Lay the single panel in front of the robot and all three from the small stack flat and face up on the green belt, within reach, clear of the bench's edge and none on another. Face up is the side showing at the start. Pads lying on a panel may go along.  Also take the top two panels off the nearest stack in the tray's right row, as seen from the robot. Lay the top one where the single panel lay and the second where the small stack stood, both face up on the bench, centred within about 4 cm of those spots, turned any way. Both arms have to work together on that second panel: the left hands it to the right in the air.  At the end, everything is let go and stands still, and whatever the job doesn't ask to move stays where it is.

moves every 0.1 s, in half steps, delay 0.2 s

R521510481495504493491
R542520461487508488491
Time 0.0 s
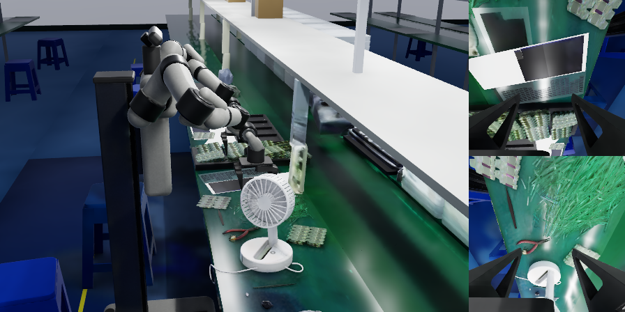C521 R518685649500600501599500515089e475598585 L505687736497600500401497485089e448598783

R551524452486510486495 L502496498
R546526458488510486500
R546528458488510484500
R544528458488510486500e516508512
R544528460487510488500e518508515
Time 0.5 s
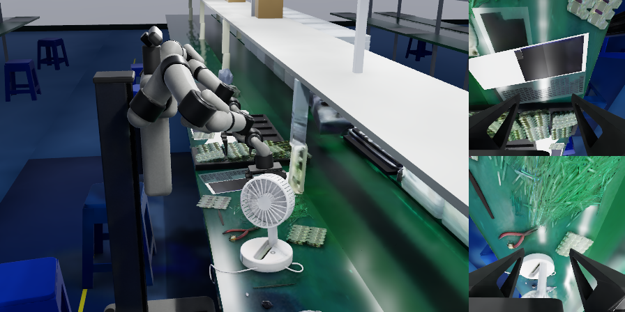C521 R529688639512599492599489509080e476600586 L505687736497600500401497485089e448598783

R550522460486510486500
R553518465488508484500
R543522468491506489500
R530526472493504493500
R525524477495504495500
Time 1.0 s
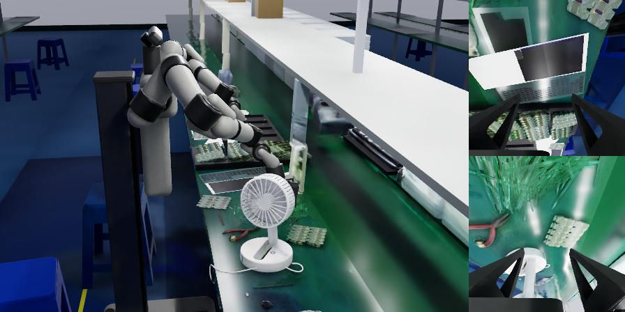C521 R540694628522595479598478503080e480603588 L505687736497600500401497485089e448598783

R520518487499502496500
R516516490
R509518493
R509516491
R509512495
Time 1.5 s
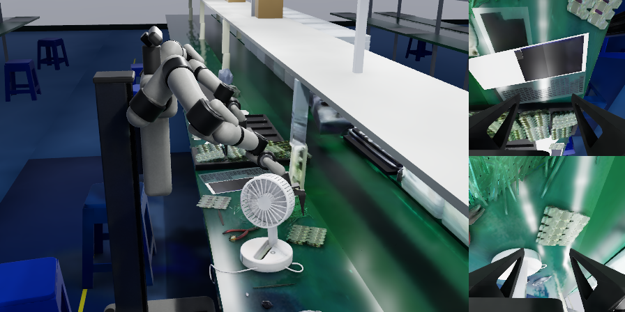C521 R545699622525594475597475501080e481606588 L505687736497600500401497485089e448598783

R508510497
R508510499
R506510499
R506510499
R506508501
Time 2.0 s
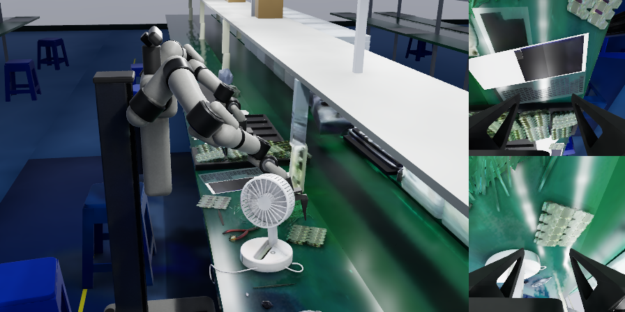C521 R547701619524594475597475501080e481607588 L505687736497600500401497485089e448598783

R504506503
R503504506
R503502506
R503502506
R503502505
R501502504
hold
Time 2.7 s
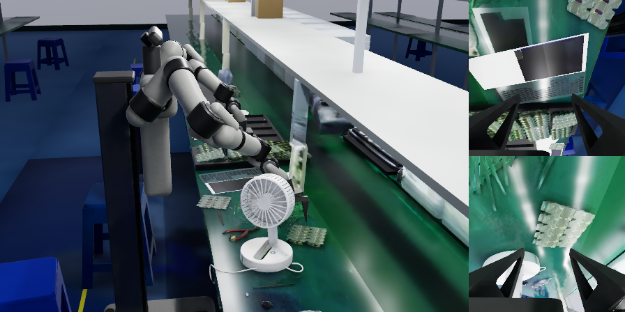C521 R547702619525594476597475501080e481608588 L505687736497600500401497485089e448598783

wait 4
R505508497
R505514495
R503520494
R502516498
R504514499
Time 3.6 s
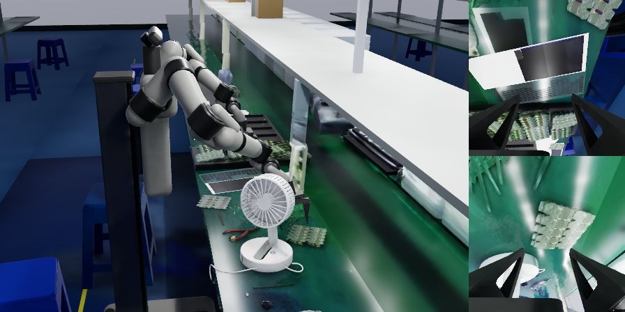C521 R548704619525594475597474501080e481609589 L505687736497600500401497485089e448598783

R505516497
R503520496
R500520498
R500516502
R501512504
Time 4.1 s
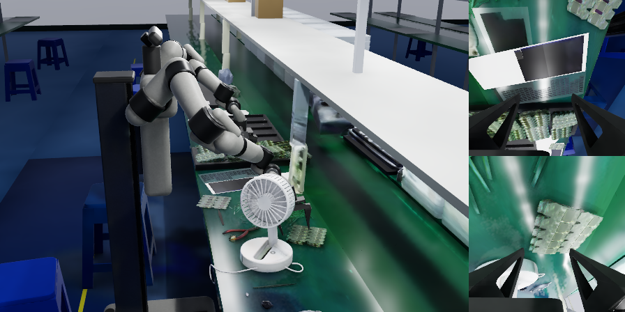C521 R549709617525594475597475501080e482612589 L505687736497600500401497485089e448598783

R500508502
R500506502
R500506500
R500506500
R498506502
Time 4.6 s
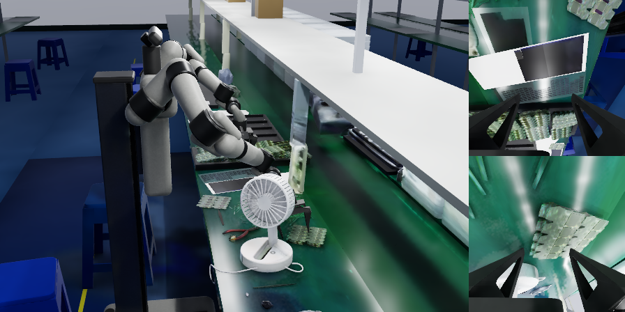C521 R549711618525594475597475501080e482614590 L505687736497600500401497485089e448598783

R500506502
R500506502
R500504500
hold
hold
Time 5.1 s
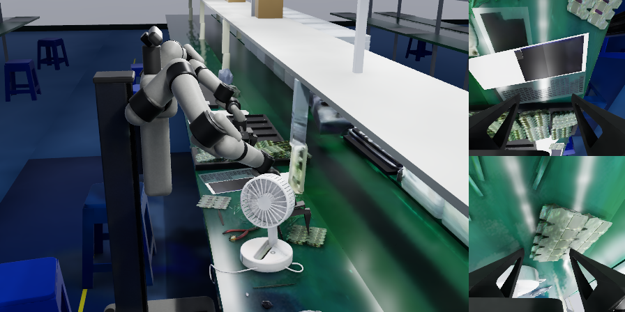C521 R549712617525594475597475501080e483615590 L505687736497600500401497485089e448598783

hold
R500496502
R500492502
R500492502
R502496500
R508496499
R510496501
R510496501
R510496503
R512496502
R514496502
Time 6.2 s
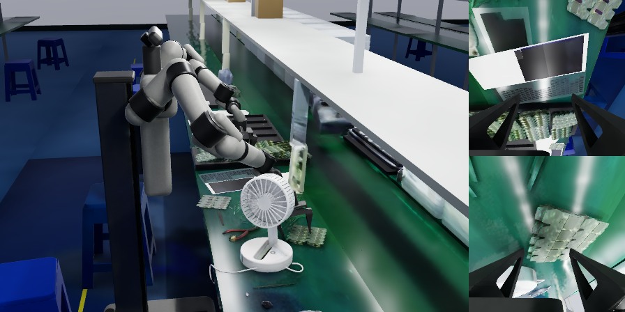C521 R551712618525594476597475501080e483615590 L505687736497600500401497485089e448598783

R508496501
R510496501
R512496504
R514496504
R510496503
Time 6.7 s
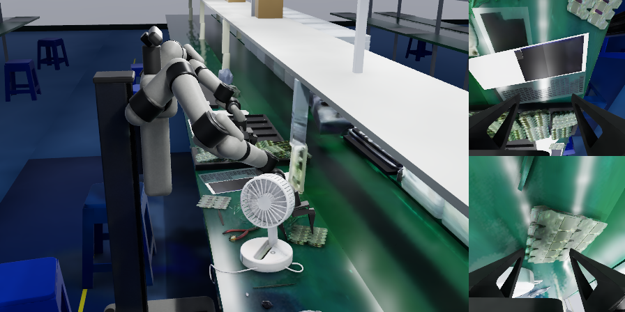C521 R553712618525594476597475501080e484616591 L505687736497600500401497485089e448598783

R512496504
R512496502
R514496502
R510496503
R512496504
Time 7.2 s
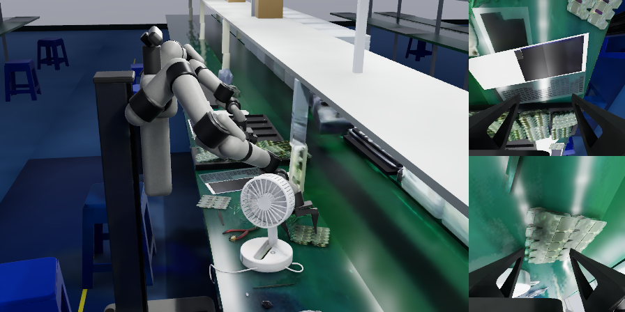C521 R556712618525594476597475501080e485616592 L505687736497600500401497485089e448598783

R512496504
R514496504
R510496503
R512496502
R512496502
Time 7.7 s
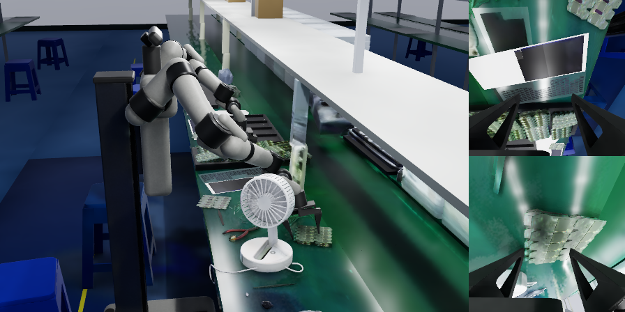C521 R558712618525594476597475501080e486617593 L505687736497600500401497485089e448598783

R514496502
R510496503
R510496503
R512496504
R514496504
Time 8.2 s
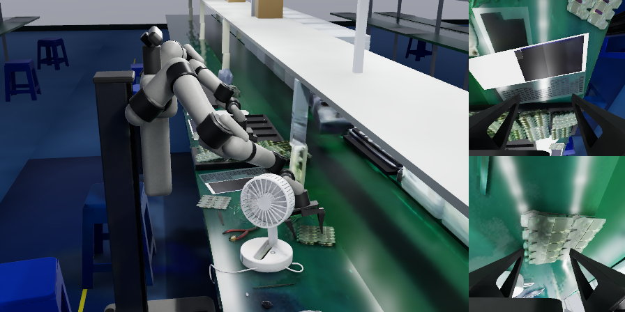C521 R560712618525594476597475501080e487617594 L505687736497600500401497485089e448598783

R512496504
R510496503
R512498504
R514496504
R510496503
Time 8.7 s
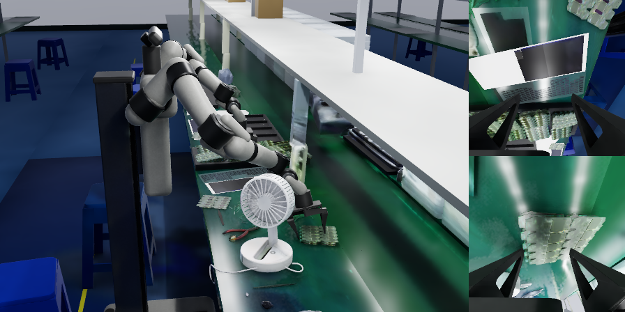C521 R563712618525594475597475501080e488618595 L505687736497600500401497485089e448598783

R510498503
R512498504
R514496504
R508496503
R510496503
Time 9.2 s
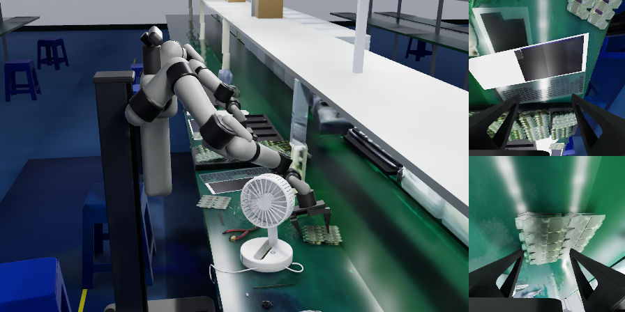C521 R565712619525594475597475501080e489619597 L505686736497600500401497485089e448598783

R512498504
R514498504
R508498503
R508496503
R510496503
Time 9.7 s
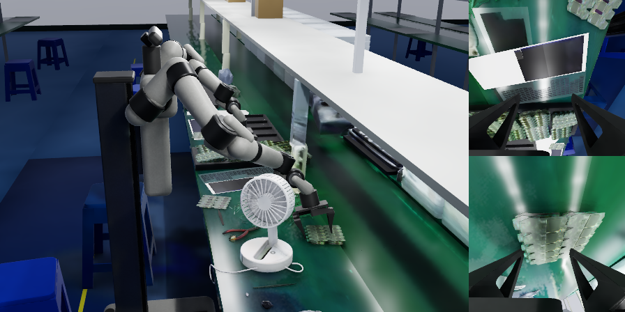C521 R568712619525594476597475501081e490619598 L505687736497600500401497485089e448598783

R514498504
R510498503
R510496503
R510496503
R512498504
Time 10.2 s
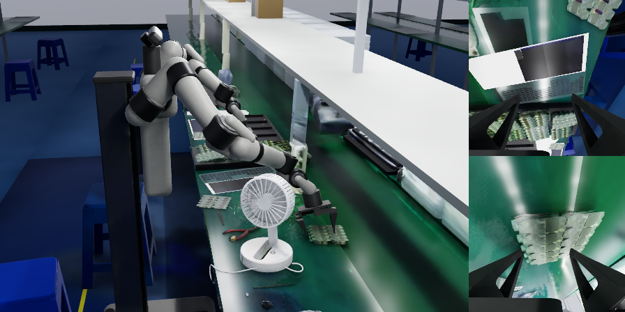C521 R570712619525594476597475501081e491620599 L505687736497600500401497485089e448598783

R508498503
R510498503
R510498503
R512498504
R508498503
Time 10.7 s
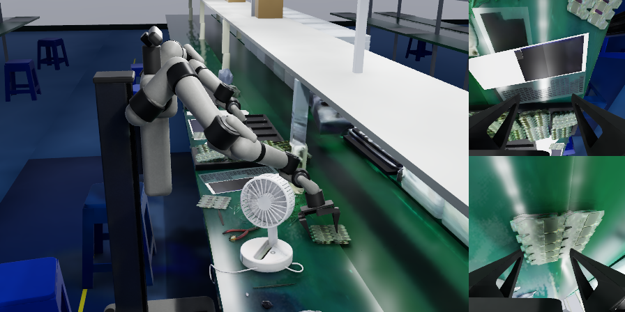C521 R572712619525594475597475501081e492620600 L505687736497600500401497485089e448598783

R505496505
R501496504
R499498504
hold
R499498504
R499498504
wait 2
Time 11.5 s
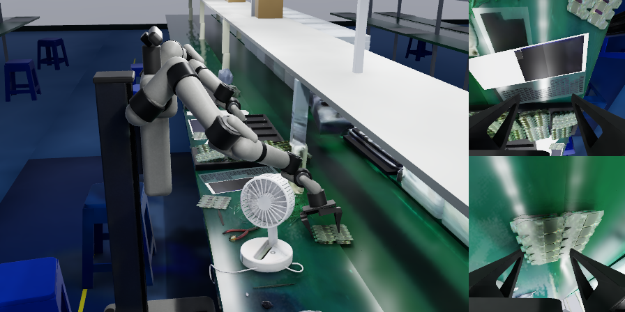C521 R574712620525594476597475501081e493621601 L505686736497600500401497485089e448598783

hold
R504498499
R510500497
R514500500
R512498500
R510498501
R512498502
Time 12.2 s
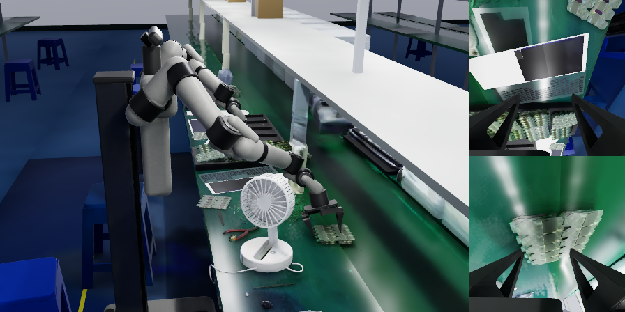C521 R575712620524594476597475501081e494621602 L505687736497600500401497485089e448598783

R514498500
R512498500
R512498500
R512500500
R514498500
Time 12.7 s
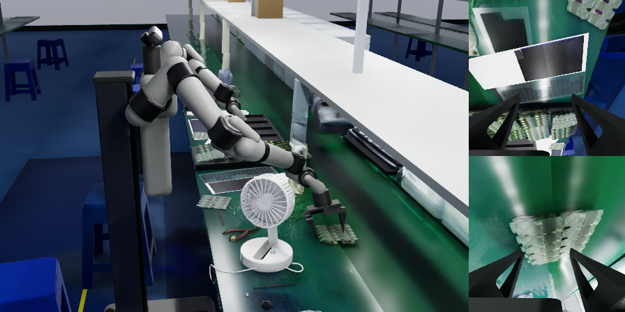C521 R577712620524594476597475501081e495622604 L505686736497600500401497485089e448598783

R512498502
R512498502
R514498502
R514500500
R512498500
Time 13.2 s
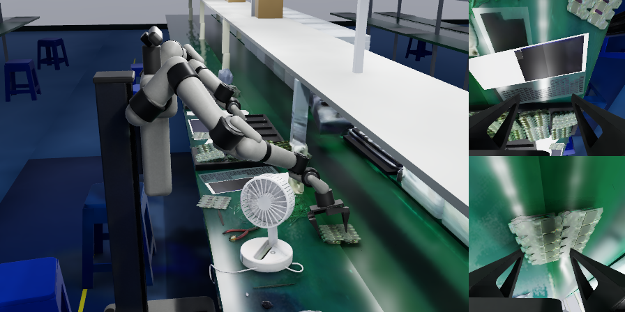C521 R580712620524594476597475501081e496622605 L505687736497600500401497485089e448598783

R510500501
R512500502
R514500502
R510498501
R510498501
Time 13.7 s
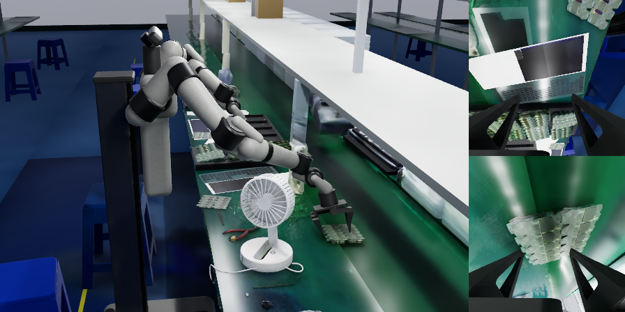C521 R583712620525594476597475501081e497623607 L505687736497600500401497485089e448598783

R512498500
R514498500
R512500502
R510500501
R512500502
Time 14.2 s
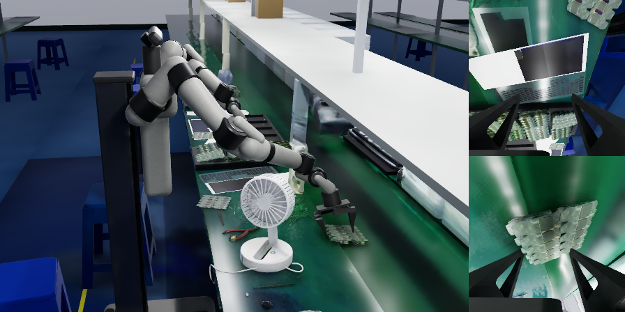C521 R585712620525594475597475501081e498624610 L505687736497600500401497485089e448598783

R512498500
R510498501
R510498501
R512500500
R514500500
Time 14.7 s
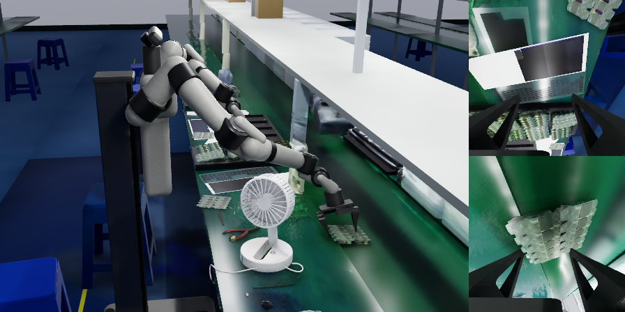C521 R587712620525594476597475501081e499624612 L505687736497600500401497485089e448598783

R510500501
R510500503
R512500502
R512500500
R510500501
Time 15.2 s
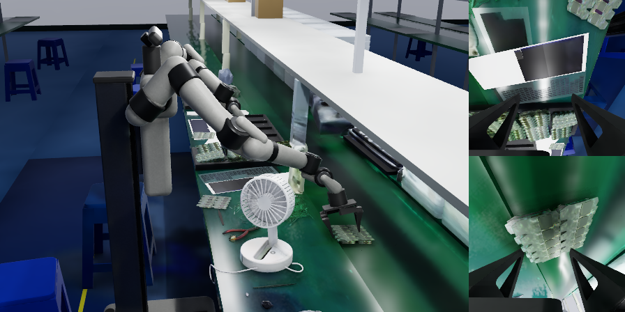C521 R590712620525594475597475501081e500625614 L505686736497600500401497485089e448598783

R510500503
R510500501
R512500502
R510502501
R508502501
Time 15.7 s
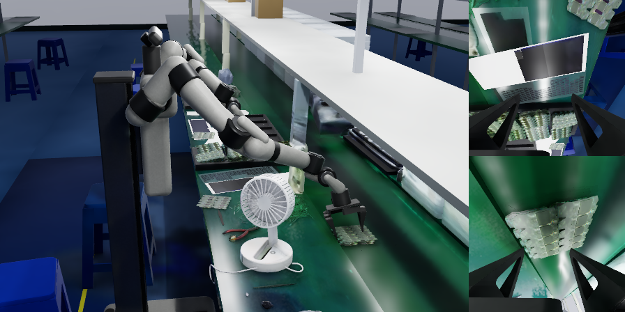C521 R593712620525594475597475501081e502625617 L505686736497600500401497485089e448598783

R510500501
R510502501
R508502503
R510502503
R512500504
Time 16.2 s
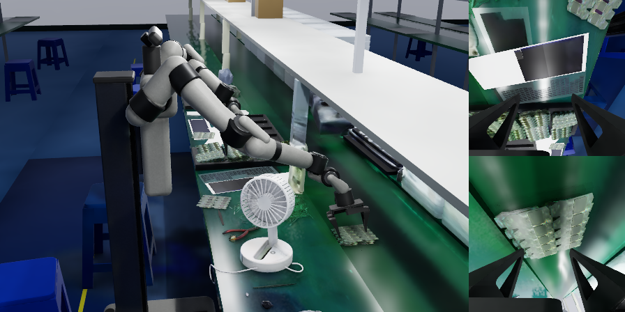C521 R595712620525594475597475501081e503626621 L505686736497600500401497485089e448598783

R510500503
R507502505
R504498501
R500492500
R498488500
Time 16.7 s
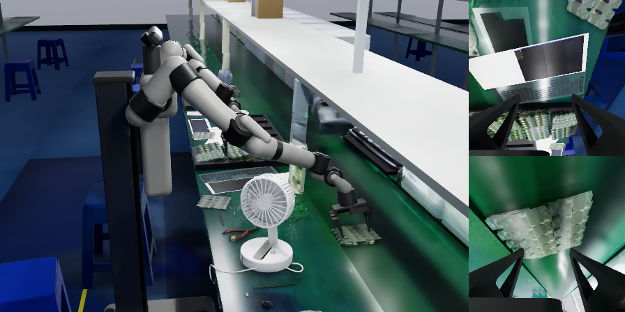C521 R598711620525594475597474501081e504625624 L505686736497600500401497485089e448598783

R499488496
R497488492
R497490492
R497490494
R497488495
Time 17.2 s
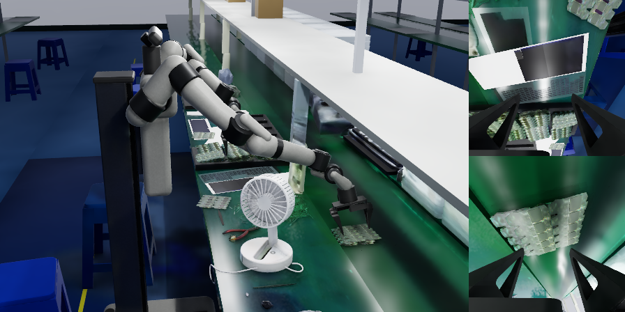C521 R598709621525594476597475502081e504624622 L505686736497600500401497485089e448598783

R499488496
R499488494
R497488494
R497490494
R497494494
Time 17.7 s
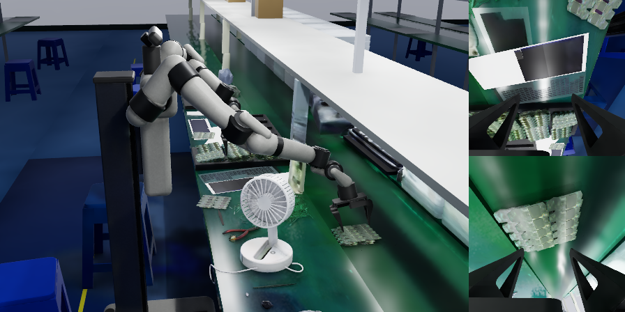C521 R597706621525594476597475502081e504623620 L505686736497600500401497485089e448598783

R497498494
R497502495
R499502496
R499502496
hold
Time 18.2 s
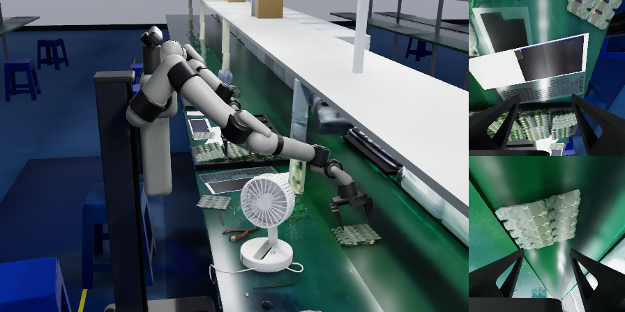C521 R597705621525594476597474501081e503622619 L505686736497600500401497485089e448598783

hold
R498500498506514497500
R498500498515528494500
R502498500519532491500
R502500500519530491500
R500502498519530493500
R501502494519530493500
R503500496519530493500
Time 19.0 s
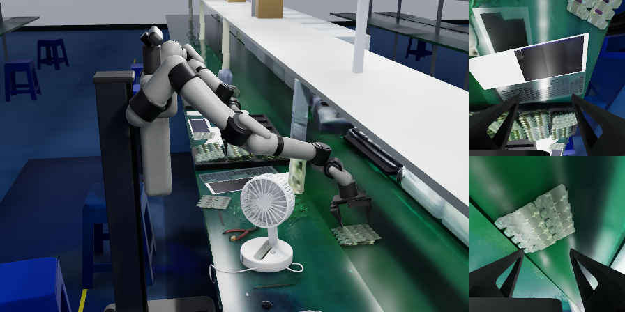C521 R597704620525595483592471475081e503624619 L505686736497600500401497485089e448598783

R502500500519530493500
R502502500519530493500
R502502502519530491500
R500504498519532493500
R500504498519530493500
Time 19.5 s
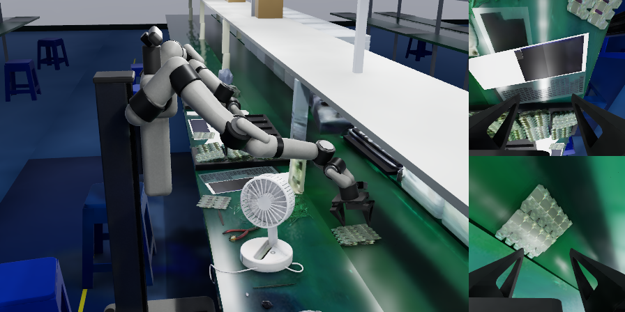C521 R597703619528596493579473445081e502626617 L505686736497600500401497485089e448598783

R501504496517530492500
R500506502519530493500
R500506498519532493500
R500508502519530493500
R499510506519530493500
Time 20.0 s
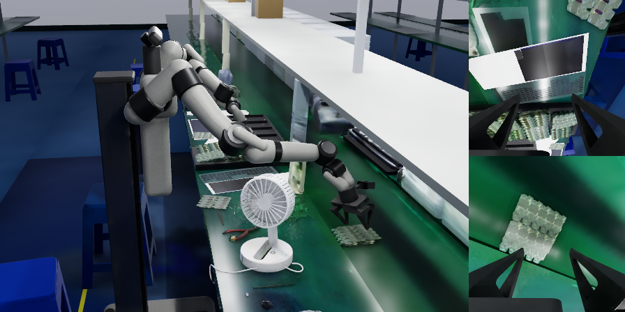C521 R598703618533594501558480421081e501631616 L505686736497600500401497485089e448598783

R497510504519530495500
R499510504519530495500
R499510504519530493500
R499512504519530493500
R497516504519530495500
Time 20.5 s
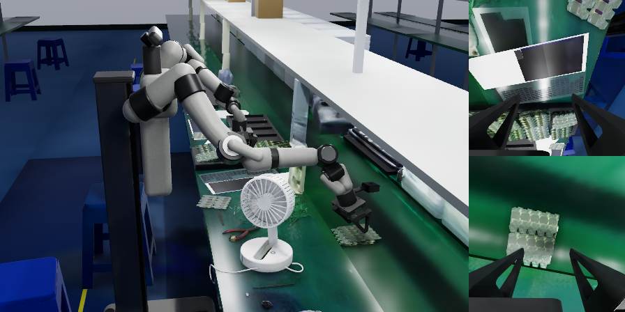C521 R598704618541591507533493406081e498639617 L505686736497600500401497485089e448598783

R497514504519532495500
R499510508521532493500
R499510508521530493500
R497514506519530495500
R497514506519530495500
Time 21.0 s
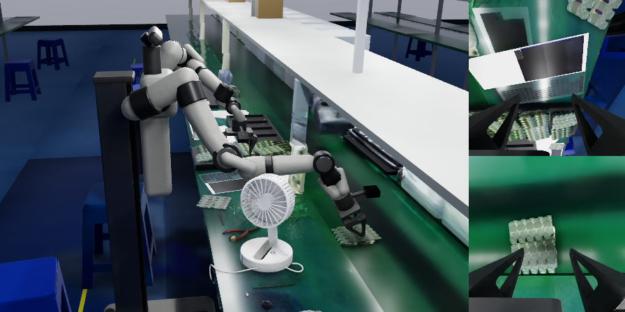C521 R599705617551585511503511401081e495648623 L505686736497600500401497485089e448598783

R499510508521530495500
R499508508513518496500
R501504506504506499500
hold
hold
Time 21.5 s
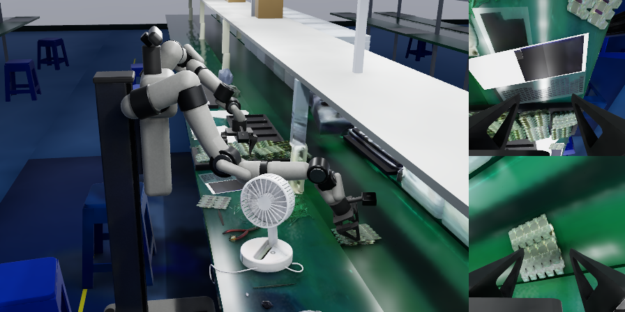C521 R598707617555583512485524404081e494653629 L505686736497600500401497485089e448598783

hold
hold
hold
hold
hold
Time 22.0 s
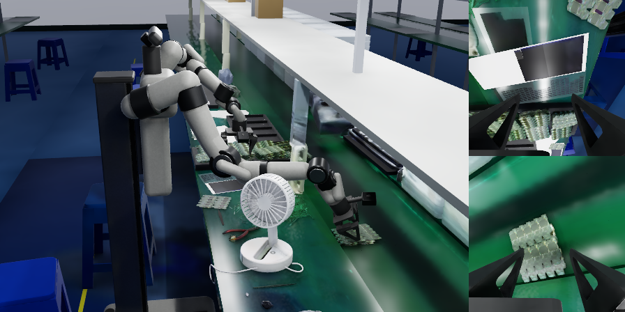C521 R598707617555582511484524404081e494653629 L505686736497600500401497485089e448598783

hold
R497506504
R495514505
R493518507
R491522505
R492524503
R496516501
R496516501
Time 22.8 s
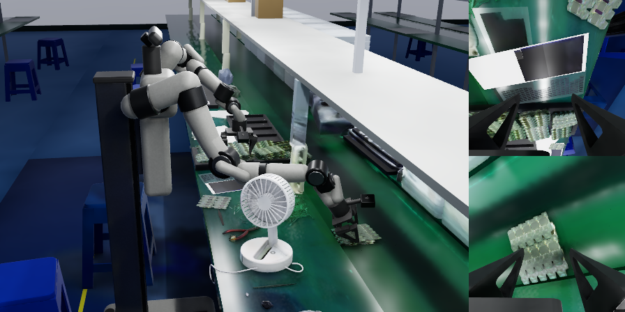C521 R598710618556582511484524404081e493654630 L505686736497600500401497485089e448598783

R496518501
R496520501
R496516501
R498510502
R498508500
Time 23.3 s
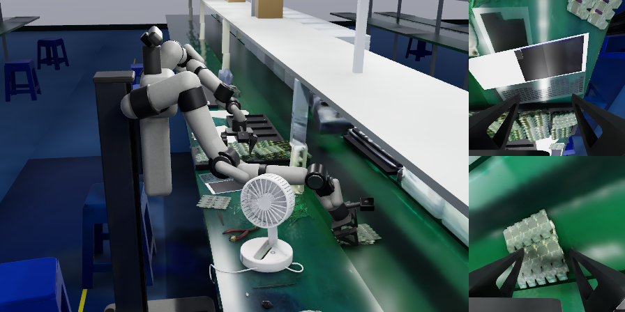C521 R598713618556582511484524404081e493654630 L505686736497600500401497485089e448598783

R498510502
R498508502
R498508502
R500504502
R498504502
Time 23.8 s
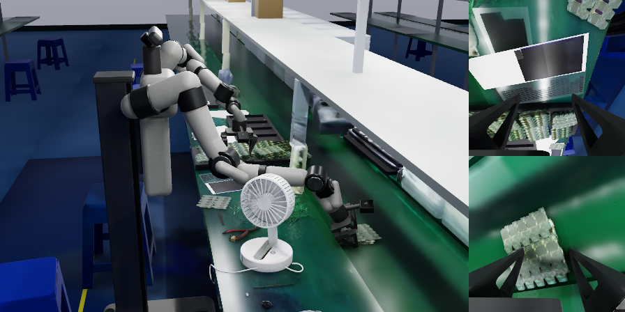C521 R598714618556582511484524404081e493654630 L505686736497600500401497485089e448598783

R498504502
R498504502
R498504502
hold
hold
R498506500
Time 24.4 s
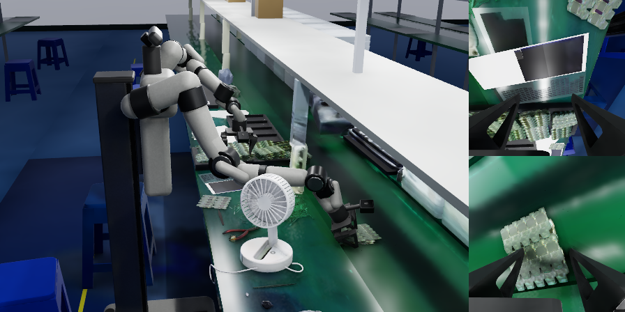C521 R598714618556582511484524404081e493654630 L505686736497600500401497485089e448598783

R498508500
R498508500
R496508499
R496508499
R496508499
R494508499
R494508499
R494506499
R494506499
R496498499
R496488499
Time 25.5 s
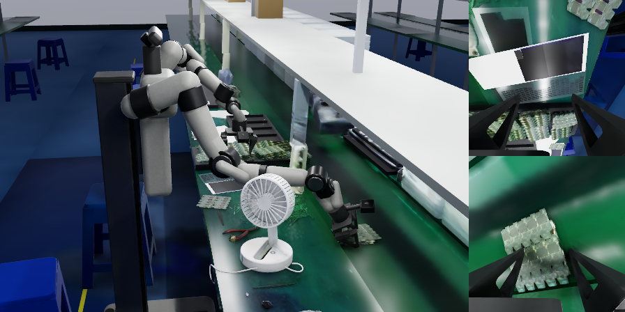C521 R598714619557582511484524404081e493654630 L505686736497600500401497485089e448598783

R497490508
R500498514
R505498523
R506494531
R507494535
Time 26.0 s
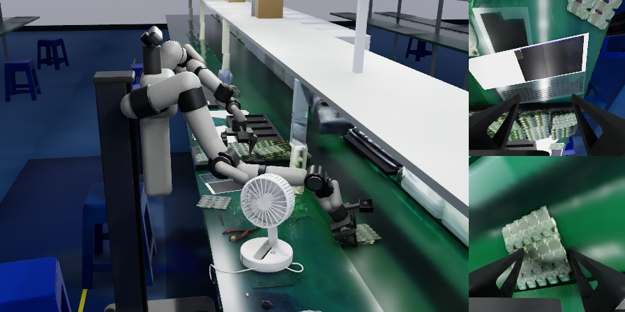C521 R597714620556582511484523404081e493655631 L505686736497600500401497485089e448598783

R507496535
R506494531
R506494531
R506494533
R508494533
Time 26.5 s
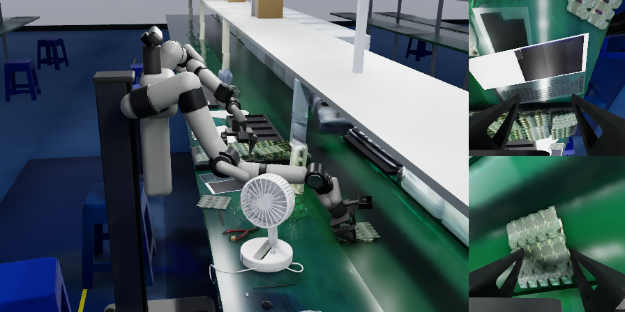C521 R598714626556582511484523404081e493655634 L505686736497600500401497485089e448598783

R508494533
R506494533
R506494533
R508494533
R508494531
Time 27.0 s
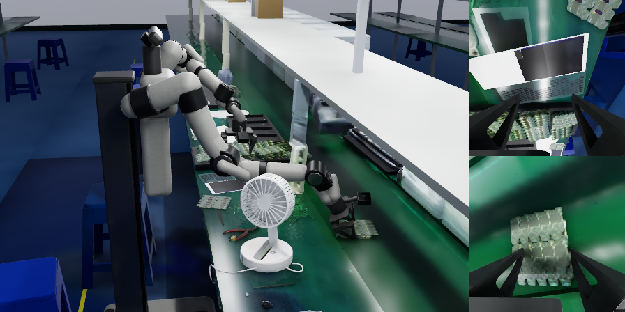C521 R599714633556582511484523404081e494655638 L505686736497600500401497485089e448598783

R506494531
R505488519e503496523
R506484503e504496517
R512484500
R518484500
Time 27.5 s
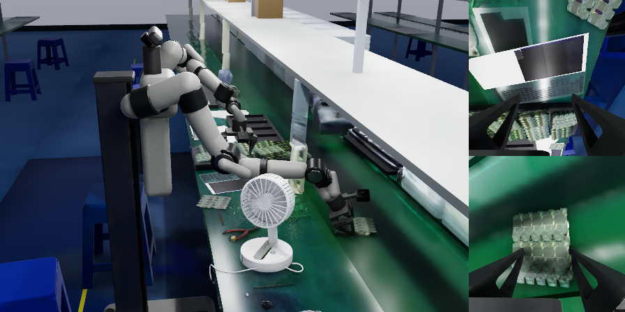C521 R599714638556582511485523404081e494655642 L505686736497600500401497485089e448598783

R520484499
R520482499
R520482499
R521482497
R523480497
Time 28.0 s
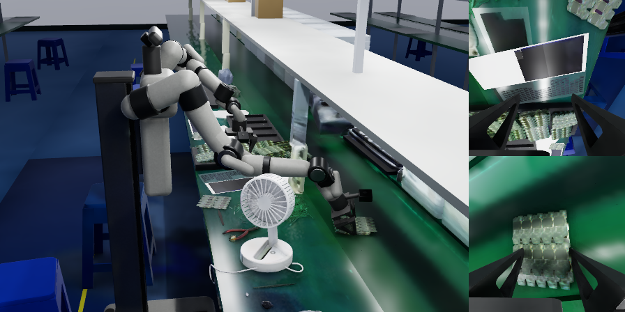C521 R601714639554583512484524404081e497651642 L505686736497600500401497485089e448598783

R519480497
R515480494
R511484493
R509486493
R509486493
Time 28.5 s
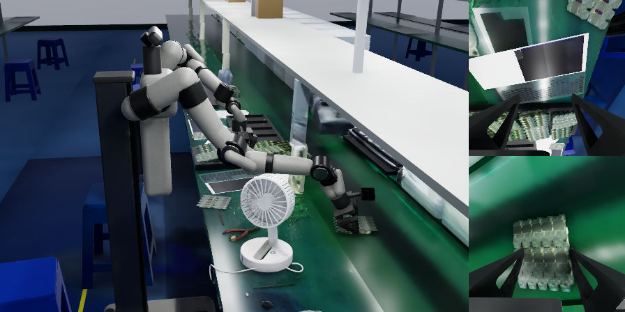C521 R603713640554583512485524404081e499648642 L505686736497600500401497485089e448598783

R509486491
R509488493
R505492495
hold
hold
hold
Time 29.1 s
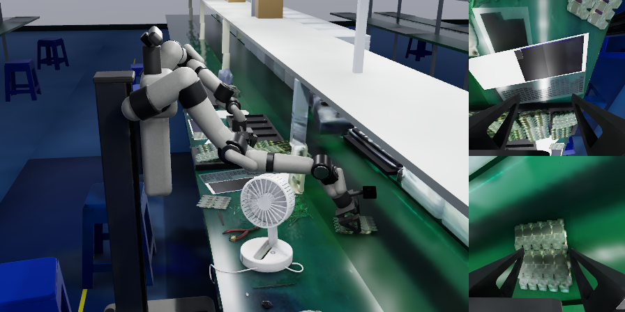C521 R604711639556582512485524404081e499648642 L505686736497600500401497485089e448598783

R506500499499498494500
R512500498497498490500
R515502496496498487500
R512502502498498488500
R514500500498498486500
R514500498498496486500
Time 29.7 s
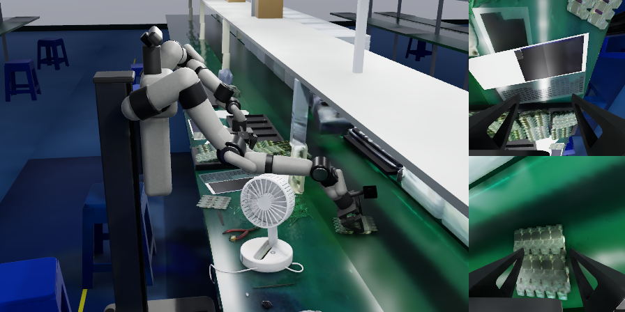C521 R607711638562578511487524404081e498649642 L505686736497600500401497485089e448598783

R514502500498496486500
R514500498498498486500
R506502513499498494500
R498502530
R495500538500496500500
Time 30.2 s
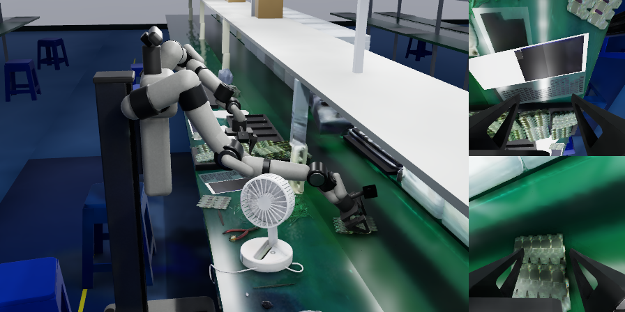C521 R610711637570571511491524403081e496652641 L505686736497600500401497485089e448598783

R492502541502494500500
R491504535501496504500
R491506535499496504500
R494502529
R494502529502496502500
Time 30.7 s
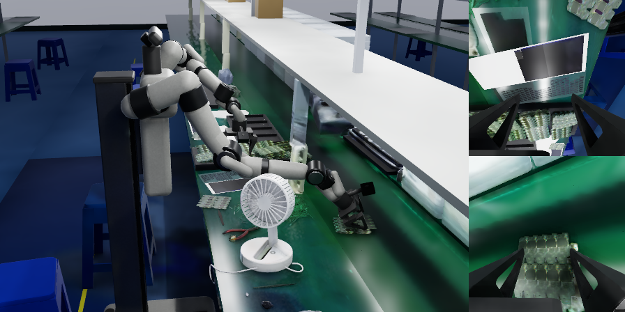C521 R610711644569571513495523403081e495653643 L505686736497600500401497485089e448598783

R493502521
R493502523500496502500
R493504519
R496502516
R496502516
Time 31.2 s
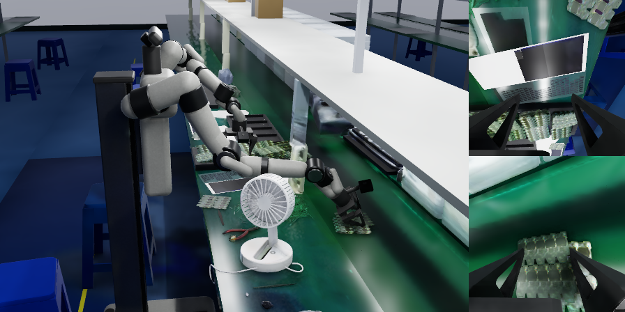C521 R609711648569571515497524403081e495654645 L505686736497600500401497485089e448598783

R495502522500496502500
R493502521
R493502519
R496502516
R497504510
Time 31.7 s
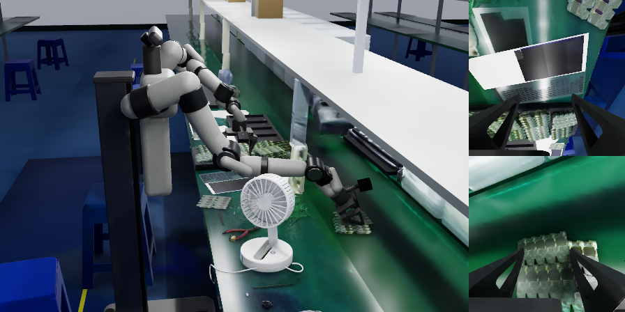C521 R608711651568571516498523403081e495654645 L505686736497600500401497485089e448598783

R497502510
R499500508
R497502508
R497500506
R497502506
R497502504
hold
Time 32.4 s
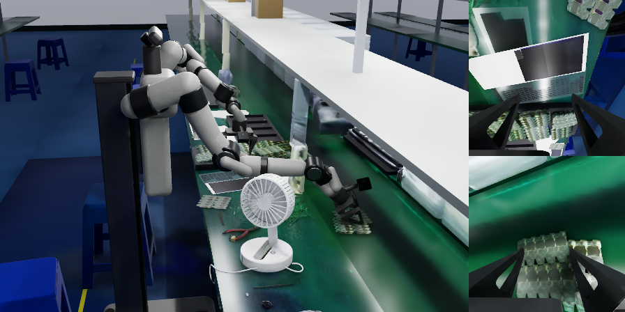C521 R608711652568572516499523403081e494654646 L505686736497600500401497485089e448598783

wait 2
R494502511502494502500
R491502523501490504500
R488502527501490504500
R489502525499490504500
R489502525500490502500
R488502527502490502500
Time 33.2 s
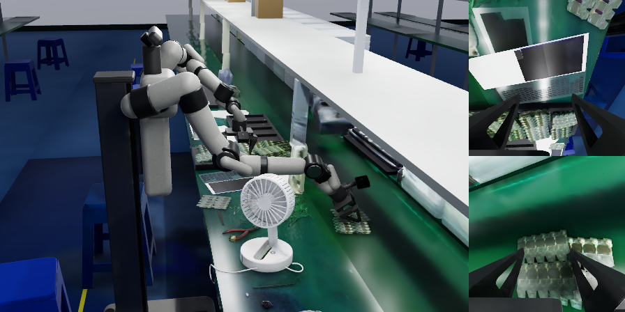C521 R606711657565573520503523403081e494655646 L505686736497600500401497485089e448598783

R487504522501490504500
R487504524501490504500
R488502527499490504500
R486504526501490504500
R491504521501492504500
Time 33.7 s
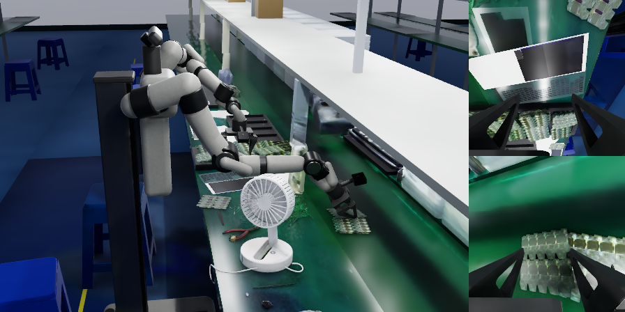C521 R603711664561575524511523403081e494655646 L505686736497600500401497485089e448598783

R494508513501494504500
R497508510499494504500
R494512511499494504500
R492514511501494504500
R495510507
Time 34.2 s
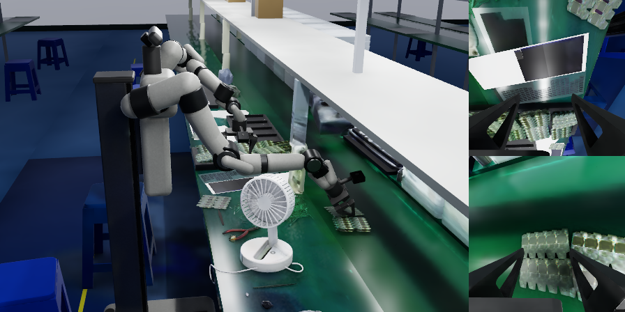C521 R602711668558577528515523404081e494654647 L505686736497600500401497485089e448598783

R494506513499494504500
R492504517499492504500
R494500515500492502500
R496498514
R499496510500496500500
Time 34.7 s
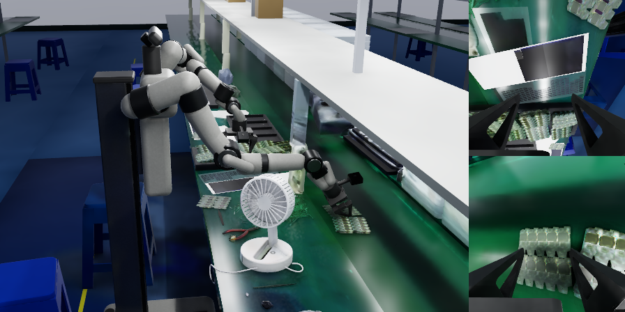C521 R600714672554579530519524405081e495654647 L505686736497600500401497485089e448598783

R495500507500496502500
R494500511500494502500
R497500510
R502496500500496502500
R505492491
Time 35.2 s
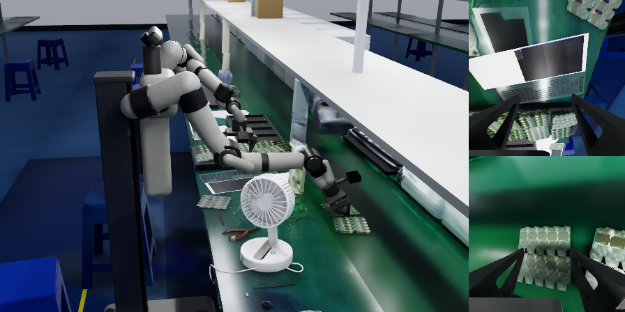C521 R599714675552580532522523405081e495654647 L505686736497600500401497485089e448598783

R501496492
R503496492
R503498494
R505498495
R505496495
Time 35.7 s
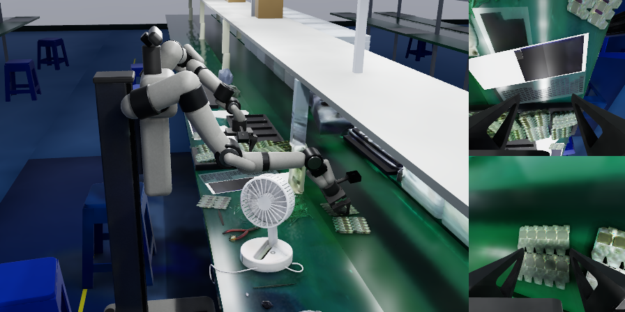C521 R598714675550580532523524406081e495653647 L505686736497600500401497485089e448598783

R505496495
R503498496
R503498496
hold
R501484494500500502500
R501468492
R506480473486508500500
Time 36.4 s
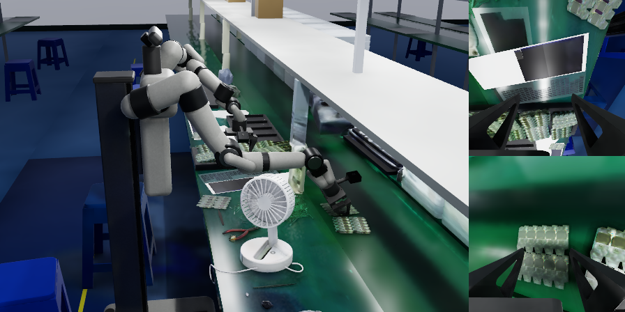C521 R598714674549581532523523406080e495653647 L505686736497600500401497485089e448598783

R510500455472516496500
R503510448466518497500
R499512449468518498500
R495508447468520500500
R492502453470520500500
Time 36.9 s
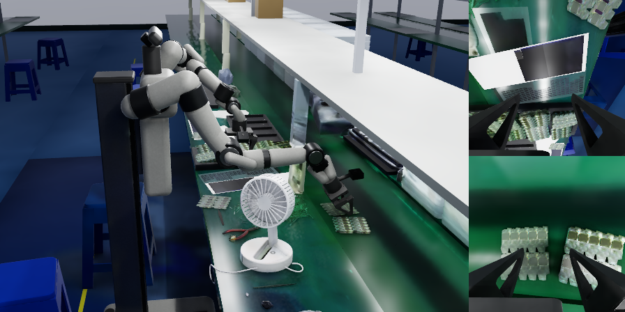C521 R600711663554584508513501401080e496652648 L505686736497600500401497485089e448598783

R496498473482512500500
R495496481486508502500
R491498475484510502500e495500534
R491496477484510502500e495500540
R492494499492506501500
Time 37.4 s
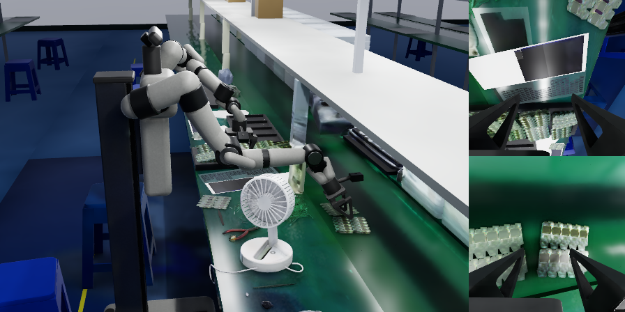C521 R599711651553583483500480402080e495652651 L505686736497600500401497485089e448598783

R492496501494504503500
R495498493494504501500
R498504500e501492524
R500508502500502502500e502488529
R498510514
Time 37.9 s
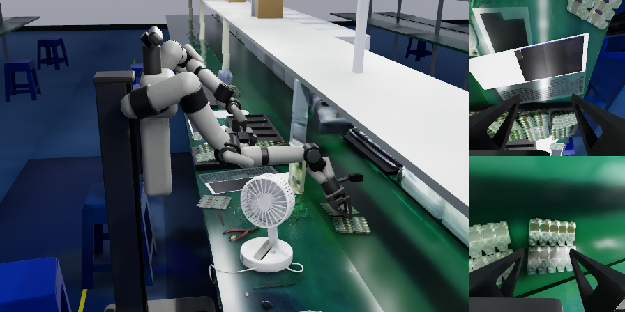C521 R598709648552582475496473404080e495652655 L505686736497600500401497485089e448598783

R500508516
R503506506500500500500
R501508504
Re504490515
R503494505e502492514
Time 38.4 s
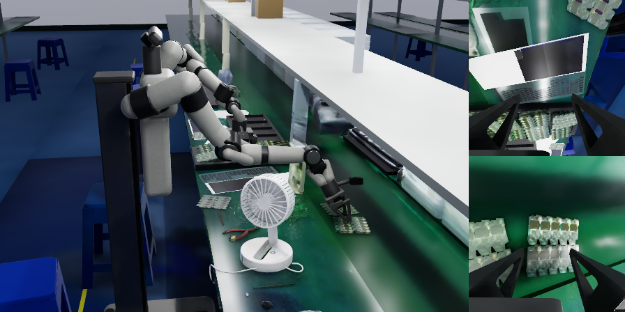C521 R597713649549584477496475403080e496650658 L505686736497600500401497485089e448598783

R502496512
R503496510
R501498508
R501498504
hold
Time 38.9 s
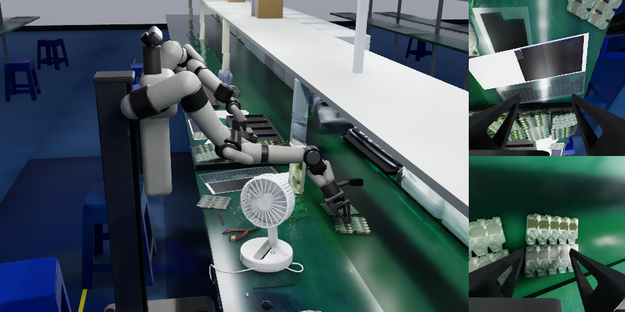C521 R597713649549584476496475403080e496649660 L505686736497600500401497485089e448598783

hold
hold
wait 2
R502500486
R504500472
R503500464500498502500
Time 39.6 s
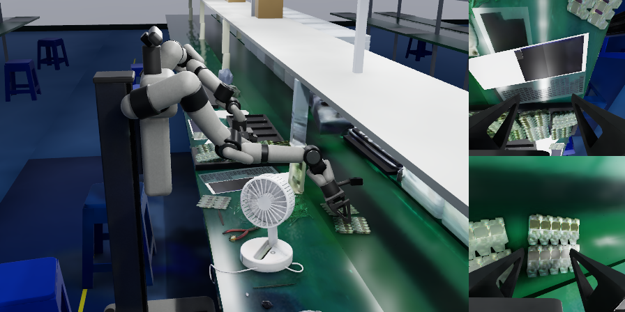C521 R597713650550584477496475403080e496649659 L505686736497600500401497485089e448598783

R503498460500496502500
R503498462
R501500462498496500500
R498502473
R497504475e499504494
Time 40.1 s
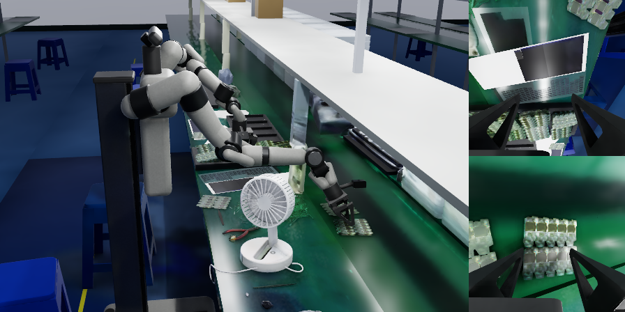C521 R599713643551584479499476403080e496650656 L505686736497600500401497485089e448598783

R495510477499498504500e499502494
R495508475
R495506477
R493508475498500502500
R493508475
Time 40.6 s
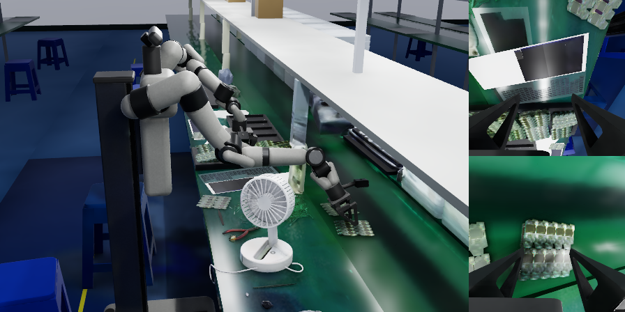C521 R600711640552583481502476403080e496651654 L505686736497600500401497485089e448598783

R492510473497498504500
R493510477
R492510473
R493508479
R494506485
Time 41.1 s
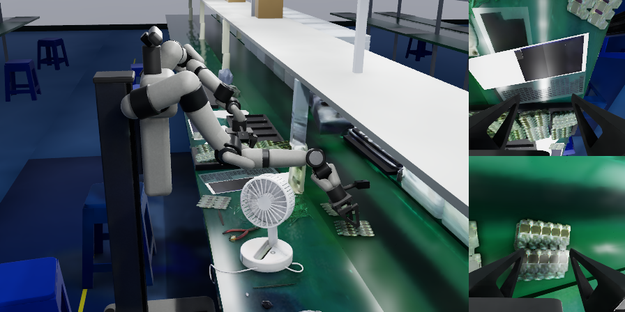C521 R601711637553583481503476403080e496652652 L505686736497600500401497485089e448598783

R493506489
R493506489
R493506489
R493506489
R493506491
R495506493
R495506495
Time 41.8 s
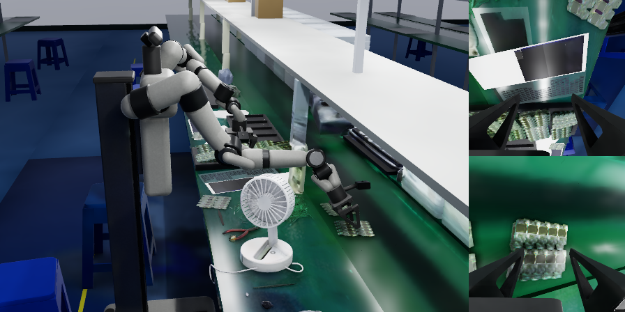C521 R600711636552583481503476403080e496652651 L505686736497600500401497485089e448598783

R495506495
R497506495
R497504495
R496504497
R496496497
R496488497
R497490522
R500494540500502498500
R502494545
R505492551
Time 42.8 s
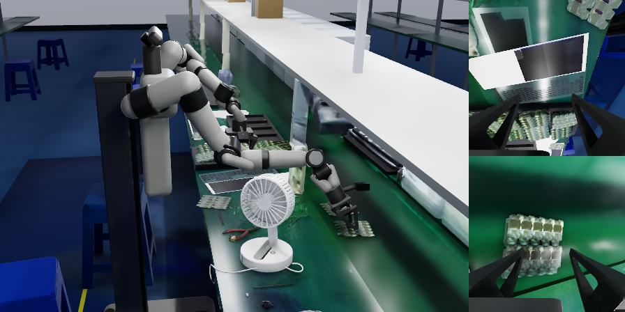C521 R598711634550583477500473404080e495652651 L505686736497600500401497485089e448598783

R506492543505500497500
R504494543
R506492543
R507492537503500496500
R508492527
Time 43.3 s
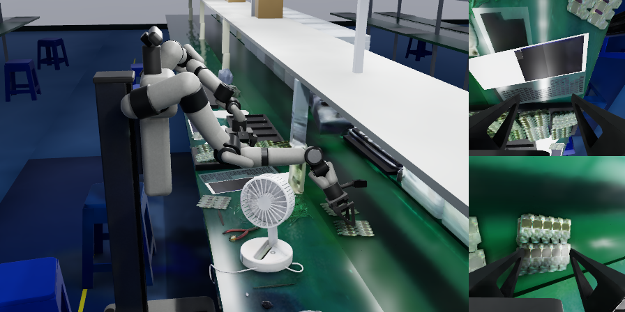C521 R598711640550584477499474404080e495652655 L505686736497600500401497485089e448598783

R509498525
R509502523505496497500
R509504523505496497500
R507510523504496499500
R505508521504498499500
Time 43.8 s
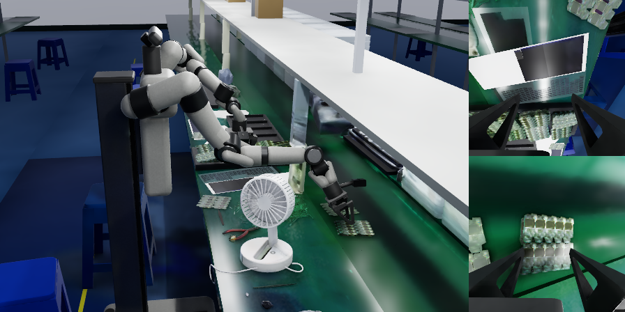C521 R598711641550583475498472404080e495651656 L505686736497600500401497485089e448598783

R503508521506498499500
R501508520506498499500
R501508520506496499500
R501508522506496499500
R501508522506496499500
R501508520506498499500
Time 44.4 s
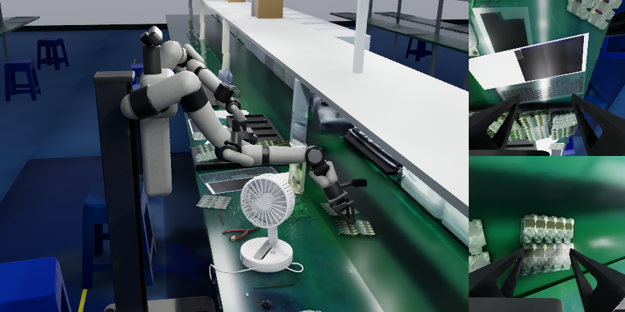C521 R598711641550583475498473404080e496650656 L505686736497600500401497485089e448598783

R501508522506498499500
R501506522504496499500
R501508520
R501500520
R501490522506498499500
R501492520
R503492519
R506492517
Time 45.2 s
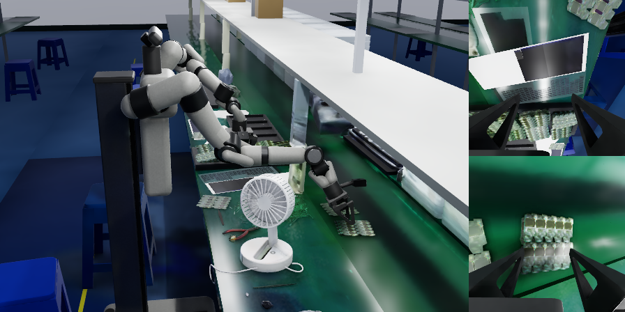C521 R598711641550583476498473404080e495651656 L505686736497600500401497485089e448598783

R505494519
R505494519
R507492519
R506496517
R507494511
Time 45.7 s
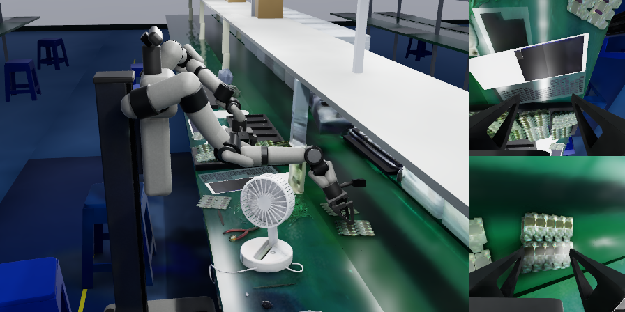C521 R597711641549584476498474403080e495651657 L505686736497600500401497485089e448598783

R507492505
R505494505
R504496503
R502496502
hold
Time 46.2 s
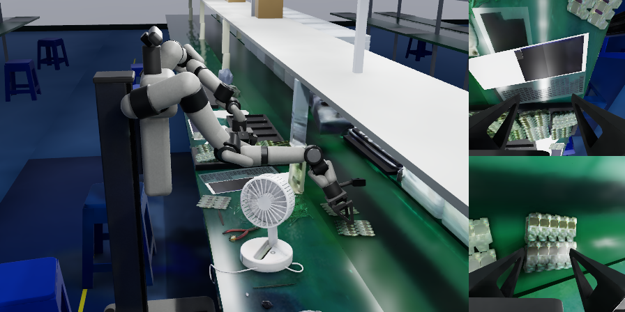C521 R597711643550584478498475403080e495651657 L505686736497600500401497485089e448598783

hold
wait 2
R504504499
R508506497498498498500
R508504497
R507504495
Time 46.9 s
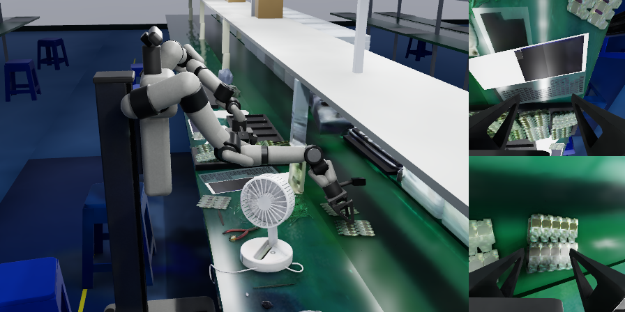C521 R598711644550584478499475403080e495651657 L505686736497600500401497485089e448598783

R509504493498502498500
R510502489
R505502493499500496500
R503502494
R499504492
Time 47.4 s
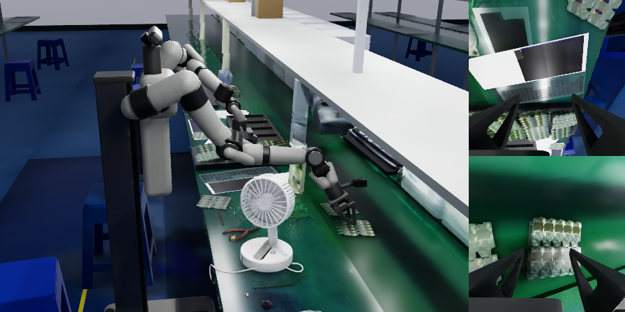C521 R600712644552583479500476403080e497649657 L505686736497600500401497485089e448598783

R499504492
R499504494
R499502494
R501500494
R499502494
R501500496
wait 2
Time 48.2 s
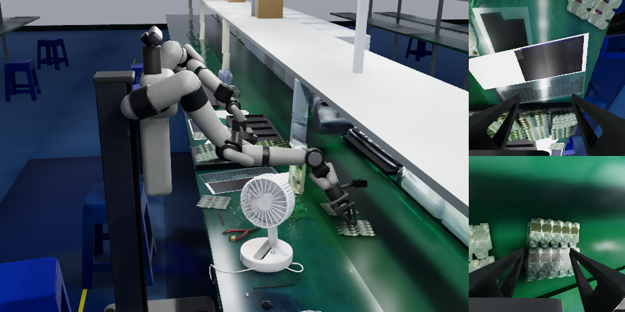C521 R600713643553582478499475403080e496649656 L505686736497600500401497485089e448598783

hold
R501500496
R501500492
R500500488
R500500488
R500500488
R498502488
R500502488
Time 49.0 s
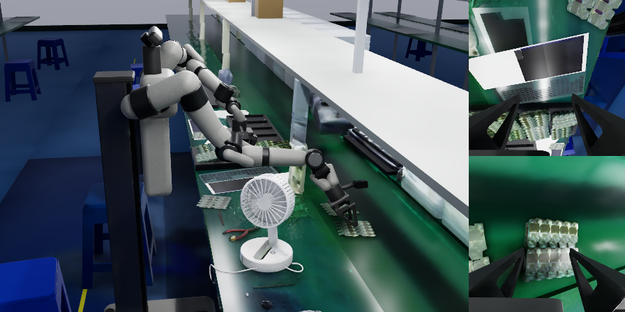C521 R600713641553582478499475403080e496650655 L505686736497600500401497485089e448598783

R500502484
R498502484
R498500484500498500500
R500500482
R497504481
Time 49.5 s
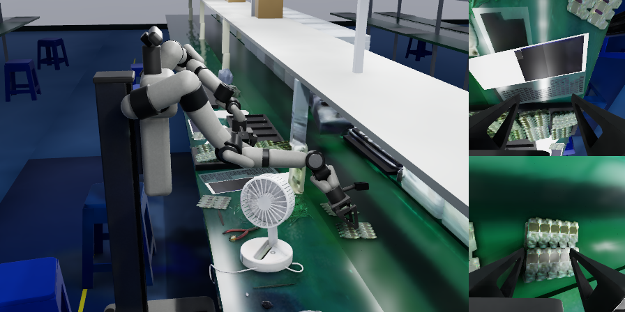C521 R601713638553582479499475403080e496650654 L505686736497600500401497485089e448598783

R496504483
R497504481
R497504479500498502500
R497502479
R495504477
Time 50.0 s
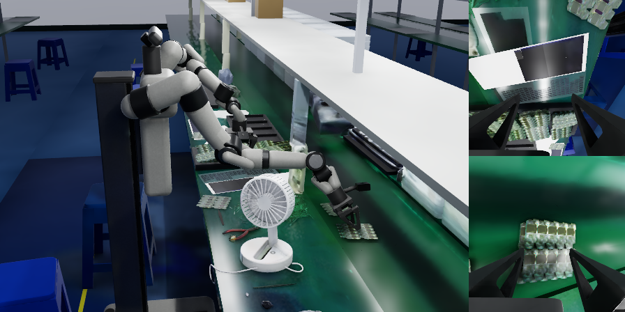C521 R601712635554581479500475403080e496651652 L505686736497600500401497485089e448598783

R496504485
R496504487
R496504483
R496504483500498502500
R496504485
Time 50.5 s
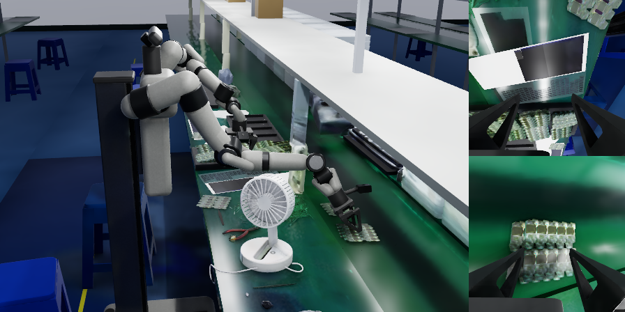C521 R601712631554581480501475403080e496652650 L505686736497600500401497485089e448598783

R496504483
R495504489
R497502492
R497502494
R497502495
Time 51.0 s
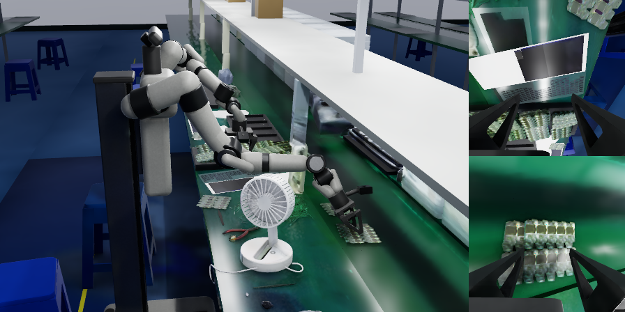C521 R601712629555581481502475403080e496652648 L505686736497600500401497485089e448598783

R496502497
R496502497
R496502497
R496504497
R498504500
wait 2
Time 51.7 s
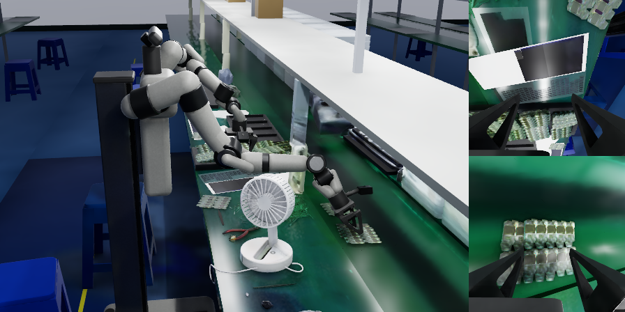C521 R601712628554582480502475403080e496653648 L505686736497600500401497485089e448598783

R500498502
R500496502
R499500496
R499502490500498500500
R500502484500496498500
R501502480
R500502484500496500500
R502500484
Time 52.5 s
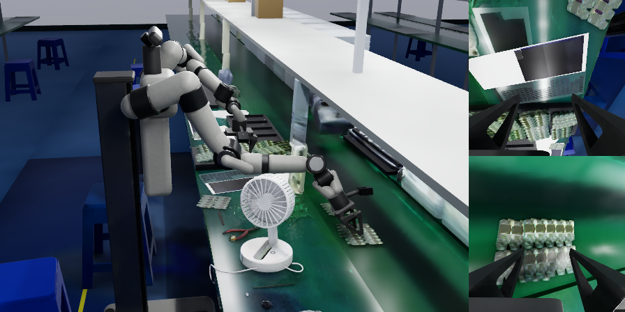C521 R601712626554582481503475403080e495653646 L505686736497600500401497485089e448598783

R503500480498496498500
R502498482
R501500480500496498500
R502502484
R502502484500496498500
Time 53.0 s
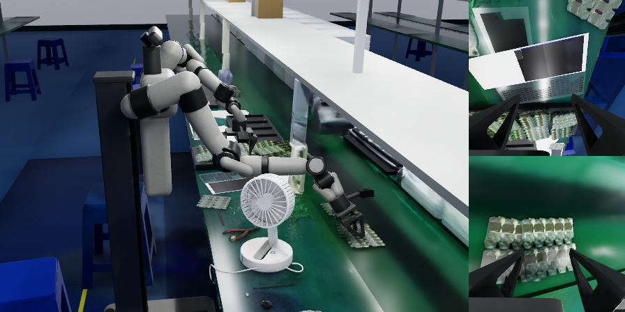C521 R601712622555582483506476403080e495654643 L505686736497600500401497485089e448598783

R504500486
R502502484500496498500
R504500484
R502500484500496498500
R504500488500494498500
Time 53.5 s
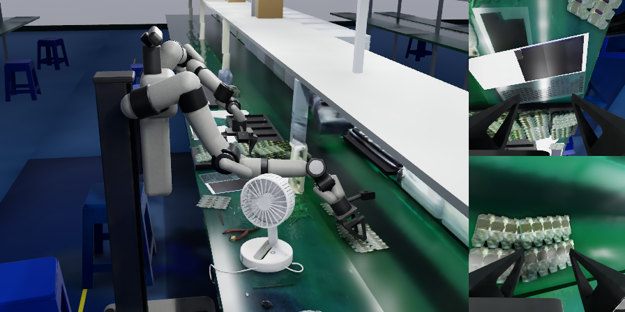C521 R601712618555582483508475403080e494655640 L505686736497600500401497485089e448598783

R504502486
R504500486500496498500
R506498489
R504498486500496498500
R506498489500494498500
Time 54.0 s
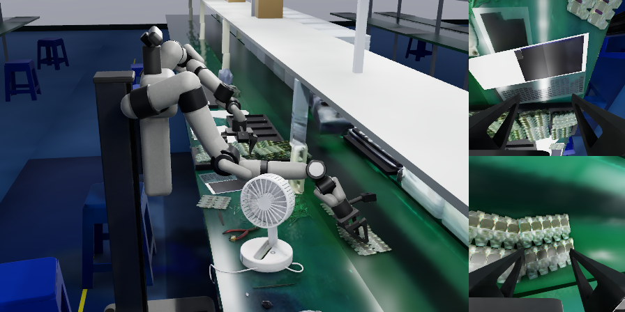C521 R601712614556581485510475404080e494655637 L505686736497600500401497485089e448598783

R506498489501494496500
R504500488
R503506492
R505506497
R505504497502496498500
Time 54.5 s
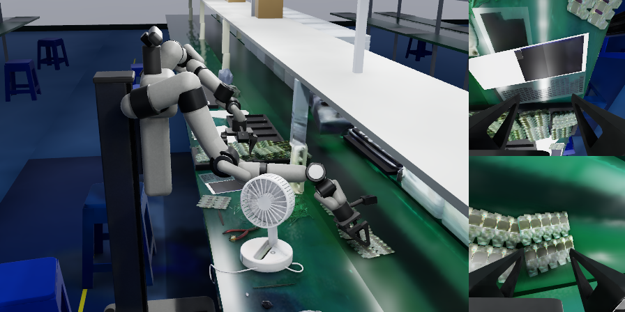C521 R601713610557581486513474404080e493655634 L505686736497600500401497485089e448598783

R505498491
R504498484500496498500
R506498485500494498500
R506498485
R504500484
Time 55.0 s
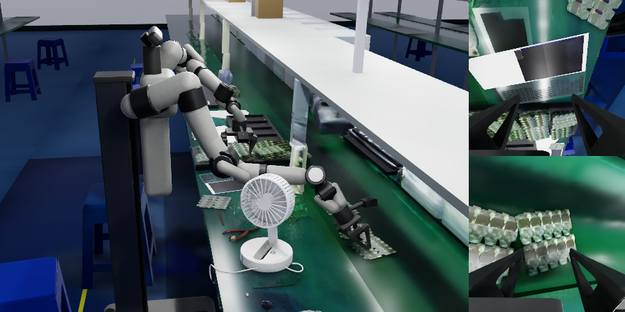C521 R602714607558581488515475404080e493655632 L505686736497600500401497485089e448598783

R504498486502496498500
R504498484502494498500
R504500482
R503498496
R501494508
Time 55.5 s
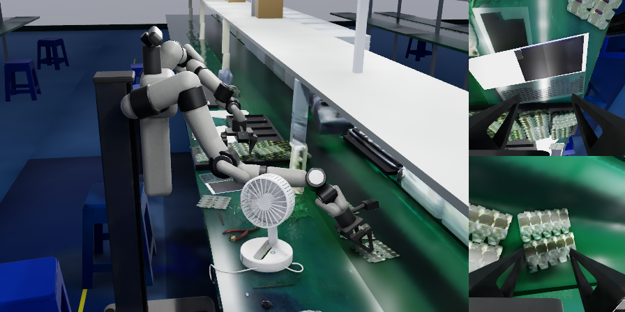C521 R602714603558581490518475405080e493654630 L505686736497600500401497485089e448598783

R500484514
R498474516
R498470518
R494470511
R493472509
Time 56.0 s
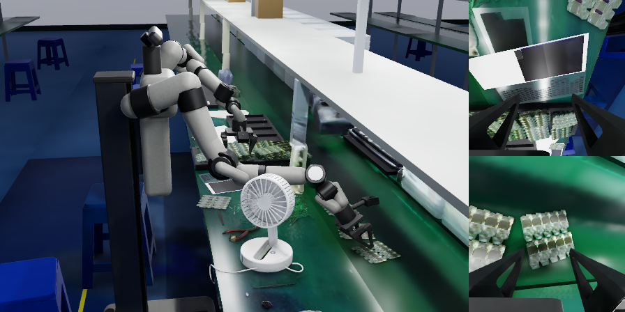C521 R602710604559580490517476405080e492655629 L505686736497600500401497485089e448598783

R493474509
R497486508
R501496504
hold
R501498504e497500492
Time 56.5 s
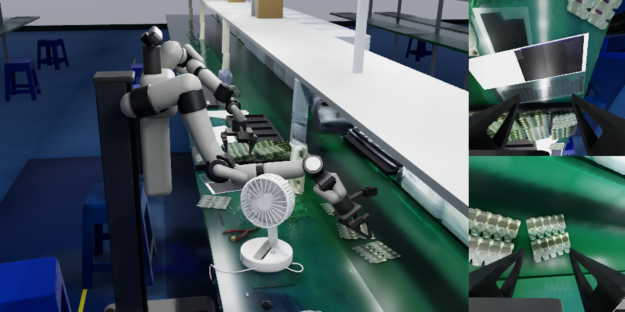C521 R600704605559580490517476405080e490657628 L505686736497600500401497485089e448598783

R501498504e497500492
hold
hold
hold
R492490529500498498500 L492512473498504502471
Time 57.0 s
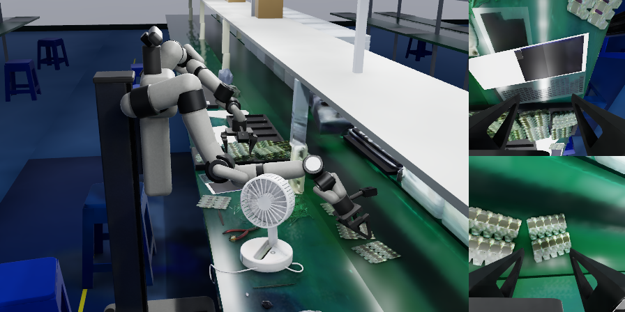C521 R600704606559580491518476405080e489658627 L505686736497600500401497485089e448598783

R480482556500496500500 L485522447495508505471
R474482569500494500500 L481528431493510505484
R473486567502494502500 L482530429493508505500
R471488565 L479532431495508505500e547528478
R473486567504496503500 L482530429493510505500e548526476
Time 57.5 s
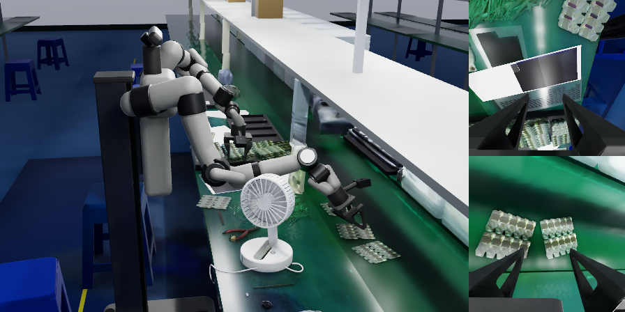C521 R596700617559580491521475405080e486661628 L502690725494600497401493491059e454604780

R471484565504494503500 L487526436495510505500
R469486560502492502500 L495524435496508501500
R468486556502492502500 L485528433495508503500
R463488547503490505460 L477532430493510505500
R460488541503486505460 L481532433493510505500
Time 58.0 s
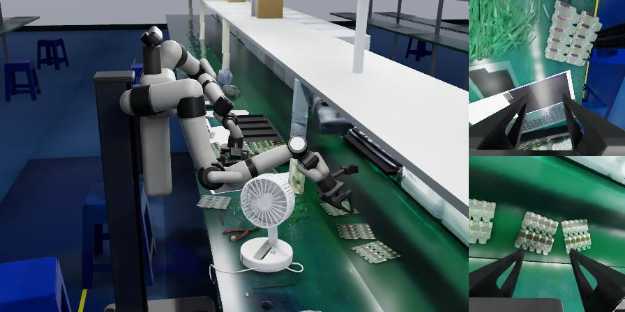C521 R589695633559581496526477406080e482664629 L498697708489599493401489499059e464613774

R461490537503486505471 L481530433495508505500
R455494534503484506491 L481530433495508505500e538538459
R451494534505480507500 L480530429493510505500e536536457
R450492525505480507500 L479528433493510505500
R440492522505474509500 L488516456495506503500
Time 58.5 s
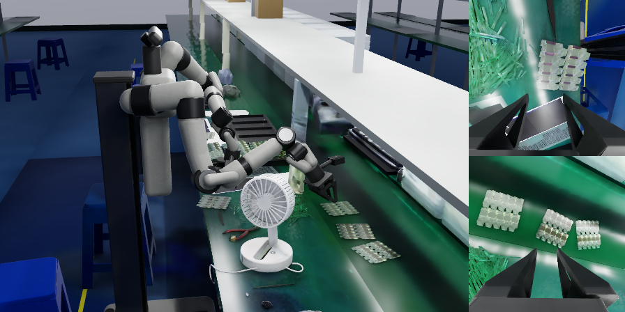C521 R581691642556582504537480409035e479665624 L494704693484598490401485506059e472622767

R430492523507468509500 L492508483
R446498511503478508500 L498504500
R444502508503478508500 L498504502
R433496519507470511500 L498504502
R445496515505474507500 L498504502
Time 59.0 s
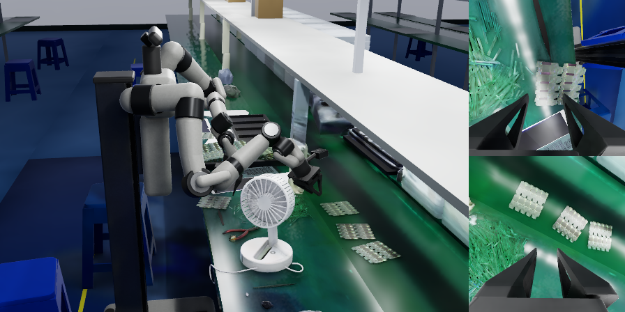C521 R568688647550585519556486418035e473663611 L492706686482598488402484511059e475626763

R452496510503476506500
R445494515505476507500
R445492515505476507500
R469500508503486506500
R473500506501488504500
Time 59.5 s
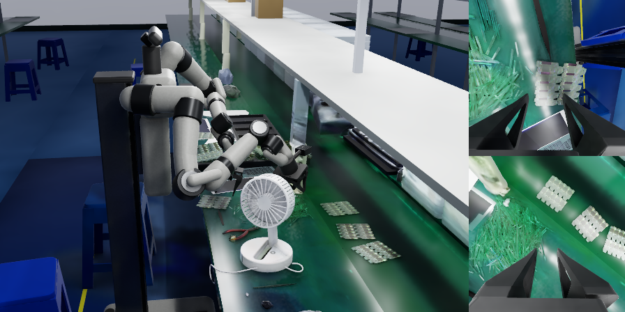C521 R554686651539586533573493432035e467660600 L492707686482598488402483510059e475626763

R473496508503486505500
R470498510503486505500
R475500509501488504500
R479498505502490502500
R488496498500492500500
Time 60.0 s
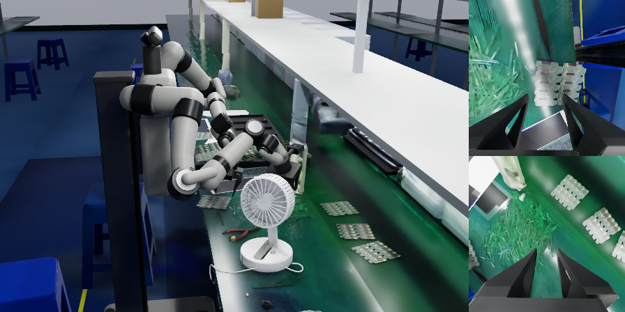C521 R547686654530587539581499441035e465656595 L492707686482598488402483510059e475626763

R492494501 Le504490499
R489496505500494500500 Le504490499
R492494503500494500500
R492494503500494500500 L508494499
R494496503 L504496499
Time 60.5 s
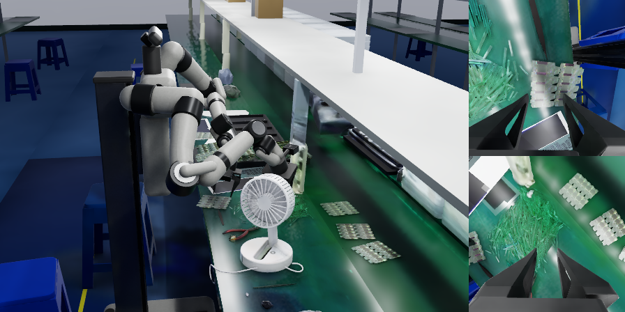C521 R544686654528587541583500445035e465650589 L490708686481597488402482510059e475626762

R498496502 L504496499
R500496502
R500496502
R500496502
R499496504
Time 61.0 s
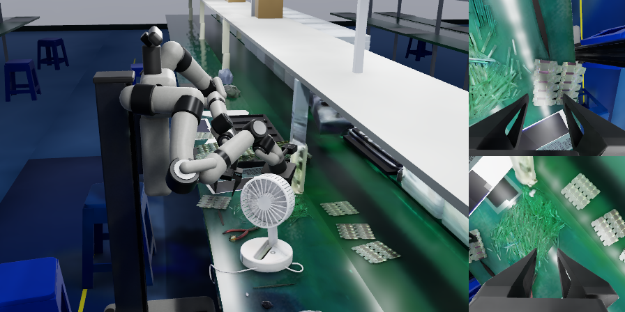C521 R543686654527587541584499446035e465648587 L491707687481598489402482510059e476625762

R500498502
hold
hold
hold
L500504500
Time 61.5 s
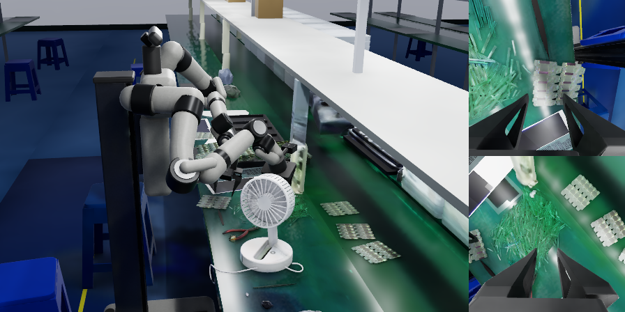C521 R543685654527587541584499446035e465647587 L491707686481598488402482510059e476625762

L500508500
L498512502
L498514502
L498514502
L496516501
L494516501
L494516501
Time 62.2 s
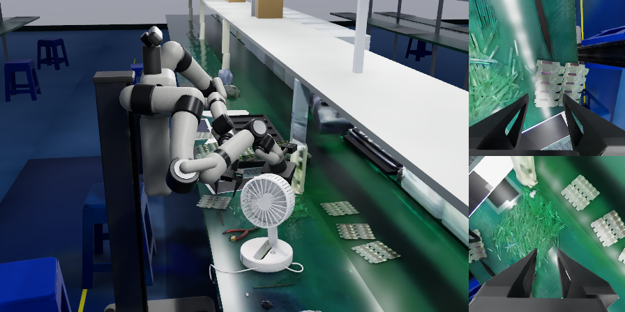C521 R543685654527587541584499446035e465647587 L492709686482598488402483510059e476626762

L494516501
L494516503
L494518503
L492516501
L492512501
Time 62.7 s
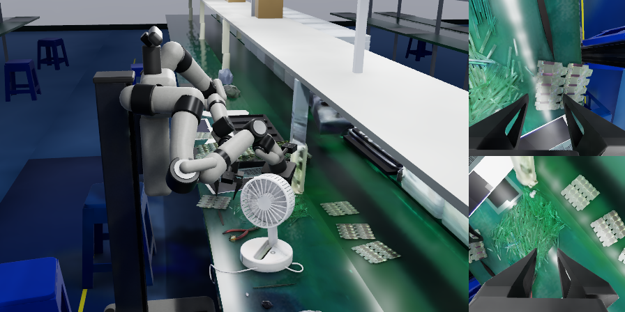C521 R543685654527587541584499446035e465647587 L492711686482598488402483510059e476627762

L494510501
L494512503
L494512503
L492512501
L494512501
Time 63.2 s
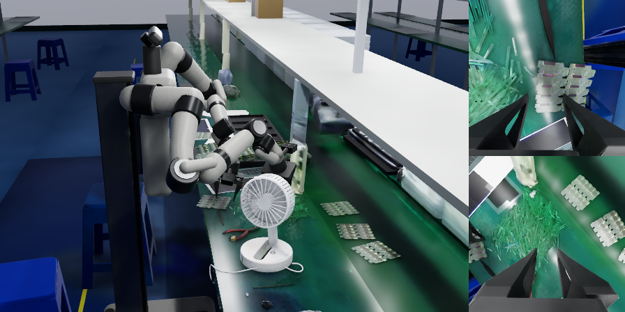C521 R543685654527587541584499446035e465647587 L492712686482598488402483510059e475628761

L494512501
L494512501
L492512503
L492512501
L492514503
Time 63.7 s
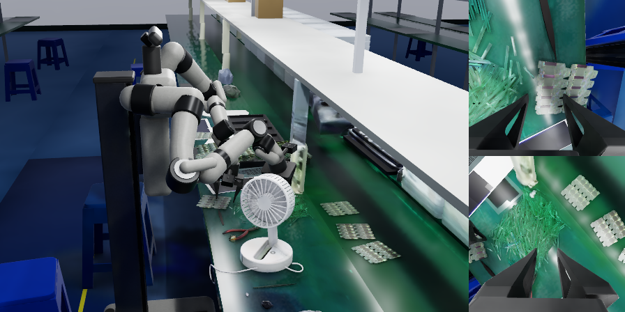C521 R543685654527587541584499446035e465647587 L492713686482598488402483510059e475628761

L494512503
L494512501
L500500500
hold
hold
L495504503
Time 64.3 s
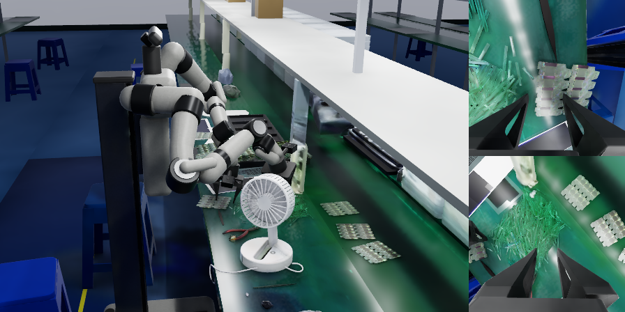C521 R543685654527587541584499446035e465647587 L492714686482598488402483510059e475629761

L495504503
L487504504
L479502505
L473502504
L469502506
L471502508
L470502510
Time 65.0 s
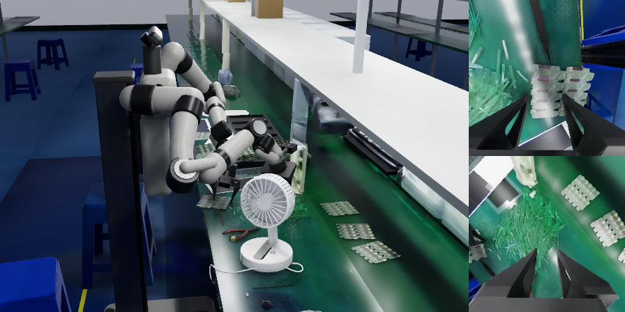C521 R543685654527587541584499446035e465647587 L489714686482598488402483511059e475629761

L471502508
L473502508502496500500
L485488506
L493476505500496502500
L495478505493486505476
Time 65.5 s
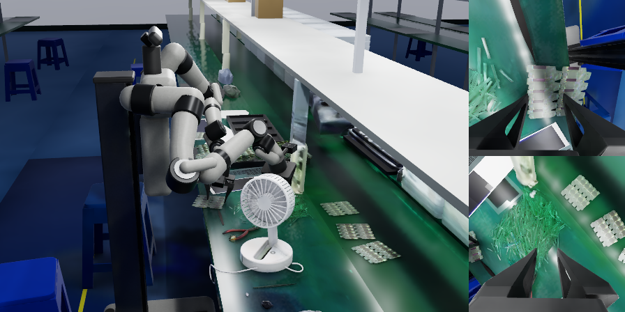C521 R543685654527587541584499446035e465647587 L484714686482598488402483510059e472631763

L494484511487474508476
L484496514484468510487
L472502512484466514500
L474502511482466514500e443514535
L474502511482466514500e445504533
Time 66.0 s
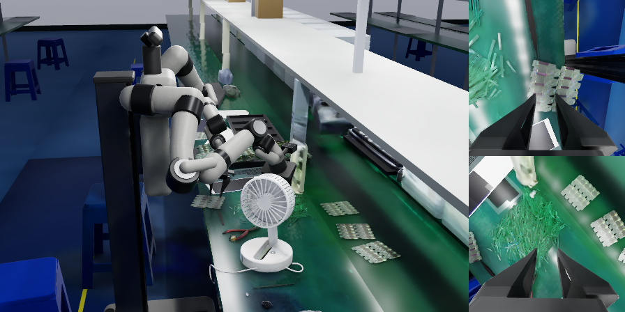C521 R543685654527587541584499446035e465647587 L483709687480594473403477492034e463633770

L478500511482466512500
L481498507482466512500
L475500507482468514500
L475500509482468514500e456480526
L475500509482466512500e464466525
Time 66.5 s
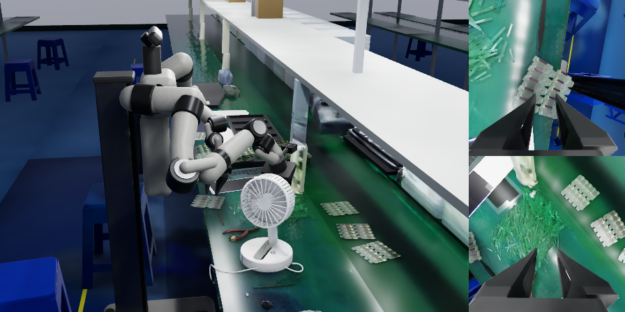C521 R543685654527587541584499446035e465647587 L479709689482587454410466471034e451635777

L480500513484466512500
L482504516486466512500
L482502514484466512500
L479498507482468512500e476456515
L481500509484468512500e482454512
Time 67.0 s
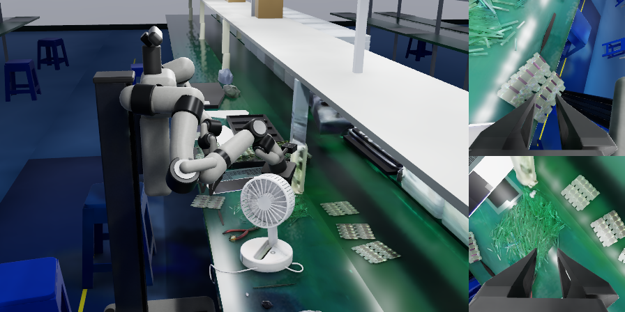C521 R543685654527587541584499446035e465647587 L475708690490576436426451454034e441629782

L486504516486466512500
L493504519486466510500
L480508513486466514500
L476508511484466514500
L477508509484468514500e488480500
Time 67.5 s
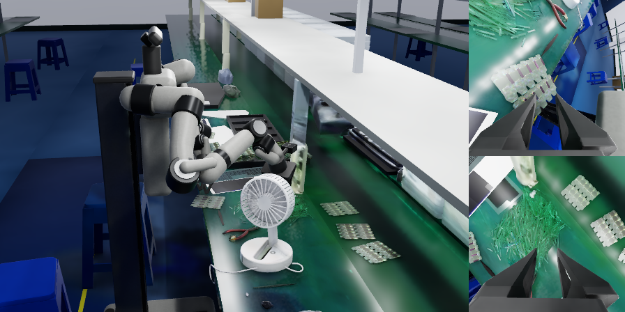C521 R543685654527587541584499446035e465647587 L473706690505563422445437445034e435622785

L474510511484468516500e492482499
L484506510484468512500
L495502509483466508500
L477510505482468514500
L471514504481468518500
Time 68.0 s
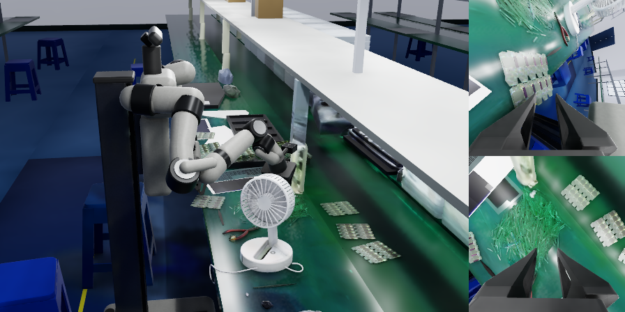C521 R543685654527587541584499446035e465647587 L470707691524551418468424443034e431619785

L479510503482468514500
L477510503482468514500
L475510503482470514500
L479510503486474512500
L481508503489480509500
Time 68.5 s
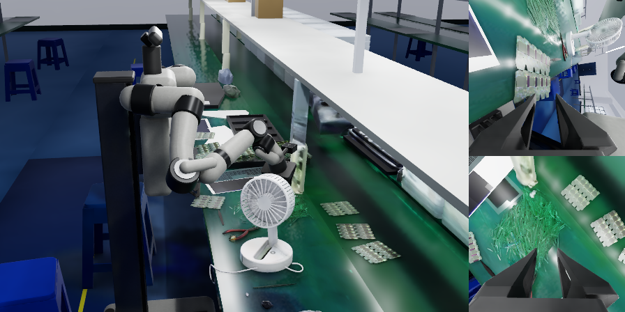C521 R543685654527587541584499446035e465647587 L467709692542541419492413452034e427622785

L484506502489482509500
L484508502489480509500
L484506500487478508500
L484506498491486509500
L488502496495494505500
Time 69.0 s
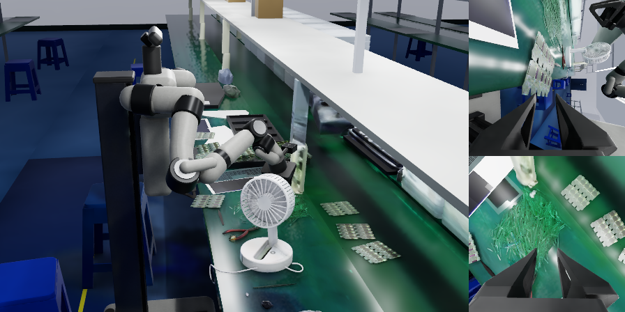C521 R543685654527587541584499446035e465647587 L464710693555536424506408461034e425625784

L496500499
hold
L496500497
hold
hold
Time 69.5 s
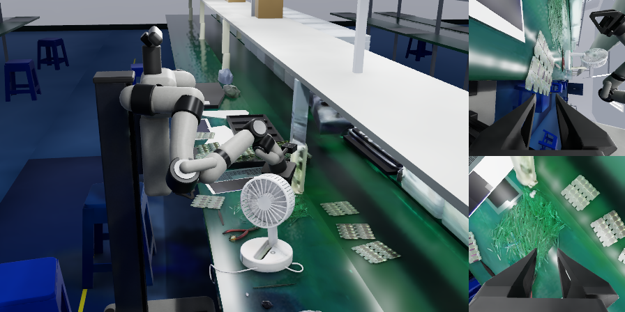C521 R543685654527587541584499446035e465647587 L463711693557535426509407464034e424627784

hold
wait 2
L503514494
L508530489
L512534484
L515528482
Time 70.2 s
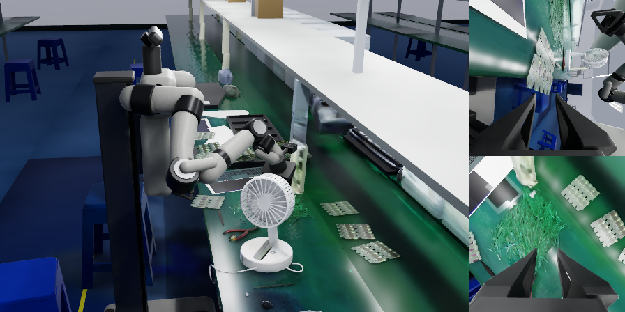C521 R543685654527587541584499446035e465647587 L463713692558535426510407465034e423629783

L513518480
L515510480
L517504478
L519502478
L514496486502504500493
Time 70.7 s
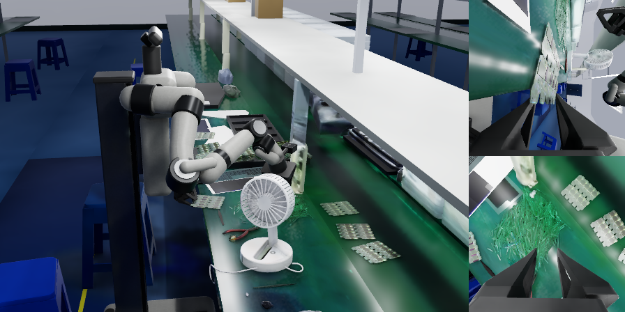C521 R543685654527587541584499446035e465647587 L466716687559534426510407465034e423636780

L507490495502504498493
L504484499502502498490
L506476499502502498495
L504476501502502500491
L506476501504502499494
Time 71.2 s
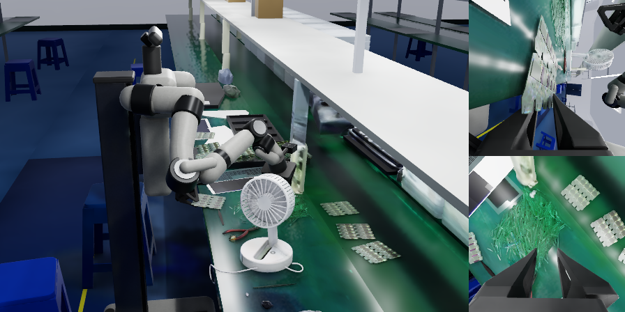C521 R543685654527587541584499446035e465647587 L468715684558534426511407466023e423637780

L504480499504502499492
L504482499502502498495
L506484503
L506484503
L503488505504500501491
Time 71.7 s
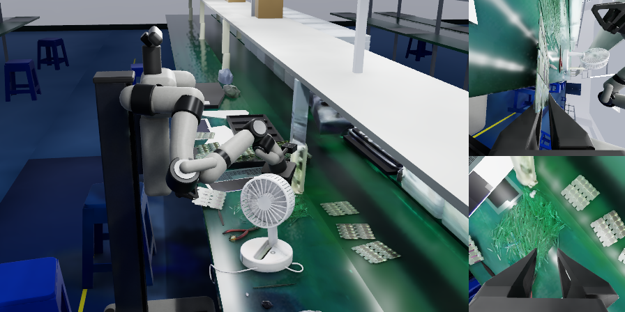C521 R543685654527587541584499446035e465647587 L468709682557534425510406466009e424635781

L505494507504500499491
L505496507
L505494505
L503472505
L503452505
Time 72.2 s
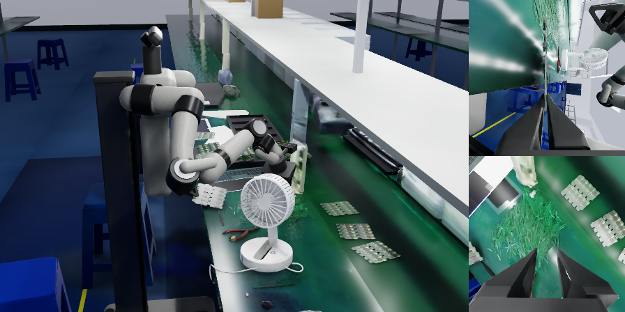C521 R543685654527587541584499446035e465647587 L468707682557534425511407466005e424633781

L505466507e515466508
L507492511e514482504
L509504509
L511500506
L508500503
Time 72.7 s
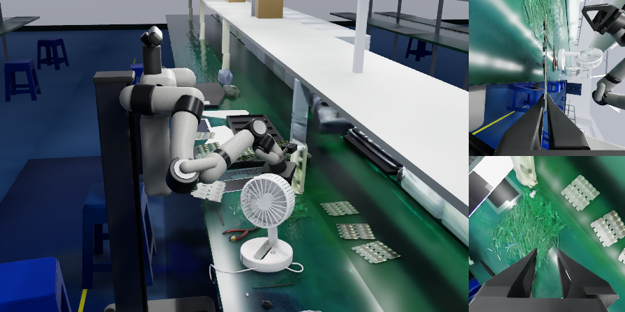C521 R543685654527587541584499446035e465647587 L467701682557535425511407465005e425628783

L508500503
L506500503
hold
hold
hold
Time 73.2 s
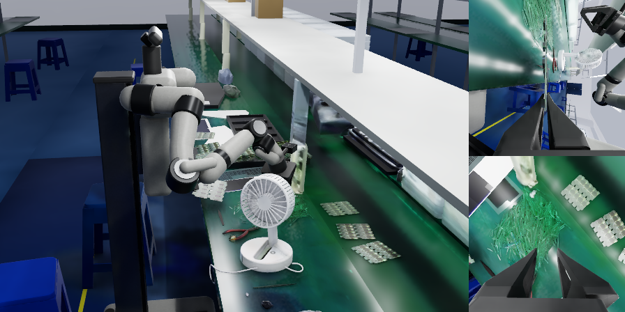C521 R543685654527587541584499446035e465647587 L468701682557534425510407465005e426628783

hold
L522494519502496502496
L545488539501494504496
L556484548504494503496
L552482548502494502496
L549482543501494504496
L550482545501494504496
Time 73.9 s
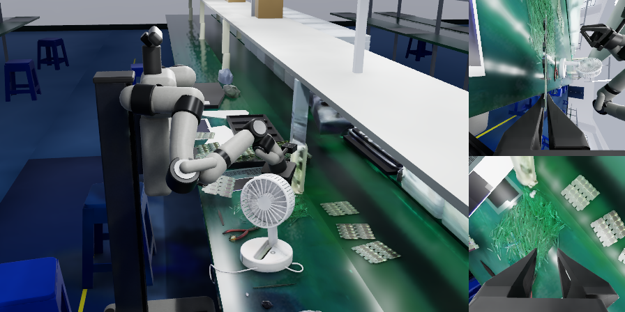C521 R543685654527587541584499446035e465647587 L478699691560538429514408463005e428621784

L550482545501492504496
L550482545502492502496
L549480543502494502496e516456500
L551482543502494502496e516458498
L558484546502494500496
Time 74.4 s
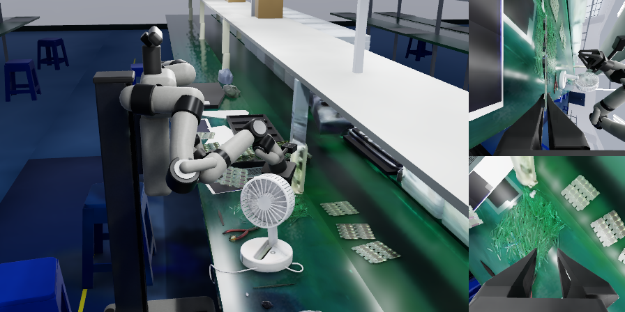C521 R543685654527587541584499446035e465647587 L490696701563541434520409463005e430613786

L559482540500494500496
L553486540500494502496
L553492544502494502496
L553494544502494502496
L553496544502494502496
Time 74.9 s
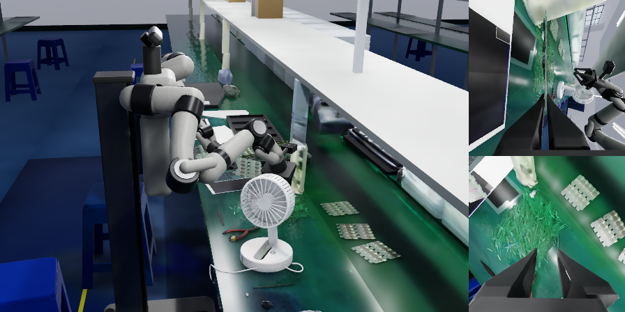C521 R543685654527587541584499446035e465647587 L505692712566542438524410464004e433607786

L553498540500494502496
L553498538500494502496
L554500536500492502496
L558500534498492500496
L556502534
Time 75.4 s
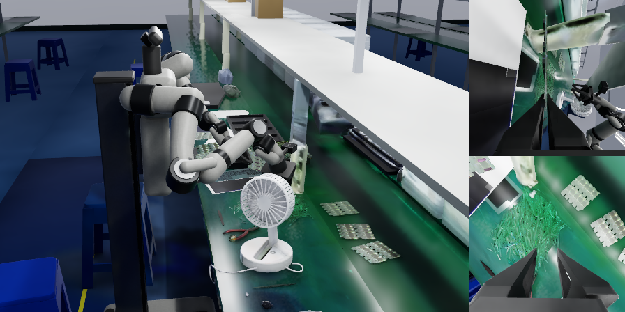C521 R543685654527587541584499446035e465647587 L519691723570544443527411464004e436607786

L558504532500496500496
L560504531500494502496
L558504522498494502496
L558504520
L562508519498498500496
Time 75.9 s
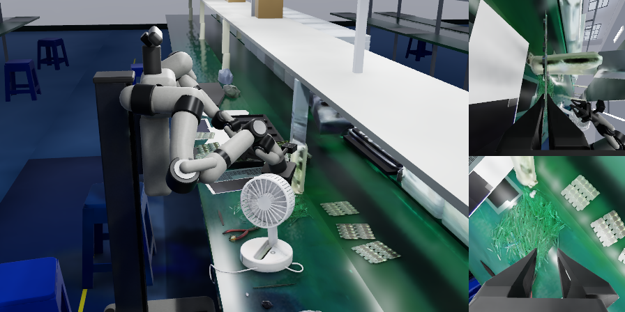C521 R543685654527587541584499446035e465647587 L536691733574543448529410466005e441612786

L556506516
L557508508
L564510507498500502496
L560508506e526552485
L559508498e527558479
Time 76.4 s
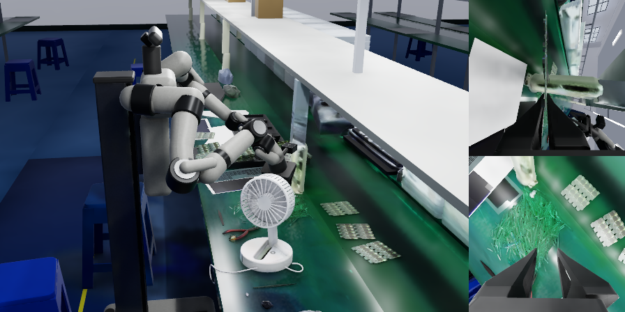C521 R543685654527587541584499446035e465647587 L552693739575543449529410467005e449621783

L559520496
L538534491
L543528482
L557522480e540556457
L555526465e541558453
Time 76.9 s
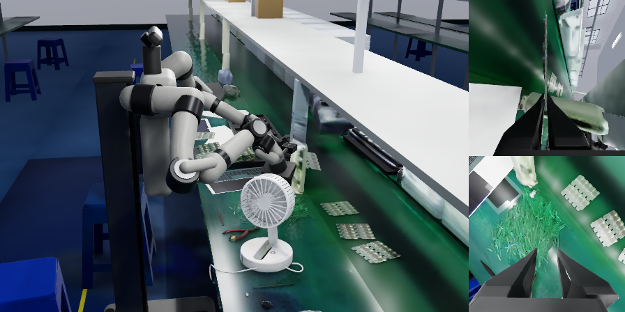C521 R543685654527587541584499446035e465647587 L565696740575543450530410467005e457631778

L542534447
L523548435
L523542439
L515536450
L511534463e515528468
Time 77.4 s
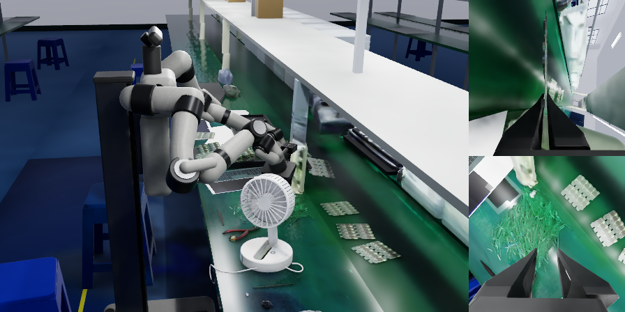C521 R543685654527587541584499446035e465647587 L577702731575542449529410468005e466641767

L506528485e507522479
L499526492
L489528494499500504514
L489522494501500504506
L490518497503500506510
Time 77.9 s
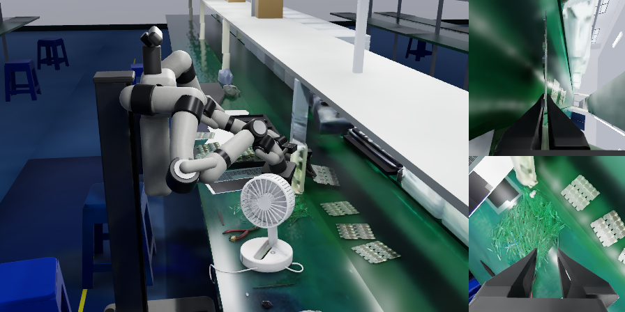C521 R543685654527587541584499446035e465647587 L581707726575543450529410467005e470645761

L488524496505502511500
L489526494506502513509
L490528497508502513507
L495518493507502511508
L497514494507502509505
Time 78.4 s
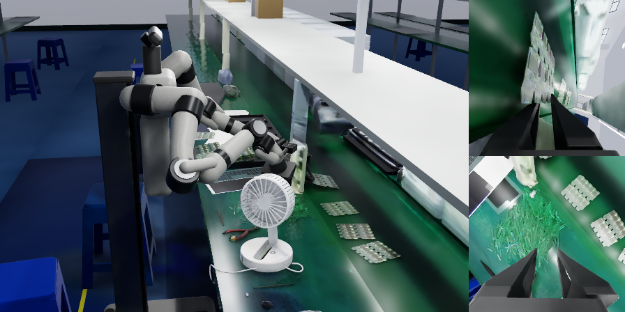C521 R543685654527587541584499446035e465647587 L579713726572551452537414464021e471646760

L493512495505502507504
L488512498503502506500
L481508505
L476506511
L470506516
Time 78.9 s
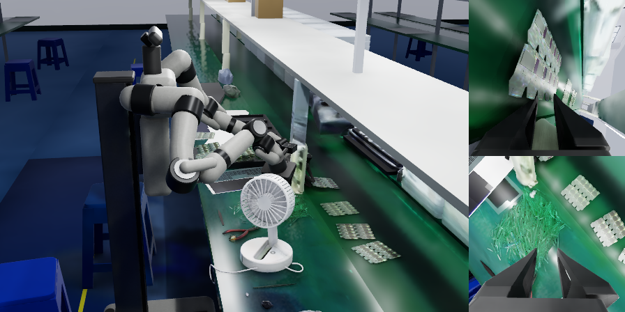C521 R543685654527587541584499446035e465647587 L578714726569556454540417461027e472645759

L465510519
L456504524e469486538
L453492530e464478543
L457452534
L458418539
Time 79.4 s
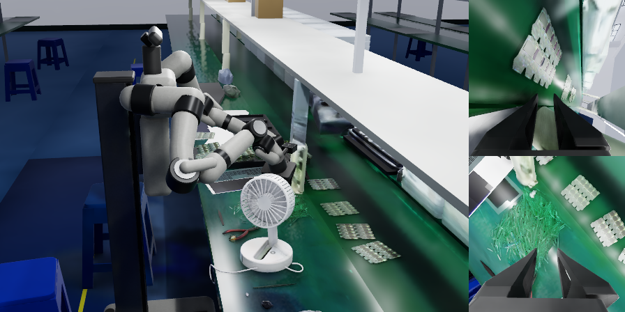C521 R543685654527587541584499446035e465647587 L572712729568556452540417460027e467643765

L470448526
L485490518
L493512505
L492514501
L492514503
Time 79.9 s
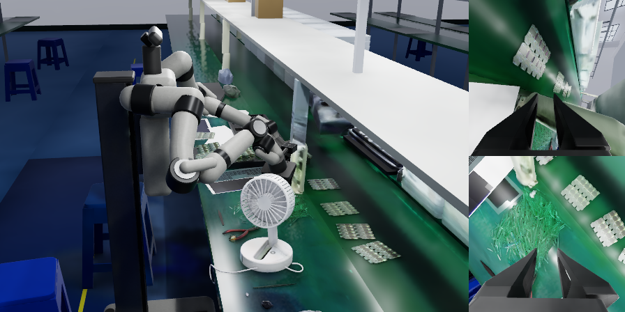C521 R543685654527587541584499446035e465647587 L567698734569555453539417460027e460636775

L494512503
L496508501
L498504500
hold
hold
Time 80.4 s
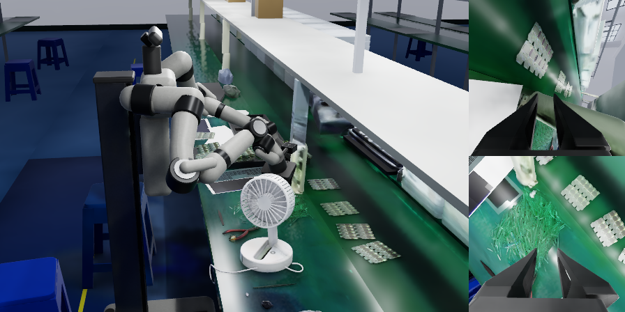C521 R543685654527587541584499446035e465647587 L566700734568556453540418460027e459636775

L474492513508508501540
L448484527514516504540
L436476540518520504528
L436476542518522504509
L439470536518524504500
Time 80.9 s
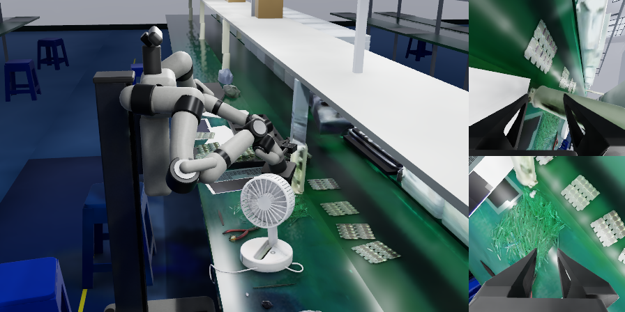C521 R543685654527587541584499446035e465647587 L559700737564560452540421454064e456631778

L443468535518522504500
L441468532516522502500e477424519
L439470532514522502500e476422515
L442466537516522502500
L448464537516522500500
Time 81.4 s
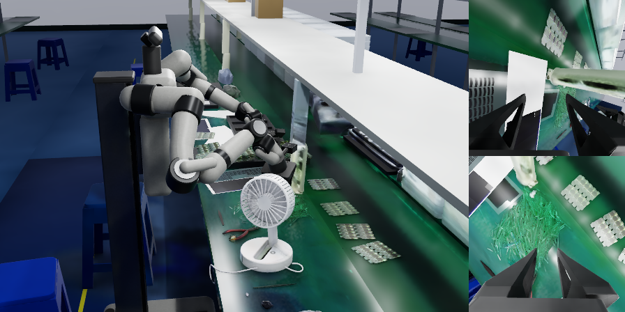C521 R543685654527587541584499446035e465647587 L542696746551571451534431436069e449617784

L441472532514522502500
L435482531514520504500
L437484534512518504500
L439482532512518504500
L437486532512518504500
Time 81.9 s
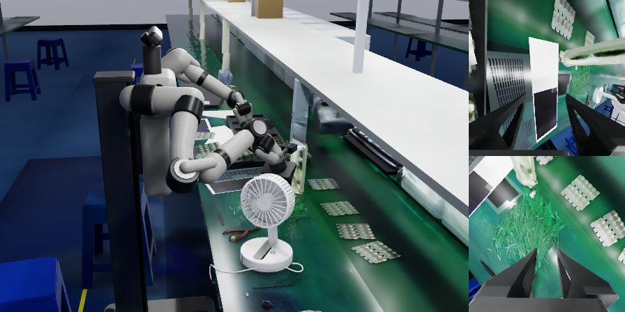C521 R543685654527587541584499446035e465647587 L527692755541579453524442422069e442603786

L435490529512516504500
L435492533512516504500
L435494533510516503500
L437496532508514503500
L435500531508514503500
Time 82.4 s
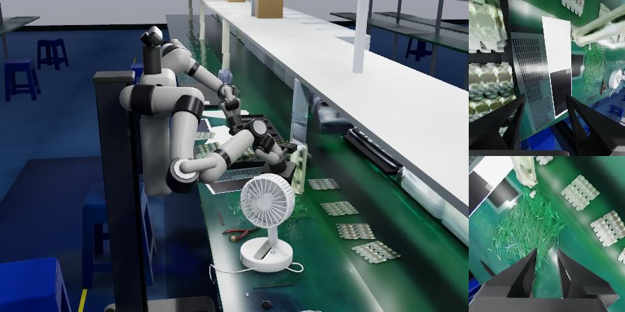C521 R543685654527587541584499446035e465647587 L509691765531585458513452413069e434592785

L437502532510514503500
L437504532510512503500
L439504530508512501500
L435508531506512503500
L435508531508512503500
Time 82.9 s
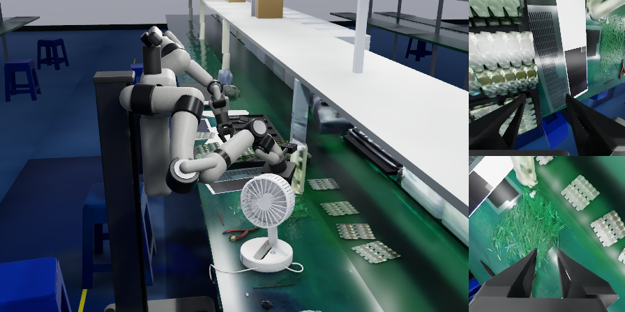C521 R543685654527587541584499446035e465647587 L493692774524590462504460408069e428584783

L435508529508512503500
L440506526506510503500
L461504517504506503500
L470502512502506502500
L473502508502508500500
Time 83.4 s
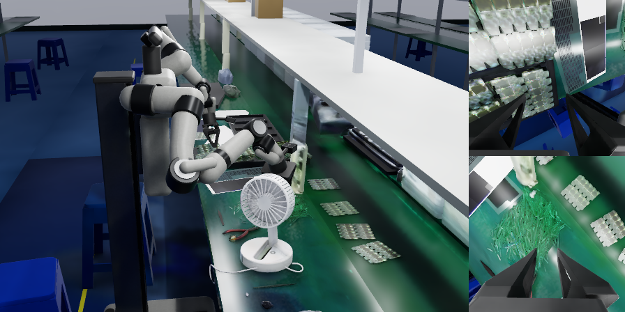C521 R543685654527587541584499446035e465647587 L478695782518593467498467406069e424578780

L466504511502506502500
L473502508502504502500
L481500505
L483500506500504500500
L487500504
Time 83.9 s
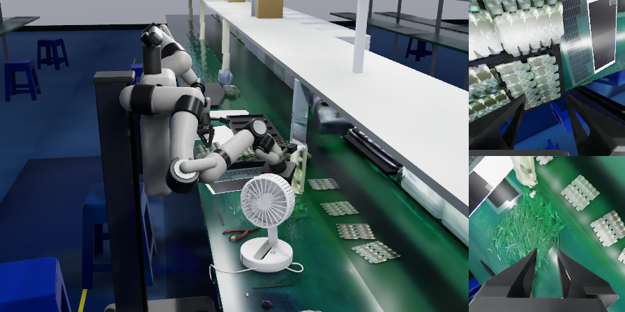C521 R543685654527587541584499446035e465647587 L472696785516594469494469405069e423576779

L490500503500504500500
L488500502
L488500502
L490500503500502502500
L492500503
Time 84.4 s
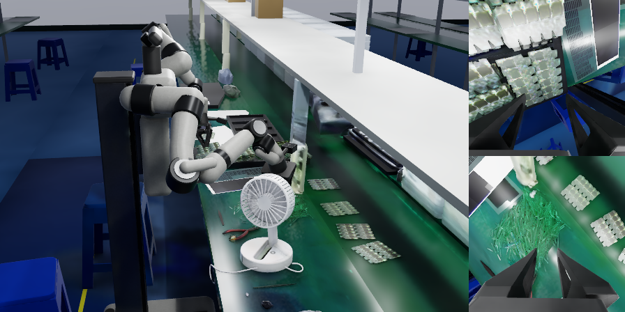C521 R543685654527587541584499446035e465647587 L470696786516594469492470405069e422576779

L494500501
L496498501
L496498501
L496498501
hold
hold
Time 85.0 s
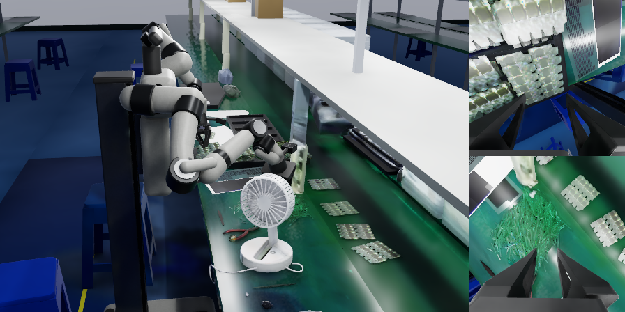C521 R543685654527587541584499446035e465647587 L469696786515594469491470405069e422575779

hold
hold
L498504502
L498508502
L498510502
L500508500
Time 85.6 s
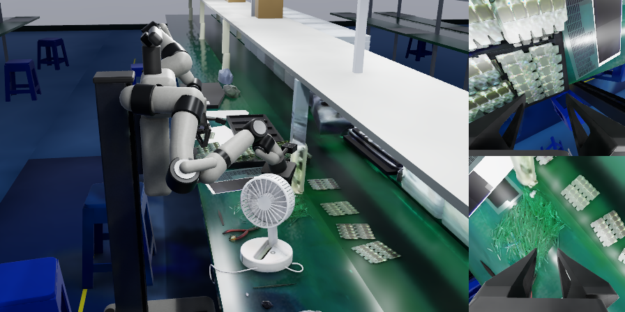C521 R543685654527587541584499446035e465647587 L468697787514594469492470405069e422575779

L502510498
L505512497
L503514496
L503510494
L503510494
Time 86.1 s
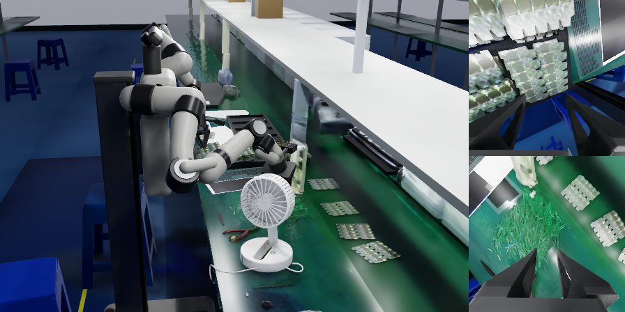C521 R543685654527587541584499446035e465647587 L468698788514594470492470405069e423576779

L505512497
L505514497
L505510497
L505508497
L505510497
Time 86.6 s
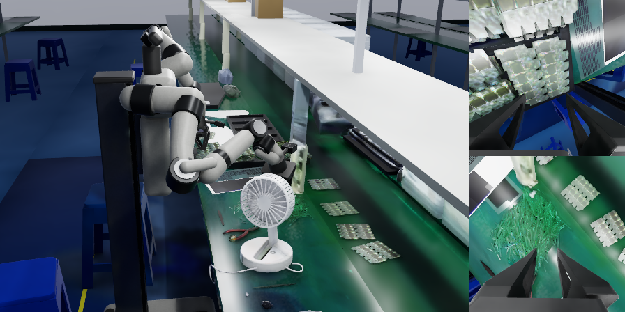C521 R543685654527587541584499446035e465647587 L467700788514594469492469405069e423578780

L505514497
L504510499
L504508499
L504506499
L505508497
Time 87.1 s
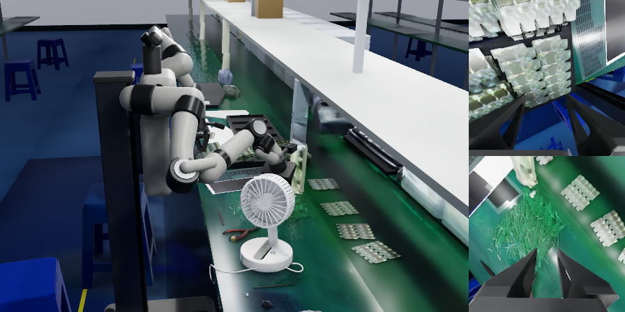C521 R543685654527587541584499446035e465647587 L467702788514594468492469405069e424579781

L505508497
L504508499
L504508499
L504508499
L505508497
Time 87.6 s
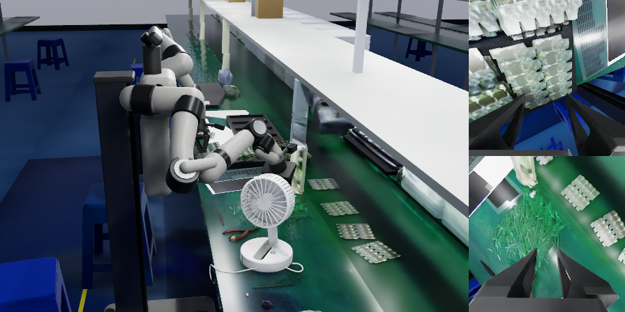C521 R543685654527587541584499446035e465647587 L467703788514594468492469405069e424580781

L504510499
L504510499
L504508499
L505510497
L505512497
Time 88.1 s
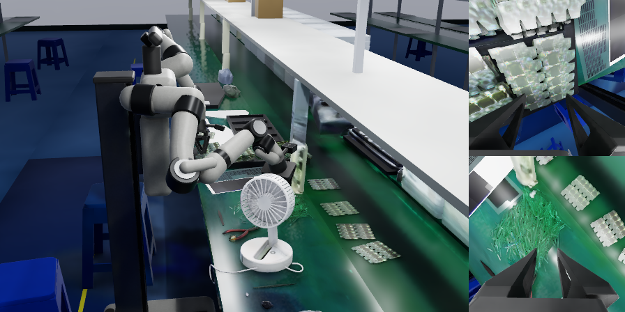C521 R543685654527587541584499446035e465647587 L467704788514594468492469405069e425581781

L500500500
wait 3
L505498495
L509494493
L503496506
L498500514
L496500514
L496500518
L496502512
L496502512
L497502510
L499500508
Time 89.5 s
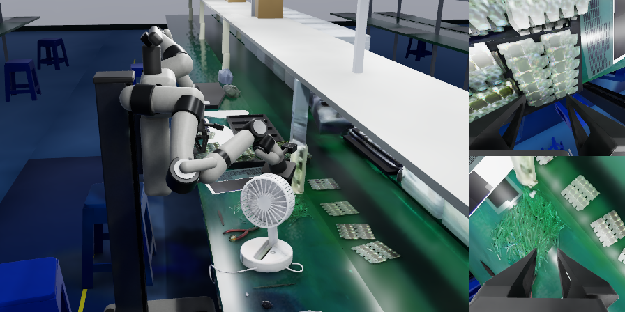C521 R543685654527587541584499446035e465647587 L466704791514594469492470405069e425581781

L501502504
L502504502
L504506499
L506508499
L506506499
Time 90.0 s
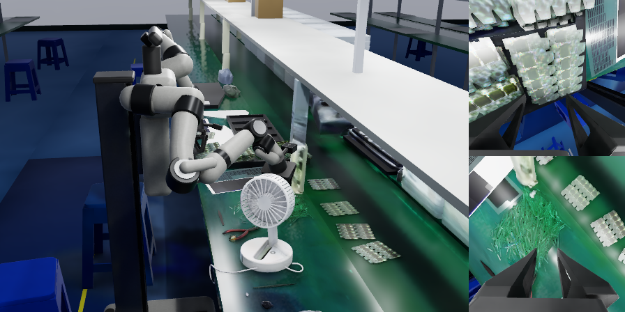C521 R543685654527587541584499446035e465647587 L465705793514594469492470405069e425581781

L506504497
L507502495
L506502497
L506502497
L505500497
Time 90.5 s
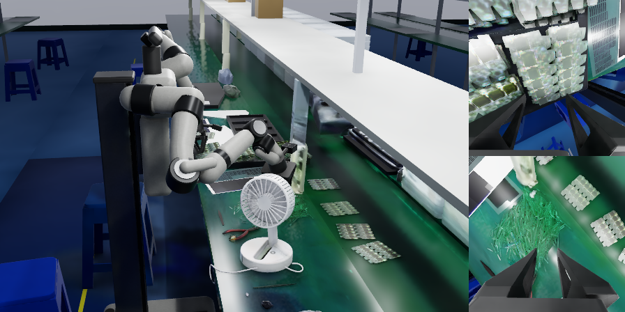C521 R543685654527587541584499446035e465647587 L465706793514594469492470405069e425581782

hold
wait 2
L503498492498500498500
L504496484
L505496478
L504496474
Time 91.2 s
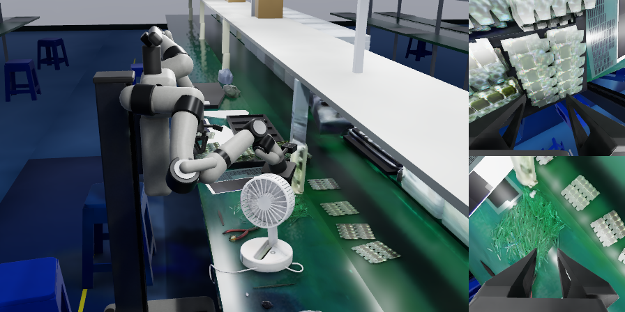C521 R543685654527587541584499446035e465647587 L466706792515594468491469405069e425582782

L502498470
L504496470
L502496472
L502496470
L502498470
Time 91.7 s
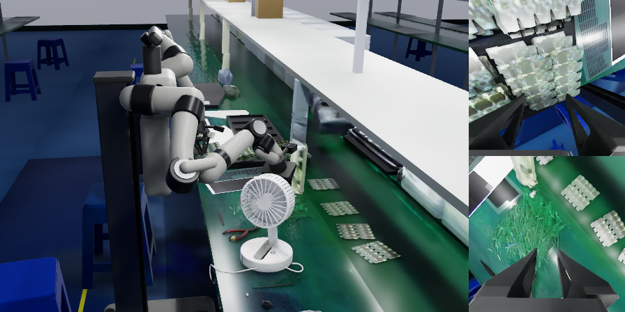C521 R543685654527587541584499446035e465647587 L467705787516594468490470405069e425581781

L502496472
L500484482498500502500
L497472490499502504500
L499472496499512508461
L503478492499524510461
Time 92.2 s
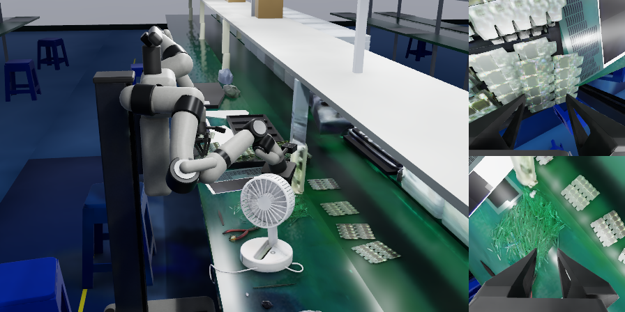C521 R543685654527587541584499446035e465647587 L468704781515593468490469405070e425580781

L510486487498532512476
L509490477496534514500
L512492473494536513500
L509492477496538516500
L507494479496538516500
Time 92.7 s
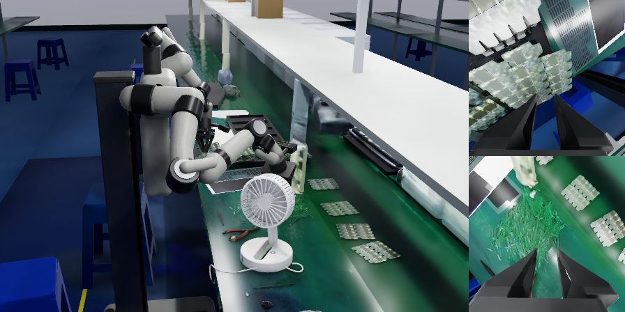C521 R543685654527587541584499446035e465647587 L470700780498594466471467410030e425580782

L507494477496536516500
L501498476496536518500
L503496476496536516500
L503496476496536516500
L503496476496536518500
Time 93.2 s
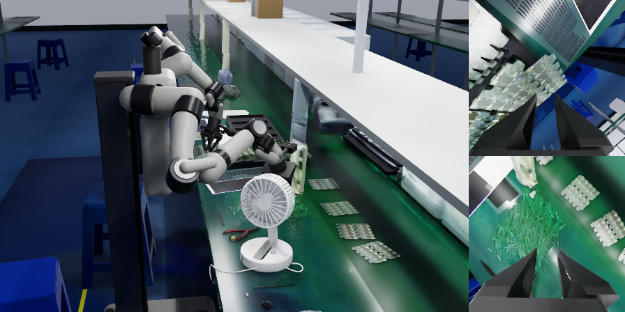C521 R543685654527587541584499446035e465647587 L473698776475592470447461425030e429586784

L505496476496534518500
L503496476496534516500
L503496478496536516500
L505496480496536516500
L507500481496536516500
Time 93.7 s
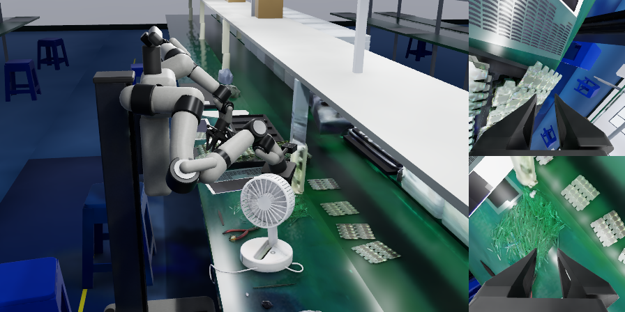C521 R543685654527587541584499446035e465647587 L475696773453586481430451448030e433594787

L507500479496536516500
L507500479496536516500
L509500479496538516500e527524494
L509502481494538515500e545498482
L522494489496536512500
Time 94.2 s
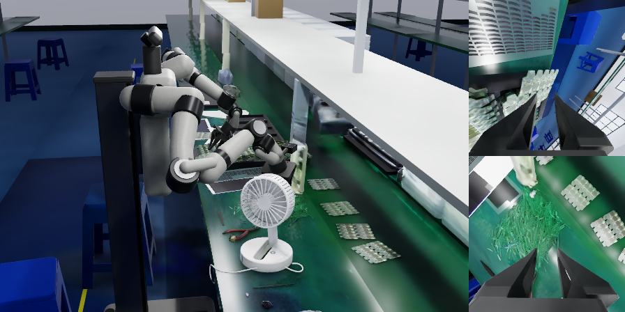C521 R543685654527587541584499446035e465647587 L476696770439579496425441470030e438602787

L547484498501538504500
L539488495501538508500
L525496491498538512500
L523496491498538512500
L523496491498538512500
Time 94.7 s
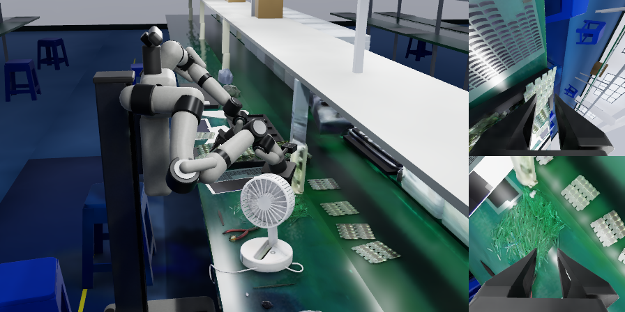C521 R543685654527587541584499446035e465647587 L478698767430569518429429500030e451600781

L519498491498536514500
L519498491498536514500
L519498493500538514500
L515500492500534512500
L513500494501528510500
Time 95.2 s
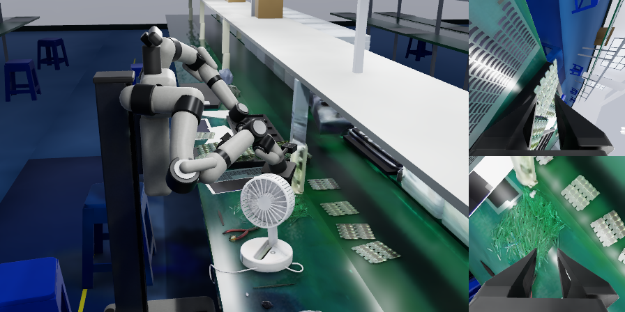C521 R543685654527587541584499446035e465647587 L482699765432563538440423521030e462598775

L510498497501524510500
L510498501501522510500e530488470
L510498499501524508500e531486468
L515500496499524506500
L515498496499516504500
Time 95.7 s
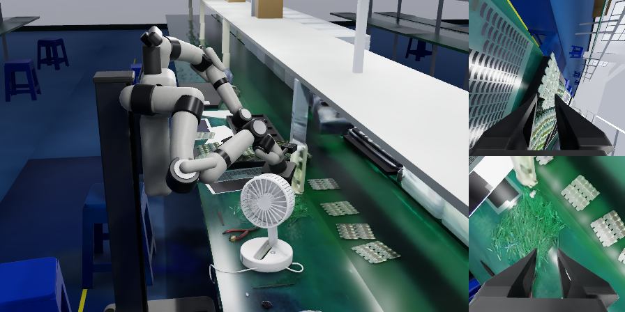C521 R543685654527587541584499446035e465647587 L484700764437556554457417535030e470597768

L506498503
L499498506e508490487
L499498506e508490489
L504496503
L506496501
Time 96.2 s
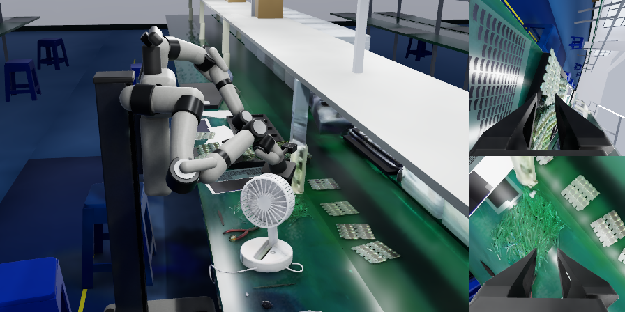C521 R543685654527587541584499446035e465647587 L485700764440554559461416538030e473596765

L500496502
hold
hold
hold
hold
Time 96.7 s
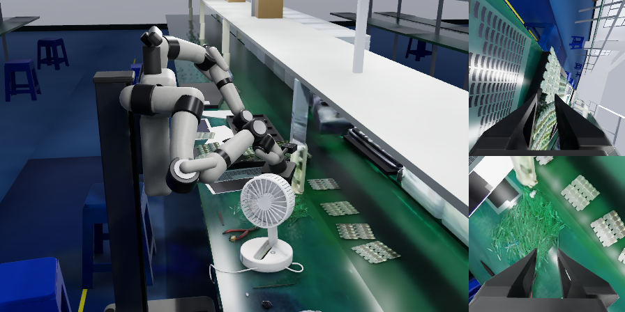C521 R543685654527587541584499446035e465647587 L486699763441555559460417538030e473596764

hold
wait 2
L492516499
L484532500
L482538502
L475540503e519514480
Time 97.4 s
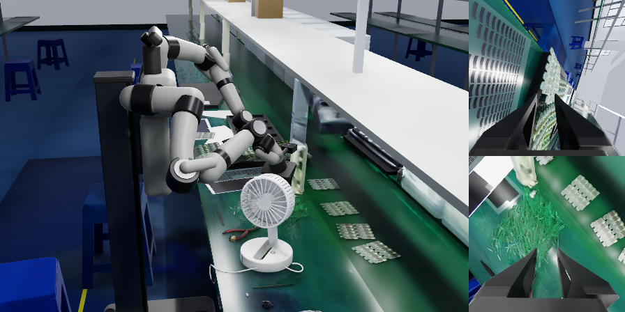C521 R543685654527587541584499446035e465647587 L485700763441555559461417539030e474596764

L476526511e515500482
L482510514
L494498517
L483498522
L481492520502498500496
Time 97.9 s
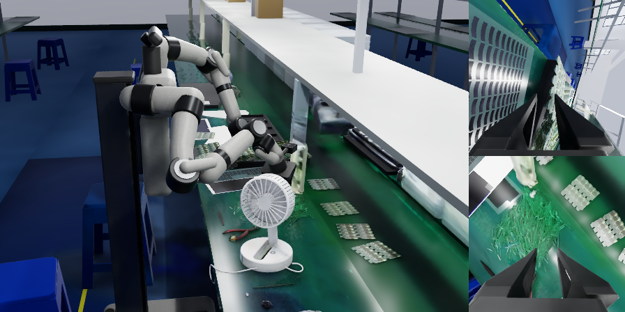C521 R543685654527587541584499446035e465647587 L479707765440555559462416539030e475598762

L490482511
L493472507500500498492
L488466513500500498494
L481466520500498500491
L479466521500498500494
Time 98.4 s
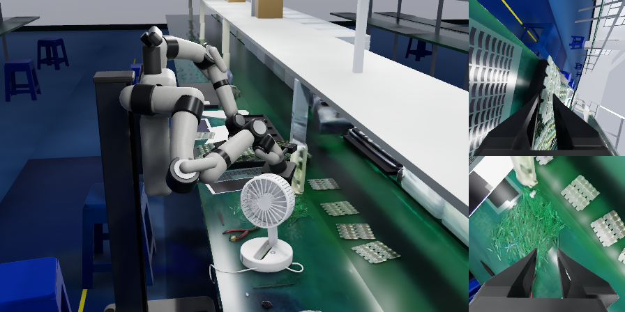C521 R543685654527587541584499446035e465647587 L476703768441555559461416539022e472594764

L479470519500498500493
L481474518
L488478513
L491480507
L495486503500500500490
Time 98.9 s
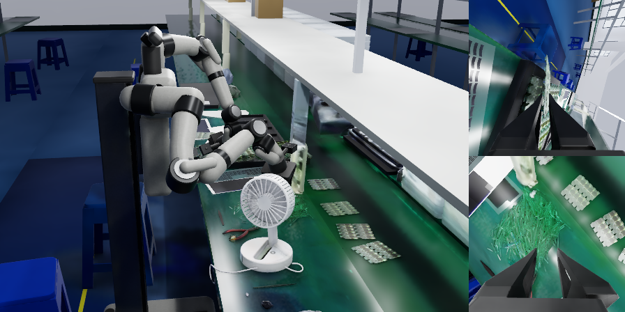C521 R543685654527587541584499446035e465647587 L472696773440555558461416538010e467587766

L496492501500500500490
L494494501
L494494499
L496462499
L496430499
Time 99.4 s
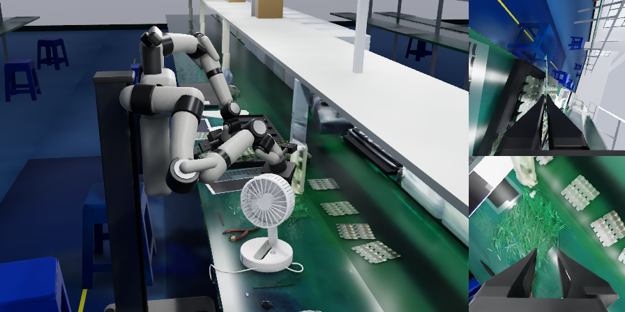C521 R543685654527587541584499446035e465647587 L472694773441555558460417539004e465584766

L499444504
L501478506
L494500501
L492500501
L494500501
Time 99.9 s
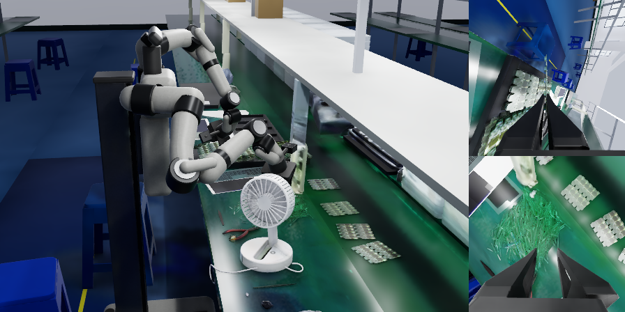C521 R543685654527587541584499446035e465647587 L473684773441556559459417538004e460578766

L492500501
L494502499
L496502499
hold
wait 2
L504500486500484498497
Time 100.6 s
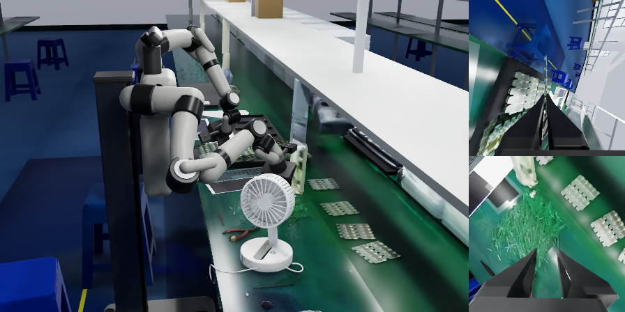C521 R543685654527587541584499446035e465647587 L472684774441555558460417538004e460578767

L512500471501468496497
L521500467501462492497
L522500473503462492497
L516502470501460494497
L518502470501460492497
L518500472501460492497e511498491
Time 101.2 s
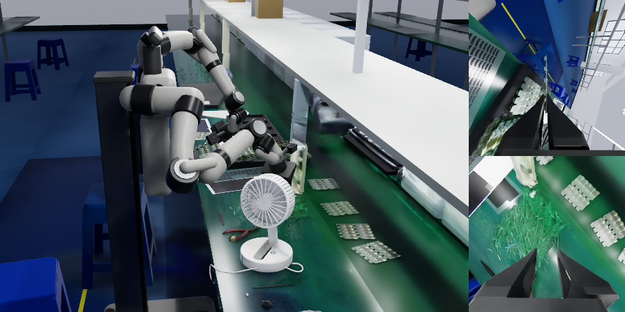C521 R543685654527587541584499446035e465647587 L474684766429558540449418527004e461580767

L518500472501460494497e514496488
L524502471503462492497
L531498466503464490497
L529500468501462490497
L524504469501462490497
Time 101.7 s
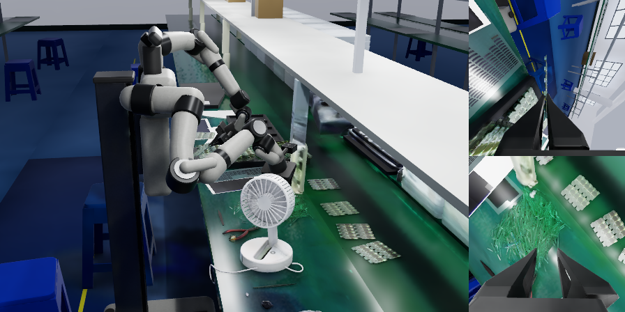C521 R543685654527587541584499446035e465647587 L476684758421560513441420507004e463581767

L522506471501460490497
L522504471501460492497e503498496
L522502473503460492497e503496496
L524502475505462493497
L526500469501462490497
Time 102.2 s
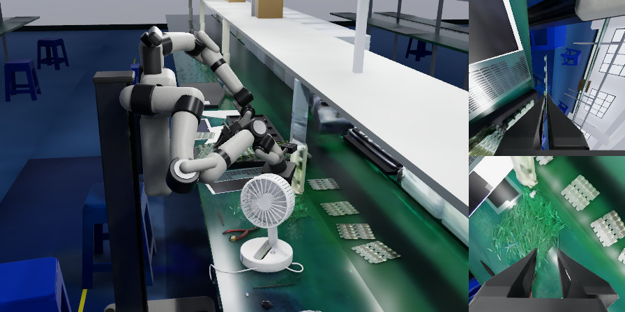C521 R543685654527587541584499446035e465647587 L480685748425564484439423483004e463582768

L524502469499462492497
L512506471501460496497
L511506465499460496497
L511506465499462496497
L510508469499462496497
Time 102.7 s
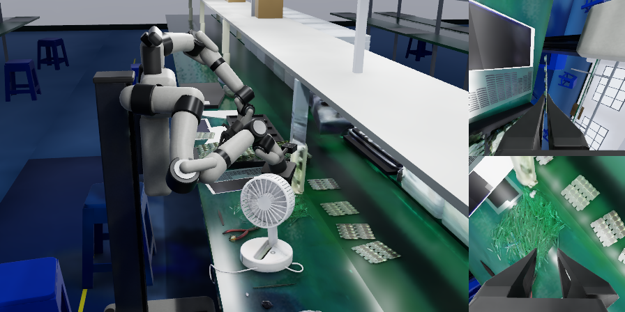C521 R543685654527587541584499446035e465647587 L485685740436567462443426465004e461583769

L506510469496462497497
L505510466496462497497
L502510468496462499497
L501510466494462499497
L498512467494462499497
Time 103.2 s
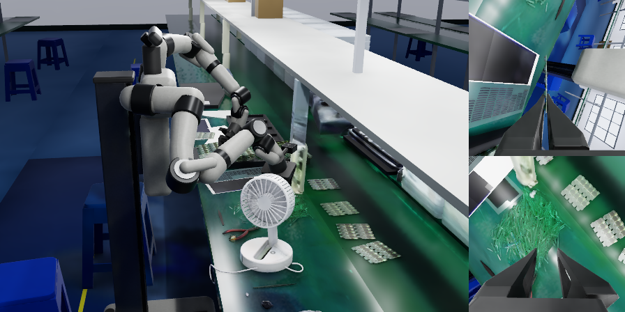C521 R543685654527587541584499446035e465647587 L486687730455566440455425451004e457585773

L496514467492462499497
L499514465492462499497
L499514465492462501497
L497514465492462501497
L492516467492462501497
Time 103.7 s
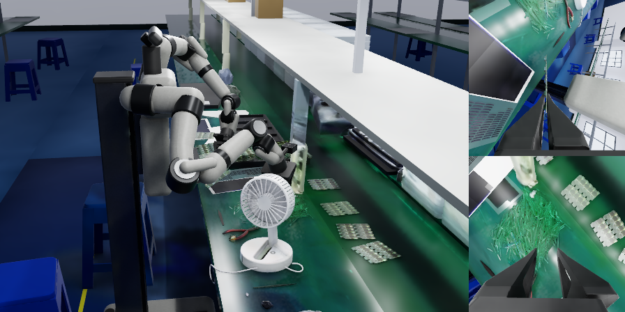C521 R543685654527587541584499446035e465647587 L486689720478561424473421445004e450589778

L492516467492462501497
L494516467492462501497
L494516467492462501497
L492516467494462501497
L492516467494462501497
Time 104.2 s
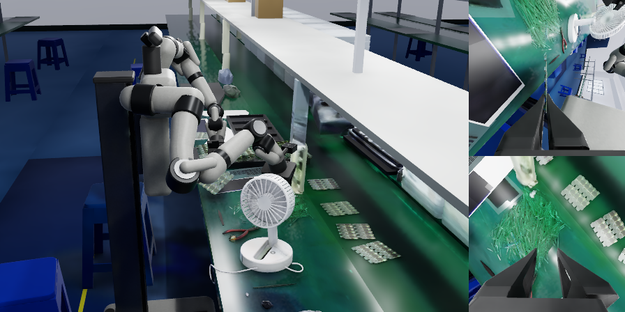C521 R543685654527587541584499446035e465647587 L485693709508552415493415447004e444593780

L493516465492462501497
L492518467492462503497
L490518466492464503497
L490518468492466503497
L490518468492470503497
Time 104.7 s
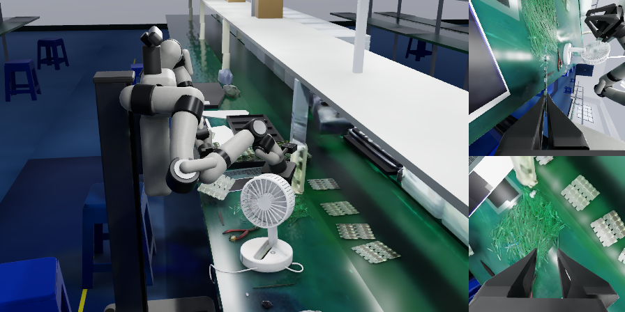C521 R543685654527587541584499446035e465647587 L484695701534546418508412454004e441599782

L491520477495482503497
L494522485498492502497
L501524494e502528500
L500526498
L497524504504502503514
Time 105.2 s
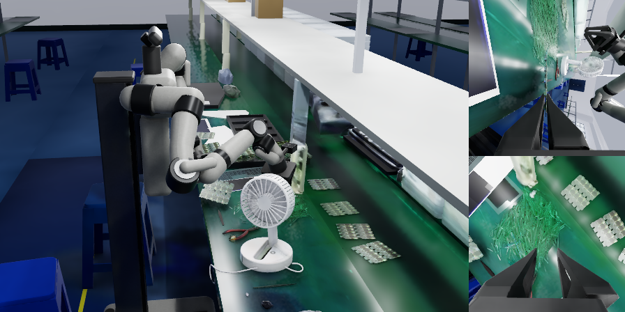C521 R543685654527587541584499446035e465647587 L482700695549541423517409462004e442608782

L497522504505502505507
L498524502507502505510
L499530504509502505500
L499534504513500506509
L502534502513500508507
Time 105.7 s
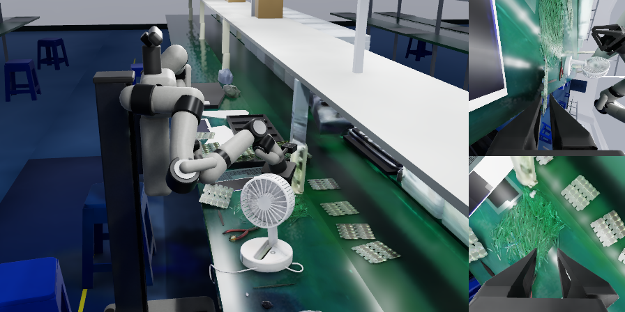C521 R543685654527587541584499446035e465647587 L481705696548546425519411458015e443611782

L502528500511502508508
L504524503511502506505
L501516504510500503505
L499512506508500503500
L496510516
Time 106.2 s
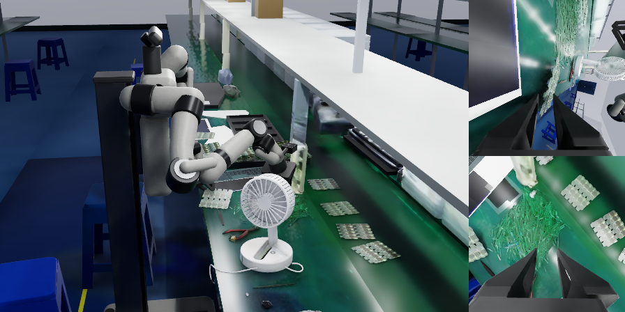C521 R543685654527587541584499446035e465647587 L481710696545554429523416451025e445614782

L491506521
L484504528
L483502534
L481484538
L480468542
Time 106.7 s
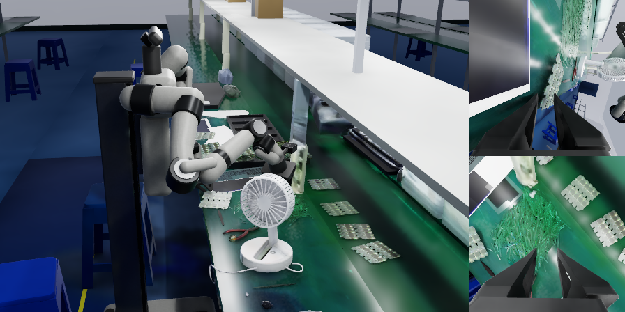C521 R543685654527587541584499446035e465647587 L479711699545556430525417450027e443611782

L480434544
L482406542
L496436530
L505480519
L504500503
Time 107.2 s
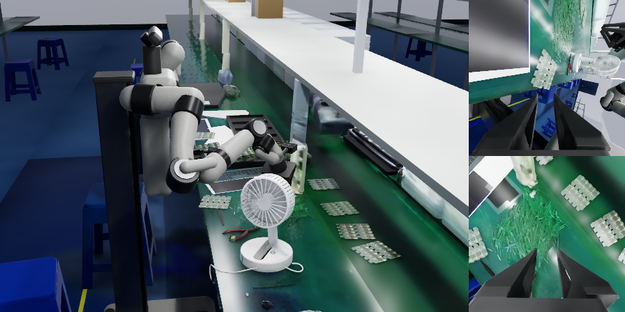C521 R543685654527587541584499446035e465647587 L473698708544556430525418449027e432596782

hold
hold
L502494531510508499540
L500486559518516500540
L508484574522512499528
L507486578524512499508
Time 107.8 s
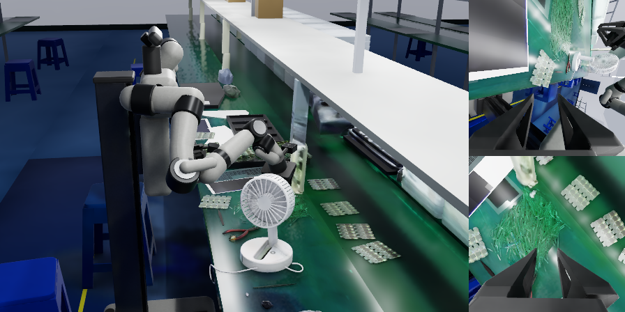C521 R543685654527587541584499446035e465647587 L472695711541558430523419446051e428591781

L502484577526514502500
L506484575524512499500
L506486574522512499500
L502488577524514501500
L504488571522510501500
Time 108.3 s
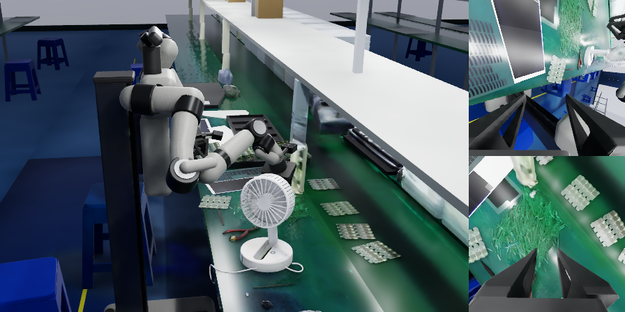C521 R543685654527587541584499446035e465647587 L472691729531571437515431429069e418581777

L506492574520510501500
L501498579520512501500
L504498573518510498500
L501500567516508500500
L502504571516510502500
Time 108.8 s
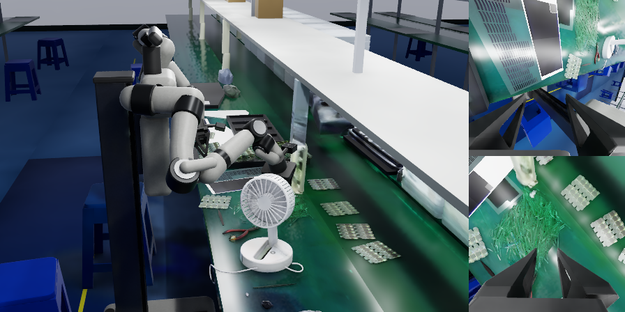C521 R543685654527587541584499446035e465647587 L472690747525582448507445417069e414578776

L504504571516508500500
L503508567514510500500
L501514567512510502500
L505514569512508502500
L501516563512508502500
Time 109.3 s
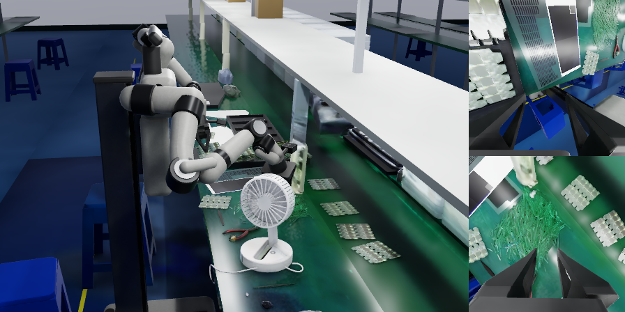C521 R543685654527587541584499446035e465647587 L472691762521587456501454411069e414577776

L499518563512510502500
L500518561510508501500
L505510537506504501500
L506508527504504499500
L504510529504506499500
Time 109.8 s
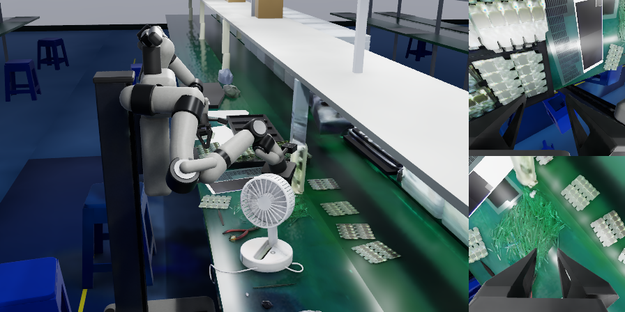C521 R543685654527587541584499446035e465647587 L472695778517591463496463407069e418578777

L504510533506504501500
L505508525504504501500
L506506517504504499500
L502506516
L502504514502502500500
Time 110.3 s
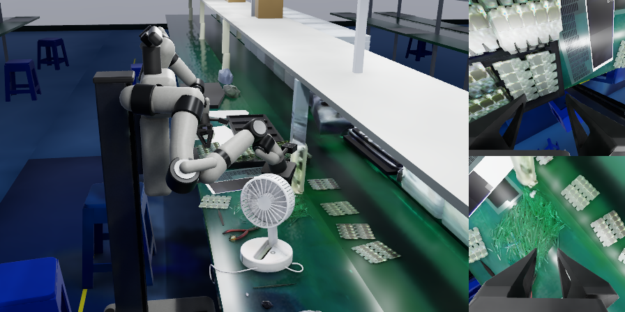C521 R543685654527587541584499446035e465647587 L472696785515593466493467406069e420579778

L502504514
L505504511502502500500
L505504511504502501500
L504504513
L505502511
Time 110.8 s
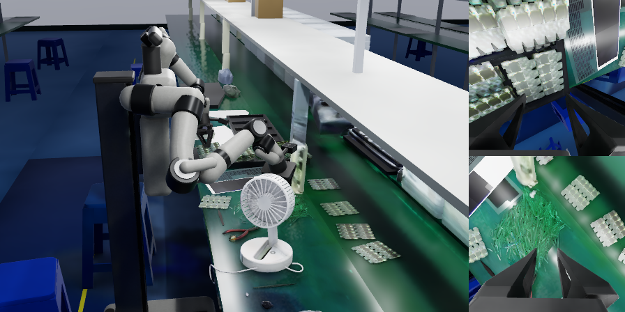C521 R543685654527587541584499446035e465647587 L472697788515593467492468406069e421580778

L503502506
L504502503
L504502503
L504502503
L504500501
hold
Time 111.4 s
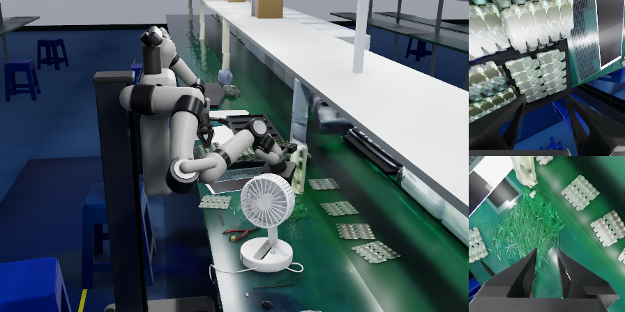C521 R543685654527587541584499446035e465647587 L472697789514594468492469405069e422580778

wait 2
L502504500
L502508498
L503510496
L503510496
L502510500
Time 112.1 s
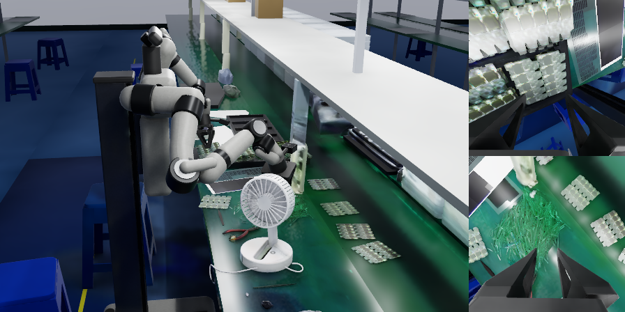C521 R543685654527587541584499446035e465647587 L473699788514594468491469405069e423581779

L502510500
L500510500
L500508498
L500510500
L500510500
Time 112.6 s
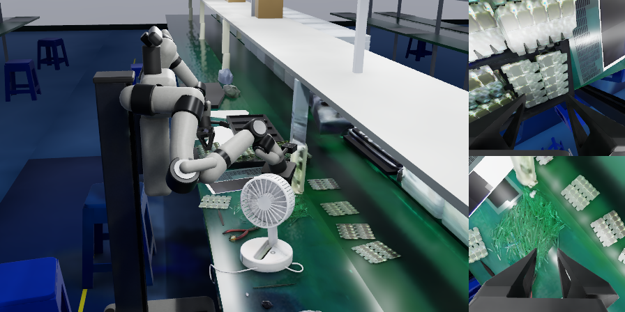C521 R543685654527587541584499446035e465647587 L473701788514594468491469405069e424582779

L500512500
L500508500
L500506500
L500506500
L500506500
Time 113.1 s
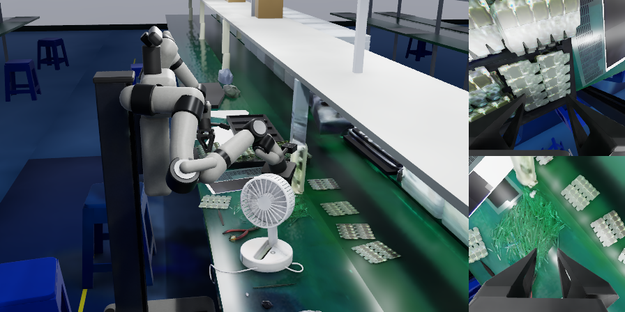C521 R543685654527587541584499446035e465647587 L473703788514594468491469405069e426583780

L500506500
L500506502
L500506502
L500506500
L500506500
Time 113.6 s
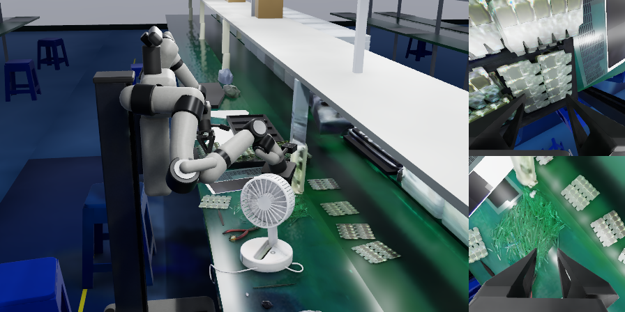C521 R543685654527587541584499446035e465647587 L473704788514594468491469405069e426583780

L500506500
L500508500
L500500500
hold
L498498500
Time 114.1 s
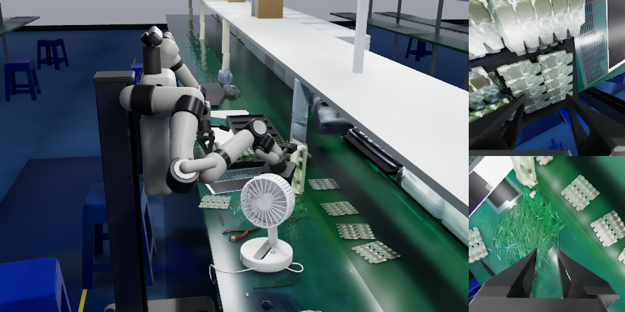C521 R543685654527587541584499446035e465647587 L473705788515593468491469405069e427584780

L498498500
L498496500
L496492499
L491494509
L488498516
L487500518
L487500518
L488500514
L486500512
L486500512
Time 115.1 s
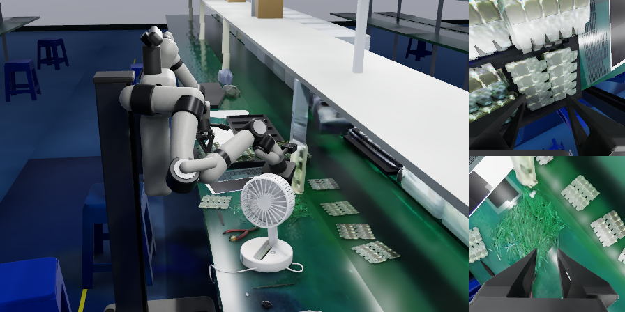C521 R543685654527587541584499446035e465647587 L472704791515594468491469405069e426583780

L488500511
L491504507
L494506503
L494506501
L496506501
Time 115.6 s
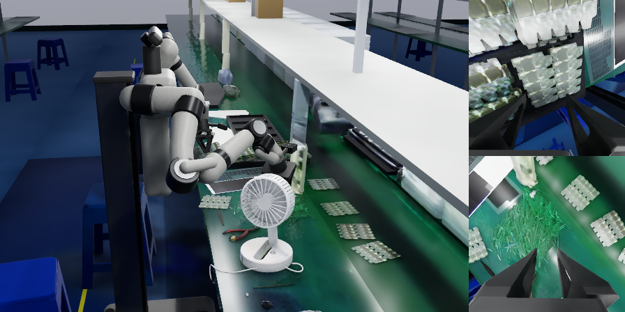C521 R543685654527587541584499446035e465647587 L470705793514594468491469405069e426584780

hold
hold
hold
hold
L503500490
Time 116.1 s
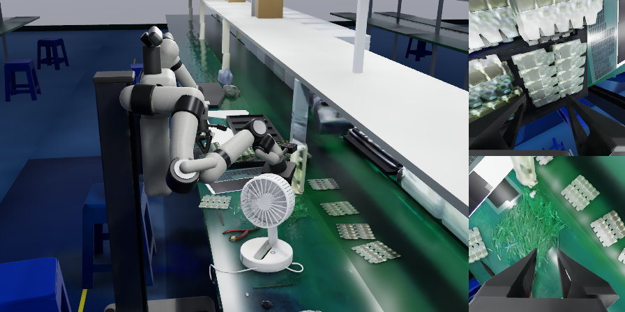C521 R543685654527587541584499446035e465647587 L470706793514594468491469405069e427584780

L507498481
L508498475
L508498471
L504496474
L504496474
L504496474
L502496474
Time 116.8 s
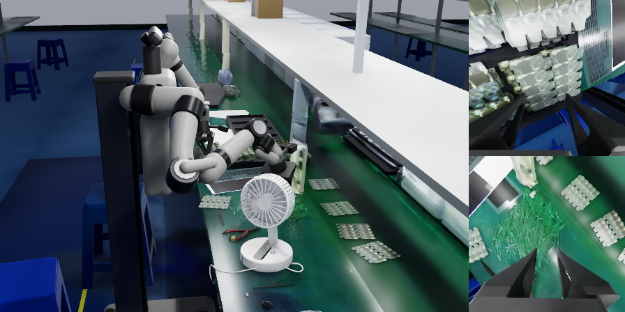C521 R543685654527587541584499446035e465647587 L472706788515594468491469405069e426584780

L502496474
L504496474
L500484484499502504500
L499472492
L503472492499514506462
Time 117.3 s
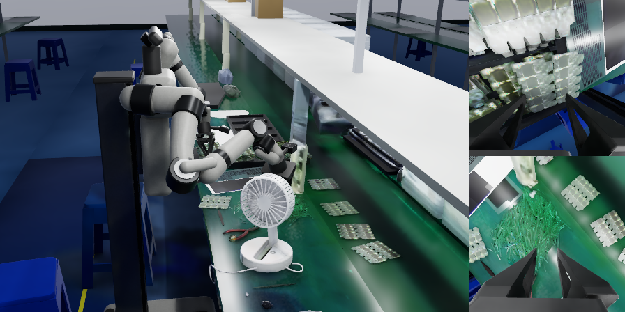C521 R543685654527587541584499446035e465647587 L473705783515594468491469405069e426583780

L501478490497524510462
L508484487496532512476
L517488482498536512500
L514490484498536512500
L512490487498536514500
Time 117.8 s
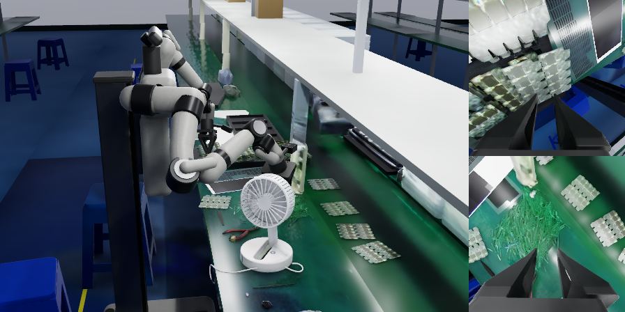C521 R543685654527587541584499446035e465647587 L473701780501594465476466409028e427582780

L512490489500538514500
L516488486500538514500
L514488486498536514500
L512490489498536514500
L510490489500536514500
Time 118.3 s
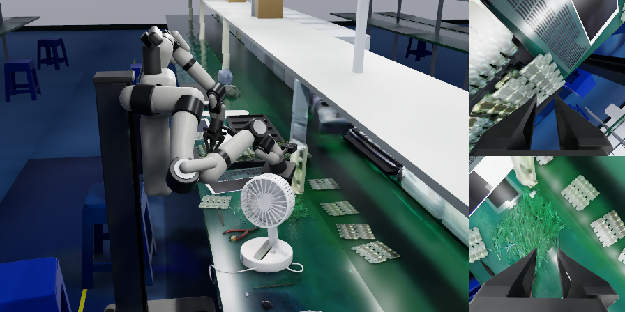C521 R543685654527587541584499446035e465647587 L476699776478592466452460422030e436584780

L508492487500538516500
L510490487500538514500
L512490489500536514500
L510492487498536514500
L512494487498538514500e529510494
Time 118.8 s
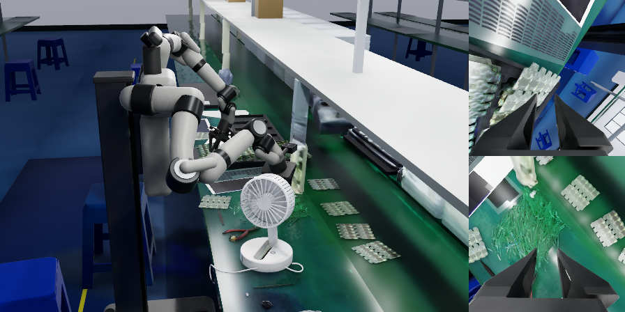C521 R543685654527587541584499446035e465647587 L478697773457587476435452441030e445585778

L512494489498538514500e529510494
L512496487498538514500
L506500483496538516500
L509498491498538514500
L509498493500536514500
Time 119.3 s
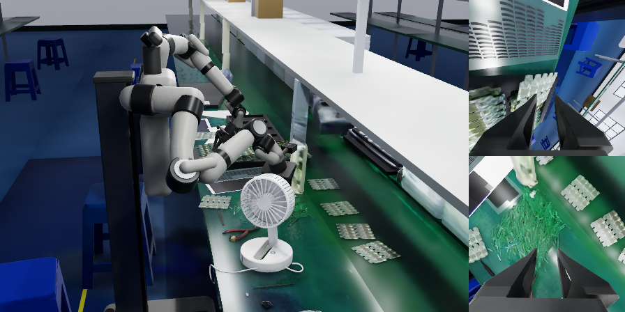C521 R543685654527587541584499446035e465647587 L481696770441580491426442466030e453587776

L511498491500538514500
L513500494498538514500
L513500494498538514500
L511502495500536514500
L509504495500538514500
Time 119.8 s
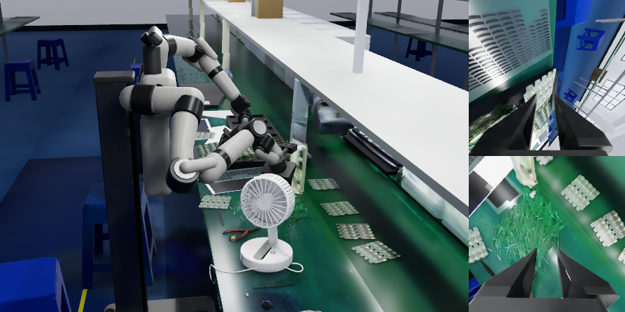C521 R543685654527587541584499446035e465647587 L484697767432572511427432492030e462589772

L511504495500538514500e541502467
L511504495500536516500e541500463
L517502494498536514500
L523500493498538512500
L514500498500536512500
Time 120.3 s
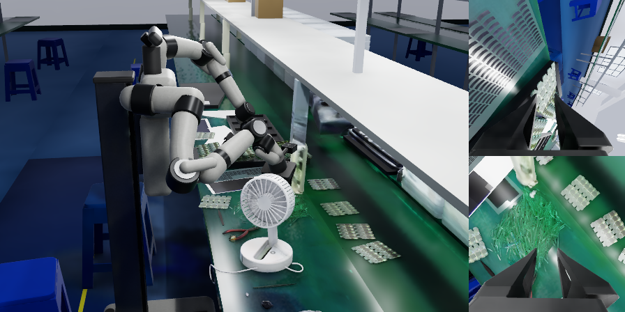C521 R543685654527587541584499446035e465647587 L487699765430563534439423519030e471592765

L508502499501530510500e526500469
L506502499501524510500e524498469
L512500498499522508500
L519498495499522506500
L512500498501524506500
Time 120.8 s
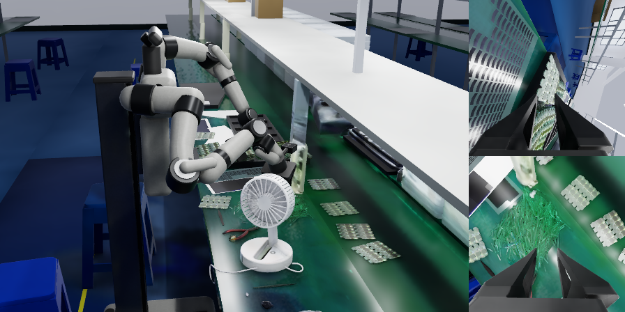C521 R543685654527587541584499446035e465647587 L488700765435557550453418532030e477593759

L506500503501516504500
L499498504502506502500
L499498506e503494492
L499498506
L502496502
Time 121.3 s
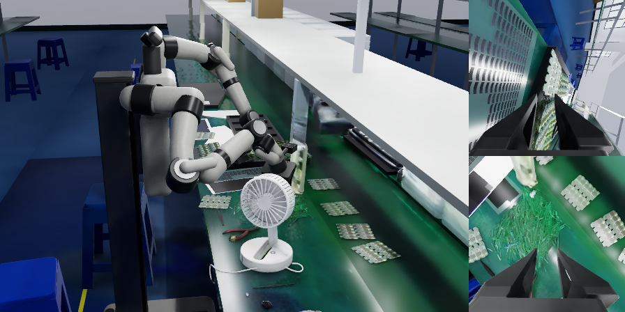C521 R543685654527587541584499446035e465647587 L491700764440555558460417539030e479594757

L504496501
hold
hold
hold
hold
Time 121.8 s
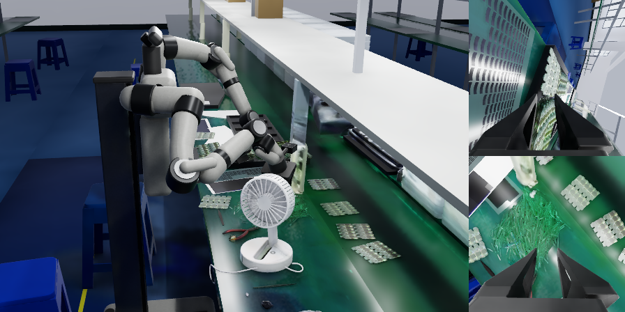C521 R543685654527587541584499446035e465647587 L491700764440555558461416538030e479594756

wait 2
L492516503
L483530504
L479536503
L477538505
L478524513
L477512519
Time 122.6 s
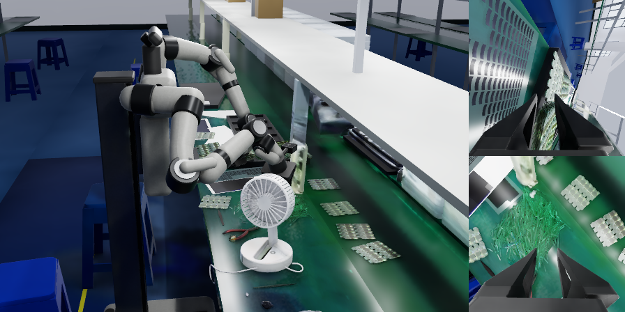C521 R543685654527587541584499446035e465647587 L487705765440555558461417539030e479595756

L477504521
L475502523
L481494518500500500495
L490484511500500500495
L493472509500500500492e479480519
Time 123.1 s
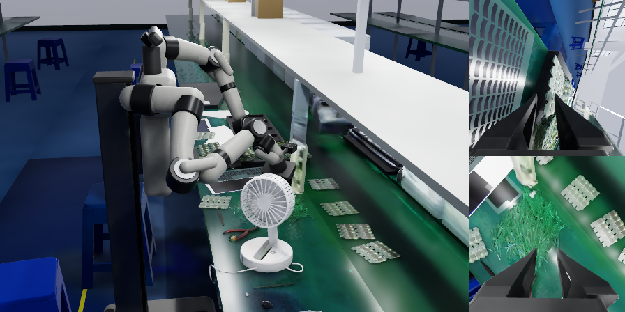C521 R543685654527587541584499446035e465647587 L482707768440555558461416539029e478596758

L488466513502500500495e473476522
L481464518502500500492
L483466520502500500494
L483470522502500500493
L481474522
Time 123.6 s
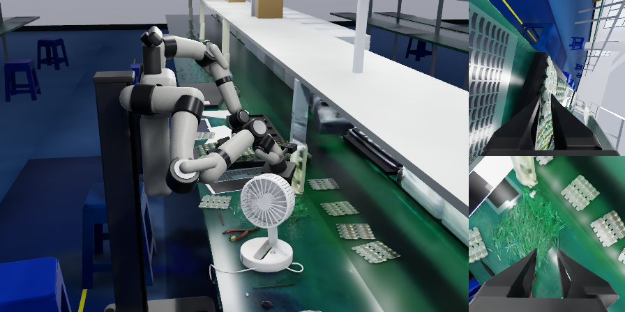C521 R543685654527587541584499446035e465647587 L480701771440556558460417539015e473591762

L486476514
L493478509
L495486505500502500491e484494512
L495490503500502502491e486500512
L498494502
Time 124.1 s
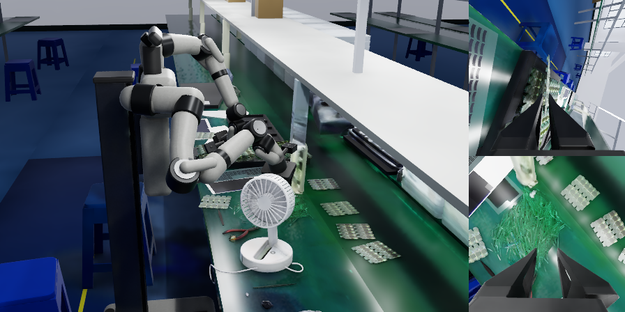C521 R543685654527587541584499446035e465647587 L477695774440555558460417538007e469586763

L498496500
L498464500
L498430498
L502444502
L501478506
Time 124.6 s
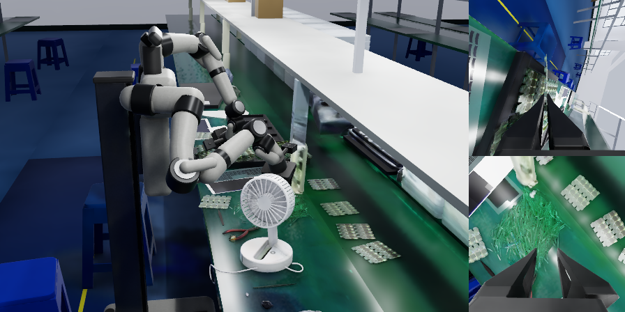C521 R543685654527587541584499446035e465647587 L476688774440555558461417539004e466583765

L494498501
L494500501
L494500501
L494500501
L494500501
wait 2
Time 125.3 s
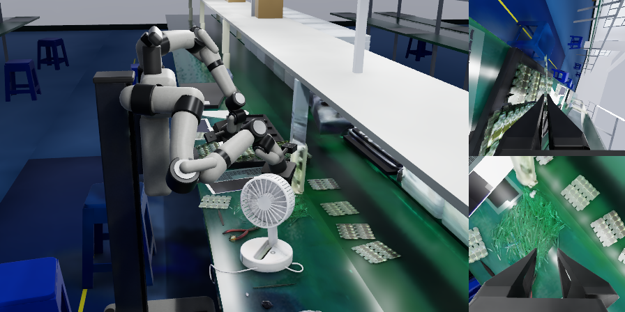C521 R543685654527587541584499446035e465647587 L477685775441555558460417538004e463579765

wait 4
L504498484500484498497
L510498471501468496497
L519498466501460494497
L520496474503458494497
Re506480489 L514498472503458494497
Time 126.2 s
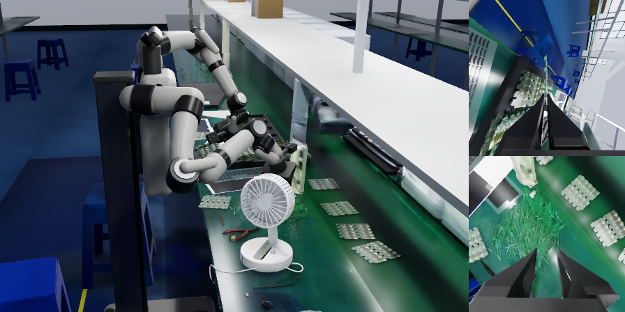C521 R543685654527587541584499446035e465647587 L477685770433556549456417534004e464580765

Re508476487 L514498472503460494497e511500491
R507496495 L516498470501460496497e514498488
L522496471503462494497
R497500504 L527498467503462490497
R497500504e506476489 L527498467501462492497
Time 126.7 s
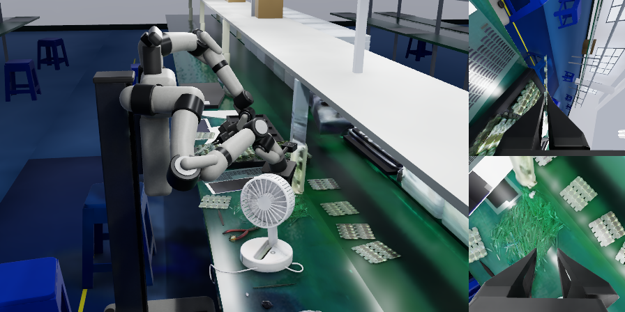C521 R544684654528587541584498446035e466644585 L479684761420557520445418513004e466582765

Re508472487 L522498469501460492497
R505498495 L518500470501458494497
L520500472501458494497e505496495
L522500473503460494497e507496491
Re506472489 L524500473505462497497
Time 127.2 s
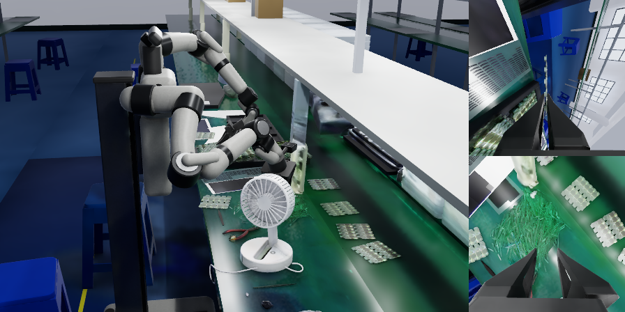C521 R543685654527587541585499447035e467642584 L483683753420560495440420496004e466582765

Re508468487 L531496468501464496497
R501498494 L530500470498464498497
L522504471498462502497
R496502501 L524504475499460506497
Re505472491 L528504476497462508497
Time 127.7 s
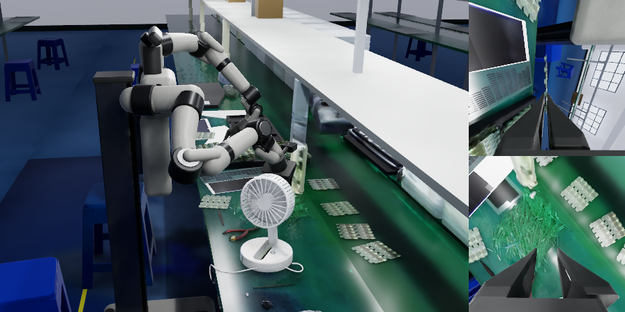C521 R543684654528587541584498446035e467638583 L488682744426559469445420478004e467583765

R491498509502490488500e493458477 L528504474495464509497
R484494514501480476500 L526504471494464511497e517520494
R475496519502476472500 L528506472494466513497e519522493
R471504518502476474500 L530506470494468515497
R474498511500476472500 L529506468490468517497
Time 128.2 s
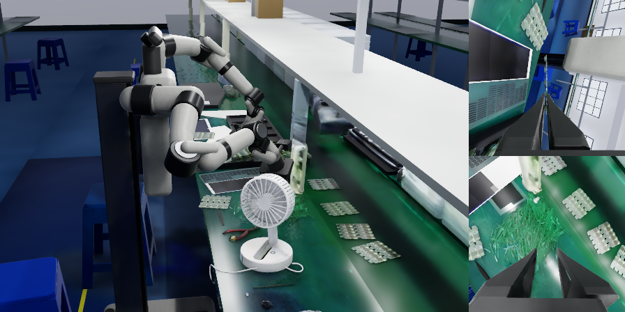C521 R542683657533582546589490455035e466630579 L494682737436551442461414467004e469588766

R489486509500478468500 L531504468487468518497
R486486510500478470500 L531506468489468519497
R484488514502478470500 L531506466487468518497
R482490516504480470500 L529504466487468518497
R482490516504480470500 L531506468487468520497
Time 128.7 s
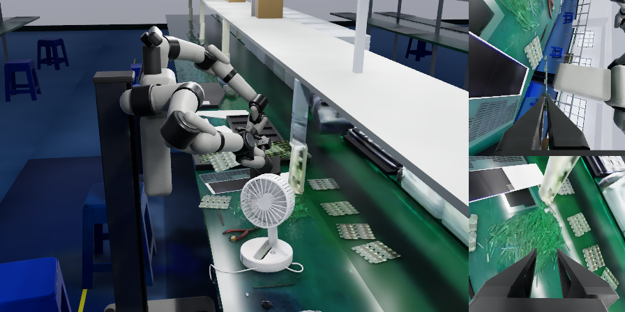C521 R535683663541572556591467476035e465611576 L501683729449536422484407468004e473596765

R477492517504478472500 L531506468487468520497
R479492517504478470500 L531506466487468518497
R475498517506478473500 L529506468487468518497
R473498519506478475500 L530508470489468519497e497540510
R473496519506480475500 L530510472489468519497e492542511
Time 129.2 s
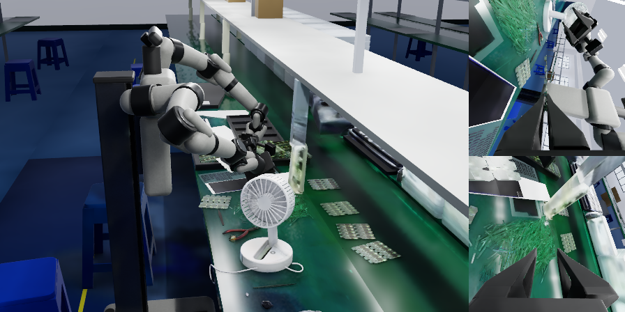C521 R530680668545558568581442495035e463608576 L508683721470517406507402480004e475605766

R475498517506480475500e501500506 L526510475489468521497
R475496517506478473500e503500506 L521512477489470523497
R489482521506476469500 L528508474489468521497
R502476516507488479500 L520506487494482511497
R490492511506490487500 L512506487495486509497
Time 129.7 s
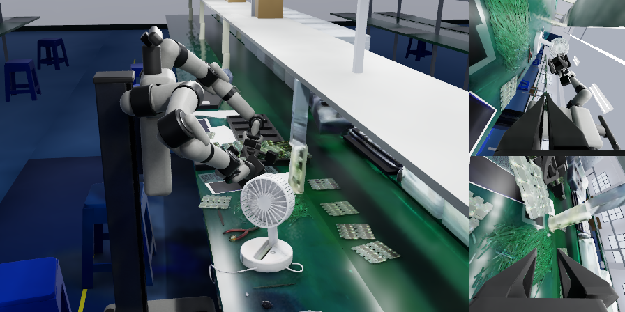C521 R523680674541544580562422511035e463611576 L517685712500502400528404498004e474614767

R486496510504488484500 L518502484492480511497
R484496512506488485500 L518504484494480513497
R491494507505494493500 L505506493497490510497
R494496503505494495500e507494505 L503506492499494506497
R493496505505492493500e509494507 L507504491497492506497
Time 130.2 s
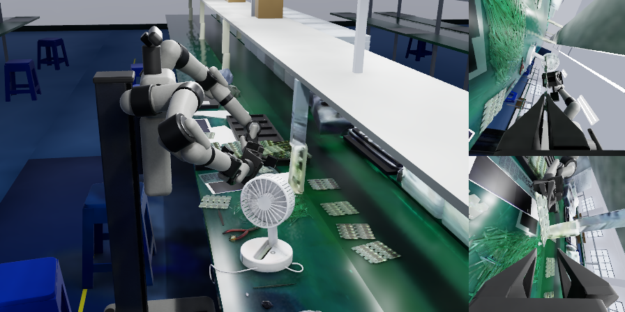C521 R520678677539538584551415515035e463613576 L521685709513497401535407508004e473617768

R497488506503494490500 L505504491497492506497
R501486508505496491500 L503506492497492506497
R497492506505496495500 L503506492499492506497e489512509
R493492507505494495500 L505506493499492506497e488514511
R492496503505494495500 L507504495497492506497
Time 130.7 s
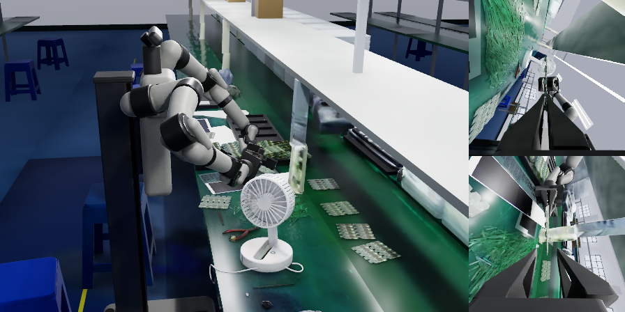C521 R519678678536535587543412517035e464613577 L523685707521494402539409514004e472618768

R496496501 L504504499
hold
hold
hold
hold
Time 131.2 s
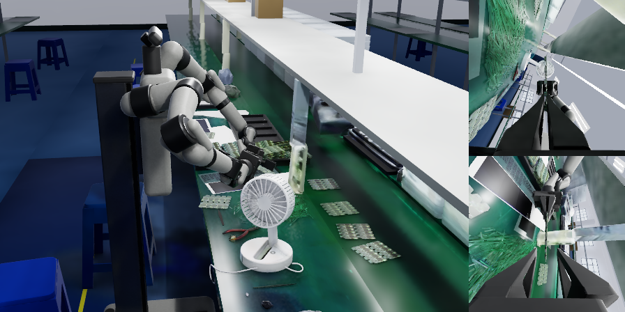C521 R518678679534533588540410518035e465614577 L523686706525493403541410517004e470620769

hold
hold
hold
R503508510
R509514525
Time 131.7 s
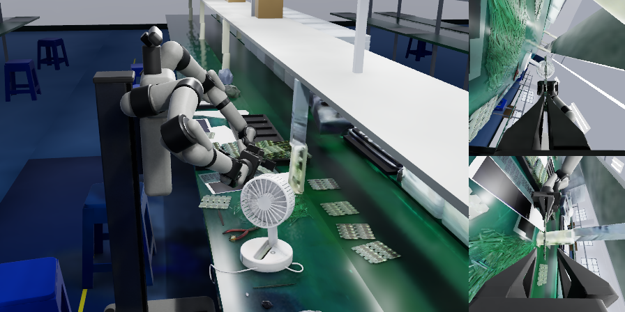C521 R518677679534532589540410517035e465615578 L523686706525494403541410516004e470620769

R511516536
R513514534
R509510519
R508510517
R511512520
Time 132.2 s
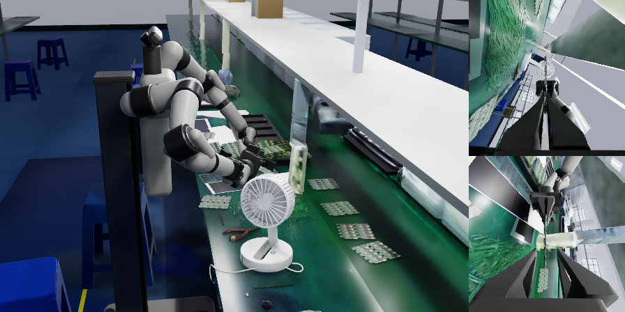C521 R519679685534531589541410516035e466621579 L523686706525494403541410516004e470620769

R511510522
R506506513
R507506509
R507508509
R507508511
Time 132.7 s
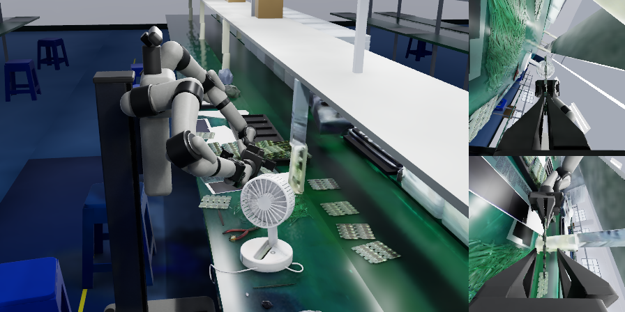C521 R521681689533531589541410516036e467626581 L523686706525494403541410516004e470620769

R507508509
R507508509
R507506509
R505506507
R504506503496500499465
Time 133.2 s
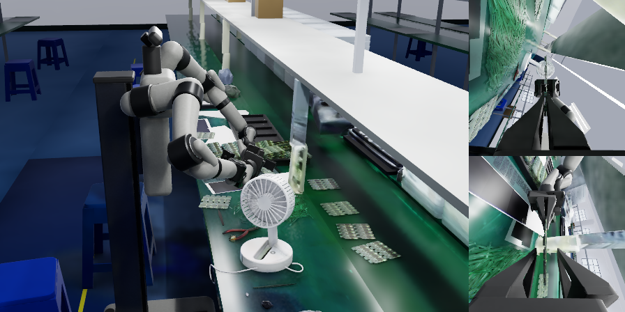C521 R522682692533531589541410516036e468629582 L523686706525494403541410516004e470620769

R504504499496502499465
R504502499498502498479
hold
hold
hold
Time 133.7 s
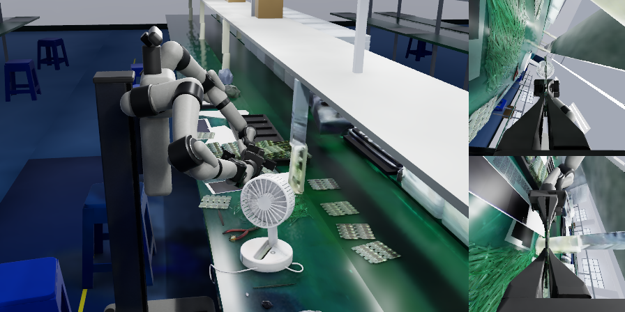C521 R522683692534532589541410517004e468630582 L524686706525493403541410517004e470620769

hold
hold
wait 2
L500500500500500500527
L500498500500500500527
L500500500500500500520
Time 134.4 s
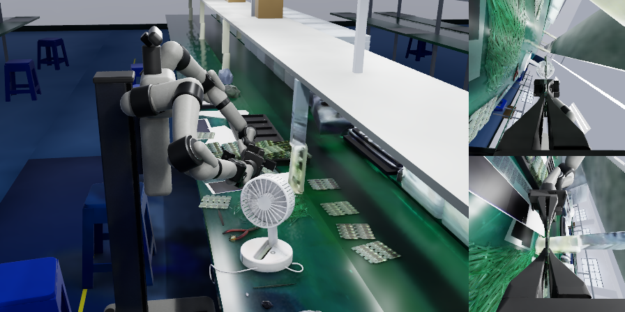C521 R523683692534532588540410517004e468630582 L524686706525494403540410517007e470620769

hold
hold
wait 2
L496500518
L491502535
R515500480492512501497 L489502549
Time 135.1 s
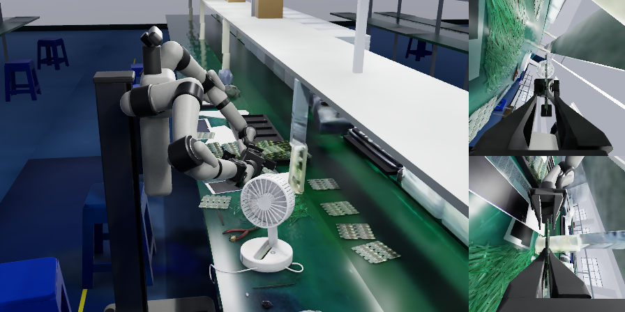C521 R523683692535532588540410517004e468630582 L523686706525494403540410516030e470620769

R530500460484526500497 L491506553
R535500448480534501497 L487508551
R531502450482534502497 L488506547
R533500448482532502497 L481496552
R533502448480532501497e506466499 L474488557
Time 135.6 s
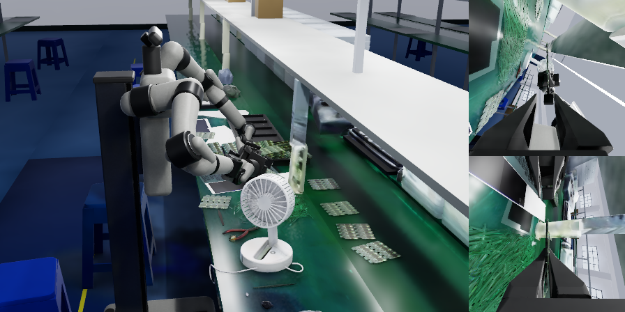C521 R529683685551539577542411518004e467626581 L521686716524494403540410516030e468619771

R535500448480532501497e512468502 L471484563
R539494449482532500497 L472482559
R542492447482534498497 L472480555e468490526
R533498450484532500497 L472480557e466492526
R530510446488532500497e513496508 L483488536
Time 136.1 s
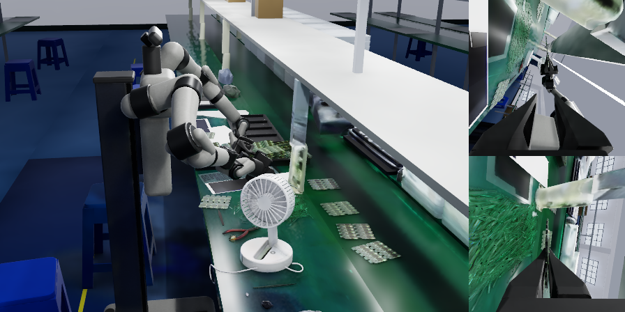C521 R539683671570550551548414519004e468620580 L514684730525494403540410516030e464616775

R531514440490532499497e515496510 L484506514
R533516434491530495497 L496502497
R532518432493530495497 L497500495
R519516452496522497497 L497500495e491510507
R511526451498518498497 L499500496e489512507
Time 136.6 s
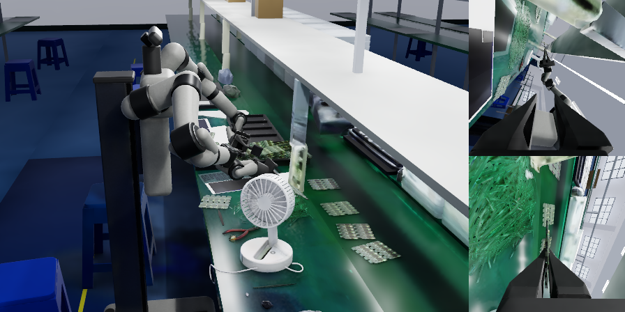C521 R546686656581553525551415514004e470621582 L512682737526495403540409515030e460615778

R514528441501522496497 L496504499
R515530435498524498497 L493508505
R510534441498522498497
R513534437501522496497
R513536435501522496497
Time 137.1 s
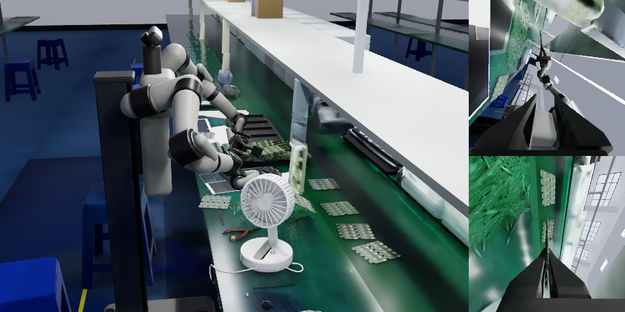C521 R551691643587549509549413505004e469626582 L512682735525493403540410517030e459616778

R509538437500522498497
R511538437500522498497e474546500
R510532445500518498497e470548500 Le489508507
R495540465500512502497 Le489510507
R491544481502508502497 L496502499
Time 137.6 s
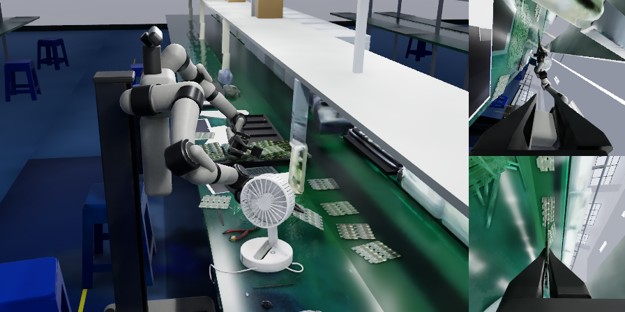C521 R557697626590544492544410496004e465633582 L512682736525494404540410517030e459617779

R500532488 L496502499
R503522494e479534507 L502498500
R500512502500500502514e475532505
R492518503501500508507
R486520510505498511510
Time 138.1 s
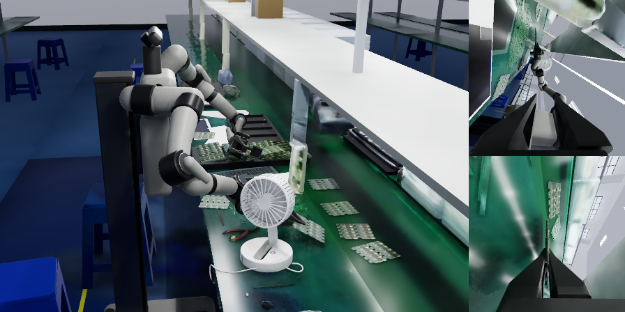C521 R557704621589543486543410495005e461641583 L512682736525494403540410516030e457618779

R492518501503500510500
R494520501502500512509e488512500
R494522501502500516508e488512500
R494518503502500514509
R493514505502500512505
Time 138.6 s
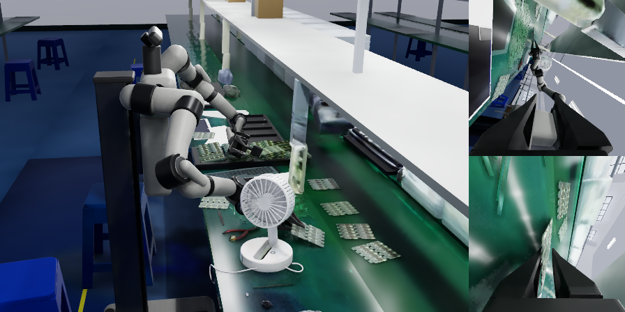C521 R555708622585551487551414493019e459643583 L512682736525494403540410516030e457618780

R495508505503500508505
R495502503501500506500
R485502504
R477500503 Le493508505
R469500502 Le491508505
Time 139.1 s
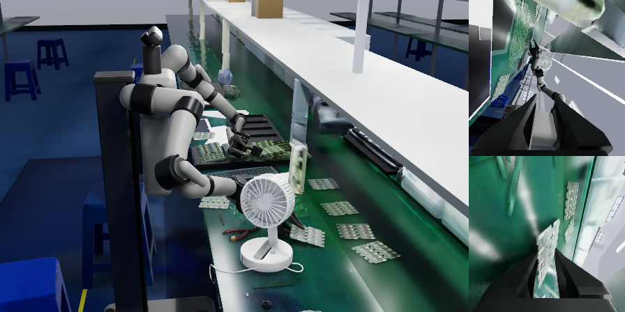C521 R554710623581557488557418492027e458643583 L512682736525494403540410516030e457618780

R462504501 L496502501
R457494502 L496504501
R453482502
R464468501
R474468498
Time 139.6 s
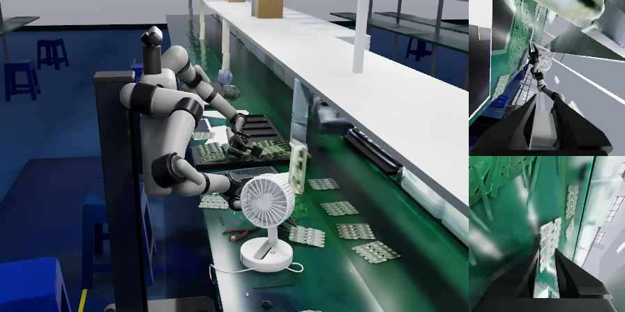C521 R547708624581557488557418492027e457641581 L512682736525494403540410516030e456618780

R484470496
R488476496
R488482496
R490486497
R492486497
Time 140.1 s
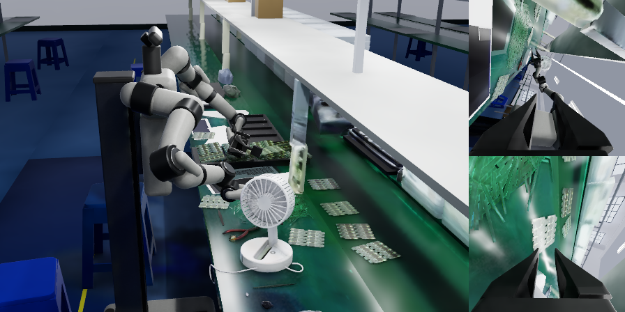C521 R542701625581558489558419492027e456635578 L512682736526493404540410517030e456619780

R492490497
R492492497
R494492497
R496488497
R498486498
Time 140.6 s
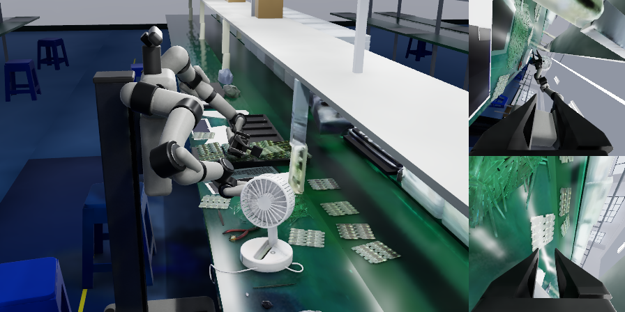C521 R540699625580558488558419492027e457632577 L512682736526493404540410517030e456619780

R499492496
R501496496
hold
hold
hold
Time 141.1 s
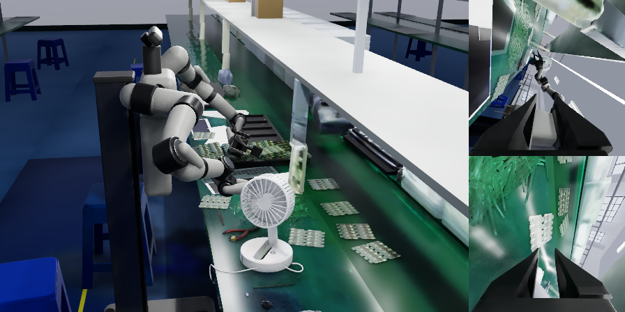C521 R540697625581558488557419492027e458629577 L512682736525493404540410517030e456619780

hold
hold
hold
hold
hold
hold
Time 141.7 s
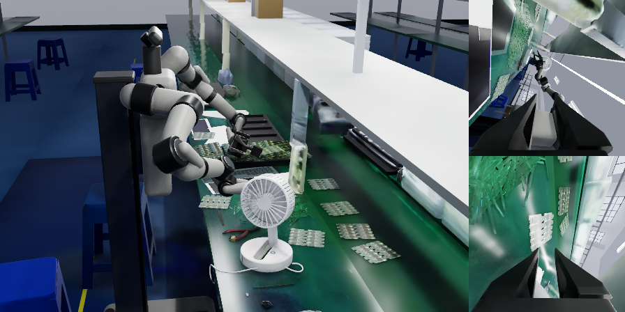C521 R540697625580558488558419492027e459629577 L512682736525493404540410517030e456619780

hold
hold
hold
hold
hold
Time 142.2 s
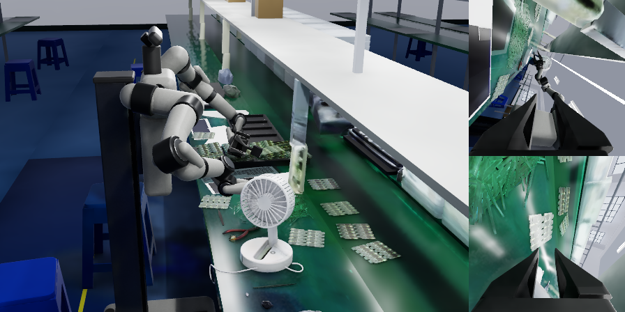C521 R540697625580558488558419492027e459629577 L512682736525493404540410517030e456619780

hold
hold
hold
hold
hold
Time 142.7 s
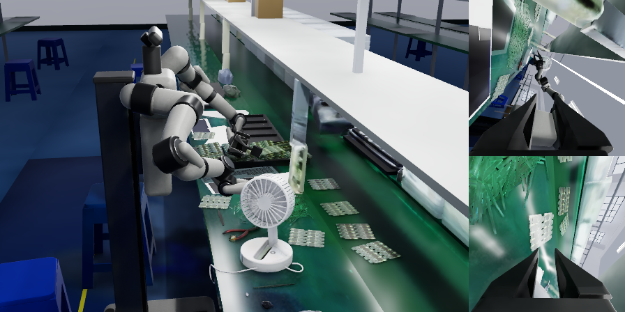C521 R540697625580558488558419492027e459629577 L512682736525493404540410517030e456619780

done
